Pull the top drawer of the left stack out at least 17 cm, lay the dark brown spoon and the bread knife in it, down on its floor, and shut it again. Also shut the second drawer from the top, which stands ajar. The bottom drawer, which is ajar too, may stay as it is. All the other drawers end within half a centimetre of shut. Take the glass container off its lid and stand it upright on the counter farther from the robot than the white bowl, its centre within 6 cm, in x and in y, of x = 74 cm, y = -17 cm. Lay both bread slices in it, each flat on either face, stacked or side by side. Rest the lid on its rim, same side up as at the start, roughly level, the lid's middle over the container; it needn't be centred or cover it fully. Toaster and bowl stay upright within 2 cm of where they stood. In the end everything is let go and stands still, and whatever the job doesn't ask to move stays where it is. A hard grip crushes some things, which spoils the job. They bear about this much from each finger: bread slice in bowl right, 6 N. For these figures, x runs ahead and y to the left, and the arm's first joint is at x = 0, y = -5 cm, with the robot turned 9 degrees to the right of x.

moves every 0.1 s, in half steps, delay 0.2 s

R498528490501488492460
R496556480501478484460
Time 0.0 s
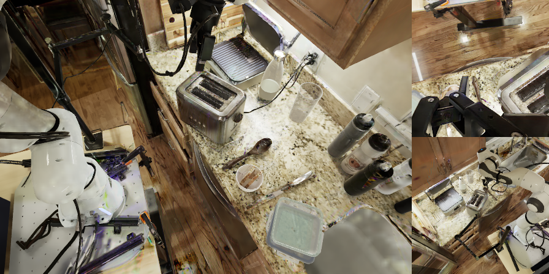C559 R493616381477595479478516596087e413549327

R491560475501474482460
R485570464500470476460
R485574460499466472466
R485562460499468474476
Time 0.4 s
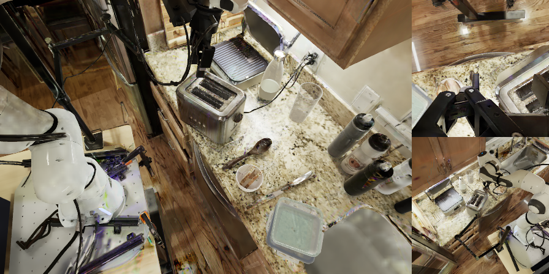C559 R494623381483596479471516594059e409549326

R482570459497466474486
R487574460497464472500
R490566465495468474500
R488572466493466475500
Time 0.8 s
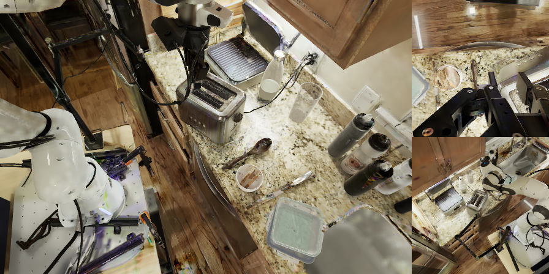C559 R493634378498597478460520589030e399549322

R490576467493464473500
R493566471494468477500
R491570471493468475500
R491574475491464475500
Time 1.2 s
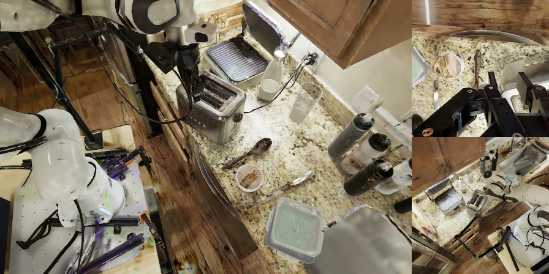C559 R492646375513596476449527582030e392551318

R494564479492468477500
R491572481490466477500
R493574485487466476500
R494566489490470477500
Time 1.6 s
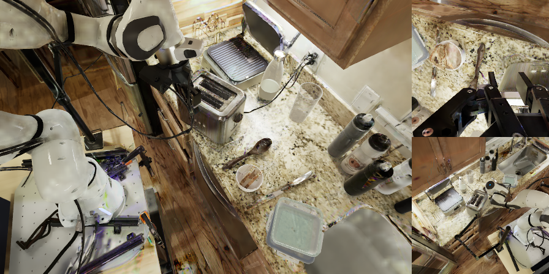C559 R491657373527593476440535572030e387552317

R492572491488470478500
R495576493486468478500
R499568494489474482500
R494576501487472484500
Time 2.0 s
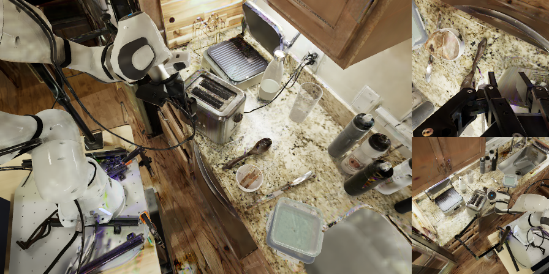C559 R489669372540589477433546558030e386553318

R492582510485470486500
R492572514486472490500
R484578521485470495500
R481580528485468495500
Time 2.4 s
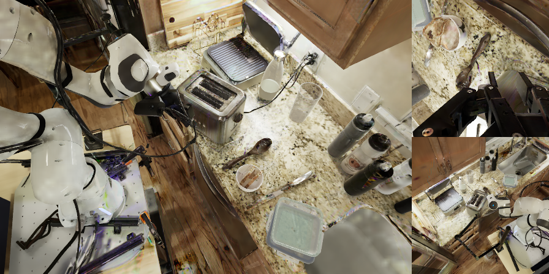C559 R487679373552582477430556543030e386553325

R483568528487474496500e573492554
R476570537488470500500e592490546
R474568549486466503500
R482554546489474504500
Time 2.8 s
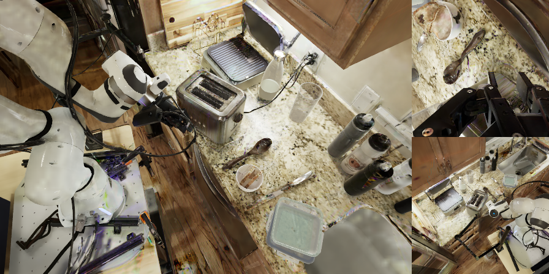C559 R483690374559578479426563525030e392552334

R477556553487472504500
R472556560485468507500
R479546551489474506500
R470548556489472508500
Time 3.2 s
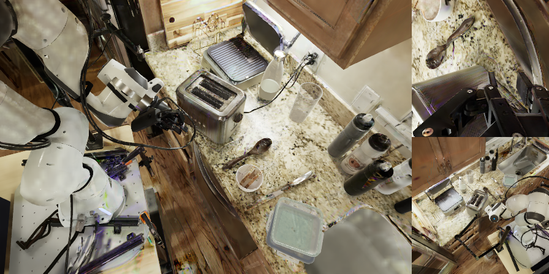C559 R478698379562577484423564506030e403551338

R465548563488466510500
R475538551491474508500
R466538557490470512500
R460538562488464512500
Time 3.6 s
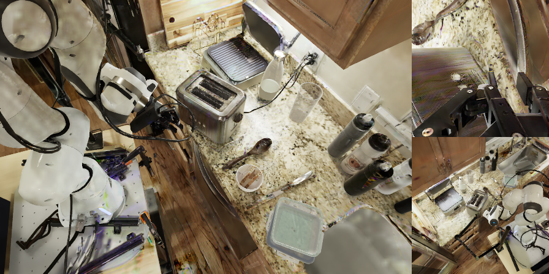C559 R473704386562577489422561488030e417552339

R452538574486456513500
R445538579484450515500
R444536583486448515500
R446536583489448516500
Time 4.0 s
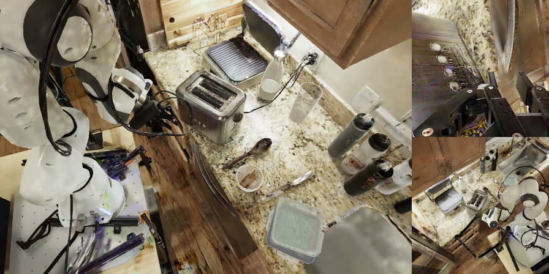C559 R466709393559581496422556471030e430554340

R450536584491446516500
R453538586493446516500
R453542590497448515500
R454544594499448516500
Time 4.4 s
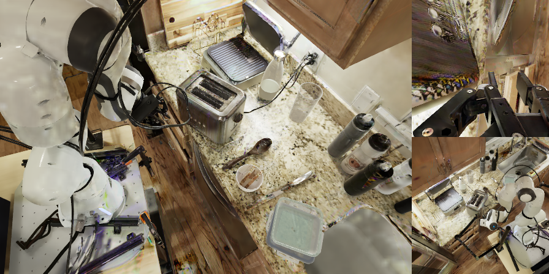C559 R457713404553585507429548448030e440558342

R467538573501462514500
R471542574504462513500
R474548580506462511500
R475544576506464509500
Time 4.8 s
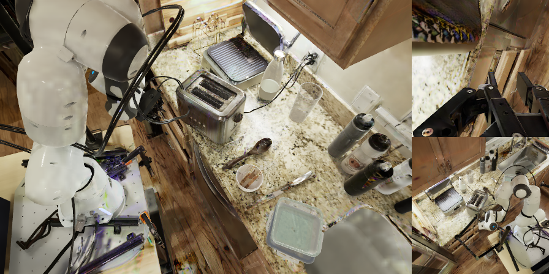C559 R451717415545587518440545433030e450564345

R476552582510468508500
R475558588512468508500
R476562594513468506500
R483554572509478504500
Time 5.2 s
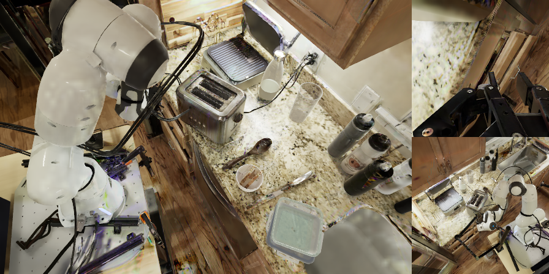C559 R448722425539587529451546426030e458571348

R483556574511484502500
R486558580512488500500
R486562590516490497500
R487556575514494499500
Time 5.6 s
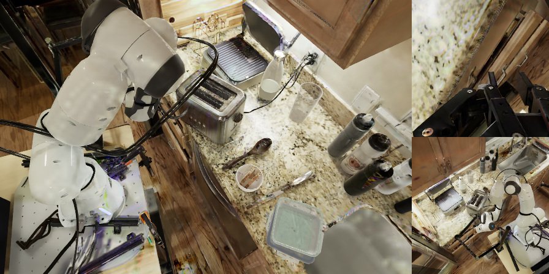C559 R445729435534586538459550424030e466581353

R484560578514500499500
R484562580516506497500
R483562586515510495500
R483556576514510497500
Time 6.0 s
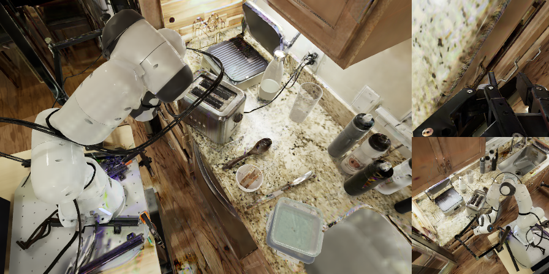C559 R443735445533583545462555426030e470591359

R484552570514512497500
R489546561512514498500
R494540554511514496500
R496534547509512496500
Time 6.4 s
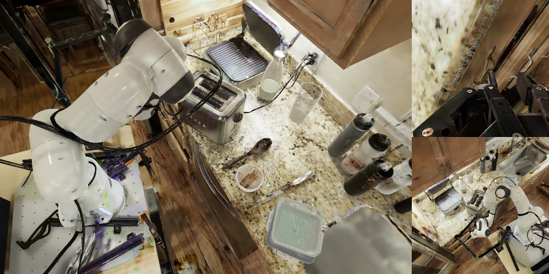C559 R440742454537580548460560431030e470601366

R497530541509510496500
R498524535508510497500
R501522530508508497500
R501520528508508497500
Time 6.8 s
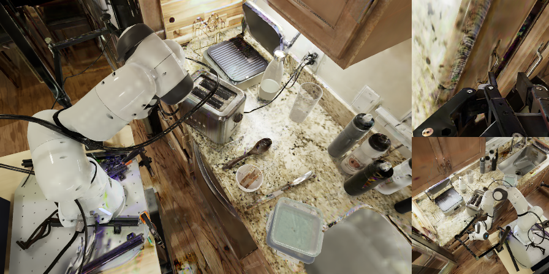C559 R438745459540578549457563435030e469608371

R501520528508508497500
R501518528508508497500
R500516524508506497500
R502512520506504497500
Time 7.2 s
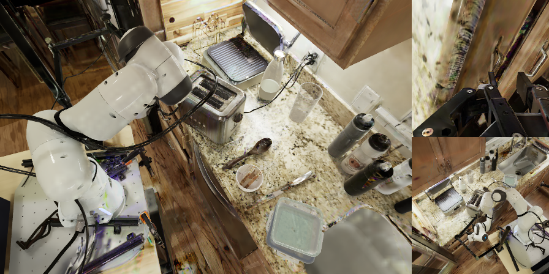C559 R437747462542576549455564438030e468611373

R504510513
R506506511
R506506511
R506504511
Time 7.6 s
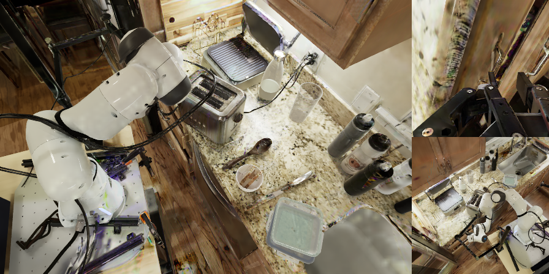C559 R437748463543576549454565439030e467613375

R504504509
R501504508
R499502504
hold
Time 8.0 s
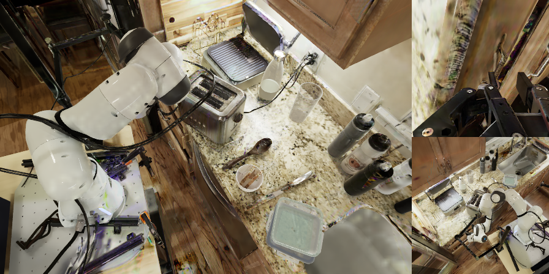C559 R438749464544575550455566440030e467613375

hold
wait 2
R506516511505512507500
R508532523510522512500
R510548535515530516500
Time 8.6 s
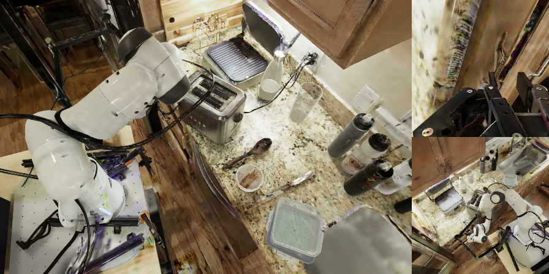C559 R438749465545574550454567441030e467614376

R508560543515534516500
R504564546512532512500
R502560544510528508500
R499548539507522505500
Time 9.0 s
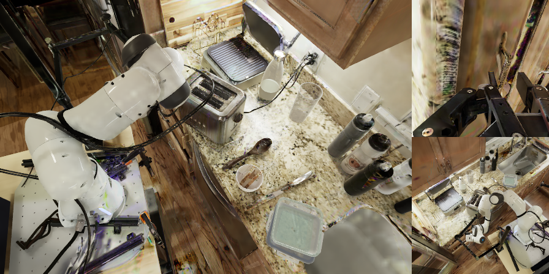C559 R440754469547574549443567453030e466620377

R501542530502516502500
R504534524500510500500
R508530519500508500500
R509526515500508500500
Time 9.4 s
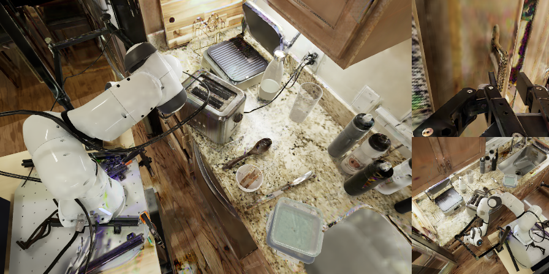C559 R440761474550573547437568462030e464629381

R506522513500506500500
R504516509e481508516
R501510508e484502513
R501504506
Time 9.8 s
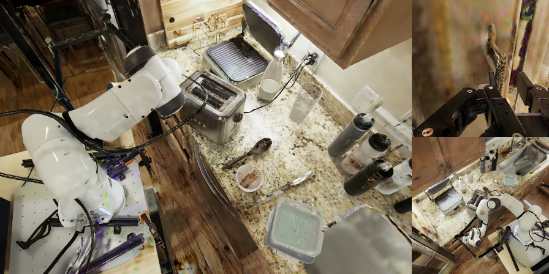C559 R441765476552573545436568464030e462633382

R499500504
hold
R500498502496502503489
R503496504496502503489
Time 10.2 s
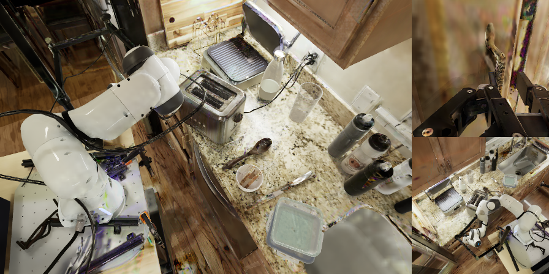C559 R441766476553572546437569465030e461634383

R503494504496500503473
R498494500496500503481
R498496498496498503483
R495498497496498503487
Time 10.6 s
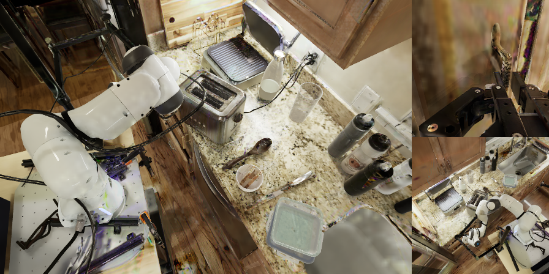C559 R443765477553571545436569466015e461633383

R495498497496498503487
R495498497496498503487
R495498497
R495498497
R495498497
R495498497
R495498497
R495498497
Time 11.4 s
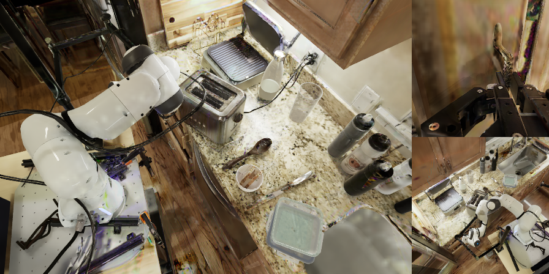C559 R443765477553572545436568466013e461633383

R495498497
R495498497
R495498497
R495498497
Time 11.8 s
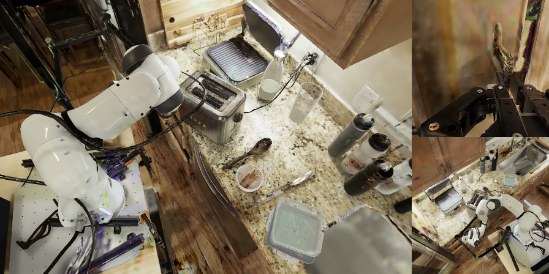C559 R443765477552573544435568465013e461633383

R495498497
R489498494500498502490
R482498491499496504490
R469498483499494508490
R460498479500494512490
R442498470501492516490
R428498462501494518490
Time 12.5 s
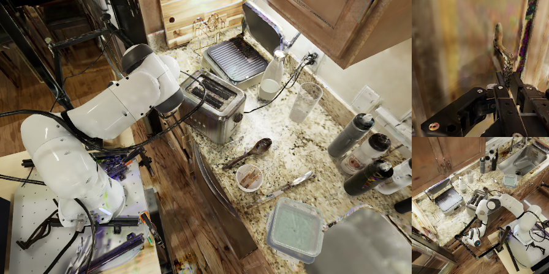C559 R441765476551574545435567463013e461632383

R415498457502494522490e511486492
R406498450502494524490
R424498461504496520490
R421498459503498518490
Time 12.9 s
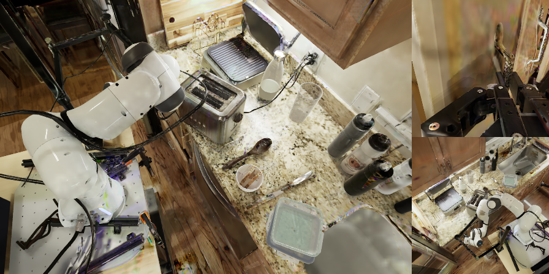C559 R432765471543578546432562459013e462630382

R421498459505500517490
R437498469504502513490
R430498464504502513490
R426498463504502513490
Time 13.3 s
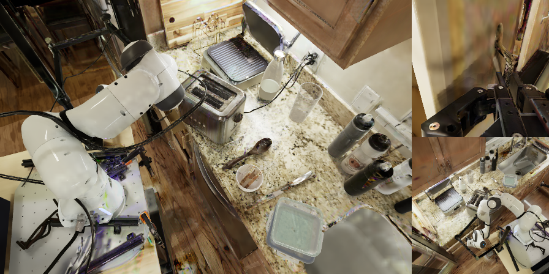C559 R420765465536581546429556457012e462628382

R439498468504502511490
R433498465506502509490e491506508
R426498463505504507490e486508511
R437498469505504507490
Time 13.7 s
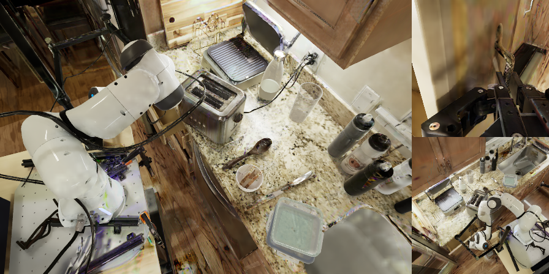C559 R411765460531583546427552455012e461628383

R435498467505504507490
R433498465503504508490
R435498467503504508490
R433498465503504508490
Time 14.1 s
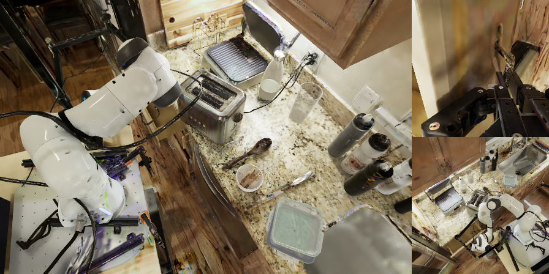C559 R403765456530583546427551455012e459628385

R435498467503506508490
R437498469503506508490
R451498474503506508490
R455498478502506510490
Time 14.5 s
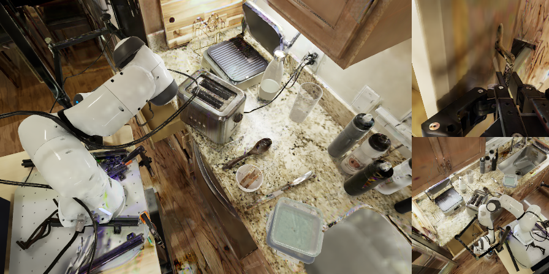C559 R397765452530583547427552455012e456628387

R453498476502506510490e493510505
R453498476502506510490e493510505
R453498476502504510490
R453498476501504508490
R453498476501504508490
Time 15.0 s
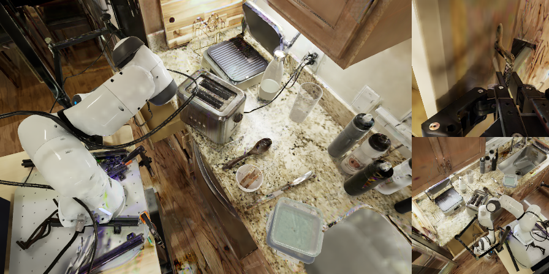C559 R396765452531583547427552456012e456629387

R460498481501504508490
R467498484501504508490
R471498487501504508490
R476498490501504508490
R480498491501504508490
R487498494501504508490
R487498494501504508490
R487498494501504508490
R487498494501504508490
R487498494501504508490
R487498494501504508490
R487498494501504506490
R487498494501502506490
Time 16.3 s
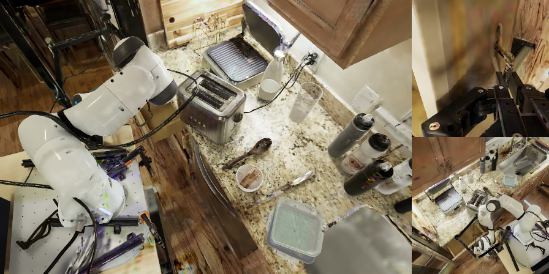C559 R396765452530583547426551456012e456628387

R487498494
R487498494
R487498494
R487498494
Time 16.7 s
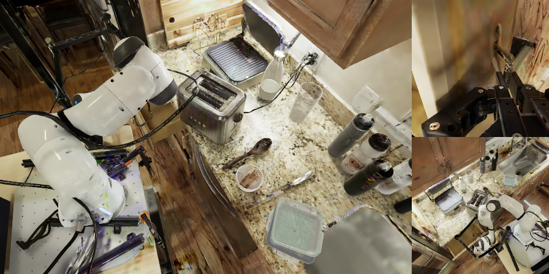C559 R396765452530583547425551457012e456628387

R487498494
R487498494
R487498494
R487498494501500504514
R487498494501500504510
R487498494501500504510
hold
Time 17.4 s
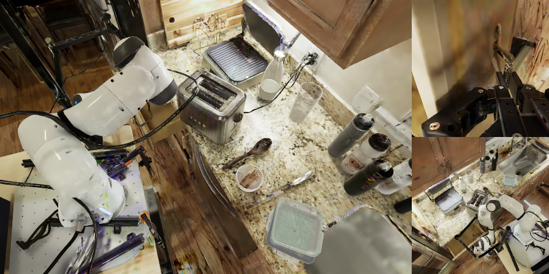C559 R396765452529583547425550458016e456628387

hold
R499502504
R499504504
R499504504
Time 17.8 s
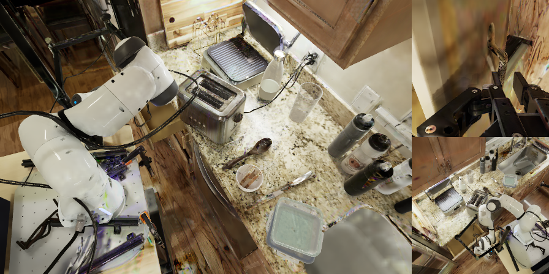C559 R395764451528584547424549458022e457628386

R499504504
R499504504
R498494502
R496486501
R495468497
R497454492
R492442489502504512500
R499436492503512526500
R514432501504516534500
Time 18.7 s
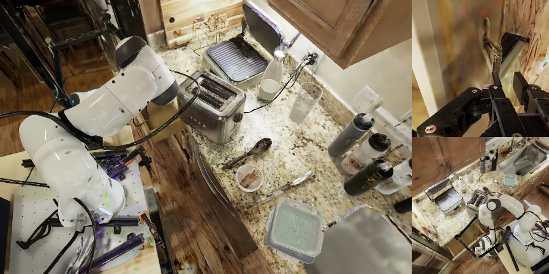C559 R391761449525585547422546457022e458627385

R525430504503520538500
R522430500501518540519
R511430494500514543519
R501428482495502540516
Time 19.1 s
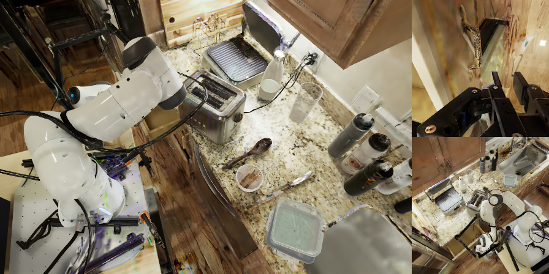C559 R384751446508588546412528462024e466624378

R495428472492492536507
R531438468489484518500
R569448467488476500500
R591462473490476488500e499390460
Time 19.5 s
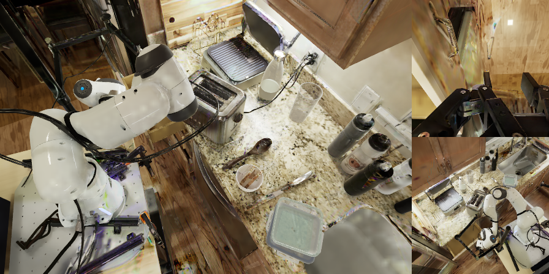C559 R378740440483589543408502461041e475620367

R614470481490480477500e486378468
R629480485491486471500
R640486487490490467500
R625490494493492471500
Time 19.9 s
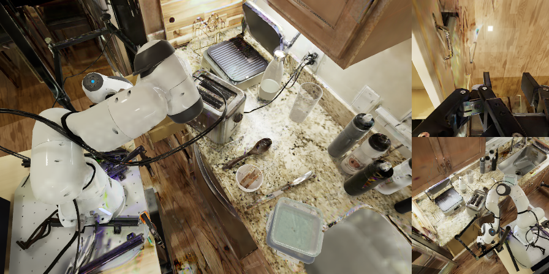C559 R383733433476591534413495452041e478611360

R626492491492494469500
R630492489490498467500
R638490485488498466500
R625490494490500469500
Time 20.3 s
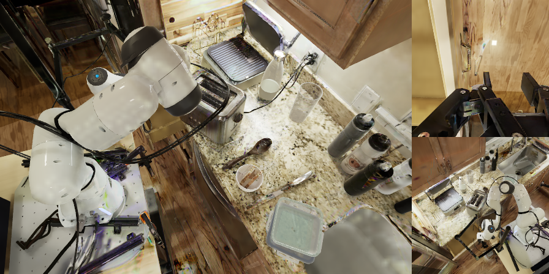C559 R395731429483594529414500449041e476599356

R628486489490502467500
R629484485490504465500
R636482477487506462500
R623484484490504465500
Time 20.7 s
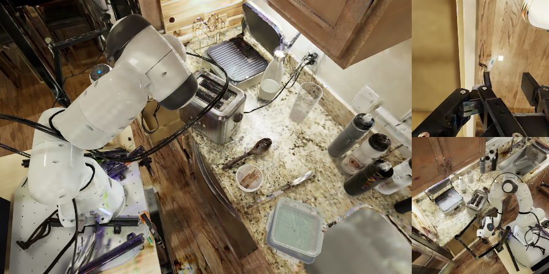C559 R406730424492597523414505450041e472589353

R624478479489506463500
R626474475489510461500
R632470468486514458500
R611472482492510465500
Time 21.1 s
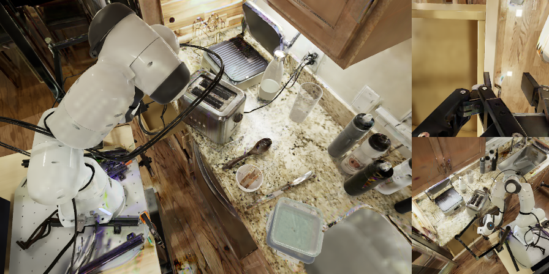C559 R417729419503599517412511453041e468581350

R610468478492512465500
R613466473491514463500
R618464466489518461500e430436484
R623458461489522459500e424434483
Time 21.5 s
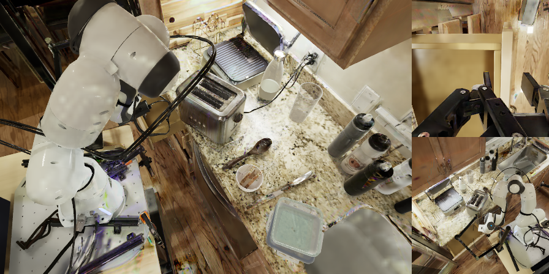C559 R426727412515598510411518458041e462574347

R625452461491526459500
R621450464492526459500
R621446462495528460500
R621446460495528462500
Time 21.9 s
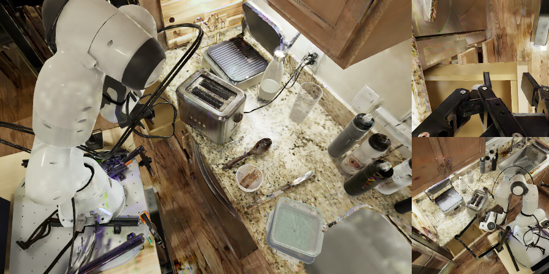C559 R437725404528596501410526465041e455568345

R623444459496530464500
R601452475497522470500
R602448477499522472500
R603446475499524474500
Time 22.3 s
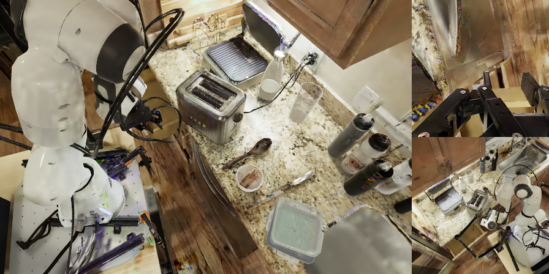C559 R448721395538592493410536476041e447561342

R610442470499528474500
R598446478500522476500
R598444480502522477500
R600442480502522479500
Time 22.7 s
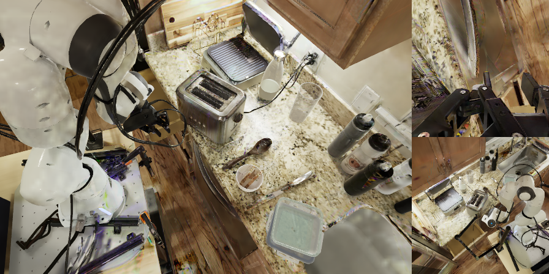C559 R458717388544589486410543487041e441557340

R608438476503526481500
R595442485503520483500
R597440484503518485500
R600436482503518485500
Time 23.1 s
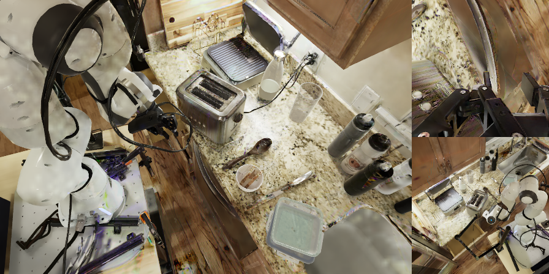C559 R468712382547586480412548499041e433554338

R609432476504522487500
R600438482504516487500
R603434483506516489500
R603434483509518492500
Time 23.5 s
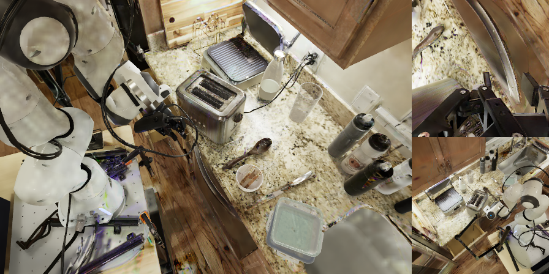C559 R477707376547585476414550511041e424552337

R610428478509520494500
R597436484507514493500
R599434486509514494500
R601432488511516496500
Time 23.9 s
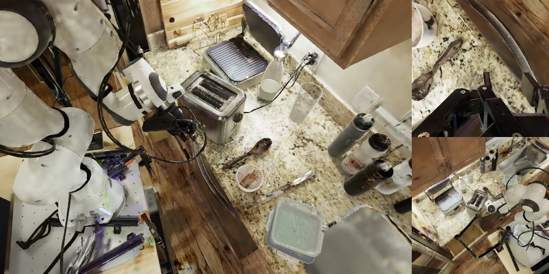C559 R487702371544586474417550524041e417551337

R611428486514520499500
R602436492510514498500
R607436495512514500500
R609438496515516503500
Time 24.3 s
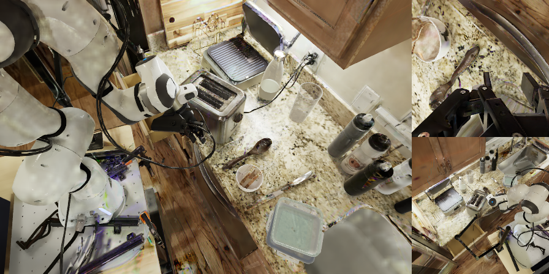C559 R496697367540588475420547536041e413550336

R619436495517520505500
R627438495518522507500
R628446499520522511500
R620456502519520513500
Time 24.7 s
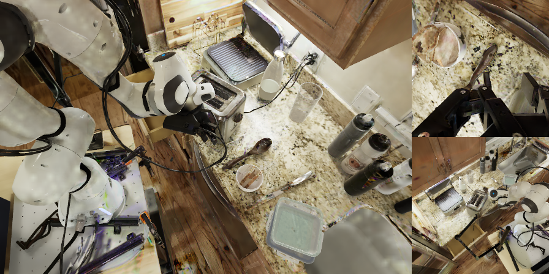C559 R507691363535591478424542550041e415550334

R621470506519520517500
R624482510520522521500
R616488513520518519500
R618502521520518521500
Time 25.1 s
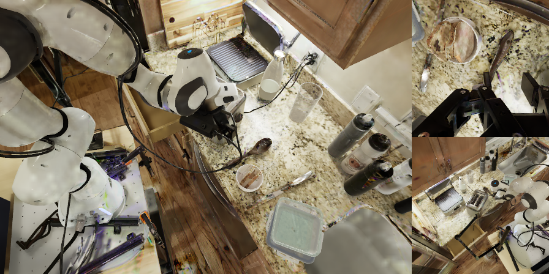C559 R520685362529594484430532564041e421550331

R617514529522518522500
R610518533520516523500
R600524537518512521500
R588524535515508518500
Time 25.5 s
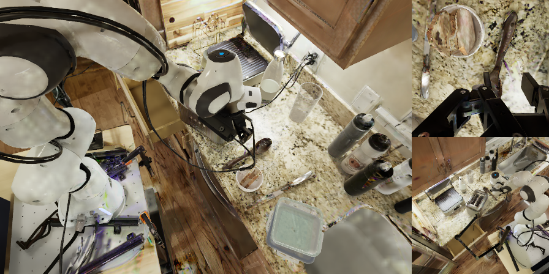C559 R532687363519598492437519575041e434553328

R575522533513506514500
R566514529510504512500
R559508522508502511500
R556502518506502509500
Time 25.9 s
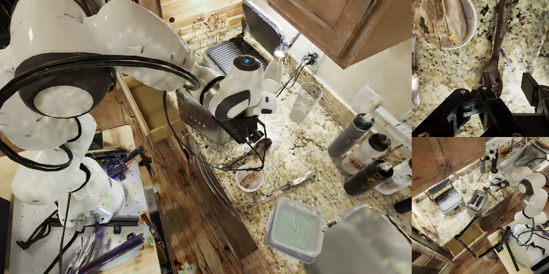C559 R539692368512599499441508581041e447558325

R552498515505502507500e539524501
R549496511503502506500e535522504
R547496512503500506500
R545496514503498506500
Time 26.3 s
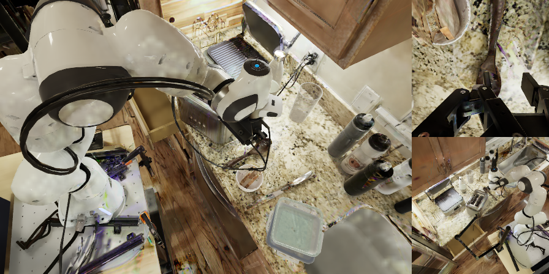C559 R543695370509600503444503583041e452561324

R543492513501498506500
R538490509501496504500
R536486508499494504500
R534484506498494502500
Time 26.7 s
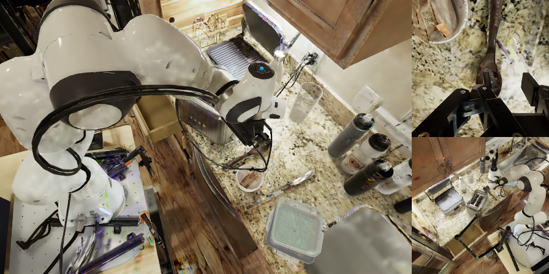C559 R544697371507600504446500584041e455562324

R531484504498494502500
R531484504498494502500
R531484504
R527486505
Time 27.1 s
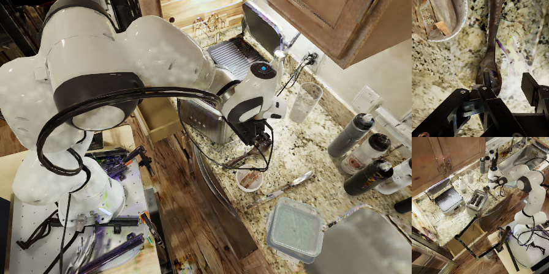C559 R545697371506600504445500584041e456563324

R521490502
R513494502
R504498499
hold
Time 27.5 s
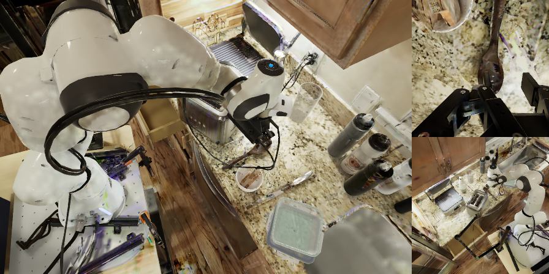C559 R549695372506600504444500583041e457564324

hold
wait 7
R491528496502502498500
R486556492502504498500
R484578491503506495500
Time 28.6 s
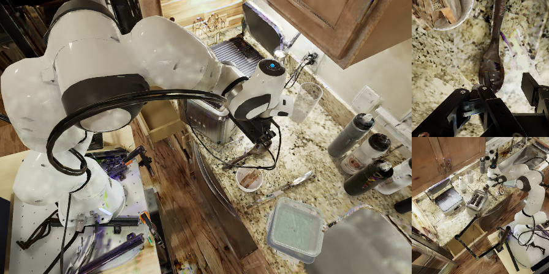C559 R549695372506600504444500583041e458564324

R486596490503506493500
R488604492503506493500
R491596496503506493500
R496588503503506493500
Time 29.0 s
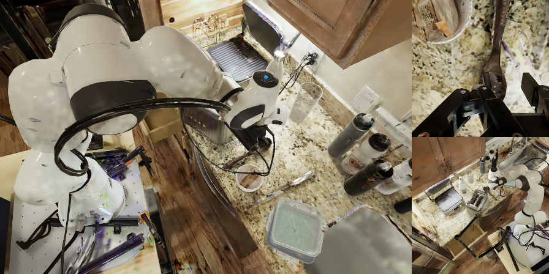C559 R546705370506600505445499583041e461566324

R503578506501504494500
R505556507501504496500
R510548510
R516540511
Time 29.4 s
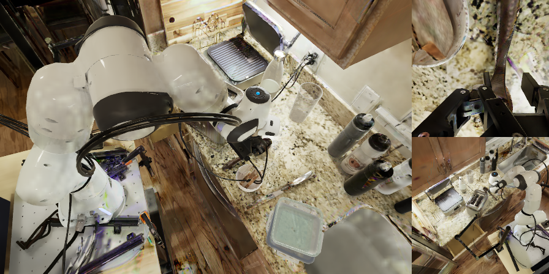C559 R544718369507600505446499584041e467572325

R520536511501502494500
R520536511501502494500
R518532511
R516530511
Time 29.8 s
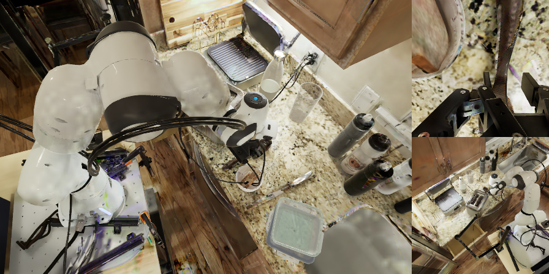C559 R544723369507600505446499584041e469575326

R518526511
R518526511
R518526511
R516520511
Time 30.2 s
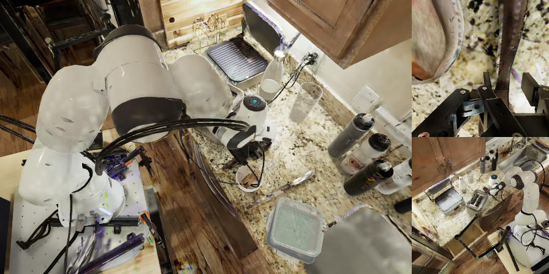C559 R544726369507600505446500584041e471577327

R514516512
R514510510
R514508510
R514506510
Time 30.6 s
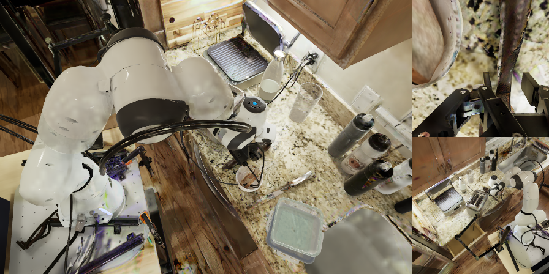C559 R545728369507600505446500584041e472578327

R514506510
R512506508502502498460
R507506505502502498460
R505504503502500500463
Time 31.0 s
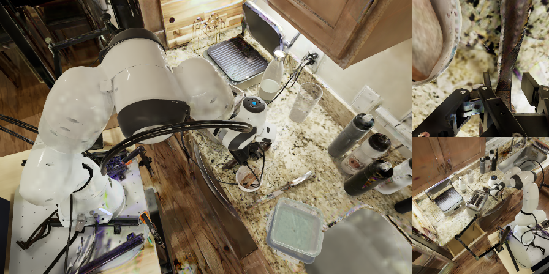C559 R546729370508600505447500585040e473579327

R502502500500500500473
R500500500500500500480
R498500498500500500480
R498500498500500500480
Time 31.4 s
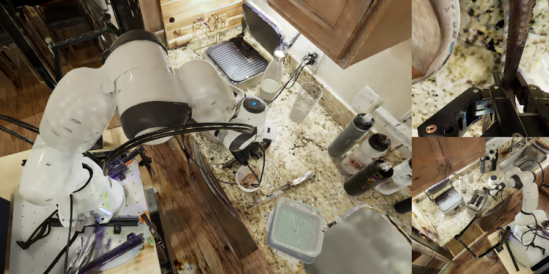C559 R547729370509599506447500585020e474580327

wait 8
R498492498
R498486498
R498470498
R498456498
R498440498
R495430497
R489418494
R482410493
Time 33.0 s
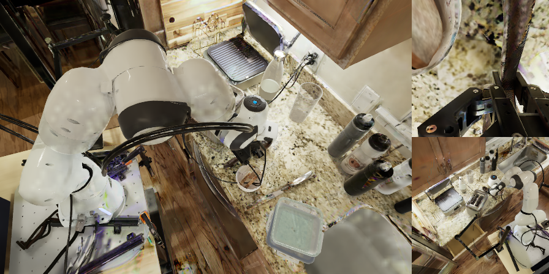C559 R548726371511599506447500585020e473578327

R460390473485488505490
R438374452472476505490
R416366430464466503490
R426394440470472503490
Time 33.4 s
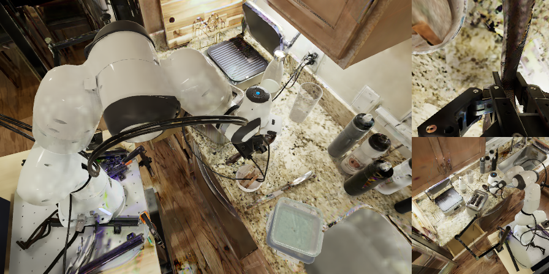C559 R549716370511599504446502584020e467573326

R418400428468470502490
R417418422470468501490
R413428414470466503490
R413432412470468503490
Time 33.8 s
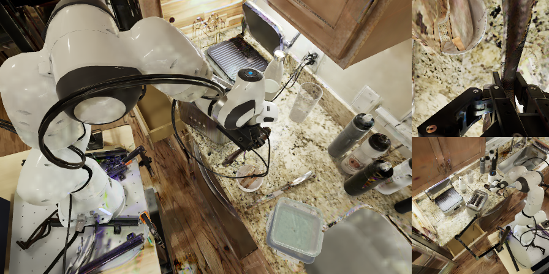C559 R541702364511599492436514575020e454562327

R411440411470466503490
R407446413472466501490
R407452415472466503490
R402462420472462503490
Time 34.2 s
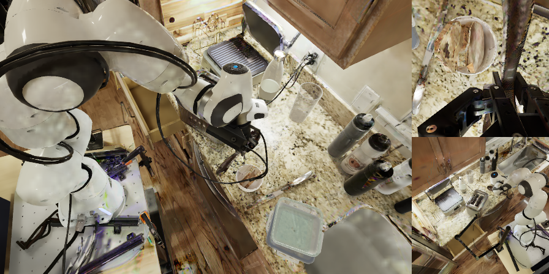C559 R532696354513597482425522562020e442556327

R401470425474460503490
R411476435476464502490
R408486452478460500490
R404492467478454500490
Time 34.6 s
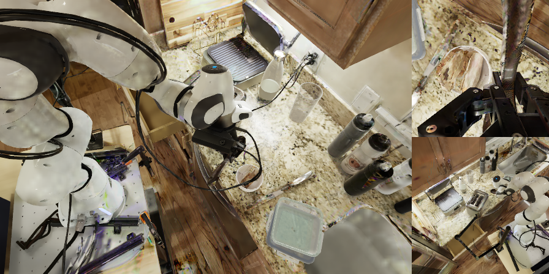C559 R520693345515595473415527546020e430552328

R425494477484464501490
R423500492484462501490
R424504508482458501490
R437504511484464501490
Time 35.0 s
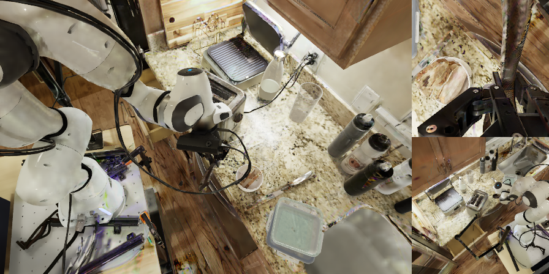C559 R508694342520593468408529527020e420550329

R435508524486464501490
R437510532486462499490
R441510533487466498490
R440510541487466496490
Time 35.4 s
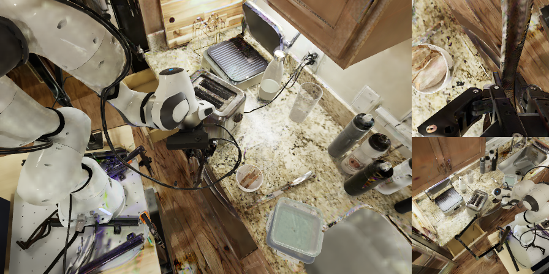C559 R499697346524591467404528508020e415550330

R442510549489466496490
R444510551491466494490
R445510557491466494490
R446510559493464493490e485500505
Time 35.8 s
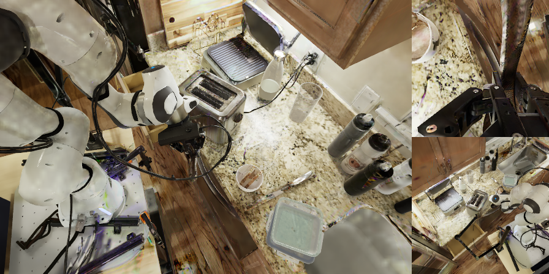C559 R490700354530590467405528489020e413550332

R448510558493466493490e491500506
R446512563495466493490
R445514565495466493490
R445514567494468491490
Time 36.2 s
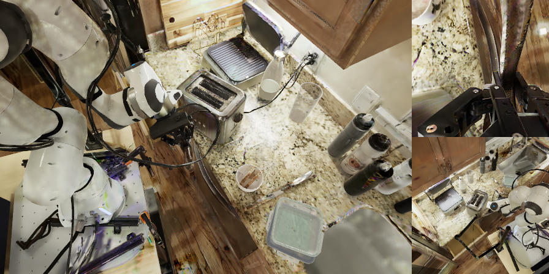C559 R482702365539588472410531470020e411550334

R446512571496468491490
R450508574496470491490
R455506575496470489490
R470504558496478491490
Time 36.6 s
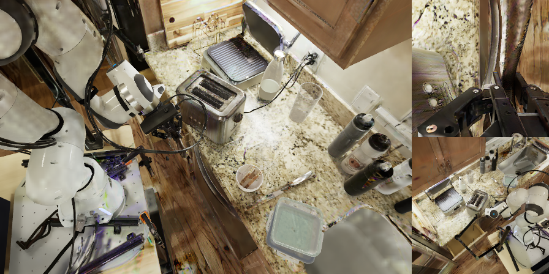C559 R473704375546586480418533454020e411550335

R468506559498480490490
R465506563501478492490
R458508573503476491490
R464506561501482492490
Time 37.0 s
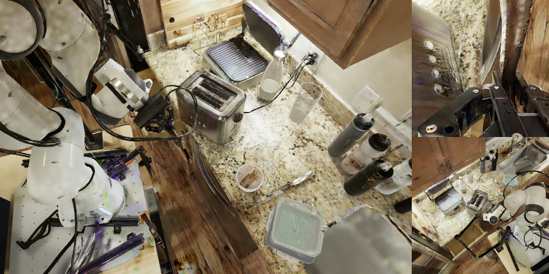C559 R466705385552585487426536443020e413551337

R462510562503484493490
R457512567505484495490
R452516574508482497490
R460514560506486499490
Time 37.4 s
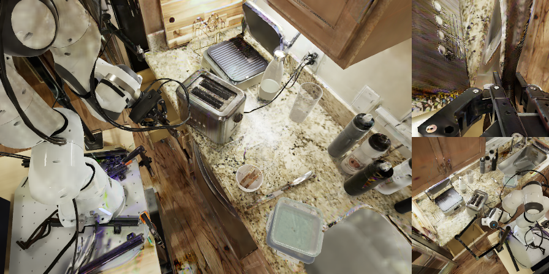C559 R459706395554584496434540436020e417552339

R458520560508488501490
R457524565509490503490
R450530572511488504490
R456526561509492504490
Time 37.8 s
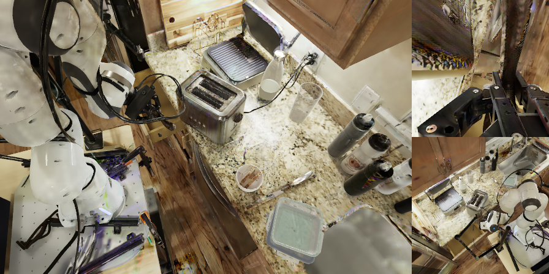C559 R452709404554584505440543433020e424553343

R456534561510494508490
R457538565510494510490
R454544571512494512490
R464540557508496509490
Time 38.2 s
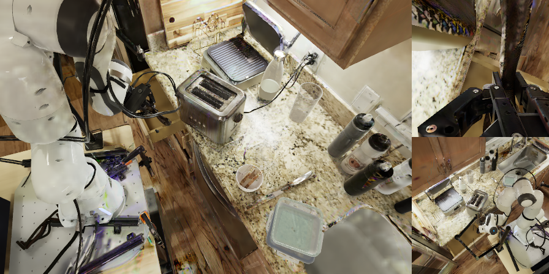C559 R444712413550586514442544432020e433557347

R464548559508496511490e567554553
R462552562508498513490
R460556570511498514490
R466548559508498511490
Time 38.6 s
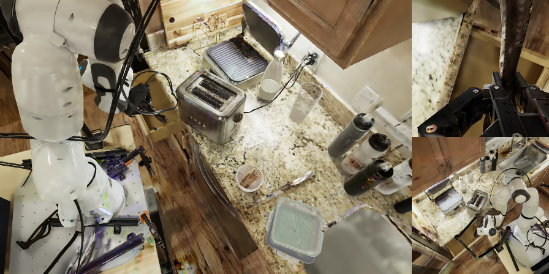C559 R437717422543588521441545432020e442563353

R466554561508498513490
R467558563508498513490
R464564570509500515490
R470554560506500513490
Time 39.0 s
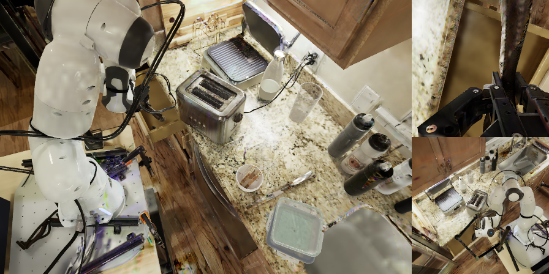C559 R431724430536590526439544434020e449571359

R489556565506506513490
R509558572508510513490
R522564577508514513490
R527570580508516513490
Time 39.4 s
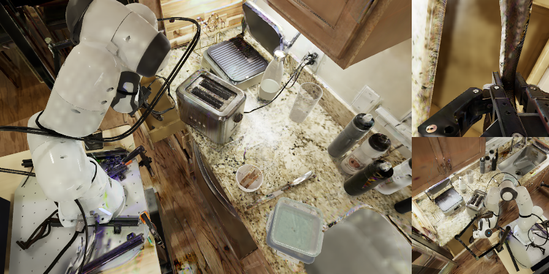C559 R428732438529591530435542436020e456581365

R523578579506518513490
R518582578506518513490
R514584575506518511490
R513586573506518509490
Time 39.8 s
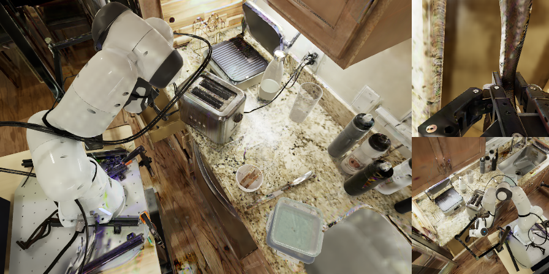C559 R433741448526591531428540443020e463593369

R513588571505520507490
R513588571505522503490
R508564555504516501490
R508558555504518499490
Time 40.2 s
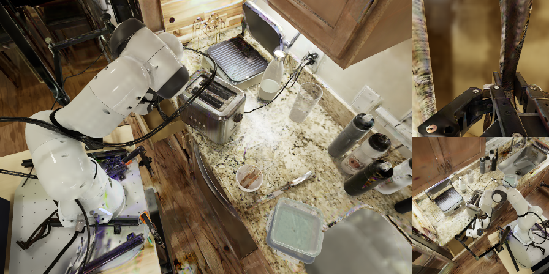C559 R435753455525592531421537452020e466606374

R508550553506518497490
R512544553505518495490
R510530545505512495490
R508524543503512495490
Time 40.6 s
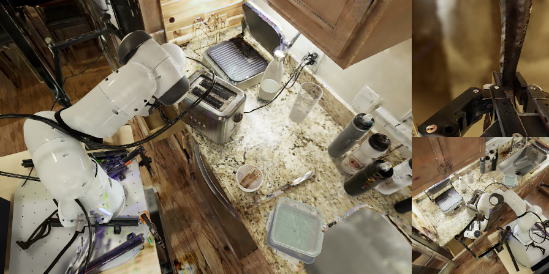C559 R436762461526592530416537459020e465617378

R509518541504512497490
R511514541503512495490
R509510537503512495490
R508508533503512495490
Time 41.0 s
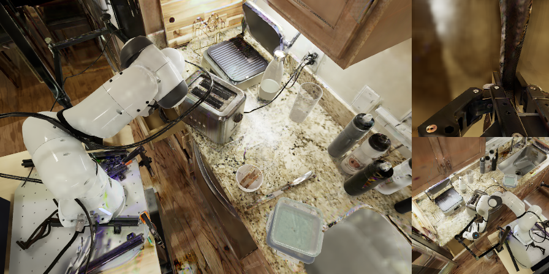C559 R436767465528591530414537465020e464623380

R506508531503510495490
R506506531501510496490
R506506531501510496490
R505502526502508498490
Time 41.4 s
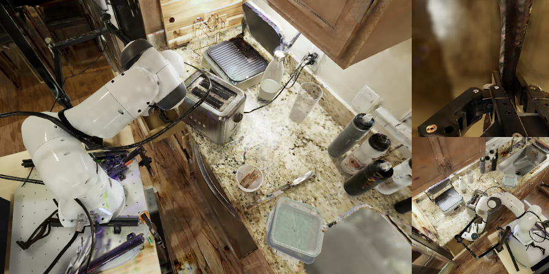C559 R437770468529591530413538469020e463626381

R504500520502506498490
R505496515
R504494513
R504494513
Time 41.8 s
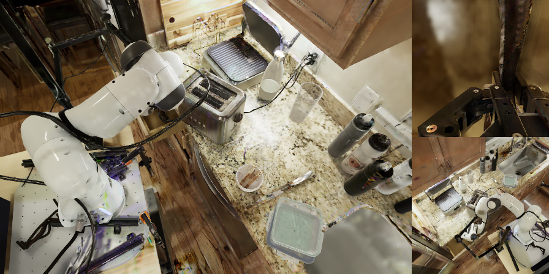C559 R437771470530591530412539471020e462628382

R503494514499504496514
R502494512499502496510
R499494508500502498510
R496496503
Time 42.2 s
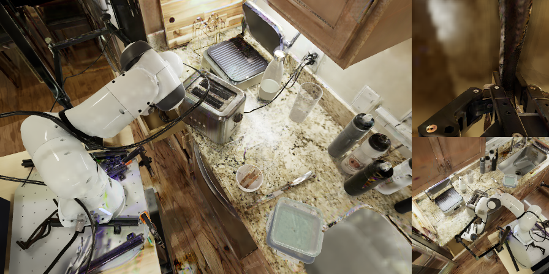C559 R438771471531590530412539472024e462628383

hold
hold
hold
hold
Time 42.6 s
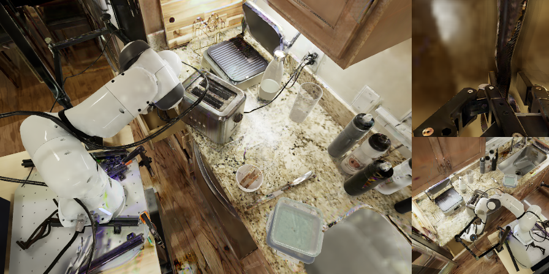C559 R438770472532590530412540473029e461628383

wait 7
R490476479492486499500
R477454462486474501500
R468430445484468501500
R464410435486468503500
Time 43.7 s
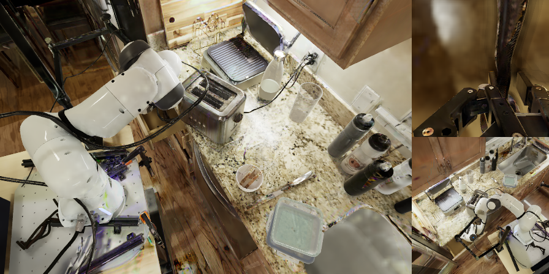C559 R437770471531590529413539470029e461627383

R465396433490474502500
R469390432492480501500
R472386434494486501500
R472386436496492501500
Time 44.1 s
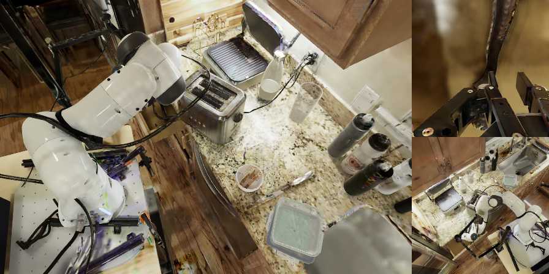C559 R431760465526593527417536458029e463618380

R490404421495502497515
R507424405495510493515
R523440392496518489511
R524458410496516491500
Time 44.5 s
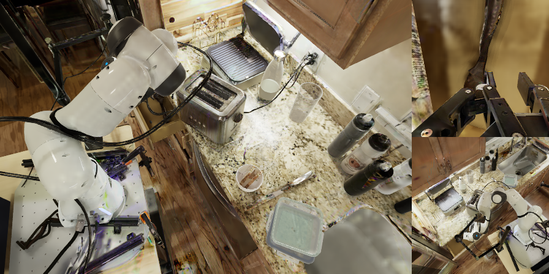C559 R426746458525594525418534455038e463605376

R526458410496518489500
R531454411496520489500
R533450404497522486500
R529456424498518488500
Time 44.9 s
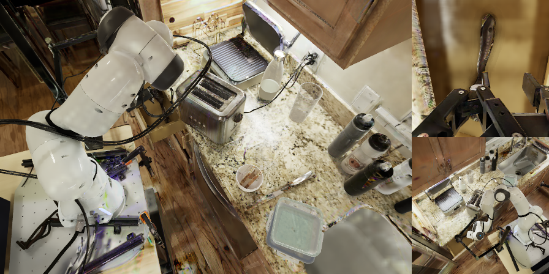C559 R429741446530593520416536460044e462596372

R534454421498518488500
R538452418498520488500
R542448409497522486500e460418459
R535454425498518488500e463428466
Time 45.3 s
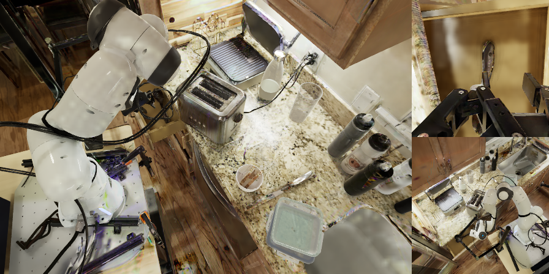C559 R432737436536592514414538466044e461588368

R539452424497518486500
R543448423497520486500
R547446414497524486500
R540454430500518488500
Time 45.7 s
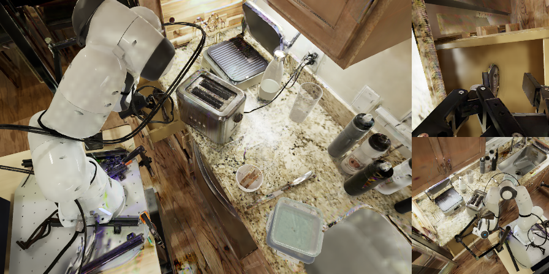C559 R436732425540591508413541472044e458581364

R544454429500518488500
R547452424500520488500
R554450417498524488500
R545456433500518490500
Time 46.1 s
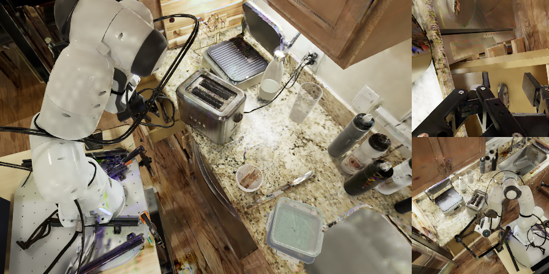C559 R442727416545589501413544479044e454574358

R549456434500520490500
R549454432502520489500
R554452427502524489500
R543460443503518493500
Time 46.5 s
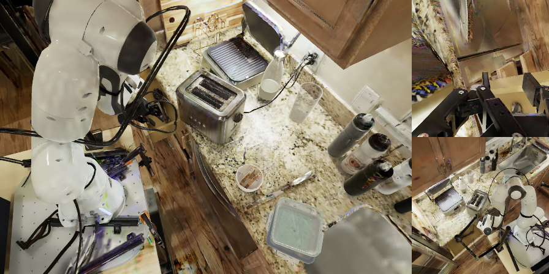C559 R449723406549587494413548486044e450567353

R548458442503518493500
R554458441503520493500
R563454434503522493500
R552462448503514493500
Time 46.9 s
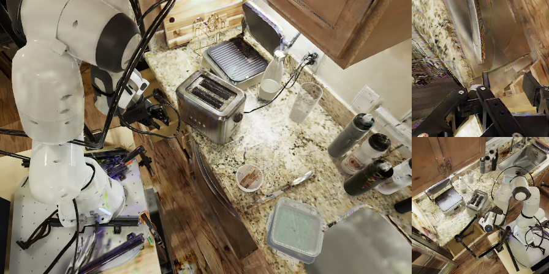C559 R456718398551585488414550495044e444562347

R555460447503514493500
R559460447503516495500
R567458443503518495500
R557464455501512496500
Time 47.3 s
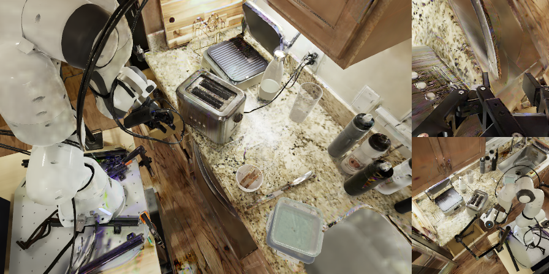C559 R464713390551584483415553504044e437557342

R561464454504514497500
R564466452504516499500
R576464448506518499500
R561470456504512499500
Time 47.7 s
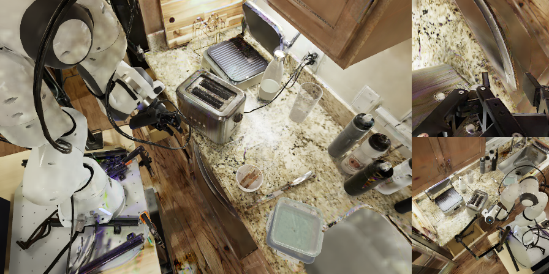C559 R472709384551583479417554512044e429553339

R563470458506512501500
R565470458507514503500
R577468453509518503500
R563474464509512503500
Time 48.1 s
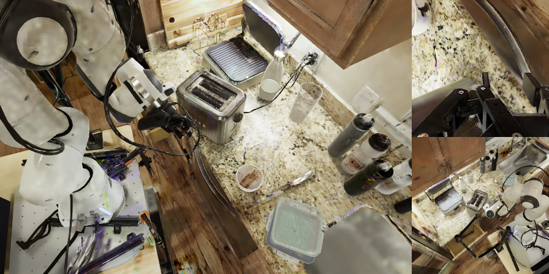C559 R482705377549584476418554520044e424552337

R565474468509512503500
R572474471511514504500
R584472470511516506500
R571476479511512504500
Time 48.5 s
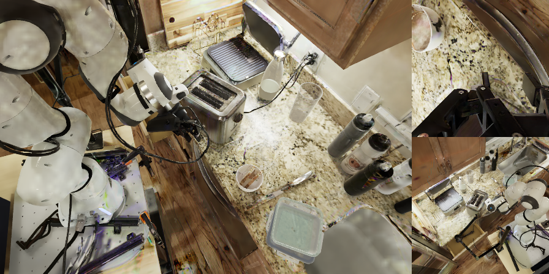C559 R491702371546585474419552528044e422551335

R575478478511512506500
R578480480514512508500
R587480476514514508500
R572486483511512506500
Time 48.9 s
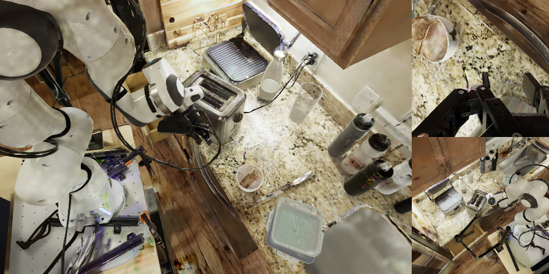C559 R501699366542587473421549536044e423551333

R576492484514512508500
R579496486514514512500
R592496483516516511500
R579500488514510510500
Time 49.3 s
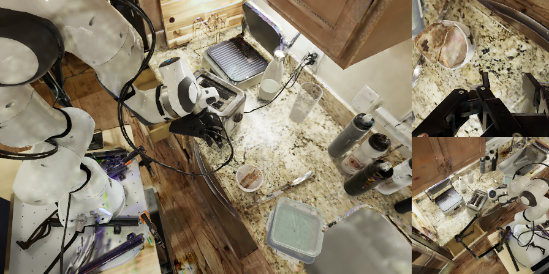C559 R511695361538589473423546545044e426551331

R583502487514512510500
R587504486514512512500
R599502484516516511500
R583502487512512508500
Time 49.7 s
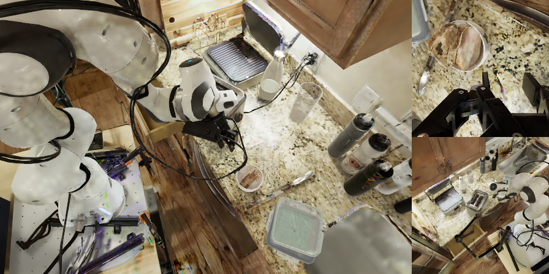C559 R522694358532592475425540553044e432552329

R586504482512512508500
R588506482510514510500
R600504478512516510500
R586504482510512508500
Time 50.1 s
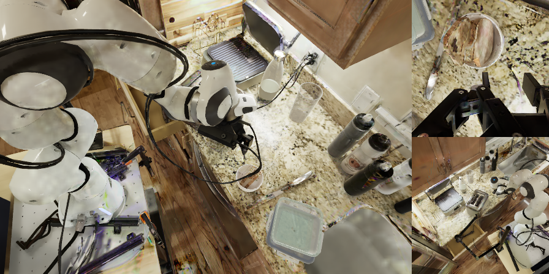C559 R533693355526594479428533561044e440555325

R590508482510512508500
R594510481512514510500
R604508477512516510500
R588508482510514508500e564538480
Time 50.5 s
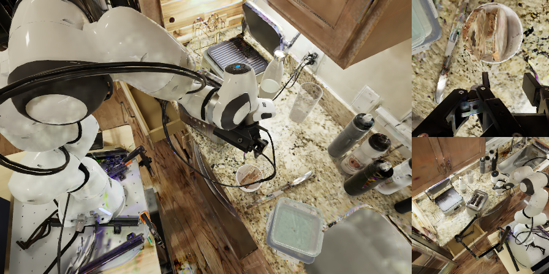C559 R543693352521596482432528568044e447558322

R592510479512514508500
R596512479512514508500
R606510477514516508500
R588508482509512506500
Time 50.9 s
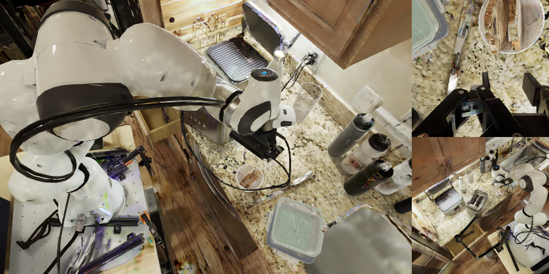C559 R554693349516598486437521574044e455562318

R592510479511512506500
R595512475514512508500
R600510470514514508500
R590510469511512506500
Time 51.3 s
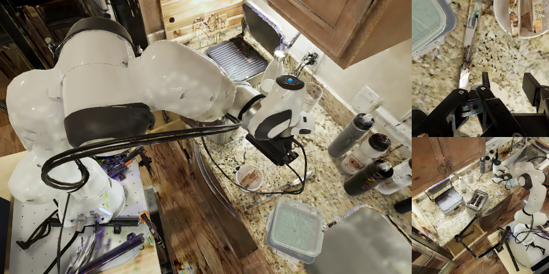C559 R565694346512599491441514580044e462568315

R584512472511510504500
R573512477511508504500
R567510478511508502500
R561506479509506503500
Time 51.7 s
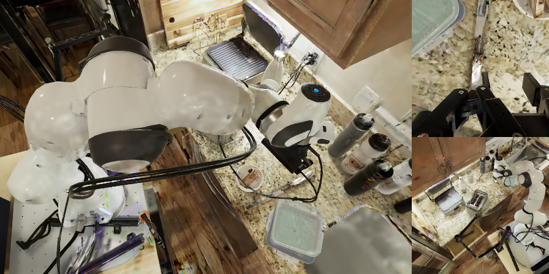C559 R576695343508600496446508584044e469574312

R553506480507506503500
R545504482507504503500
R542504484504504501500
R538502483504504501500
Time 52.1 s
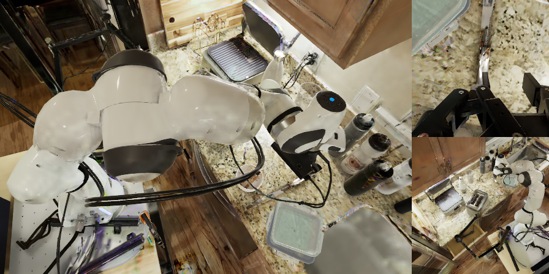C559 R582696341507600500449503586044e473579310

R536502483
R536502483504504501500
R532500484
R526500487
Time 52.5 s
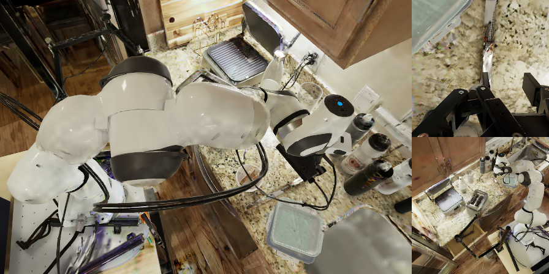C559 R585696340506600502451501587044e475581309

R520500488
R516500489
R514500489
R514498489
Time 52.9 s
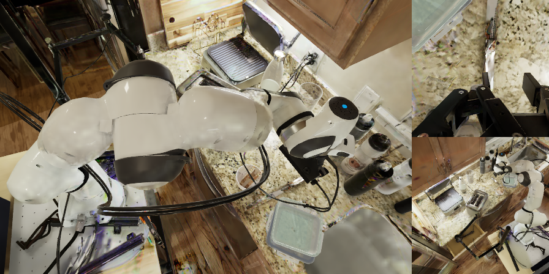C559 R587697339506600503452500588044e476583309

R513498492
R509500492
R505502495
hold
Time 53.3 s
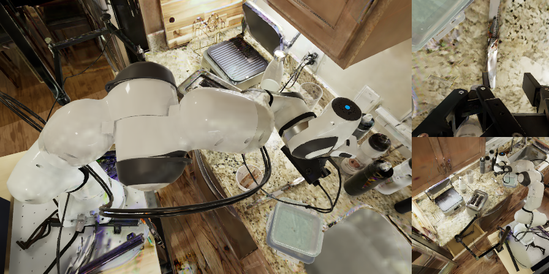C559 R588696338506600503452500588044e476584309

hold
hold
hold
hold
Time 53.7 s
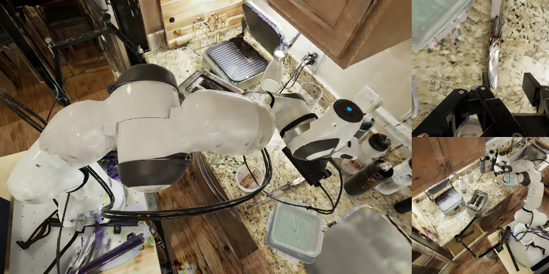C559 R589697338506600504452500588044e477585308

R493526497502500498500
R489556494501500496500
R484578493503500493500
R484596491503498491500
R484602491503498491500
R486590492500498490500
R493580495501498492500
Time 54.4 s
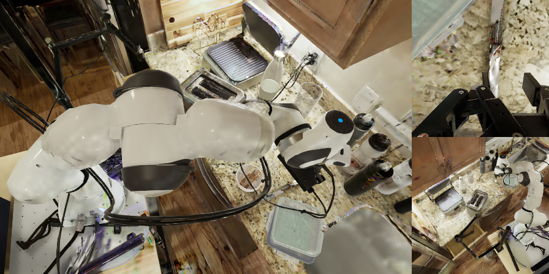C559 R587707337507600506452498588044e479588307

R498568498499500492500
R500548500499500492500
R505542503497500492500
R507536503497500492500
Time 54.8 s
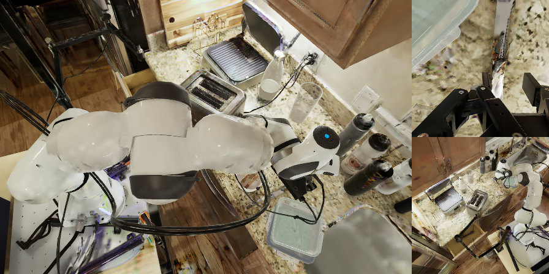C559 R585719336508599507451497587044e481593306

R509534504497502494500
R511530504497502494500
R513526504497502492500
R515524503497502492500
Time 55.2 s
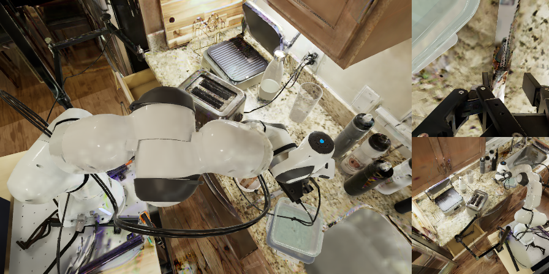C559 R585725336508599507451497587044e483596306

R515522503497502492500
R515522503497502492500
R515522503497502492500
R515516503497502494500
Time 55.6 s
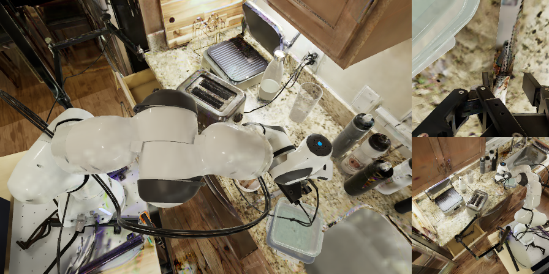C559 R585728337508599508451497587044e484598306

R515510503497504494500
R515506503497504494500
R513504502497502494500
R511504502497502494500
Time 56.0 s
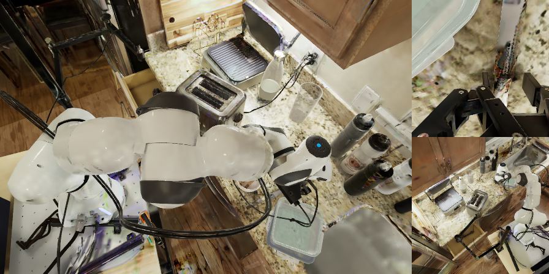C559 R585730337508599508451497587044e484599306

R509504503497502494500
R509504503497504494460
R505502503497502496460
R502502502500502498460
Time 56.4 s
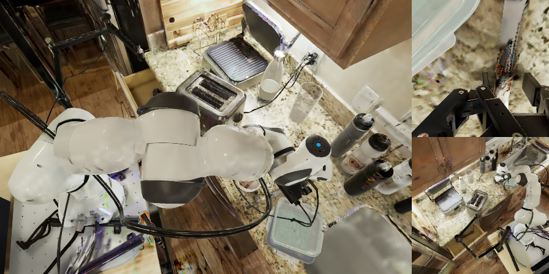C559 R586730337509599507451498587042e485600306

R502500500500500498470
R500500498500500500477
R500500498500500500479
R500500498500500500479
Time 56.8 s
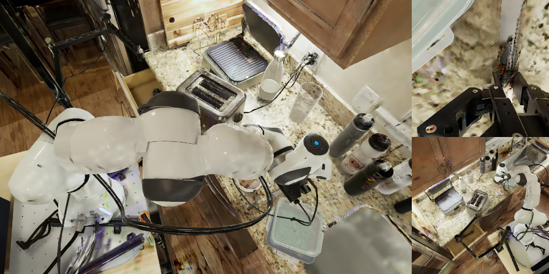C559 R587730337511599506452500587021e485600307

R500500498500500500479
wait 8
R498492500
R496484501
R495470505
R492454510
R488440514
R485428519
R479418516
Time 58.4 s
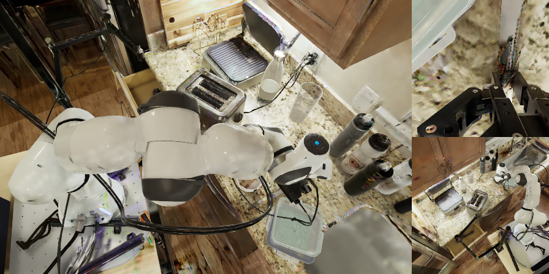C559 R588729337511599506451500587021e484599307

R472410511
R443392490487492506490
R418376472475482507490
R393364459465472508490
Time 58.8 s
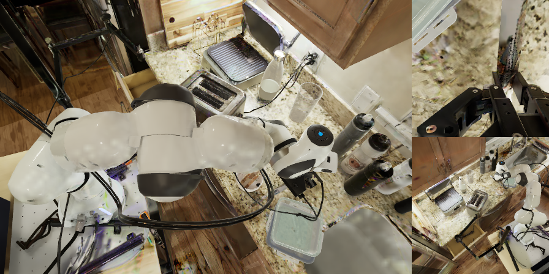C559 R589720339513599505451502587021e482594308

R402392465471476507490
R393392460469474508490
R381396459465468508490
R368392455461462511490
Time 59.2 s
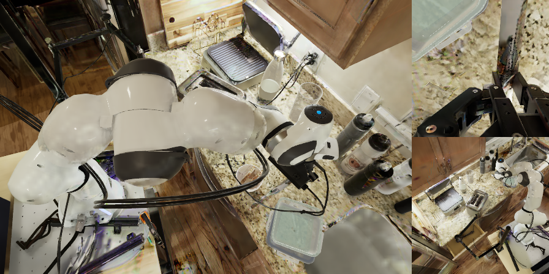C559 R582705336513599494444512582021e474581311

R388414465469470510490
R376414468469470508490
R364416470467466508490
R355430476469464506490
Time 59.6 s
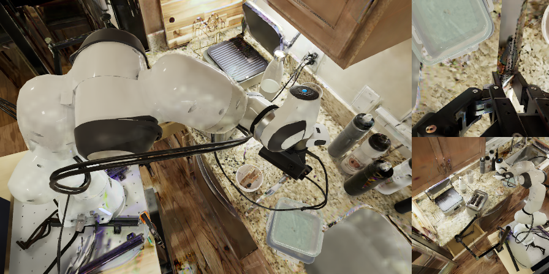C559 R571693332513597480432523570021e463569314

R352440482470466505490
R355450488472468503490
R386462486480476502490
R391478495484478499490
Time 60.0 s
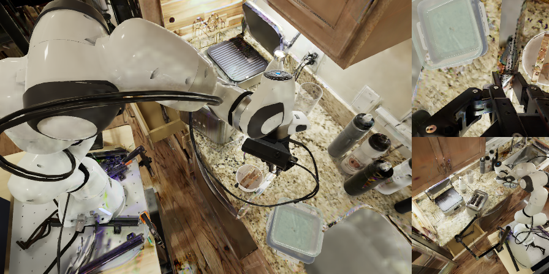C559 R556685331515594470423530556021e451560319

R395490503487476496490
R388500510487474496490
R404500507489480496490
R404504511489480494490
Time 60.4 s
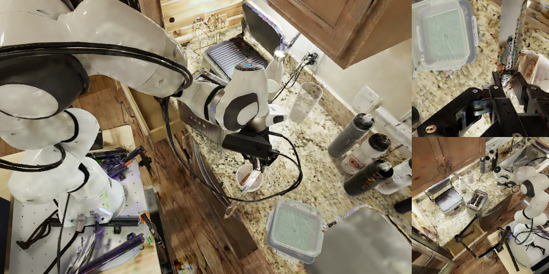C559 R543683333519592466417534545021e439554323

R406506517488480492490
R399512525488478492490
R412508518490484492490
R412510518488482492490
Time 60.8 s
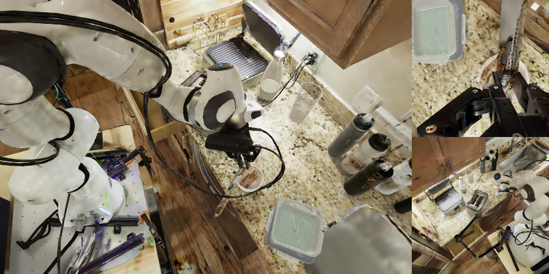C559 R532686337525590465414537534021e431552326

R412510518488480490490
R407516523486478490490
R421512514488482492490
R420512517486482492490
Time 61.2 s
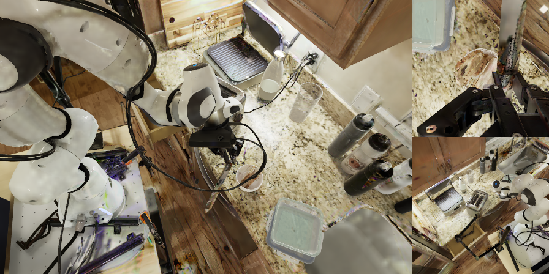C559 R521689343531588465412541523021e424551329

R422512520486480492490
R416518528486476492490
R428512519488482492490
R429512521488482492490
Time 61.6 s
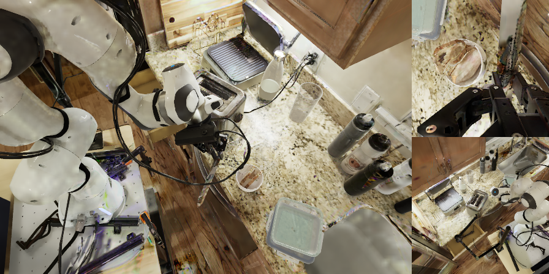C559 R511693348537586464411544511021e420550332

R429512523486480492490e457500512
R424516530486476492490e461500511
R436512518487480494490
R438512519487480494490
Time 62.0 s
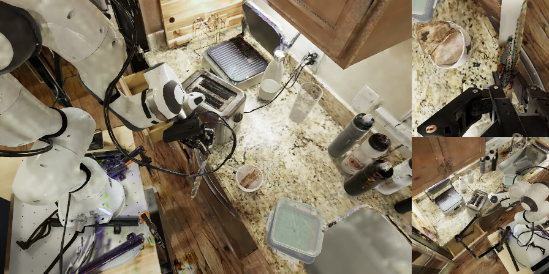C559 R501696356543584466411545500021e416550334

R439510521485480495490
R432512531484476493490
R445510520486482492490
R443512525489480494490
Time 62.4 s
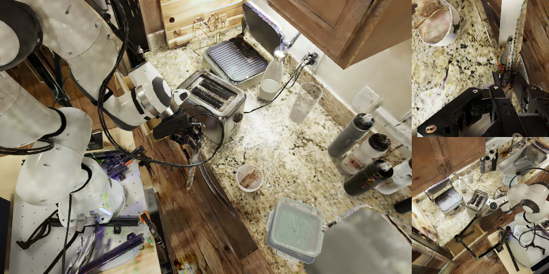C559 R492699363547583469412546487021e414550335

R444512528491478496490
R438516538491476497490
R450514525491480497490
R448514530493480497490
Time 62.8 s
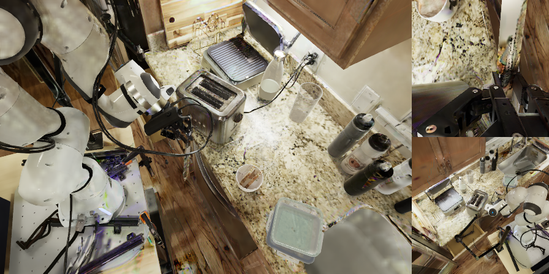C559 R483701371552581474415547475021e412551337

R448514536493478497490
R441516545495476497490
R453512535495480497490
R457514540498480498490
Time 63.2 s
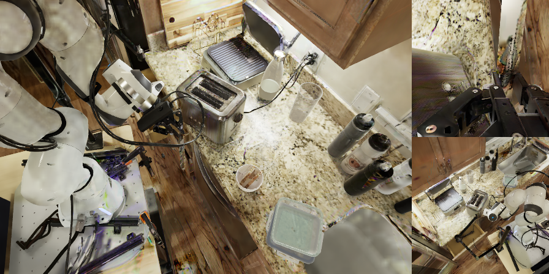C559 R475703379555581481419546465021e412551338

R456514547498478498490
R450518558500476500490
R457516544500482500490
R456520547500482502490
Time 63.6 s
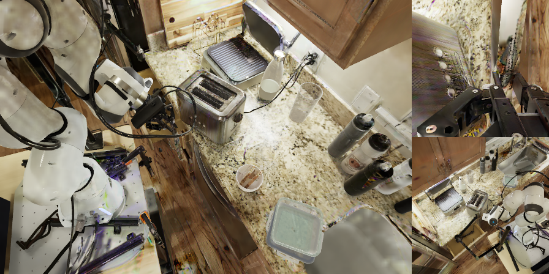C559 R467705388556582489424547455021e414551339

R454522551502482502490
R448526558503478504490
R456524547502484502490
R452528547503484504490
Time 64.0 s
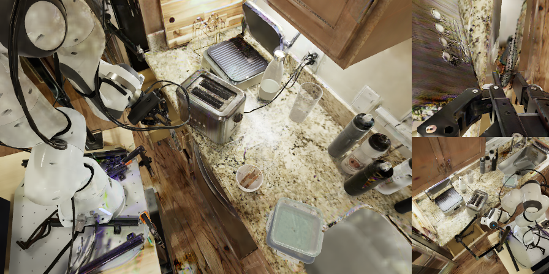C559 R460707397556583497429547448021e420552340

R448532550503484506490e577528531
R439538558505482507490e582534536
R451532543503486506490
R451538542503488508490
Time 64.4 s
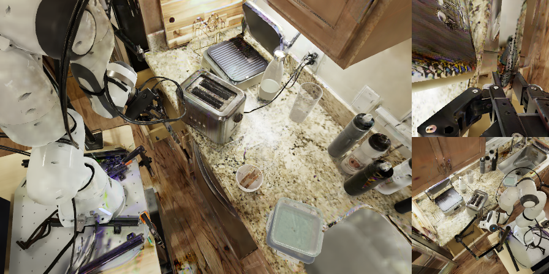C559 R452710406554584506433547443021e429555343

R451542543504488509490
R447548552506486511490
R457542540503490508490
R453546543504492509490
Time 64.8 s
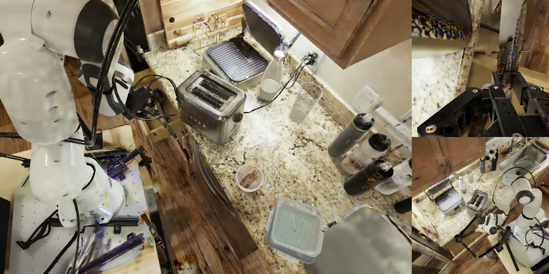C559 R444714414549586514435546439021e438559348

R448548548504492511490
R441550557504490513490
R453542545504492511490
R454544549504492511490
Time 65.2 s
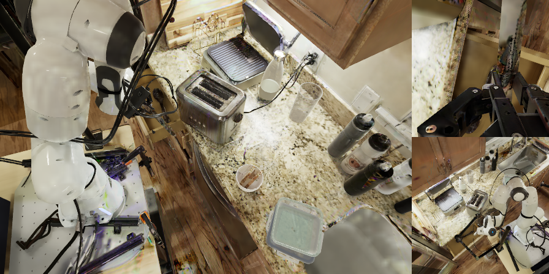C559 R437719421543588520436545437021e446566353

R453544553506492513490
R446548563507492515490
R454540551504494513490
R453540555504494513490
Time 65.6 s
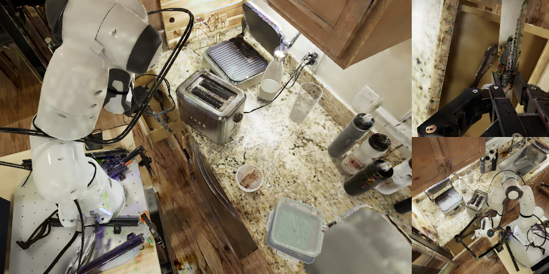C559 R431724430536590525436543436021e453573359

R450540562507494515490
R446542573508492519490
R454534559507494515490
R453534564505494517490
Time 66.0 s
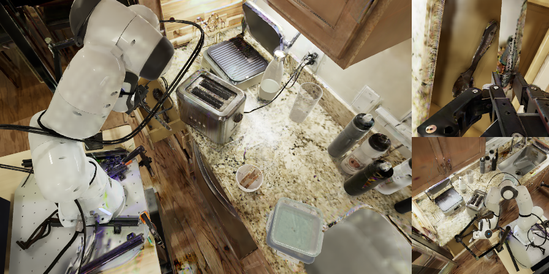C559 R425730438529591529435541436021e458582364

R452532570508494519490
R449532578508492521490
R457526567507492517490
R460524562505492515490
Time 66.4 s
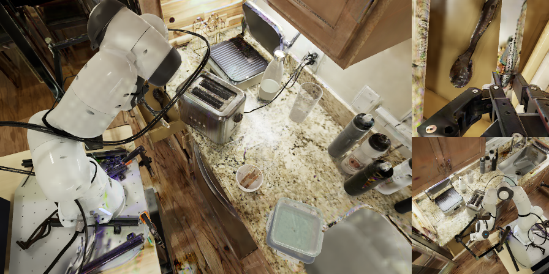C559 R419734448521592533433538436021e461590368

R463518555504492513490
R467514551504492511490
R472510546504490509490
R475508539504490509490
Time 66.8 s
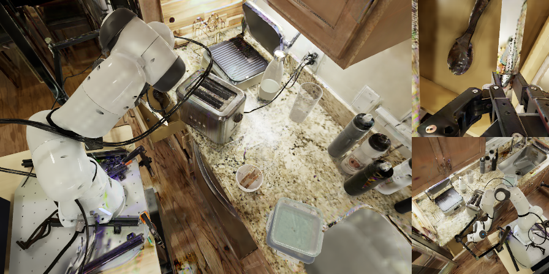C559 R415737456514592537431535437021e464598372

R477504533503490508490
R479502528503492506490
R480502526503492506490
R478500526501492504490
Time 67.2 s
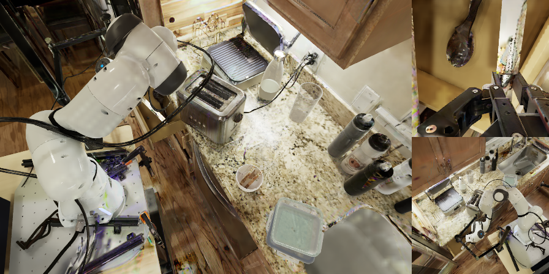C559 R413739461510592538430534437021e464602373

R478500526501490504490
R482498522501490504490
R482496515501492504490
R485496509500492502490
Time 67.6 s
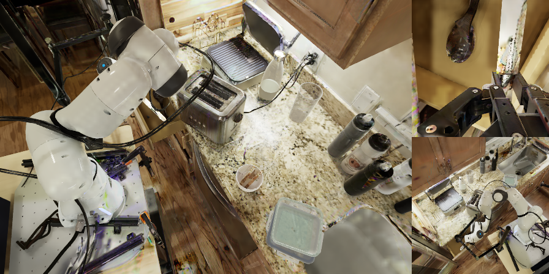C559 R412740464508592540430533437021e465604374

R487494506500492500490
R487492504500492500490
R487492504500492500490
R489492504
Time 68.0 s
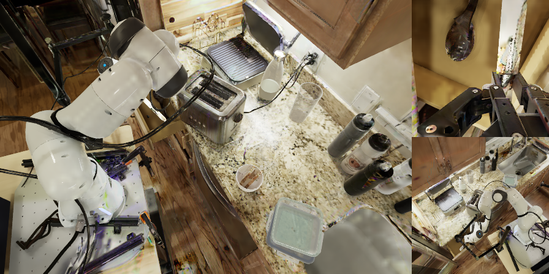C559 R412740465507592540430533437021e465605375

R494494503
R498496500
hold
R502496498
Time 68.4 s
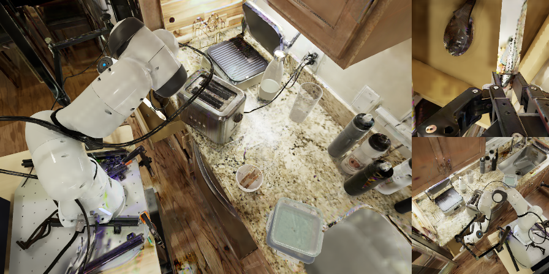C559 R410740466506591540432533435021e464605375

R502498498
R502498498
R502496500
R502496500
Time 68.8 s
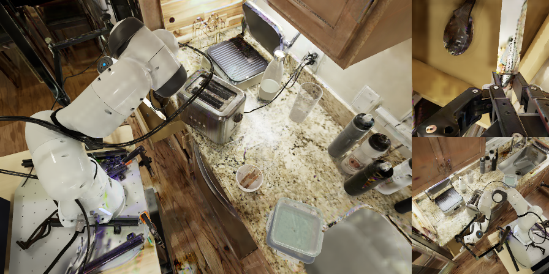C559 R410740466505591540432533435021e464605375

R502496500
R502496500
hold
hold
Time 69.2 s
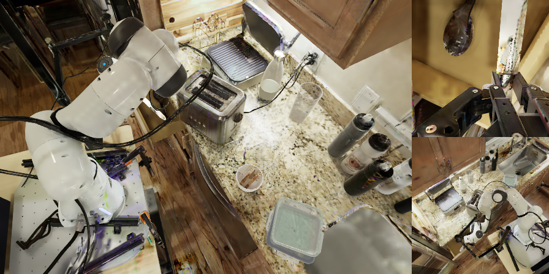C559 R410740466505592540431532435021e464605375

hold
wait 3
R512524510497510507490
R525546524494520511490
R535570538490526514490
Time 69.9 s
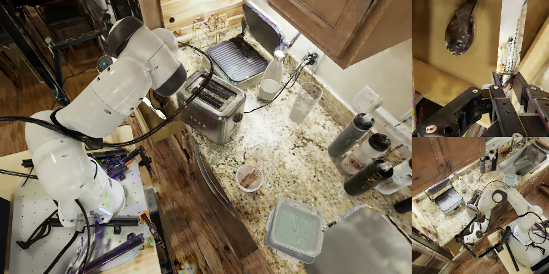C559 R410739466506592540431533435021e464605375

R535588547491530518490
R529604548489530518490
R522614545487530519490
R510592533490520514490
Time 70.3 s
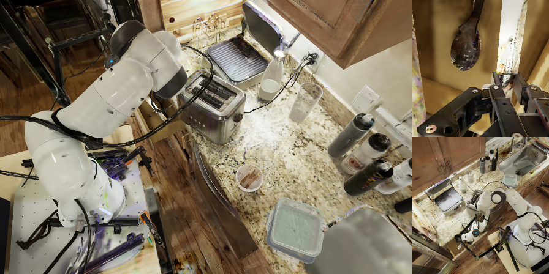C559 R417745469507593535422527443021e464609377

R507590527490518512490
R506584523490518510490
R510580521489518508490
R509566515491514506490
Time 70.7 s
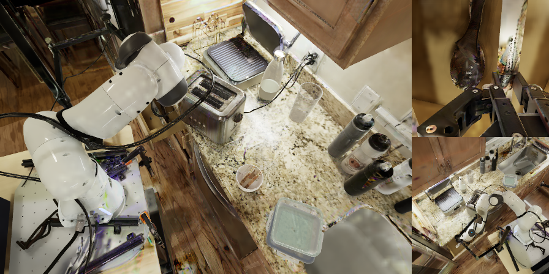C559 R420755473505595530415520451021e465620379

R506564509491512504490
R505560503490512502490
R506558501490512500490
R504556499492510499490
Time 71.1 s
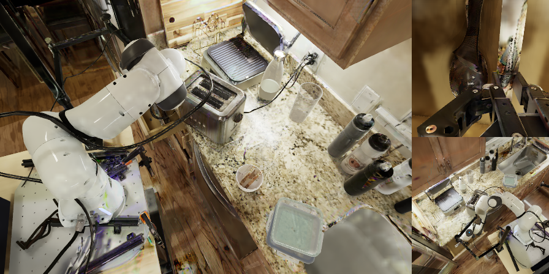C559 R422761476504596526411515457021e464626381

R504554499492508499490
R504552497492508499490
R505550495490510500490e484538513
R505550495490510500490e482536513
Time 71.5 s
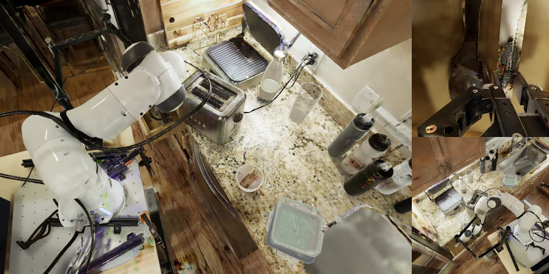C559 R422765476505597524409514460021e462629382

R505544495491506497490
R501536496493504497490
R501534494
R501532492
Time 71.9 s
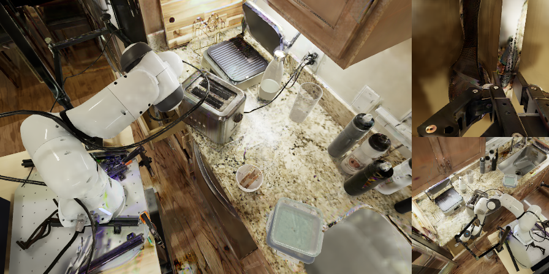C559 R423768477505598521408513463021e461631383

R503532491496502499514
R502532489496502499509
R501528492496502501509
R499522494
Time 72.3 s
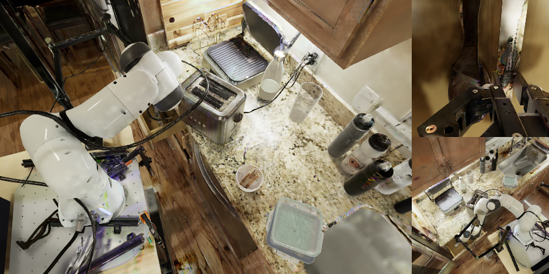C559 R423769477506598521408513463025e460631384

R500512498
R500504500
hold
hold
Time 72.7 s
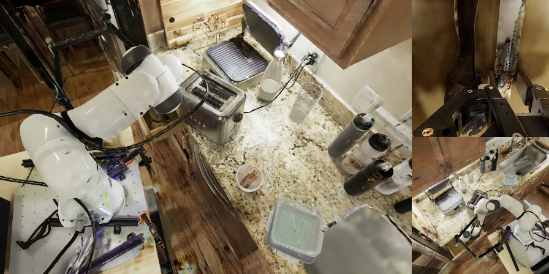C559 R423772476506598519408513464030e460634384

hold
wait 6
R499460486508506509500
R499420474514512520500
R494386454517520525500
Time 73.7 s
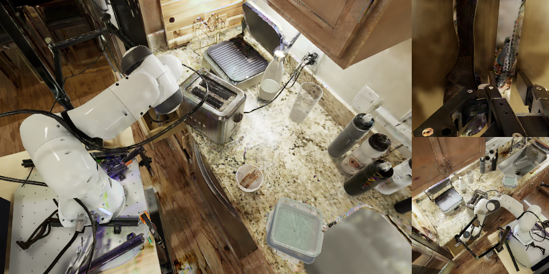C559 R423772476506598519408513464030e461634383

R496364432517524525500
R487360409511524518470
R474364393506524511470
R459378377498524502474
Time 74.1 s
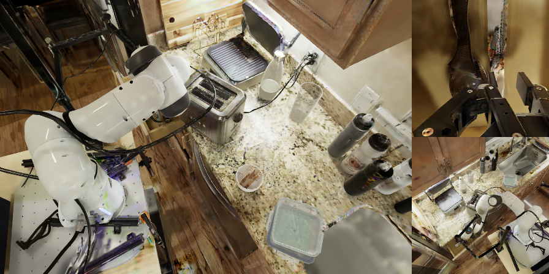C559 R422760474496596527404504472028e468628377

R450388369495524497484
R456410368492524491494
R466428370489524486500e462360479
R478444380489524486500e458376481
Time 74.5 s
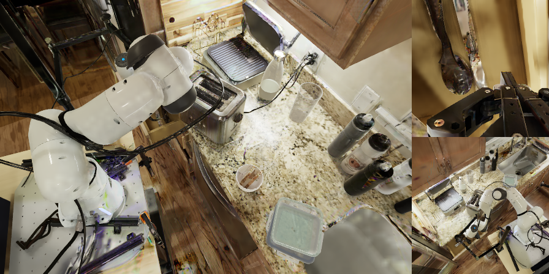C559 R414744463494595529402499482000e472613370

R487456382489526486500
R489464382487528486500
R489470384488528488500
R492486379486534488500
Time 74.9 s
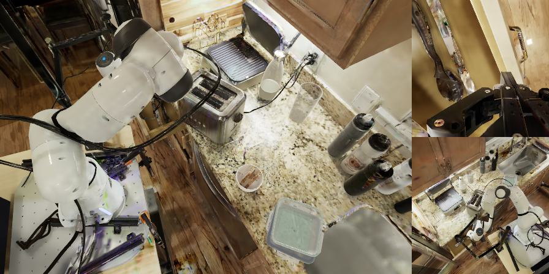C559 R407736450499597526400502492001e469601368

R498500376483540487500
R502508388483538487500
R511530403481540487500
R517550416479542486500
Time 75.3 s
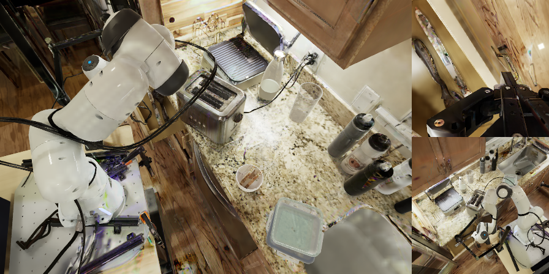C559 R403736436506598519400505505001e466595367

R520550433483536487500
R523568449483536487500
R528582464483536487500
R530588476481536487500
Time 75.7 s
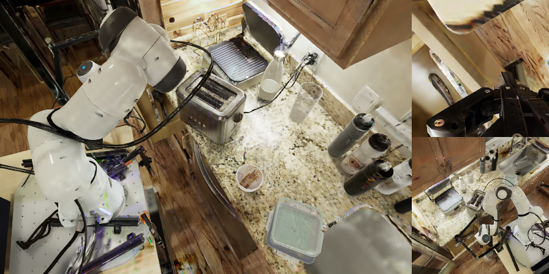C559 R405741426514598510403512521001e464596370

R526570487486526492500
R524546496491518496500
R526524499493514497500
R531512501495510497500
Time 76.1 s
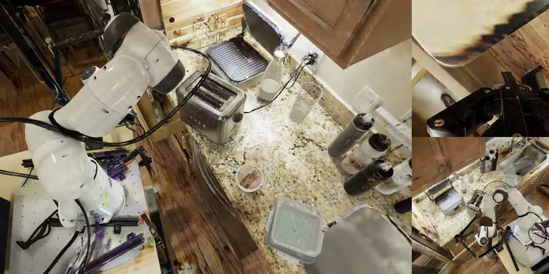C559 R409751424520598502407519531001e463602375

R535506502496508499500
R539504501496506499500
R557504510499508494500
R579504522504512489500
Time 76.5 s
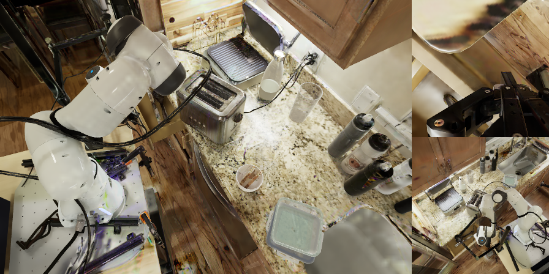C559 R411752427521598501408519534001e463605376

R599504533511516482500
R615504540514520477500
R622502545521524472500
R624498545525526467500e477478510
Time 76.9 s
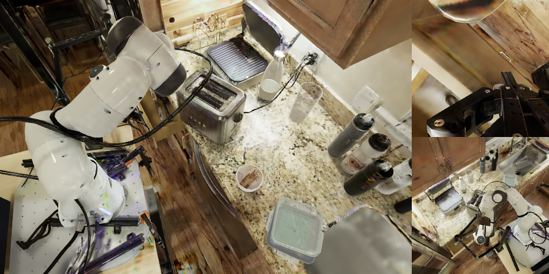C559 R417753430524597502410521537001e464605375

R622496545528528464500e472480515
R620494543532530462500
R614492546535530459500
R610488547537530459500
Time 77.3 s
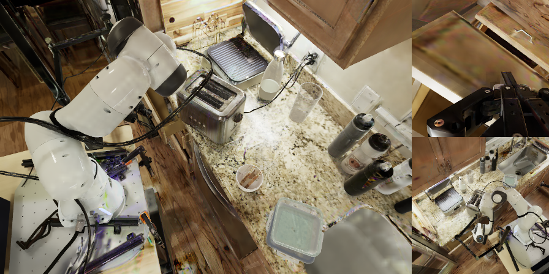C559 R430754436535593509417527550001e464605376

R608488545540530460500
R604488546540528462500
R583490534531522472500
R577492531524516477500
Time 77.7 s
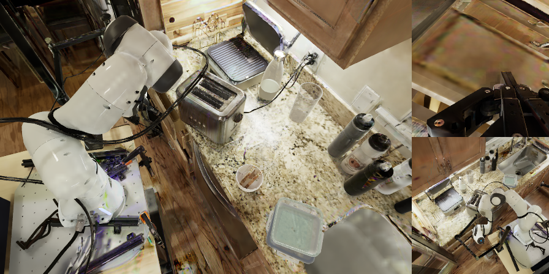C559 R443754442552583518430530565001e460606379

R568496526519514484500
R564496525518512485500
R561496523516510487500
R552496517514508487500
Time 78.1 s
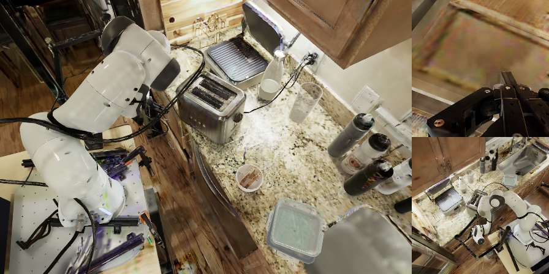C559 R451754447561576522438529573001e458608381

R547496514510506490500
R543496513507504493500
R541496511505504495500
R543496513505504495500
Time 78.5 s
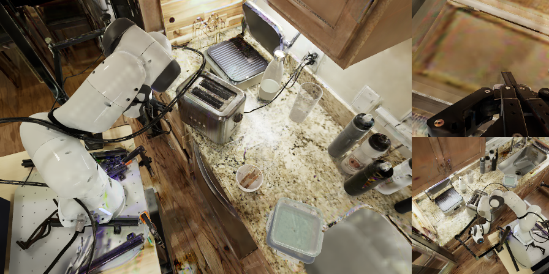C559 R455754449564573524440528575001e459609381

R543496513505504495500
R541498511503502495500
R534498508
R529498505
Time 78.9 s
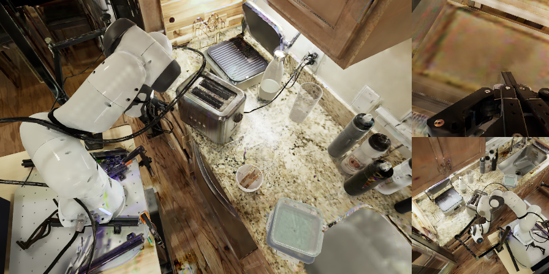C559 R457753450565572524442528576001e459609381

R525498504
R523498502
R523500502
R516498501
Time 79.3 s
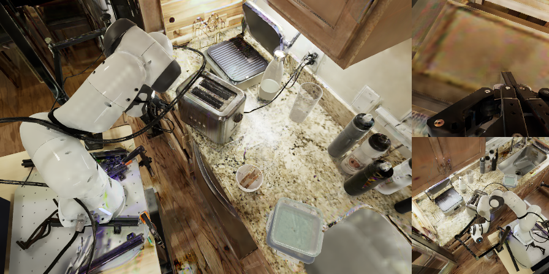C559 R459753451566571524442528577001e459609381

R517496503
R515494505
R515492505
R515490505
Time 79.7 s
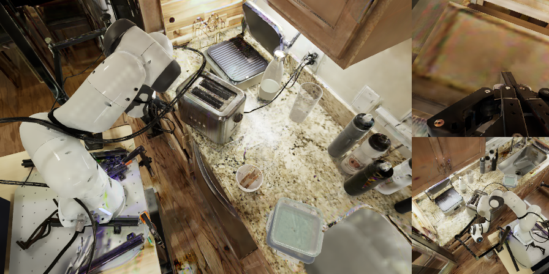C559 R460754450566571524442528576001e459609382

R515490505
R515490505
R515490505
R515490505
R515490505
R489498494501494504500
R462506481497486509500
R440510470496480511500
R426520461491470518500
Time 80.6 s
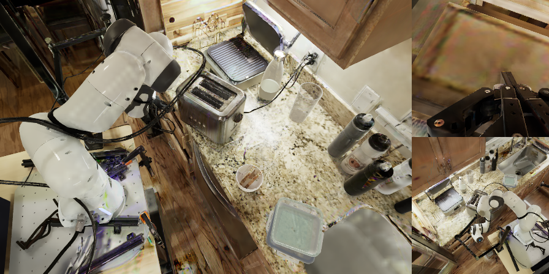C559 R459755450565572525441527576001e459609382

R414528453486462525500
R419540448478458524500
R429546446471456521500
R444558447466460512500
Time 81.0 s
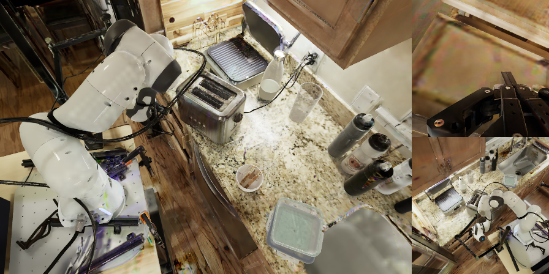C559 R453759449556576531429525566001e459610381

R450568448460464505500
R464582450457470498500
R473594452453474490500
R485600452457478486500
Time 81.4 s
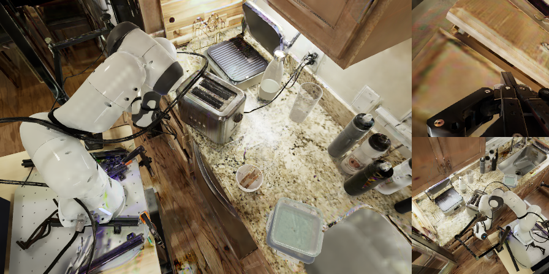C559 R451766443549582529418532547001e460611381

R493600452458482481500
R492582457467488484500
R489558472476494490500
R487536486486498499500
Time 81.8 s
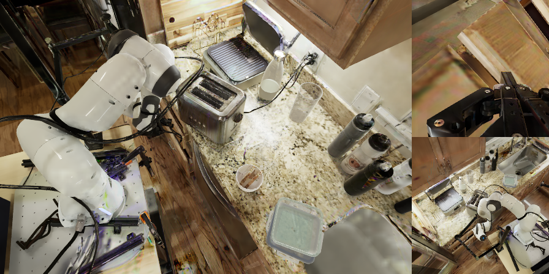C559 R455778437554582519417548530001e457619385

R491520496490500502500
R495516497491502504500
R502516500492502503500
R505516503493504505500
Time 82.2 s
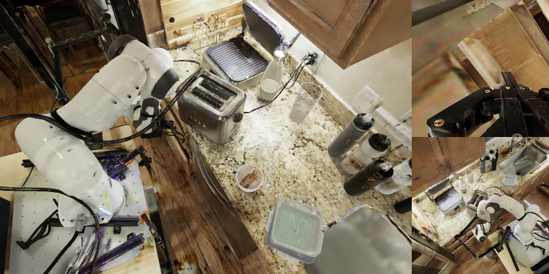C559 R458782437557580517419553525001e455624387

R509516504493504505500
R511516504493504507500
R507518503494502509500
R495520495494502509500
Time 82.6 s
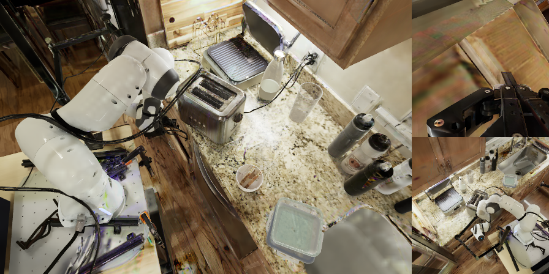C559 R462781440559579517420554525001e456624387

R493522493494504509500
R497520496493504507500
R502518500493504505500
R506518501495504505500
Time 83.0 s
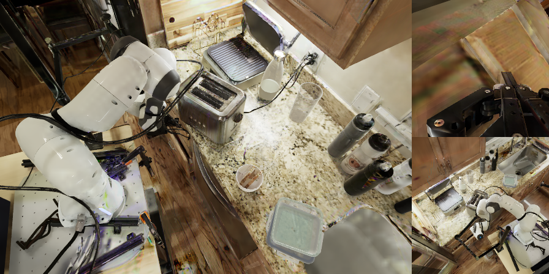C559 R464781441558580516419553525001e457624386

R513518504495504505500
R515518505495504505500
R515518505495504505500
R515516505496504503500
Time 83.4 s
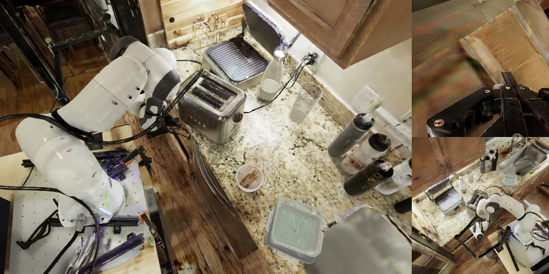C559 R464781441557581516419553524001e457624386

R515516505
R515514505
R515512505
R515510503
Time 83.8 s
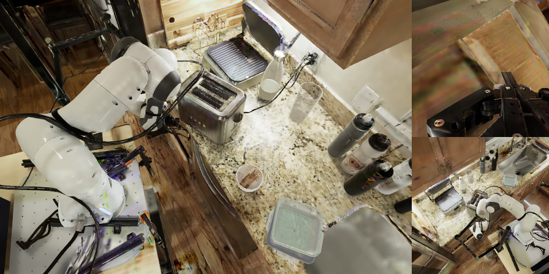C559 R464782441556582515418552524000e457625386

R515508503
R515506503
R513506504
R513504504
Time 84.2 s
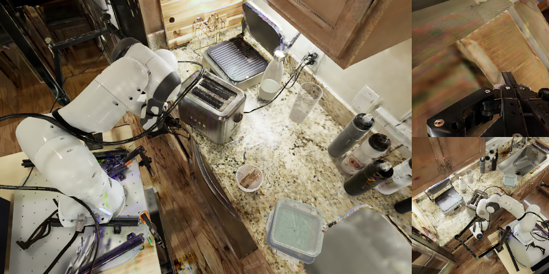C559 R464783441556582515418551525000e457625386

R513504504
R513504504
R513504504
R513504504
R513504504
R513504504
R490490492494498499500
R467476477490494500500
R452466468487492498500
R441438458480488502500
R431414445474486503500
R432396437471484507500
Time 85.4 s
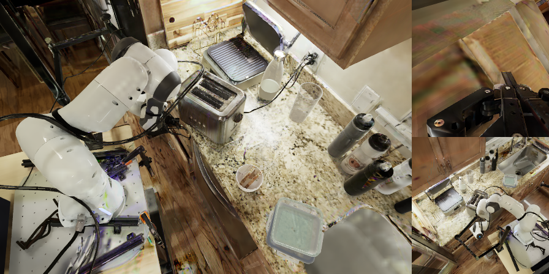C559 R464782441556581515418553521001e457624386

R438384430471484509500
R448380424472486511500
R453380419472486515500
R444374403475490517500
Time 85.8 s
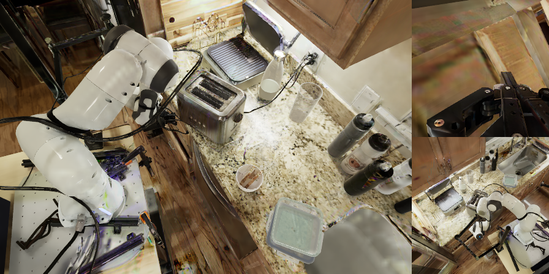C559 R460770438555583511416554510001e456613384

R435368388477494516500
R437400400482496511500
R441396391481500508500
R446390384481502506500
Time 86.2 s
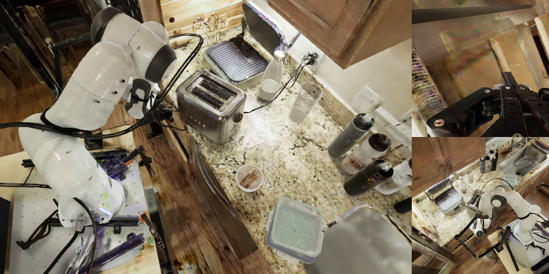C559 R457754432550586505414550502001e456596378

R458378371478504504500
R468402392482502503500
R483396385482504499500
R501396374481506497500
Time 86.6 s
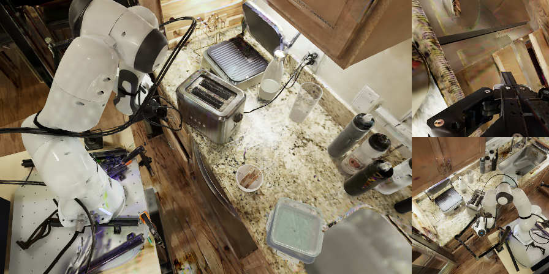C559 R453739422550587499413550501001e452582370

R515390361479510498500
R511416384484506499540
R527418379486506499540
R536422374484508499540
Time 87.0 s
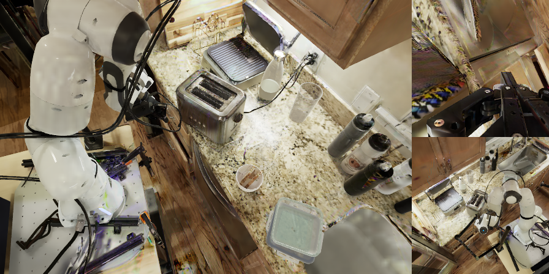C559 R457726411551586491414551503002e445569360

R542430372484508501531
R545436378484508501522
R542444385486506503512
R521462403488504502500
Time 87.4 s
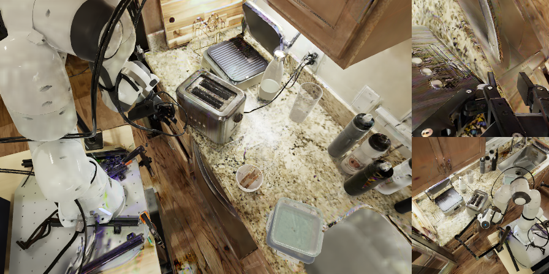C559 R466714400552584486415553505036e436559349

R521470405489504504500
R525474404489504506500
R534476398487506508500
R524484410489504508500
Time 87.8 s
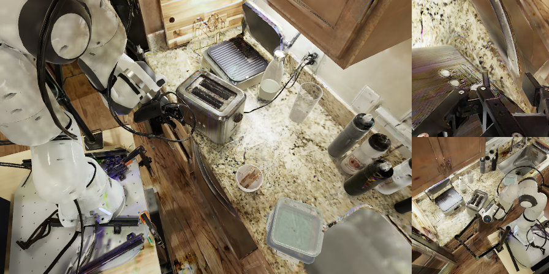C559 R474707391552584482416553507044e427554341

R526486410490504510500
R526488410490504512500
R533486404490506512500
R519492417492504512500
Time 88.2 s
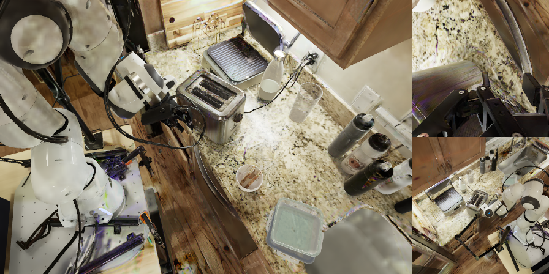C559 R484702383550584480415552508044e422552337

R521494417492504514500
R521498415493504516500
R530496409493504516500
R516504422494504513500
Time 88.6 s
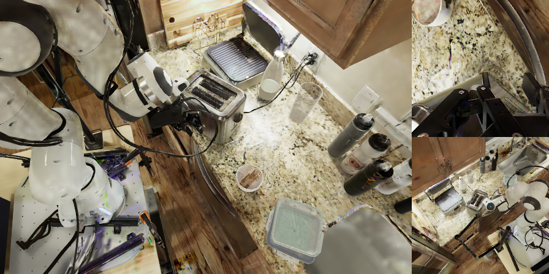C559 R493698376547586478414550509044e420550333

R519506423497504515500
R521506425497504517500
R530504421497504519500
R521508435497502515500
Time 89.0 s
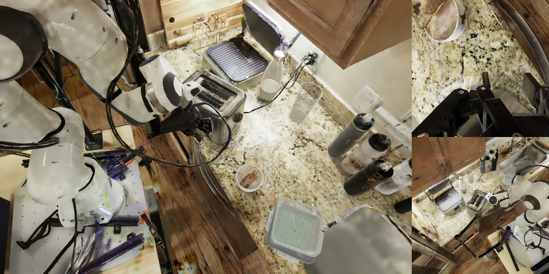C559 R501695367543587477412547511044e419550331

R525508436497502515500
R527512438499504516500
R536512432499504518500
R524518445499504516500
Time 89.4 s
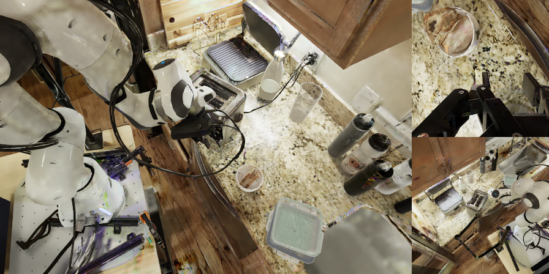C559 R510692358540589477411543514044e420550328

R526524444501504518500
R528530444504504520500
R538530440504504520500
R526534451503502518500
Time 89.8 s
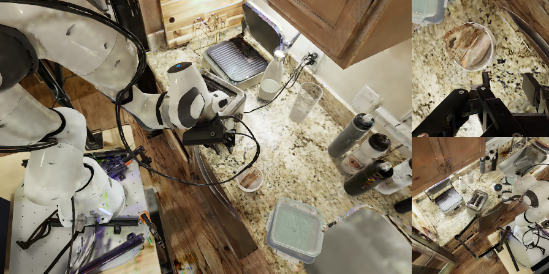C559 R519689350536590477410540516044e421550326

R528536450503502518500
R530538450505504517500
R539538444507504517500
R529538456505504515500
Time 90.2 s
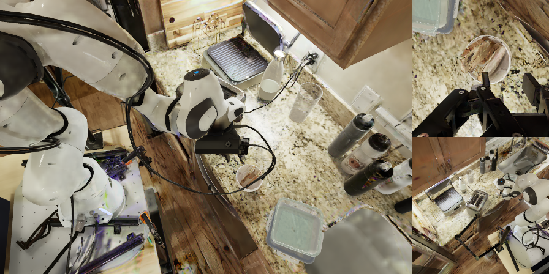C559 R527687342533592478409537519044e426550325

R530540454507502515500
R532542453509504515500
R539540446509504515500
R527542457506502513500
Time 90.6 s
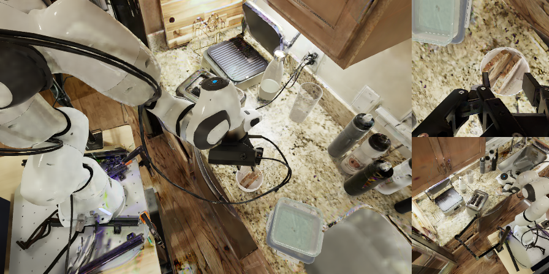C559 R536686334530593480409534523044e430551324

R531544456508502513500
R533544455510502512500
R536544451512504512500
R527544458510502512500
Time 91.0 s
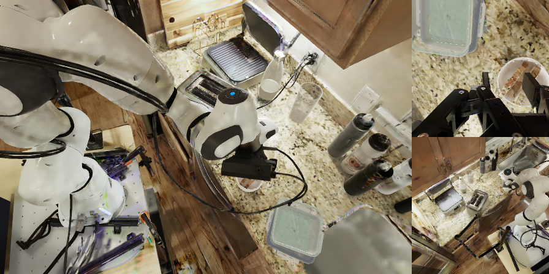C559 R544686325529594483409533527044e436553322

R522546464508502511500
R516546475508502511500
R511546482510500510500
R506546487510500510500
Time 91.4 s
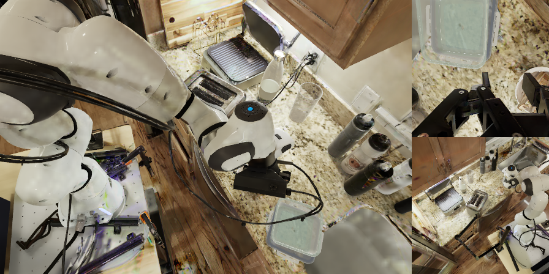C559 R552686317528595485410531530044e441555320

R501544492508500511500
R497544496508500509500
R494544503508500509500
R491544504508498511500
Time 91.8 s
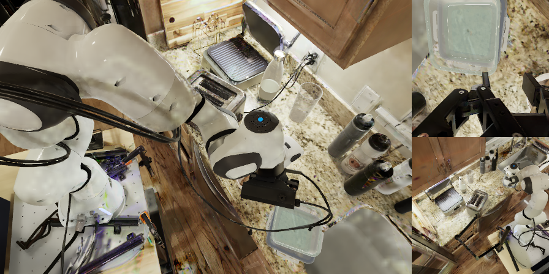C559 R556686312528595487410531532044e444556318

R491544504508498511500
R491544504508498511500
R487544508508500511500
R482544513506500511500
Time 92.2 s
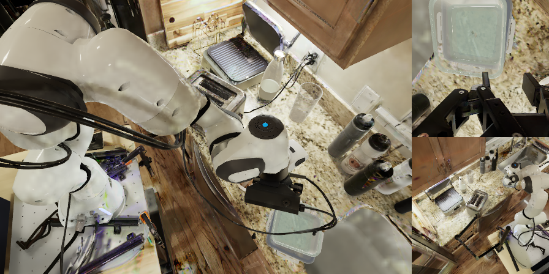C559 R559686309528595488411531532044e445557317

R479544518506498511500
R475544519506498511500
R475544519506498511500
R475542519506498511500
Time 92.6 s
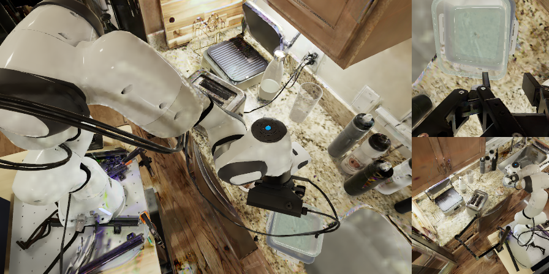C559 R560686308529595489411531533044e446557317

R476538514504498509500
R481526509503500508500
R487512504
R490502500
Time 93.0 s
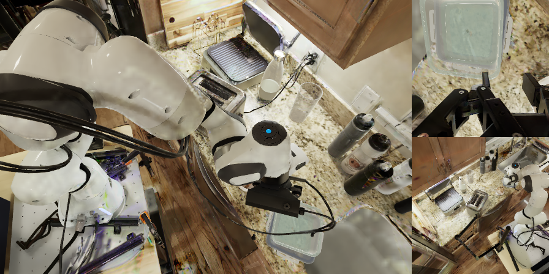C559 R558690310526596491410527533044e448558316

R494494499
R496494499
R496494499
R496492499
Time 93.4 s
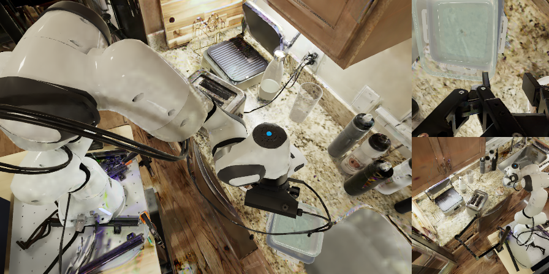C559 R557692311524597492409525533044e449559316

R496492499
R496494499
R496496499
R496498501
R496500501
hold
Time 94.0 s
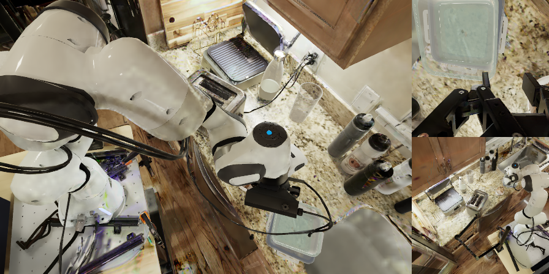C559 R557691310524597491409526533044e448558316

hold
hold
hold
hold
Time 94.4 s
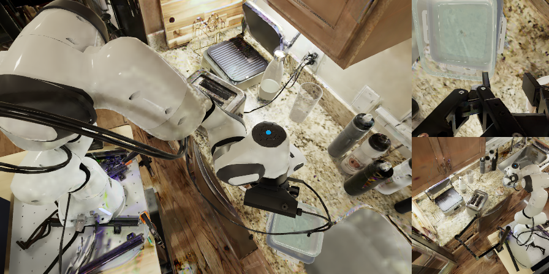C559 R557691310524597491409525533044e448558316

R503526485
R505552471
R508558468
R517578460500496498500
R523590457499494496500
R526582463499494496500
R531582470
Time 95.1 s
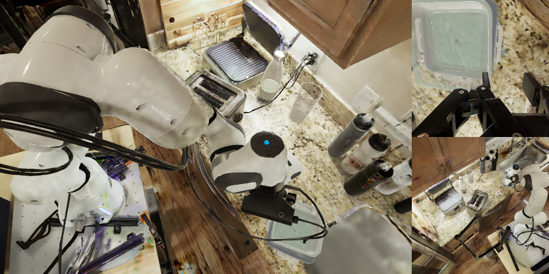C559 R555697307523597492409524534044e451560314

R536576477
R540560485497496496500
R541558489
R541552491
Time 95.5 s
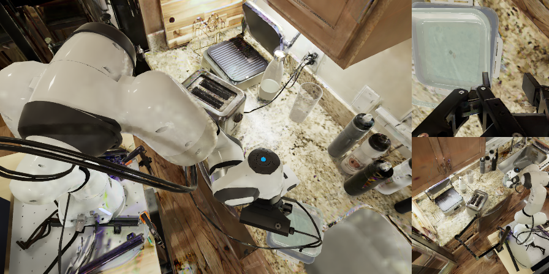C559 R555707303522597492409524533044e458565311

R540550495
R538546497
R534540498
R534538498
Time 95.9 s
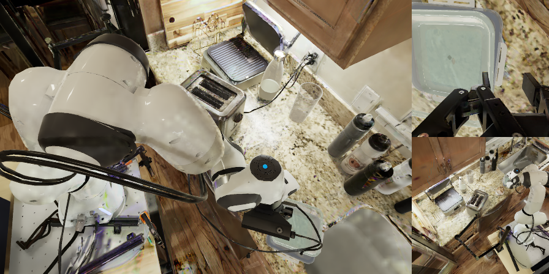C559 R556713301522597492408523532044e462568310

R532536498
R532536498
R530536499
R530532499
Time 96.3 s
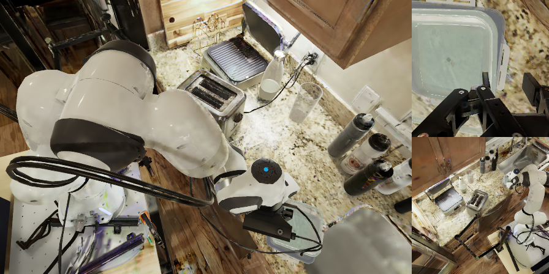C559 R558716301522597492408523532044e465570310

R528526499
R526520499
R526518499
R524516500
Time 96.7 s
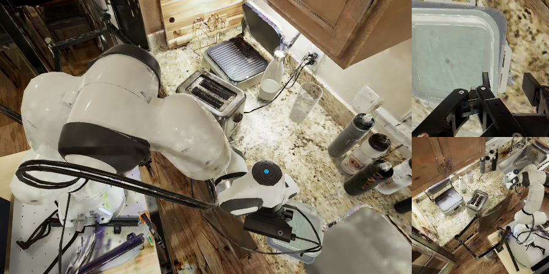C559 R558718301522597492408523532044e466572309

R520516500499500496460
R514514501500500498460
R508508501500500498460
R504502499500500498470
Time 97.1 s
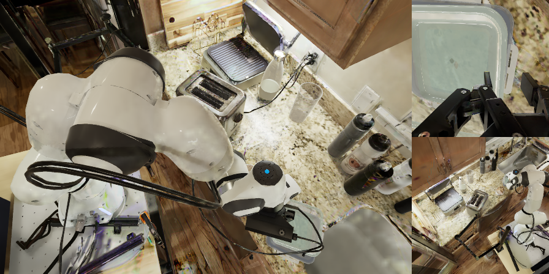C559 R561720301524597492409525532035e468574310

R498498500500500500480
R492498501500500502490
R490500502500500502493
R490500502500500502493
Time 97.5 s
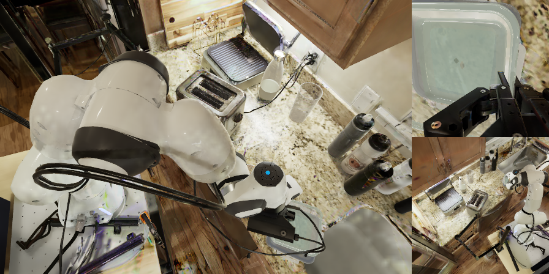C559 R563720300525596491409527532008e469575310

R490500502500500502493
R490500502
R490500502
R490500502
R490500502
R490500502
R490500502
R490500502
R492500501
R494500501
R496500501
hold
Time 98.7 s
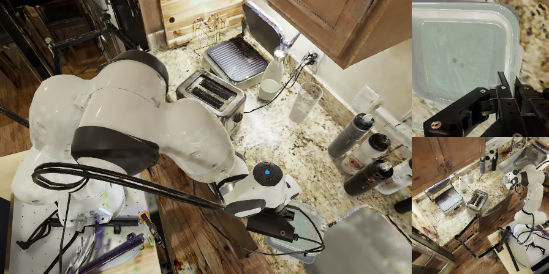C559 R562720301525597491409526532008e469575310

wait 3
R500488498
R500478498
R502458498
R506436497
R518410519499496496492
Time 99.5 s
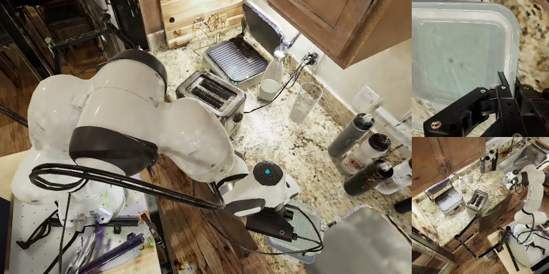C559 R560720301523597492408524532008e468574309

R530386543499492494492
R543394567499488492492
R550408582498486490492
R549430580500486490492
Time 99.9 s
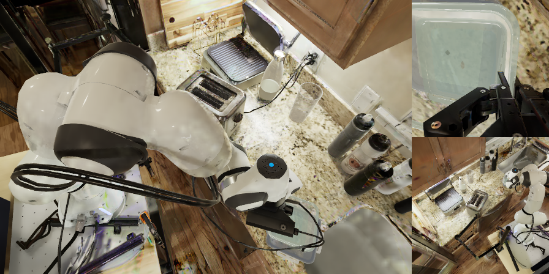C559 R559714305520598492407521531008e465571309

R549450580500486490492
R554460582500488490492
R559462577498488490492
R566464584498488490492
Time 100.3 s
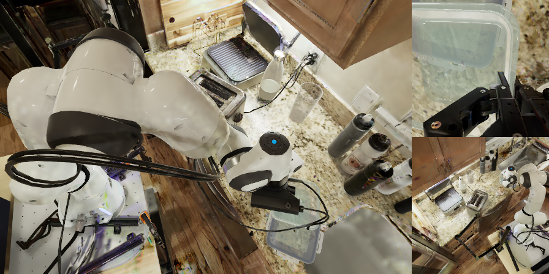C559 R561708318520598494405521524008e462568313

R571466589498486488492
R572472584500486488492
R573478588500486490492
R571484591502486489492e529524537
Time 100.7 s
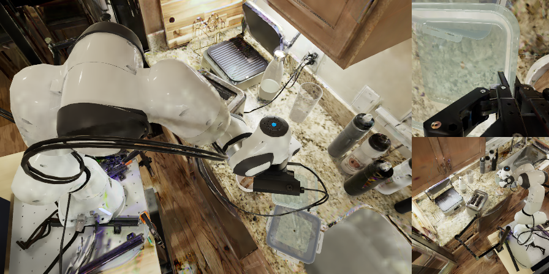C559 R562707331520598495404521517008e462568316

R573486586502488489492e529526537
R572490593502486489492
R570492595502486489492
R569492589502488489492
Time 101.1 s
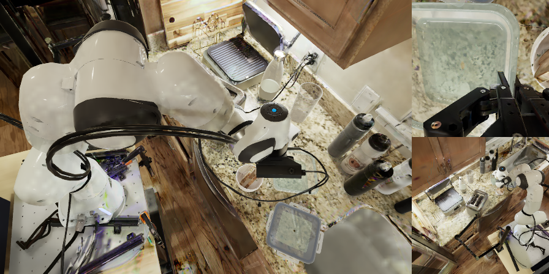C559 R564708344521598497403521510008e465570320

R567500589502488489492
R565506592500488488492
R564510586500490488492
R561518580500492488492
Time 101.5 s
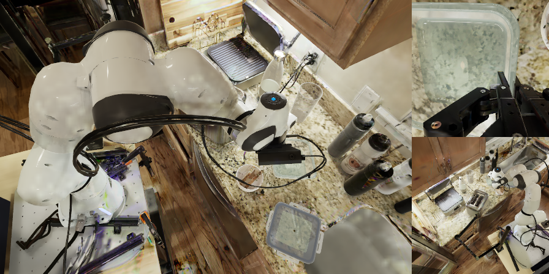C559 R566710357521598499402521503008e468573324

R560520572500494488492
R560520562502496487492
R560514552502498487492
R561506544502498487492
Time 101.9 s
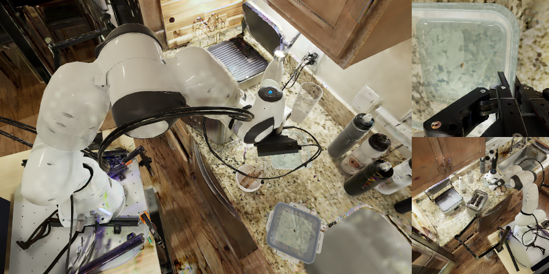C559 R566716367520598500402520499008e471577329

R561502532501498486492
R561500523501498486492
R558500518501500486492
R556500516503500485492
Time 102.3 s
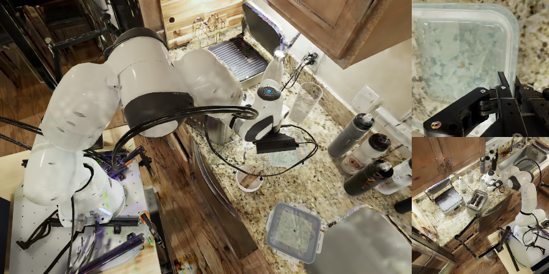C559 R566720372520598499402520498008e474581332

R552504517504500487492
R550510515504498487492
R550512515504498487492
R548510516502498489492
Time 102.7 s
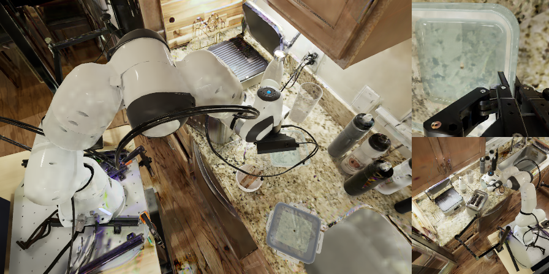C559 R567721372521598499402521498008e475582332

R546506516502500489492
R546502516502500489492
R546500516502500489492
R546500516502498489528
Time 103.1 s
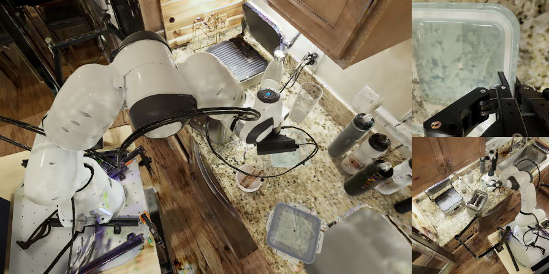C559 R568723372521598499402521498008e475583333

R546500516502498489528
R541498515502498489527
R528500511503500493517
R515502505501500496507
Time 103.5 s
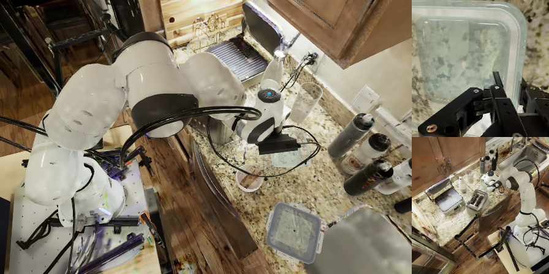C559 R571723373523597500403523498024e476584333

R504502501
hold
R497500496
R495498497
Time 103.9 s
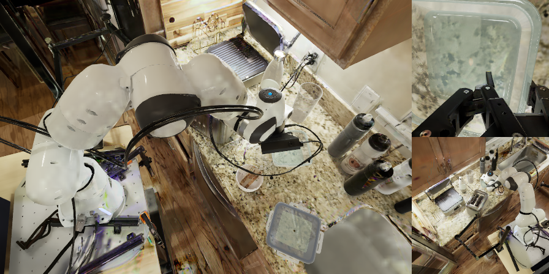C559 R574723374526597501403526498036e477586335

R495498497
R495498497
R495498497
R495498497
R495498497
R496498499
R496498499
R496498499
R496498499
R496498499
R496498499
R496498499
R496498499
R496498499
R496498499
R496496499
R498496498
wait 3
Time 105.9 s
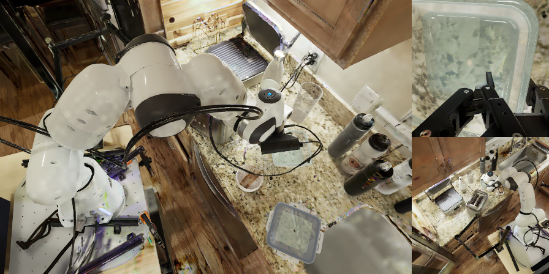C559 R573723374526597500403526498036e477586335

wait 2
R494480499
R490458500
R480424500
R470396501
R459400477507512507488
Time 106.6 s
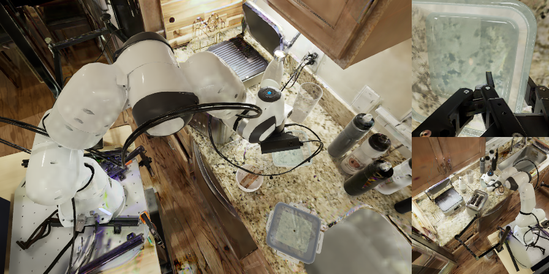C559 R573720374527596500404527498036e475583334

R451412452514522512488
R453440445515522514492
R449456434517524515500
R447464434519526517500
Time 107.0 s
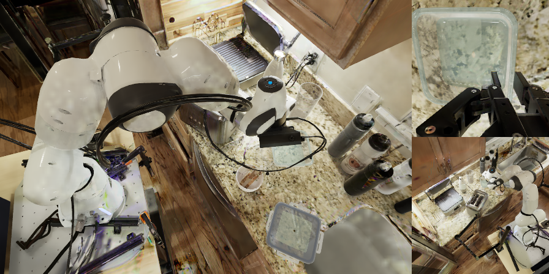C559 R570706371526597503404526506023e469574330

R454470449517522515500
R453466445519524515500
R451462444521526514500
R457466453517522513500
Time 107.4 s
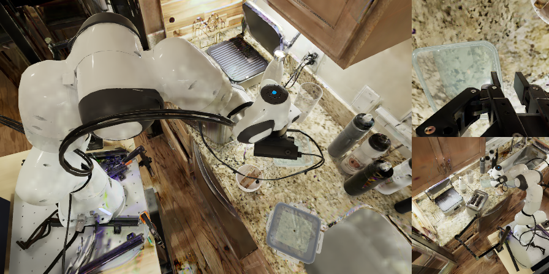C559 R565701360521597508405519523024e463568323

R453462445519524513500
R451462444521526513500
R457466453518522511500
R456466447518522511500
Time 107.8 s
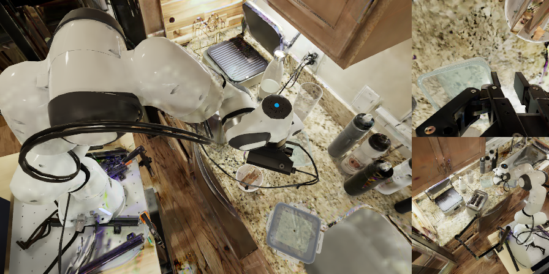C559 R559697351517597514409511539024e457564318

R457466451518522511500
R459466455518520511500
R470474471514512508500
R476476478513510506500
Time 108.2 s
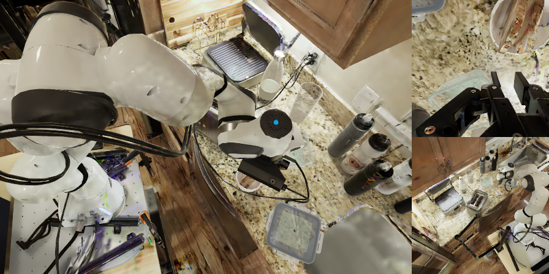C559 R554693342515597520415502553024e450560315

R479480486513508504500
R481480487513508504500
R484480489513506504500
R486482492511504504500
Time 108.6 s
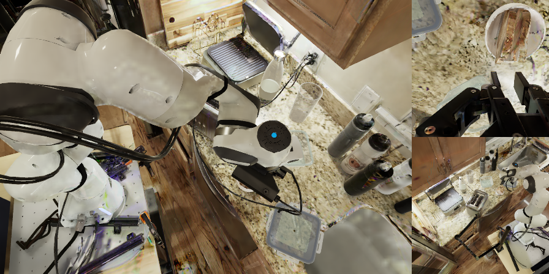C559 R550690336514596523420497560024e446557315

R489482494511502502500
R491484497511502502500
R491484497511502502500
R491484497511502502500
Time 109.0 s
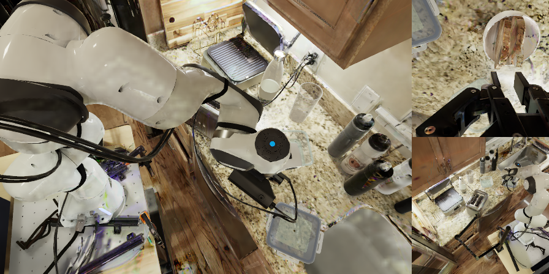C559 R548689333514596525423494564024e444556315

R494484503508498501500
R497486507508496499500
R500488512506496499500
R503488514506496499500
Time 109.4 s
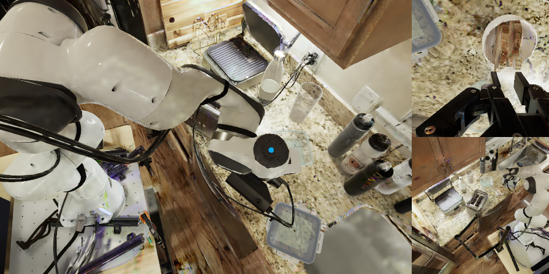C559 R546688330513595527426492566024e442556315

R503490514506494499500
R504490511506496499500
R504490509506496499500
R505492505
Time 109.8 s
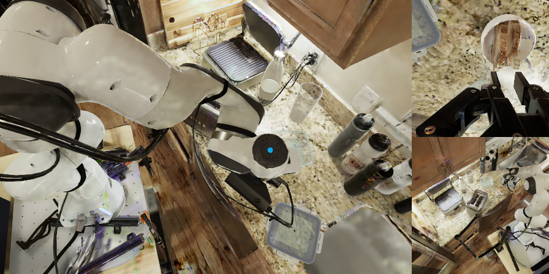C559 R546688331514595528425492566024e442555315

R507494503
R507496503
R507498503
R507500503
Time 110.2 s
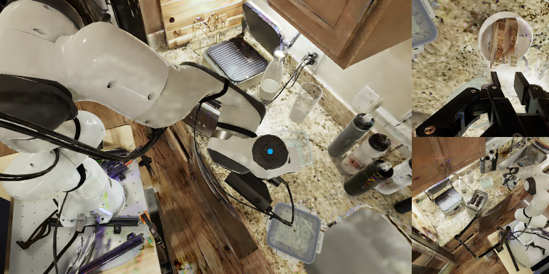C559 R546687332513595529424491565024e441555315

R504502501
R504502501
R502504500
R502504500
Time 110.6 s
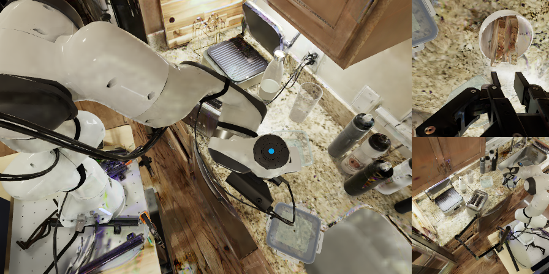C559 R546687332514595530424491564024e441555315

R502504500
R502504500
R502504502
R502504502
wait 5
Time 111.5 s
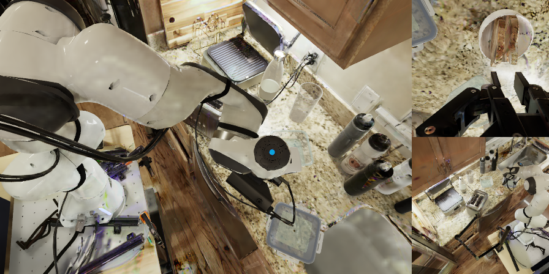C559 R546687332513594530424490565024e442555315

hold
R499530504498506500500
R497558509498512500500
R497560509498512500500
R496568513498512500500
R499566514498510500500
R501560514496508499500
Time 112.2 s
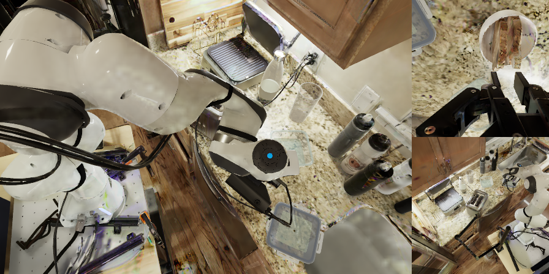C559 R547692333514594531426489566024e446557313

R503558514496506499500
R502554512494506499500
R504554511494504499500
R505538505494504499500
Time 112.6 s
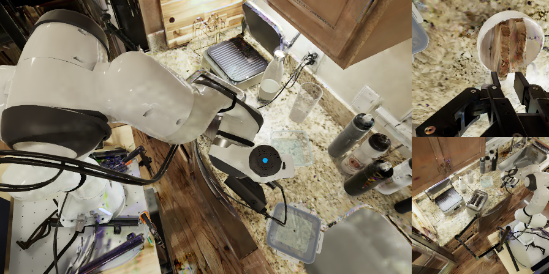C559 R547701335515594531428489568024e451561310

R505524503
R506510499
R508504497
R506502497496504499487
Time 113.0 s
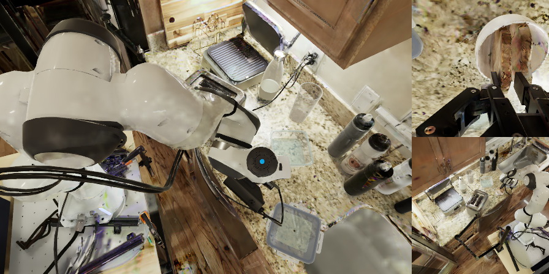C559 R547706337514594531428489568024e455563309

R506502497496504499487
R504502499496502499491
hold
hold
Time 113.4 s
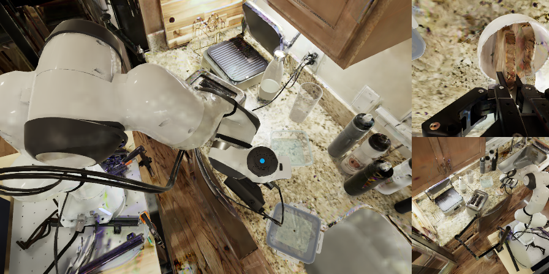C559 R548706336515594530429490569011e456563309

hold
hold
hold
hold
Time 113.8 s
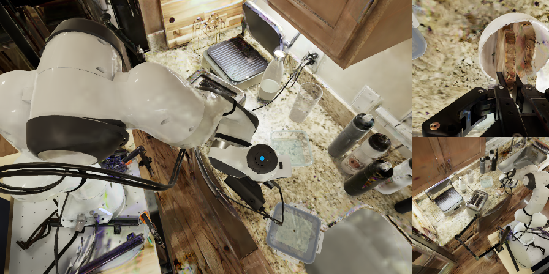C559 R548706337516595528429491570012e456563310

hold
R498490498
R498480498
R500458498
R501436496
R503394493
R501358492
R495378493
R487414496
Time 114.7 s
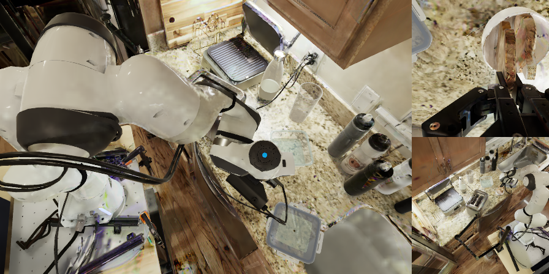C559 R550700336516595528429492570012e453561311

R482454501
R479482506505502505500
R478494504505502505500
R480494504505502505500
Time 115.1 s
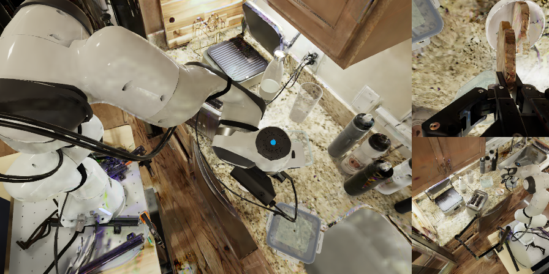C559 R552688335517595527428494569012e445557315

R484492503
R488490502
R492490501
R496494499
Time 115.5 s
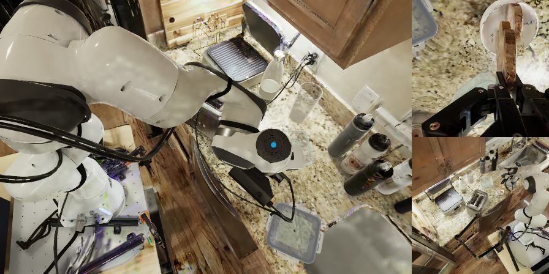C559 R550688335515595529430490570012e444556315

R498496498
hold
hold
hold
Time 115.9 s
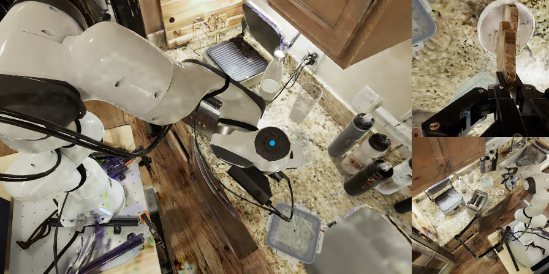C559 R549687335515595529430490570012e443556315

hold
hold
hold
hold
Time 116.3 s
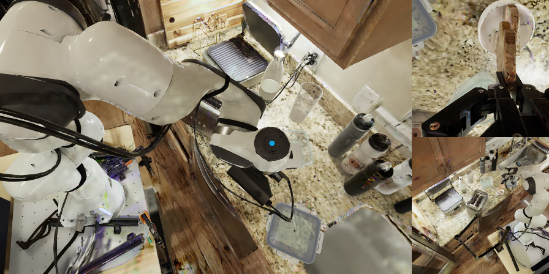C559 R549687335515595529429490570012e443556316

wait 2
R524498520504512501500
R548492540509524503500
R555490547511528504500
R572490560513534504500
R583492566515540505500
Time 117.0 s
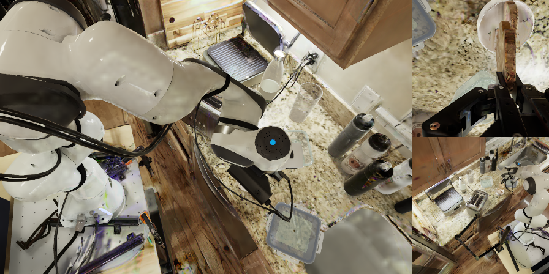C559 R550686337516594529433489573012e443556316

R577498557513536504500
R584502558511538504500
R590506557511540506500
R580508548509536504500
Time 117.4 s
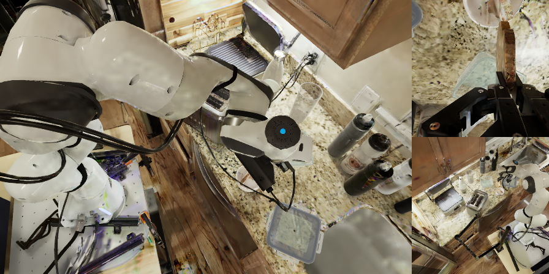C559 R558683345519593533446482582012e447558316

R587512553511538504500
R590516557511540504500
R582516550509536504500
R585522556511536504500
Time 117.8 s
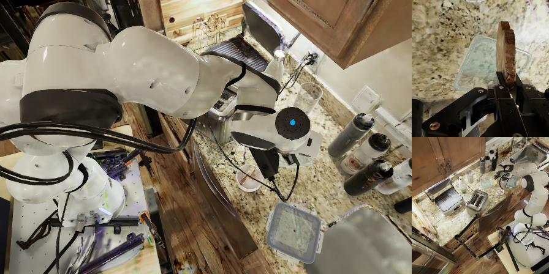C559 R567682353522591535461475589012e453561316

R590524559511540504500
R582524550509536503500
R583536556509536503500
R582546560509536503500
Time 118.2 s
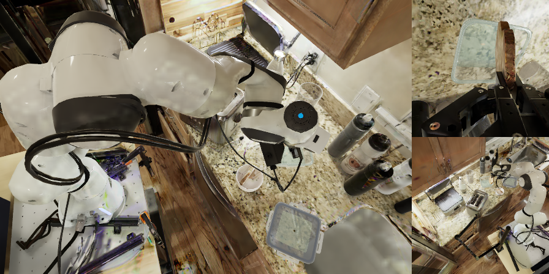C559 R575683360525590537478468592012e460566318

R577548557507532503500
R565566557504526501500
R554582553502518500500
R542572541502514500500
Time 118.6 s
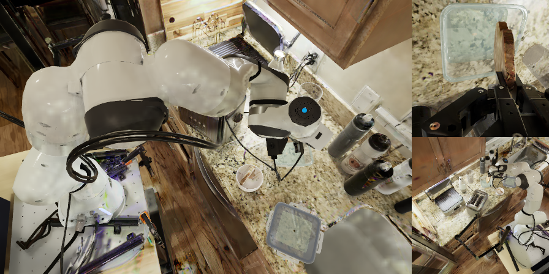C559 R583687367528588537493464593012e466571321

R535580538500510498500
R531584537500506498500
R528568530497506496500
R525562528497504496500
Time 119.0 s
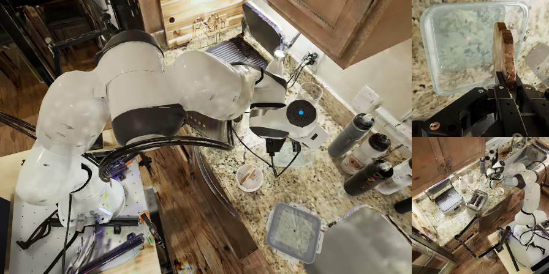C559 R586697373529588537498462592012e473578323

R525552526497504496500
R524536520497504496500
R523524516497504496500
R523516512497504496534
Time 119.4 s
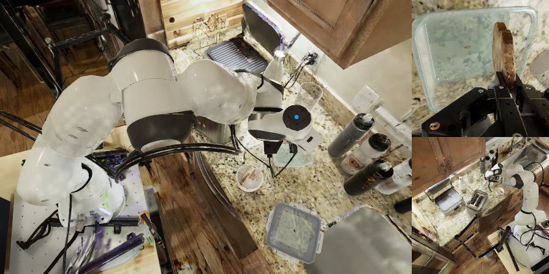C559 R586705376529588537498462592012e476583325

R522512510497504496534
R520510509497504496531
R516512509498504498522
R510512508498504498512
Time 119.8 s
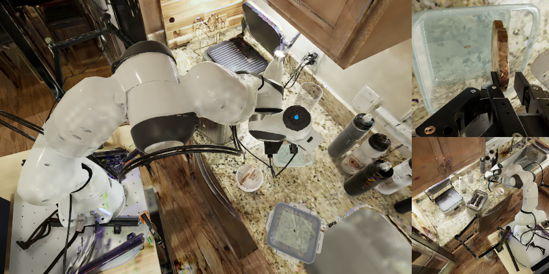C559 R587706377530588537498462592029e477585325

R507508503
R502502500
hold
R499496496
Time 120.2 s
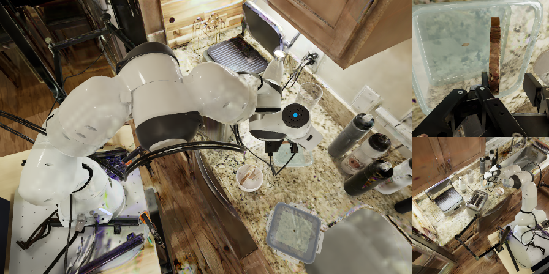C559 R589708378531588535499463593046e478586327

R497496496
R496496499
R496498499
R496498499
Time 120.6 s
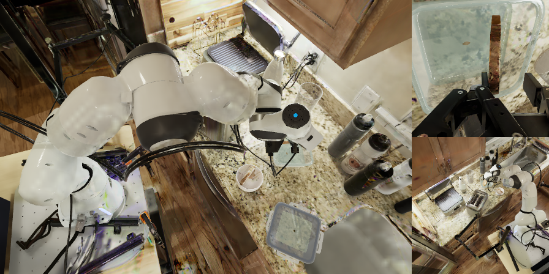C559 R590708378532588535499463593046e479587327

R495494493494500501500
R496492487488500502500
R495506470482500501500
R493518463482498501500
R491526461482498503500
R491530463482500503500
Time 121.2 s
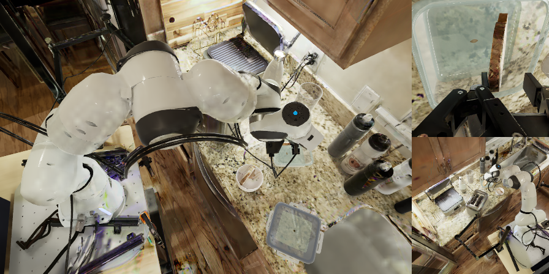C559 R590709375532590530499468595046e478586329

R488534470482500503500
R488534480485500505500
R488530488487498504500
R490528490489500504500
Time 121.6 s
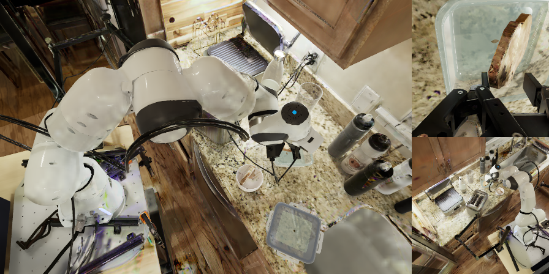C559 R590712369533592522499477597046e478587333

R494524489489500504500
R496524487490500502500
R496524489490500502500
R496520491492500503500
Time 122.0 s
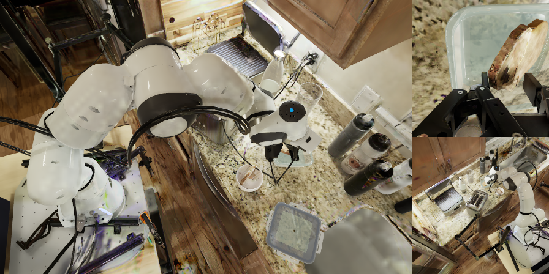C559 R589715368532593517499483598046e478588336

R499516494
R500510498
R500508500
R500508500
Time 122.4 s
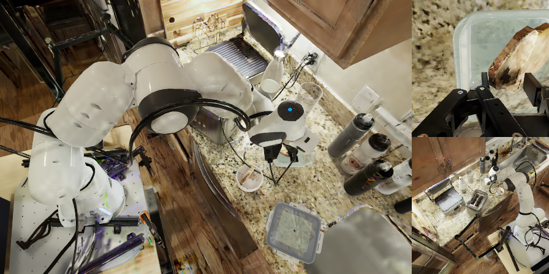C559 R589717366532594514499486599046e478589338

R500508500
R500508502
R502506502
hold
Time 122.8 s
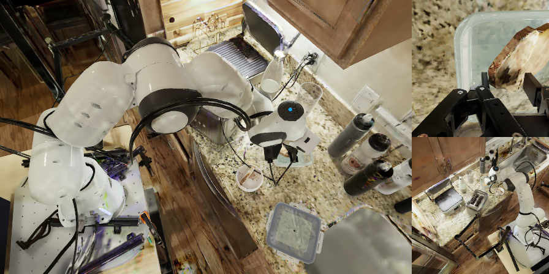C559 R589718366531594513499486599046e478589338

hold
hold
hold
hold
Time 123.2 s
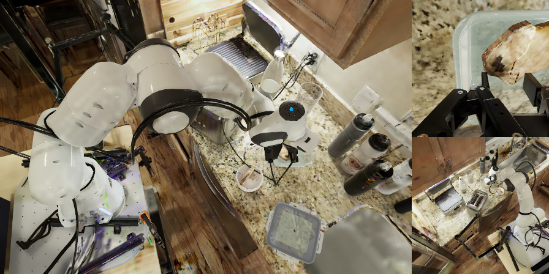C559 R589718366531594513499486599046e478590338

hold
R491482497
R487464494
R476430490
R463398484
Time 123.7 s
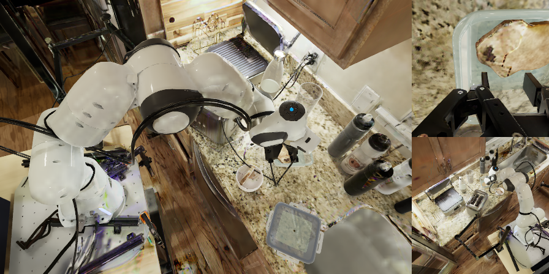C559 R589718366531594513499486599046e478589338

R435400469500486502486
R409414456498472502486
R404440452498468502490
R395456446498460502500
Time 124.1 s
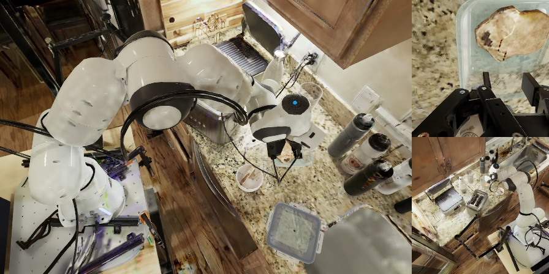C559 R589708365532594514497486599037e475583336

R390460445498456502500
R400464455500460502500
R398460454500458500500
R394458454500456498500
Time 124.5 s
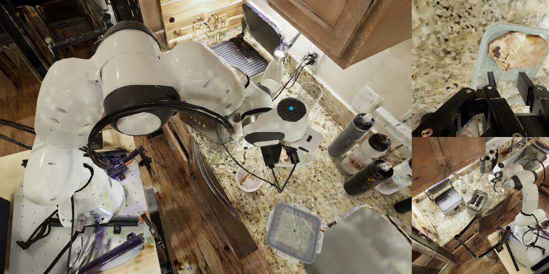C559 R579702358528594518481487597032e469574328

R401462461500460498500
R395462458498458498500
R390462455495454497500
R399466459495458497500
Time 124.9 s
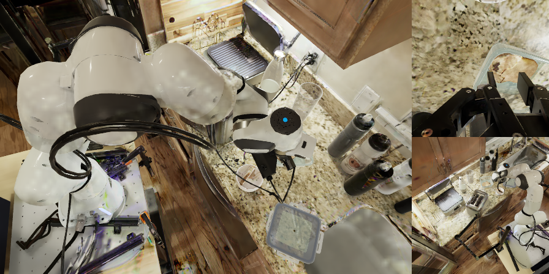C559 R569699351524594523463487592032e463568320

R396466454495458497500
R398468454495460495500
R401472457495460495500
R421478466495470495500
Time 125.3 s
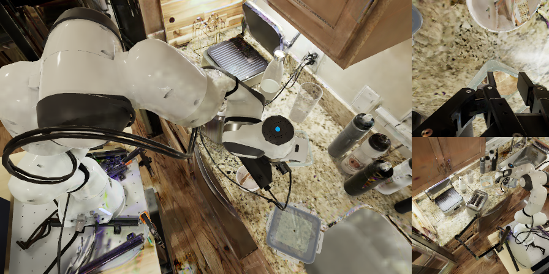C559 R559695346520594526446488583032e455562316

R428482470495474497500
R435484475495478497500
R437486477495478497500
R441486476495480497500
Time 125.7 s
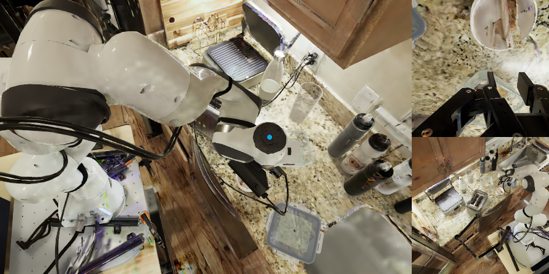C559 R551693342517594528435489575032e449558316

R447488477495484497500
R451490478495486495500
R454490480497486494500
R452492480497486496500
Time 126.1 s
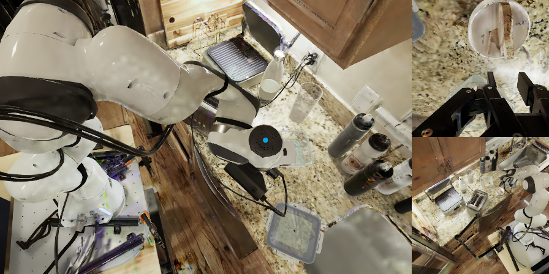C559 R547692340515595529429490570032e445557316

R454492480497486496500
R460492481495490497500
R465492484497492496500
R470494489497494496500
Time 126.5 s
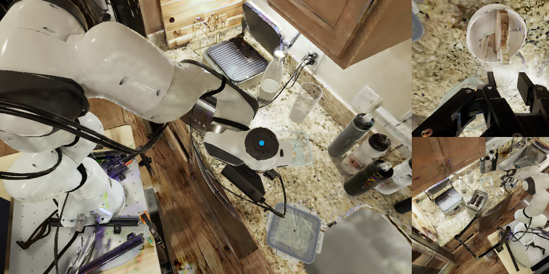C559 R544691338515595529426491567032e443556317

R472496489
R472496489
R472496489
R476496490
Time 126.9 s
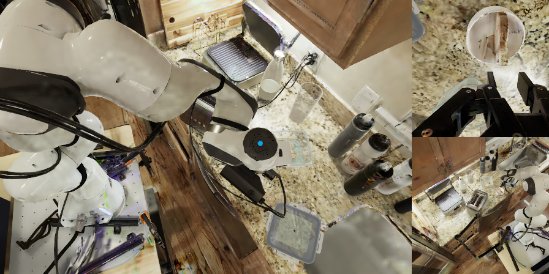C559 R543691338515594529425491566032e442555317

R484496493
R493498495
hold
hold
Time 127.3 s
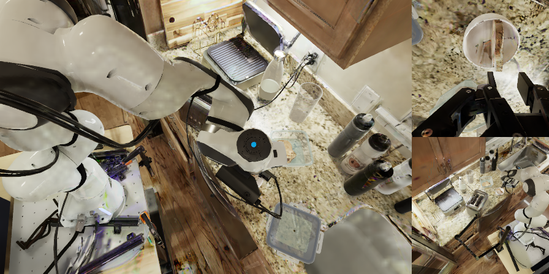C559 R540690337515595529424492564032e439554318

R506502501
R506502501
R506502501
R506502501
R506502501
R506502501
R504504501
R505504503
R505504503
R506532509
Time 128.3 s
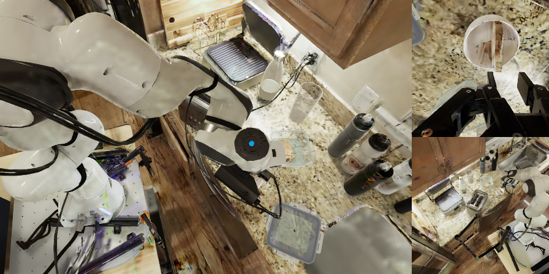C559 R539690336515595528424493564032e439554319

R505560517
R505560517
R504566522
R506562519
R510558521
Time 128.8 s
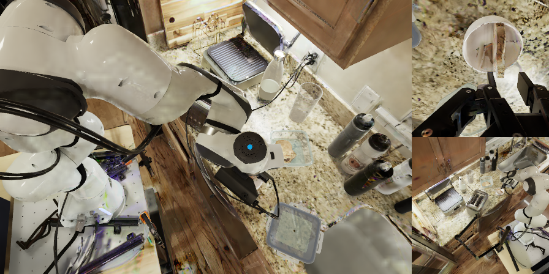C559 R540696338516595528425493565032e443556316

R514554520
R516552519
R517552517
R516538511
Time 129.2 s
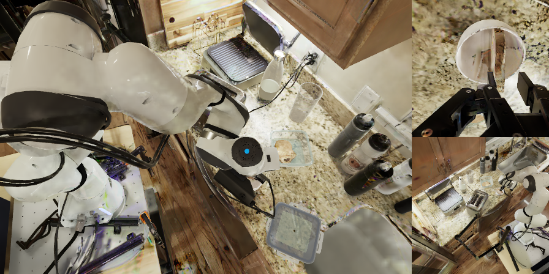C559 R540704340516594529425493565032e450559314

R513524506
R513512502
R510502500
R510500500496498501481
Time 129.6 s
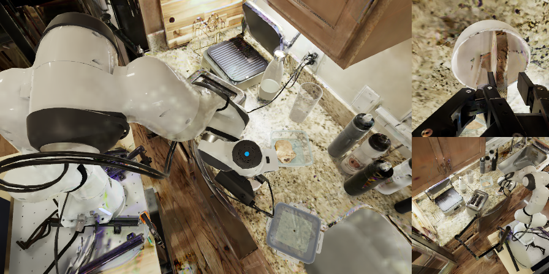C559 R541709342516594529424492565032e455563312

R508500501496498501481
R504500501498500502485
R500502502500500502495
hold
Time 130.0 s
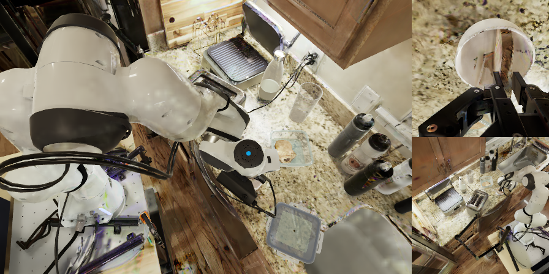C559 R542709342516595528423494564016e456563312

hold
hold
hold
hold
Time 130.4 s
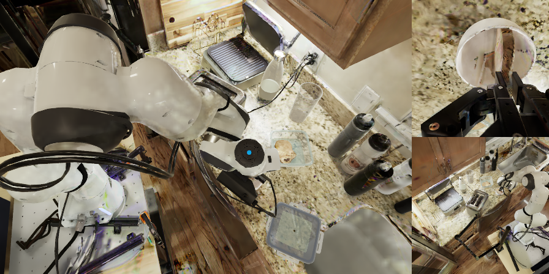C559 R542710342516595528424494564013e456563312

hold
hold
R500490500
R500480498
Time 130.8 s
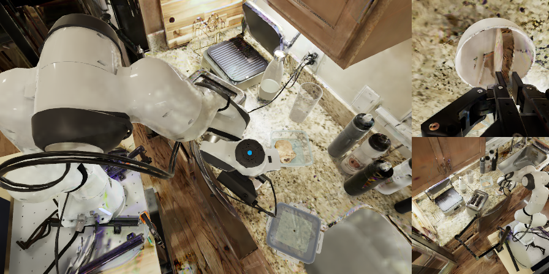C559 R542710342515595528424493564013e456563312

R501458496
R503436493
R504394489
R503360485
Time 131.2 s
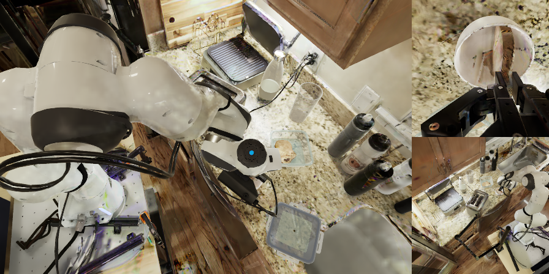C559 R542708343514594529423492564013e455562313

R497380486
R492416489
R485456495
R483486497
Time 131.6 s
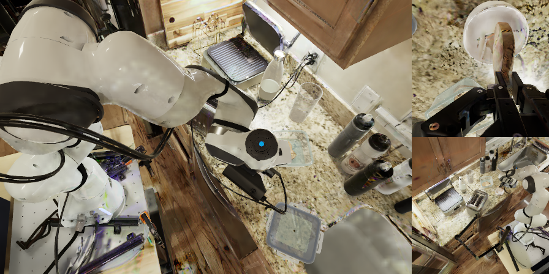C559 R545694341514594530423492563013e447557316

R481498497
R483498497
R487496496
R491492497
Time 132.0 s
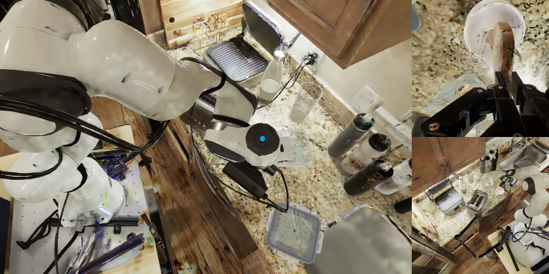C559 R544691341514595529423492563013e443556317

R496490499
R500492498
R502496500
hold
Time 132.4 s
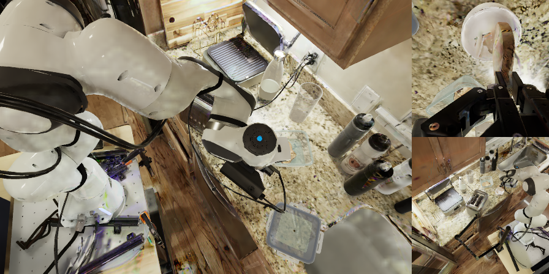C559 R543691341514595529424492564013e442555318

hold
R504502499
R504502499
R504502499
R504502499
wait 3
R526498518505514503500
R549494536509526504500
R554492541509528504500
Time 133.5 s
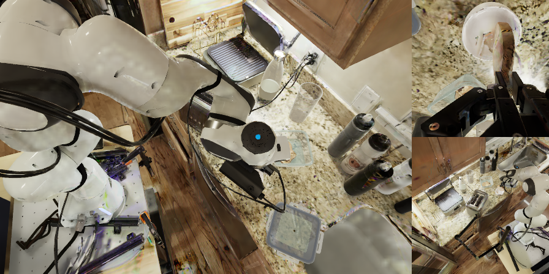C559 R543690341515595528424493565013e441555318

R571490554511532506500
R580492559514538508500
R572494548512532508500
R578498549514534508500
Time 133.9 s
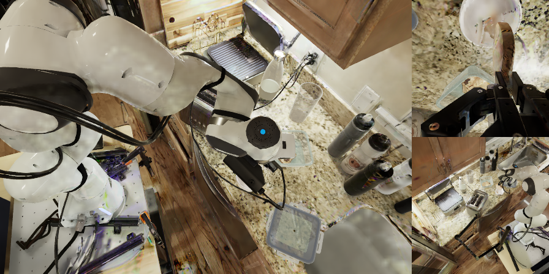C559 R549688346518594530434489574013e444556318

R584502550514538508500
R573504542509532506500
R578508549512534508500
R583510554512538510500
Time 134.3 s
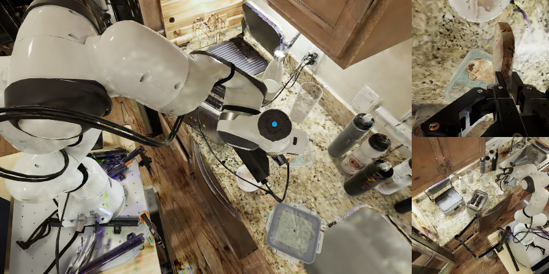C559 R558686352521592533448482584013e449559317

R573510546510532508500
R580514548512534508500
R585518552512538508500
R575518543509534506500
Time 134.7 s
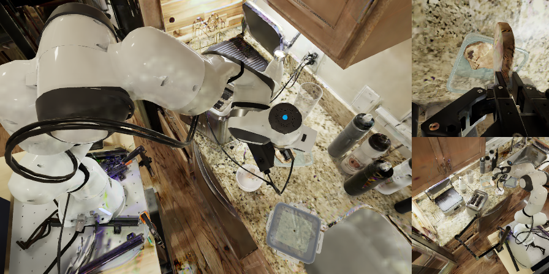C559 R567686359524590535464475590013e456563318

R580522548509534506500
R583526554512538508500
R576524547509532506500
R568542551507528505500
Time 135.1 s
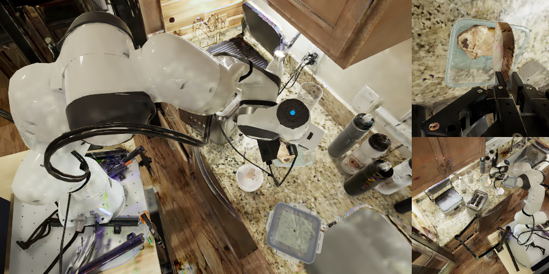C559 R576687365528589536481468593013e462567320

R560562552505524505500
R549562546503518506500
R539576546503512504500
R532584543500506502500
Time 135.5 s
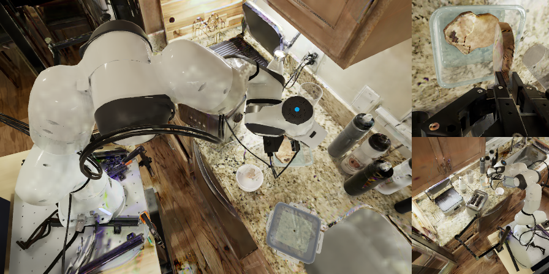C559 R583692371531588536495463593013e468573323

R526570532
R523560528
R521550525
R520532519
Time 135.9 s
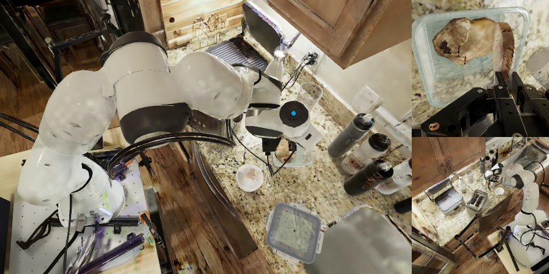C559 R585702376531588537499462592013e474580326

R517520515
R516510511498502498533
R516506509496502499533
R514506510496502501529
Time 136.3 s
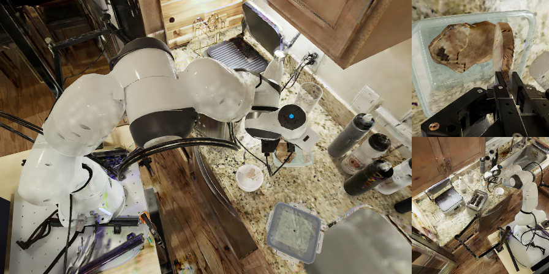C559 R585707378531588537499461592015e476583327

R512506510496500501520
R510506510498500500511
R505506507
R502506502
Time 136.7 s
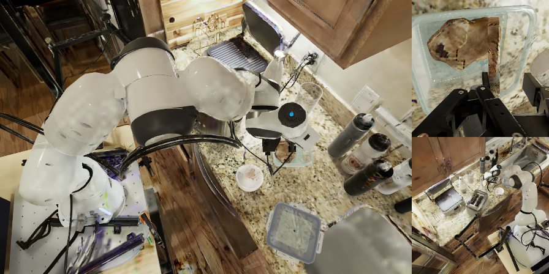C559 R587706378532588536499463593045e477584328

R502504498
hold
hold
R496498501
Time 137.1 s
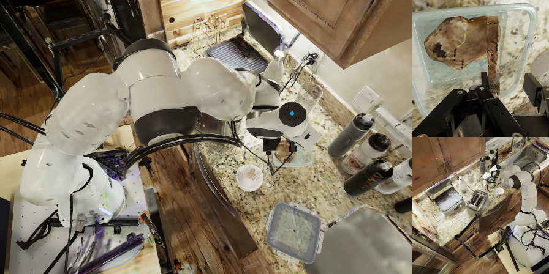C559 R588708379532588535499463593046e477585328

R496498501
R496498501
R497496492494500501500
R497492486488500502500
R497508470482500501500
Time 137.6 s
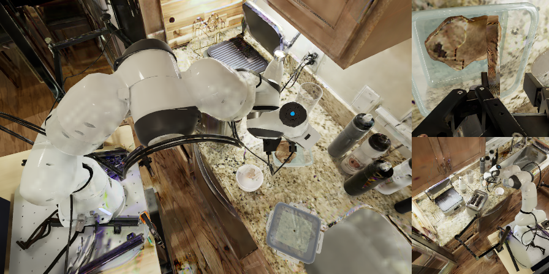C559 R588708379532588535499463593046e478585329

R495520462482500501500
R492526459482500499500
R493530463482500499500
R492532469482500501500
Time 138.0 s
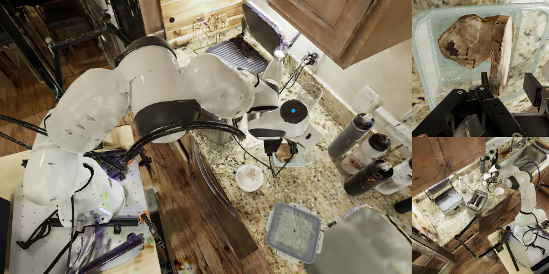C559 R588710375531591529499470595046e477586332

R492532477484500501500
R493528485488502500500
R496524487490502500500
R500522488490502500500
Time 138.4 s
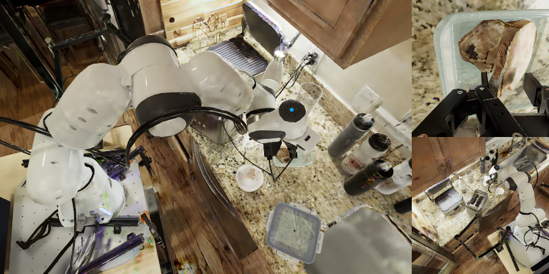C559 R588714370531593521499479598046e477587335

R502520487489500498500
R502520487489500498500
R503516491494500499500
R505510495
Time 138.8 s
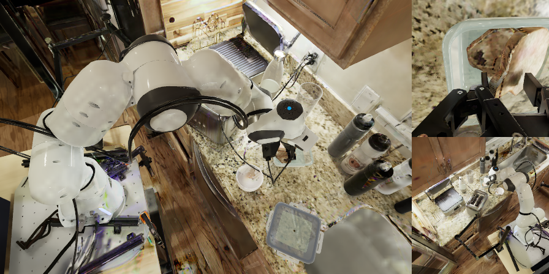C559 R587717369530594515499484599046e477588338

R506506497
R506504497
R506504497
R504504497
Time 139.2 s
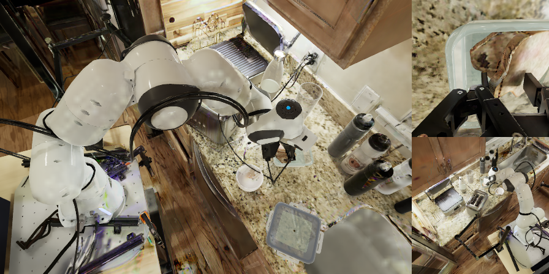C559 R587718368530594514499486599046e477589340

R504504499
hold
hold
hold
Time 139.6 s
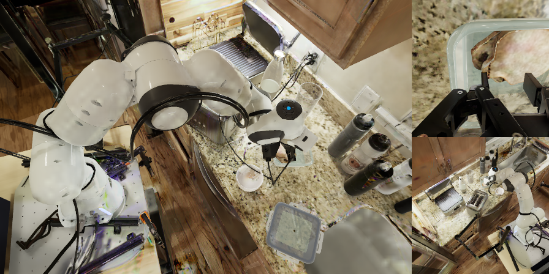C559 R587719368530594513499486599046e477589340

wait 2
R493482497
R489464494
R476430490
R463398486
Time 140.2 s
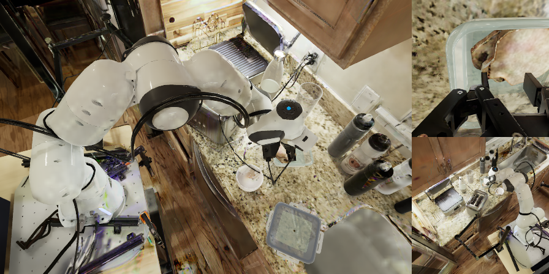C559 R588719368531594513499486599046e477589340

R461410464493486505500
R459432444488470512500
R466460427482458515540
R474478415482450515540
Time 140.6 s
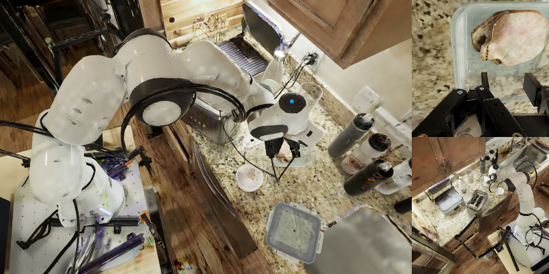C559 R588709366531594513497488599046e474584338

R483488418483446517538
R491488426485444517529
R498484433487444517520
R503486438487442517510
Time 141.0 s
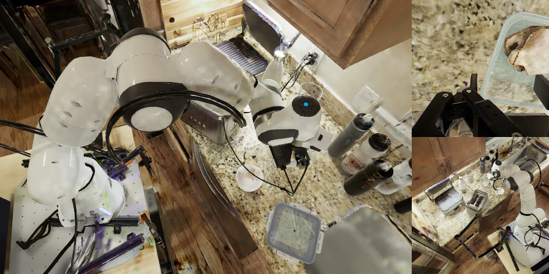C559 R586706354522597508476497597073e473581333

R505490440487442517500
R509494439489442516500
R511500439489442516500
R513502439489442516500
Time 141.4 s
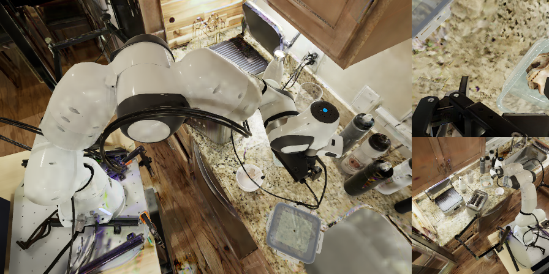C559 R586704342512599503452503588087e475581328

R516502440491442516500
R516502442491442516500
R514502463496458513500
R512502467496462513500
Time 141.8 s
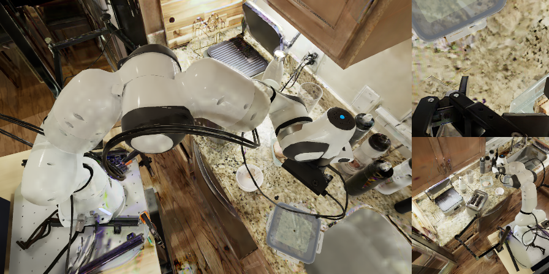C559 R588704331504600497431505572087e477584325

R511502472496462513500
R511500472496462511500
R509500482499472508500
R508500486501474508500
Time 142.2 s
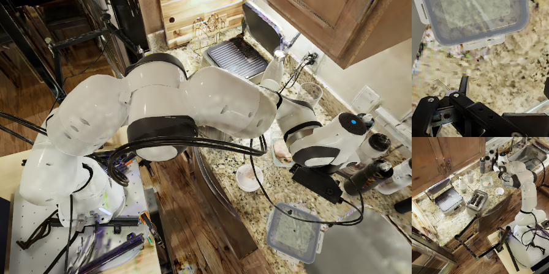C559 R589704324500600491419505558087e479587323

R506500489501476508500
R506498489501476508500
R506498489503478508500
R506500489503478508500
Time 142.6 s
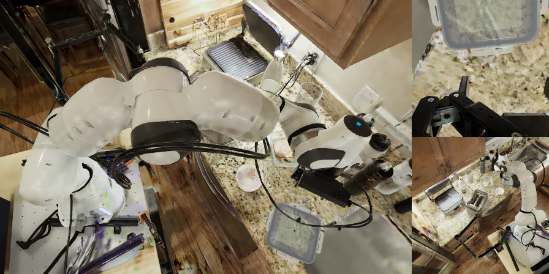C559 R590705320498599488413504550087e481589322

R504500489503480508500
R504500491503480508500
R504500499505484505500
R503498506505488505500
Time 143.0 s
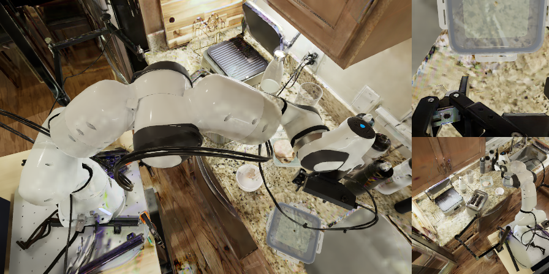C559 R590705317496599486410503543087e481591321

R502498510507490505500
R502498510507492503500
R502498510507492503500
R500498510507492503500
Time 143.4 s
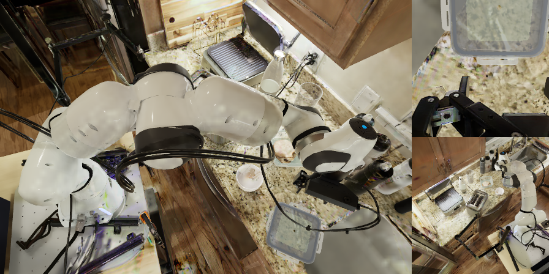C559 R591705316495599485409502540087e482592321

R499498508507494503500
R501498504
hold
hold
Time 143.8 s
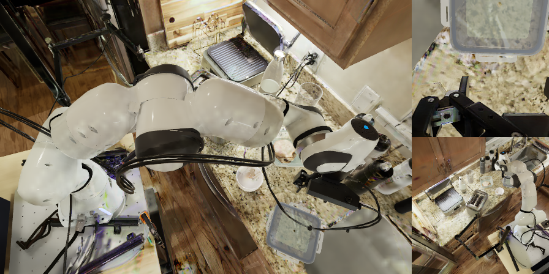C559 R591704316495599487407500538087e482592320

R499502504
R499502504
R499500504
hold
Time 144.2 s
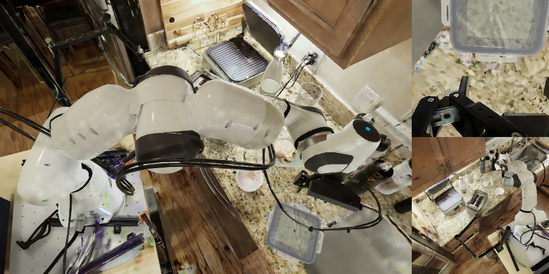C559 R591704316494599487407499537087e482592319

hold
R498528502
R498560502
R498576502
R503592504
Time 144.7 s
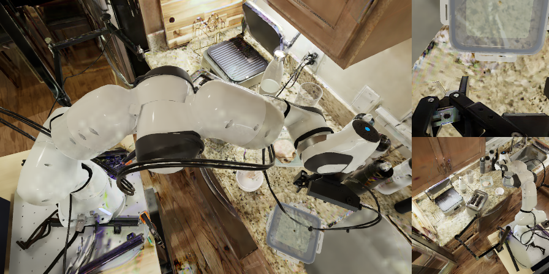C559 R590706317494599488407499537087e483593319

R507598503
R511582502
R514578499497500494500
R516574499497502494500
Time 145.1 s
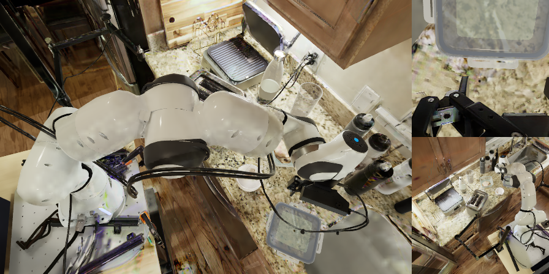C559 R588719317492599489407497537087e485598319

R516566497497502492500
R516560497495502493500
R512538488495502493500
R511520480495502493500
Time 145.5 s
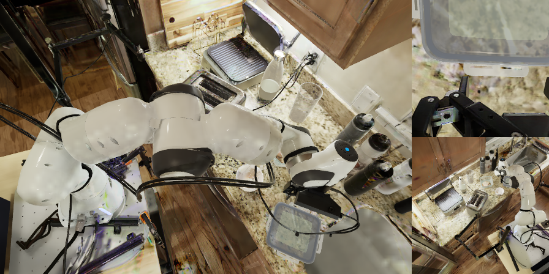C559 R588730318492599490407496537087e488605319

R503504463495502493500
R497498450495504495500
R489500441495504495500
R483500438495504495500
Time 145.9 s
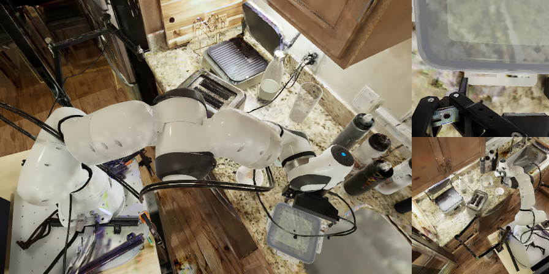C559 R588733316492599489407497537087e488607318

R477500439
R471498440
R465496439498500498500
R461496440
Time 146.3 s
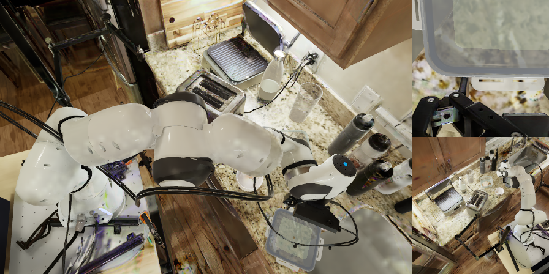C559 R588734308493599489408498540087e488607315

R461496442496502499500
R462496448
R463496456
R468496469
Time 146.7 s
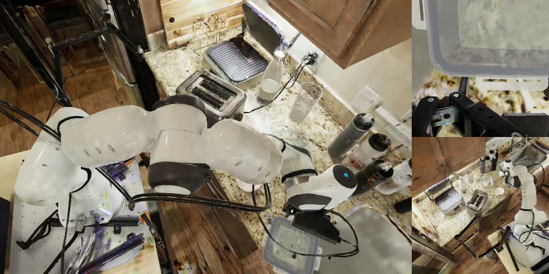C559 R586734300493599489409498541087e487605312

R469496473
R471496475
R471496473
R470496471498500498500
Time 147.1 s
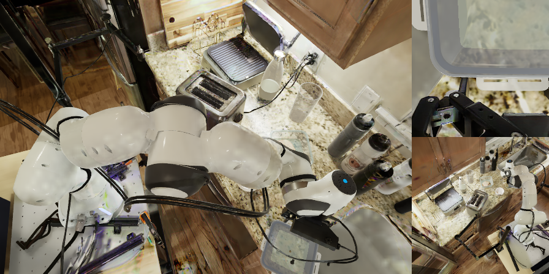C559 R585734297493599489409498542087e487604311

R470496469
R471496473
R474496480
R475496486
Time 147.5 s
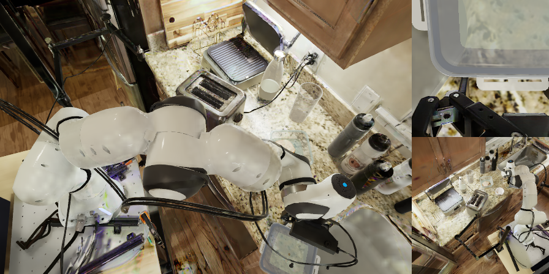C559 R584734294493599489409498542087e487604310

R478496492
R478496492
R478496492
R479496494
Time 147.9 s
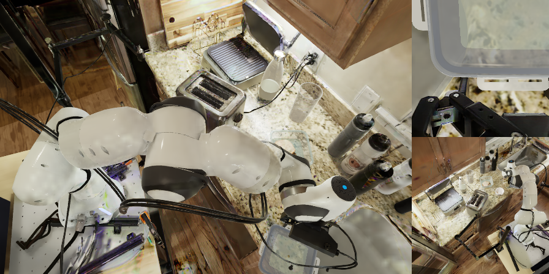C559 R583734293493599489410499543087e486603309

R479496496
R482500499
R486504501
R492506499
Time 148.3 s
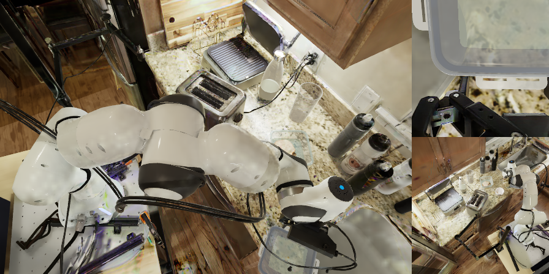C559 R582733292495599488409500542087e486601309

R498506500
R502504500
R504502499
R506500499
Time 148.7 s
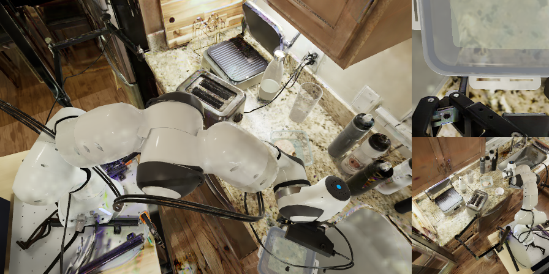C559 R580733292494599488409499542087e485600309

R506500499
R506500499
R506500499
R506500499
R506500499
R506500499
R504502499
hold
R502504502
R500504502
R503496506
R506488509
R504452509
R502416510
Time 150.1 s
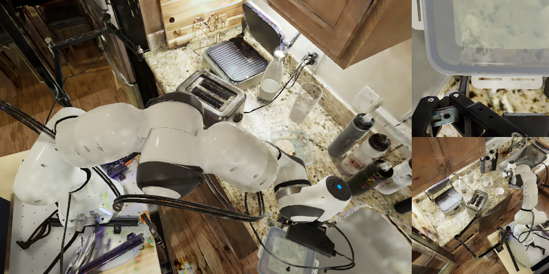C559 R581732292494599488409500542087e485599309

R471416497496506491461
R440426482492512479461
R421452480490512479464
R392468477489516475474
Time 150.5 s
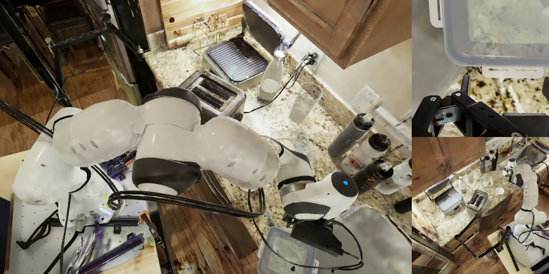C559 R584725291499599487410504543079e483595310

R380472479491520473484
R386470488493518473494
R379466494493522473500
R374462499491524471500
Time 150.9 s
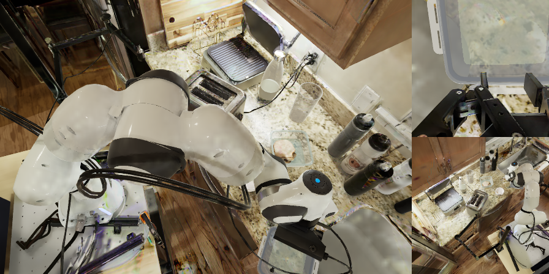C559 R576721285511597481415520548048e477585312

R387466504493522475500
R388476512489522475500
R411482516492518481500
R411490516488520480500
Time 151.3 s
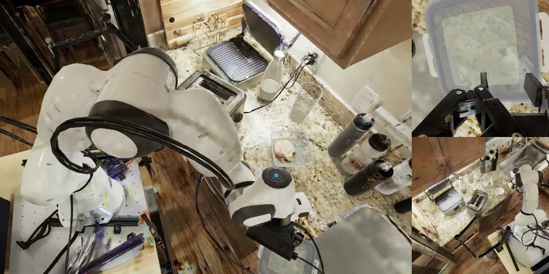C559 R563718282523593473424535554048e472577320

R430492515493518483500
R432502506484516477500
R434512496476516470500
R436518483469516463500
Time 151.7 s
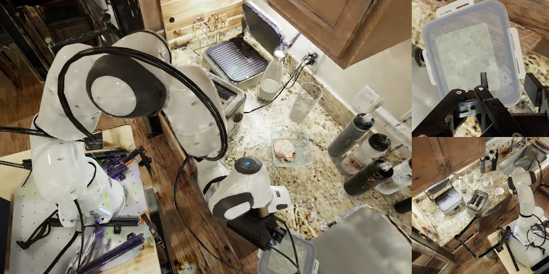C559 R554716284529589465432545558048e469577337

R441522478464514460500
R461514475470508467500
R471508463468506469500
R478498455470506469500
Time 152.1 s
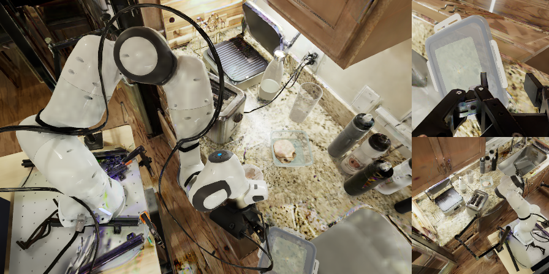C559 R545720286539579453443561556048e467591362

R477494453472508470500
R481490461479506475500
R482488467482504477500
R480488469484506479500
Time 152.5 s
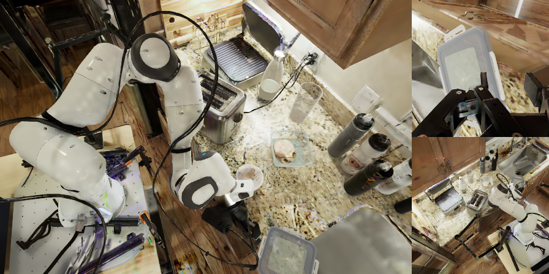C559 R542722283547568443453574549048e462611379

R476490468482506479500
R474492470482506479500
R474492470482506479500
R479488473487504482500
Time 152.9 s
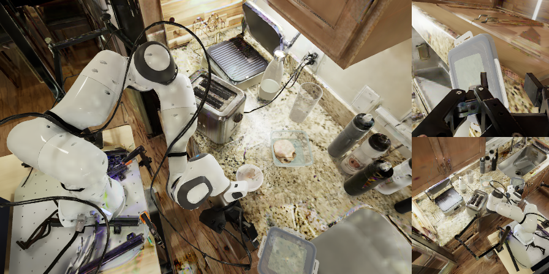C559 R541723281551559437460581543048e457625386

R483486475490504488500
R488482478494504491500
R490480479497506492500
R491482483499506494500
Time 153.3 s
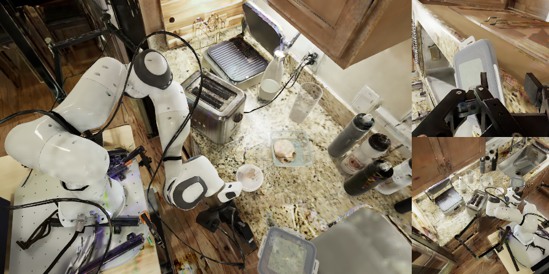C559 R539724280554552434464585538048e451635390

R491482485499506494500
R489486486
R490490488
R490494492
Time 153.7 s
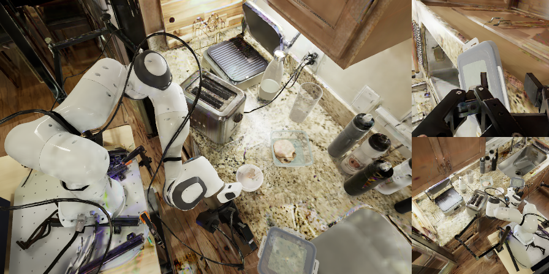C559 R539723279555551433467586539048e451636390

R493496497
R496498501
hold
hold
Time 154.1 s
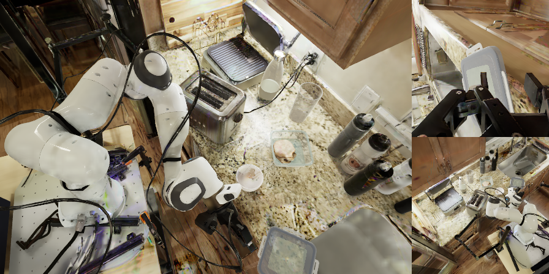C559 R538722277554550432468587539048e451636390

hold
hold
hold
hold
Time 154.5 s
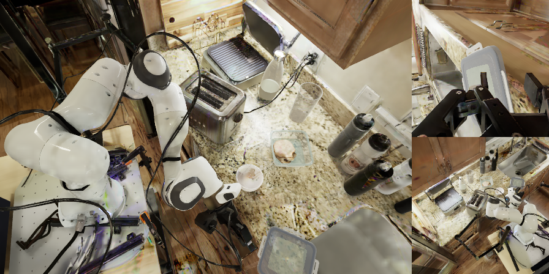C559 R538721278554550432468587538048e451637390

R513512481
R528524464
R540536450
R550544442
R557550443
R559552447502494502500
R555546457502492502500
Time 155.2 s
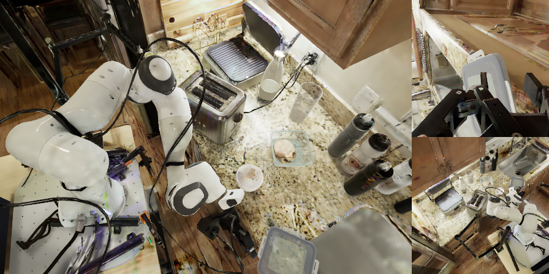C559 R540724272553549431469587539048e455639387

R549542467502492502500
R537532481502492502500
R529524493500492502500
R522516500500492502500
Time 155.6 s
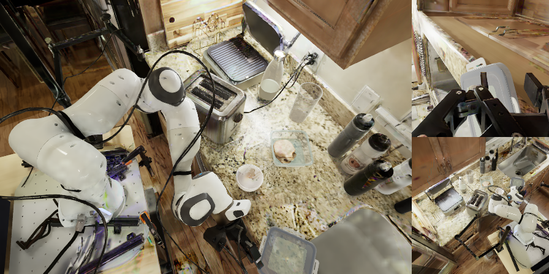C559 R545729265552549430470587539048e461644381

R518512501500492502500e519500482
R516512501502492502460e519498482
R516512501502494502460
R514510497502496502460
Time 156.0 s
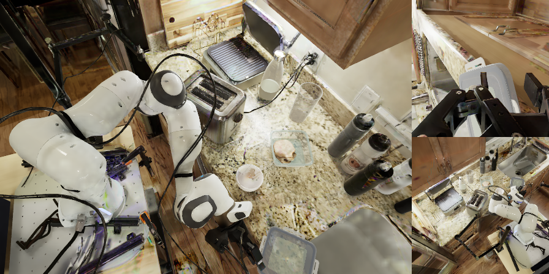C559 R547730264553549431469587538046e463646380

R510508498502496502466
R506504499502498502476
R502504502502498502480
R499504504502500502480
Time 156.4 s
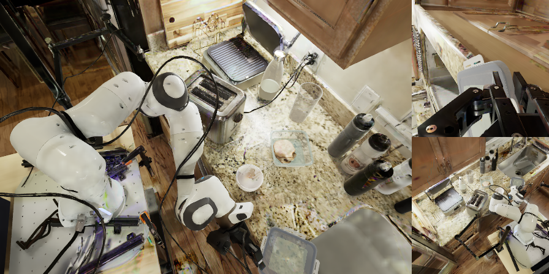C559 R548730264554550432468587538020e464646378

R499506506500500502480
R497506507
R497506507
R497504507
R497504507
R497492507
R497480507
R497458505
R494436503
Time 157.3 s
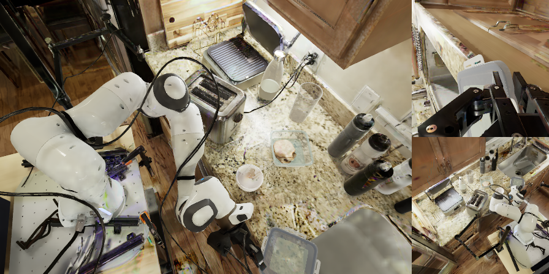C559 R549730264555550433468587538020e465645378

R491410497
R487390494
R482378493500504500483
R479374494502504500485
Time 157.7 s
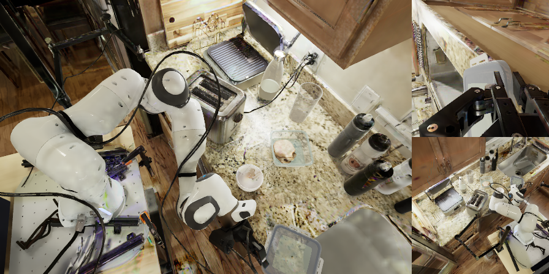C559 R551725265555550433467586538016e466639378

R475378496502504498486
R473386497502504498488
R471418499502504500489
R471444499500504500489
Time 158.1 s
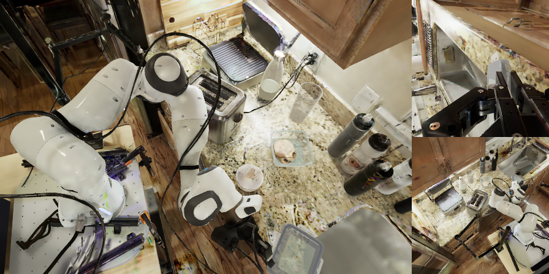C559 R552710264555550433467587538011e467627378

R473466499500504500489
R477474494
R478476492
R480476491
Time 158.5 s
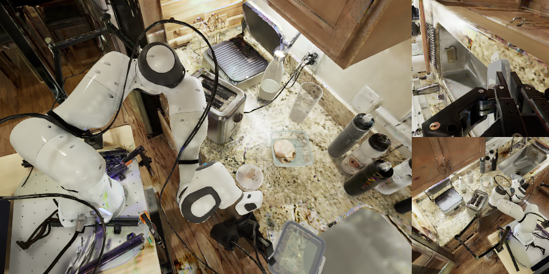C559 R551704265555551434466586539011e466619378

R484478493
R489484498
R496492499
R498498500
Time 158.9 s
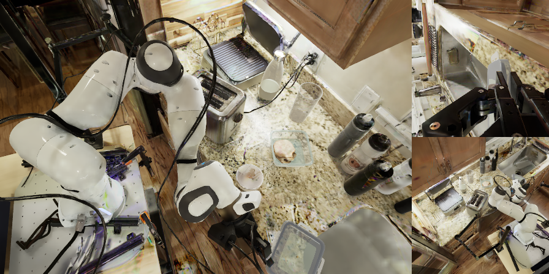C559 R549702264554550433467586538011e465618379

hold
hold
hold
hold
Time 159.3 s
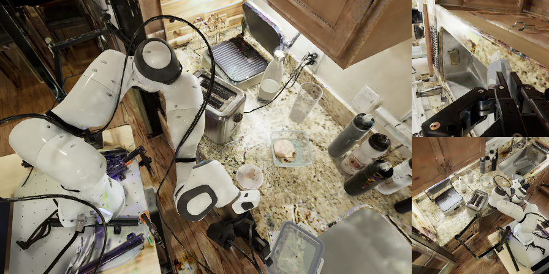C559 R548701264554550432467586538011e464617379

hold
hold
hold
R504500499
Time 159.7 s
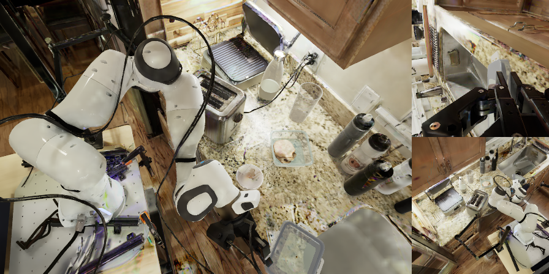C559 R548701264554550432468586539011e464617379

R504500499
R517492525505494503490
R528484552509488506490
R534480565512488508490
R537472579514486510490
R538472587515484514490
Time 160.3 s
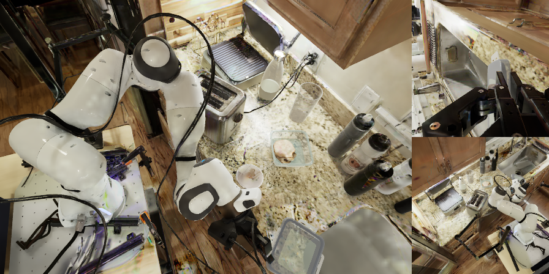C559 R550700268555552435465585539011e463614379

R533474581515484514490
R533472583514482512490
R534472585514480512490
R530474578512480510490
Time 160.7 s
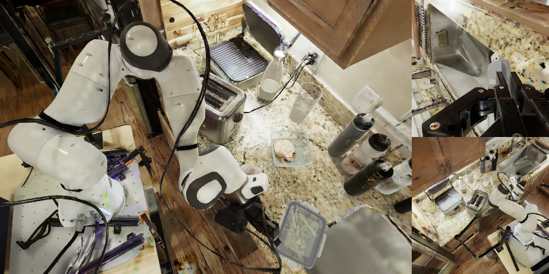C559 R556697279557558442459581542011e460603378

R532474584512478508490
R534472587512478508490
R531474582511478506490
R534472585511478504490
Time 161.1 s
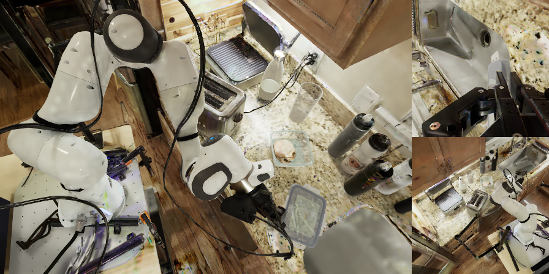C559 R560693291560564451453577543011e457591374

R535470589509476503490
R532474584507476503490
R530476588506476501490
R531476594506474499490
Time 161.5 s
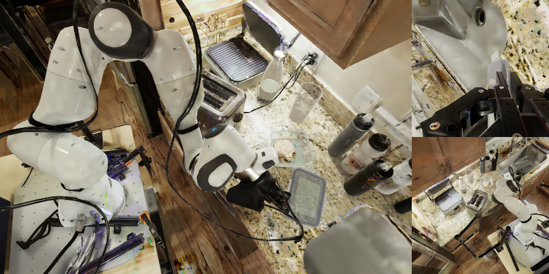C559 R565690302563567461448574542011e454584370

R528480588504476497490
R530482596501474496490
R531486602499472496490e490494502
R530488596499472494490e492498503
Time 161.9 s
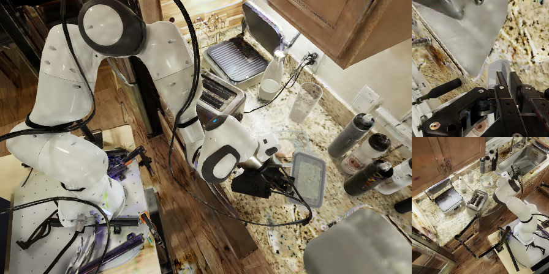C559 R569686314567567469445574539011e452580368

R528490599497472494490
R528490601495474493490
R527492593493476493490
R528498599490476492490
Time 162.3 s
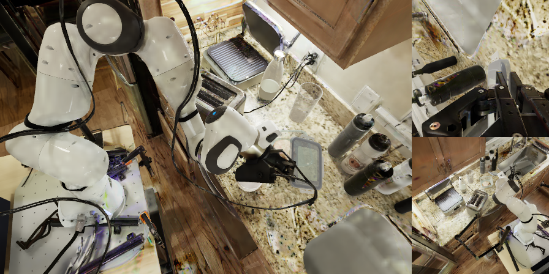C559 R572685327571566476442574532011e450580370

R528506599486476492490
R526512589486478490490
R526532585482480491490
R527550580482482493490
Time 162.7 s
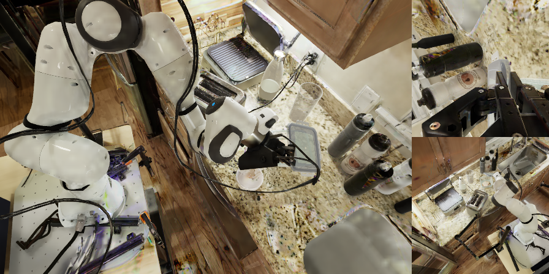C559 R574684340574565482440576525011e447581373

R524554567482484493490
R522554545486488492490
R520550523491492494490
R510546512495494495490
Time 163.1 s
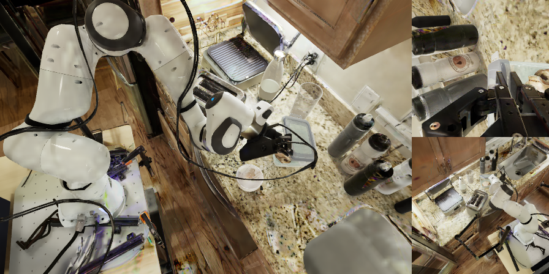C559 R576689351576563484439578516011e446588379

R502542510498496498490
R492550512
R486556513501496504490
R482562513503496506490e517526505
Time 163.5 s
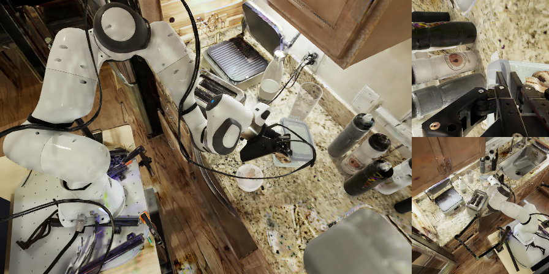C559 R576693352577562483440579512011e446594383

R482564511503496506490
R481562509503498506490
R485552507
R487550508
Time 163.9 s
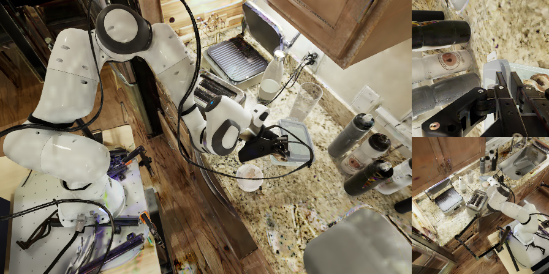C559 R575697353576563483438578512012e447595383

R485552509501498504490
R485556507501498506490e518522501
R483560507501498506490e520522500
R485554507501496506490
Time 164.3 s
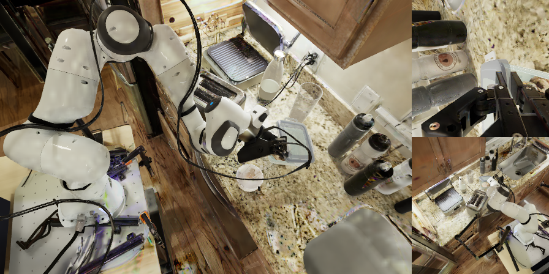C559 R574698353575564483437577513012e447595383

R487548506499496504490
R489542508499494504490
R489540508499494504490
R489540508499494504490
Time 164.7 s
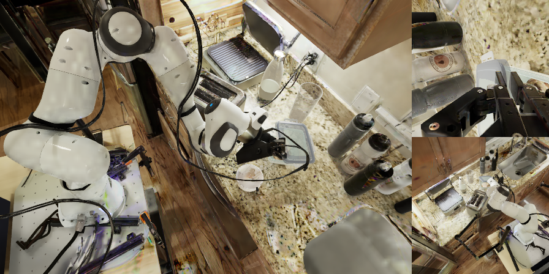C559 R574700353575564483437576515013e448596383

R489540508499494504490
R491534508499494504490
R495524505
R501512504
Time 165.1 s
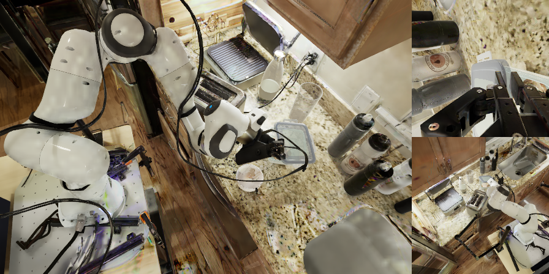C559 R573703354574565484436576514014e449596383

R502504502
R504500501
hold
hold
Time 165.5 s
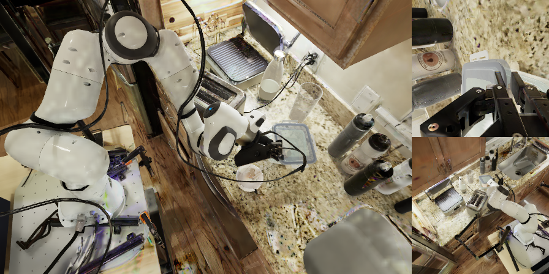C559 R572706354573566485435575512015e450597382

hold
hold
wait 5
R500496500500502498517
R500496500500502498517
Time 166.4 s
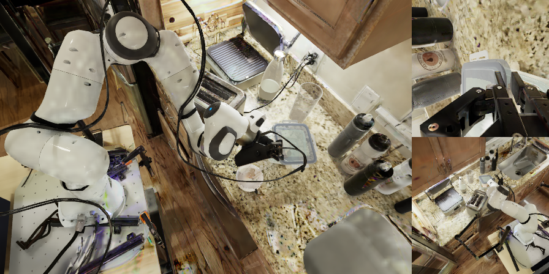C559 R572706354574566485435575512015e450597383

R500496500500502498517
R504492497500502498508
R506488497
R506488499
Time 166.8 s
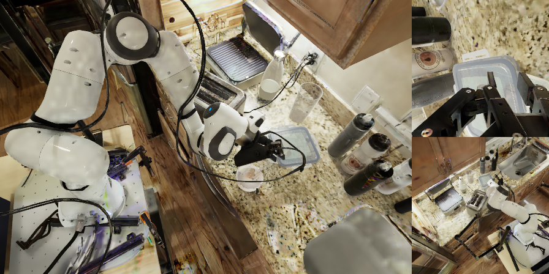C559 R572707355573566485435575512032e450598383

R504488499
R504490499
R502494498
hold
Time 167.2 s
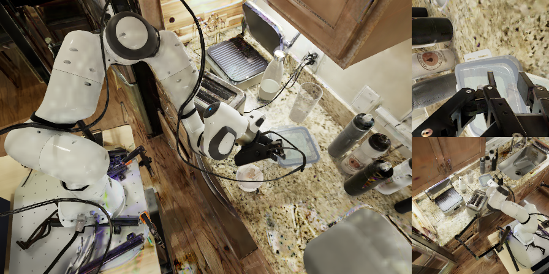C559 R572706355574566485435575512032e450598383

hold
R491508497
R484514501
R472516503
R460516505
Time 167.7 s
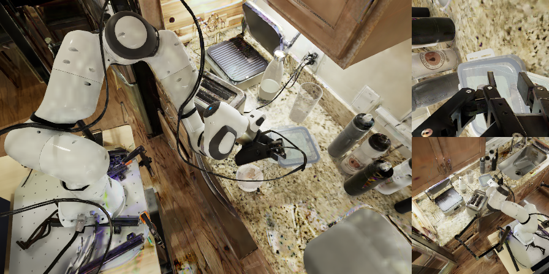C559 R573705355574565485436576512032e449598383

R444498506
R432476508
R430430507
R428394507
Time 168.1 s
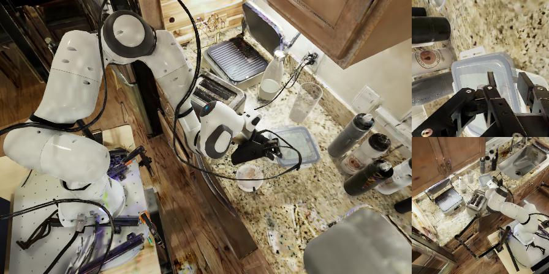C559 R569707356574565484436576512032e445598385

R434372504
R437368499505502507500
R444414496504500511500
R452462494504498513500
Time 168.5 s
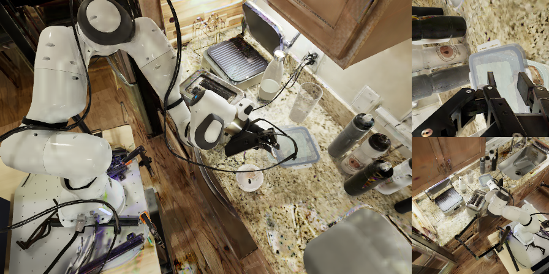C559 R564691358577561483440579511032e434591387

R462500495503496516500
R472514493500494512500
R479514494498494511500
R481512495497494509500
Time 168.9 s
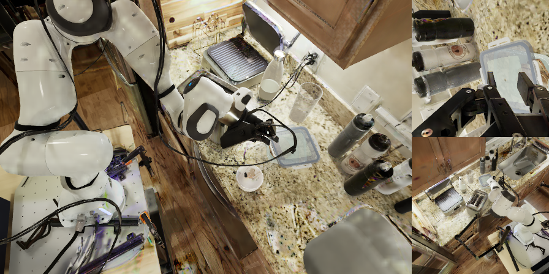C559 R560681358576563483439578514032e427580382

R486508499499496508500
R490504500501496506500
R496502501
hold
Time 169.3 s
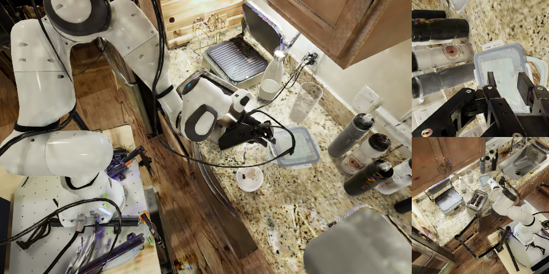C559 R557683357575565484436576512032e427579380

hold
R504502499
R504502499
R502502502
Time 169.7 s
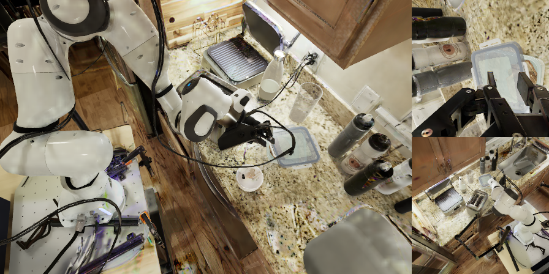C559 R557683357574566485435575512032e428576378

R502502502
R502502502
R502502502
hold
R504500499
R504500499
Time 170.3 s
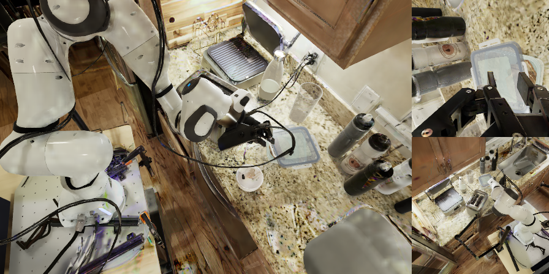C559 R557683357573566485435575512032e428576378

R504500499
R504500499
R504498501
R504498501
R504498501
R504498501
R502498502
hold
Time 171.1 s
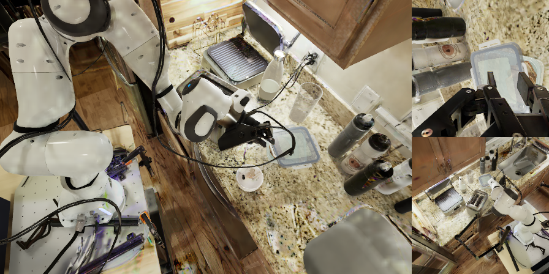C559 R557683357574566485435575511032e428577378

hold
hold
hold
hold
hold
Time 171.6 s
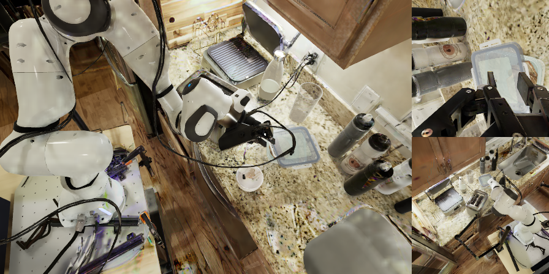C559 R557683357574566485435575512032e428577378

hold
hold
hold
hold
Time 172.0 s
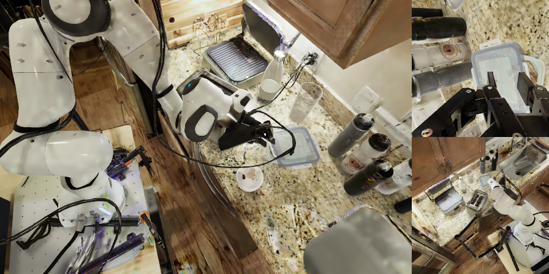C559 R557683357574566485435575512032e428577378

hold
hold
hold
hold
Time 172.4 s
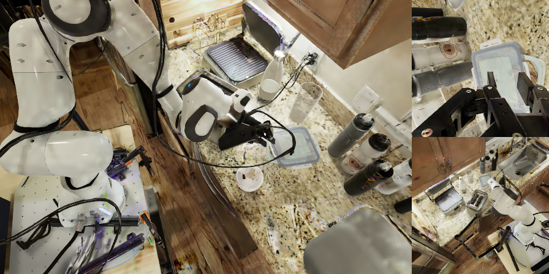C559 R557683358574566485435575512032e428577378

done
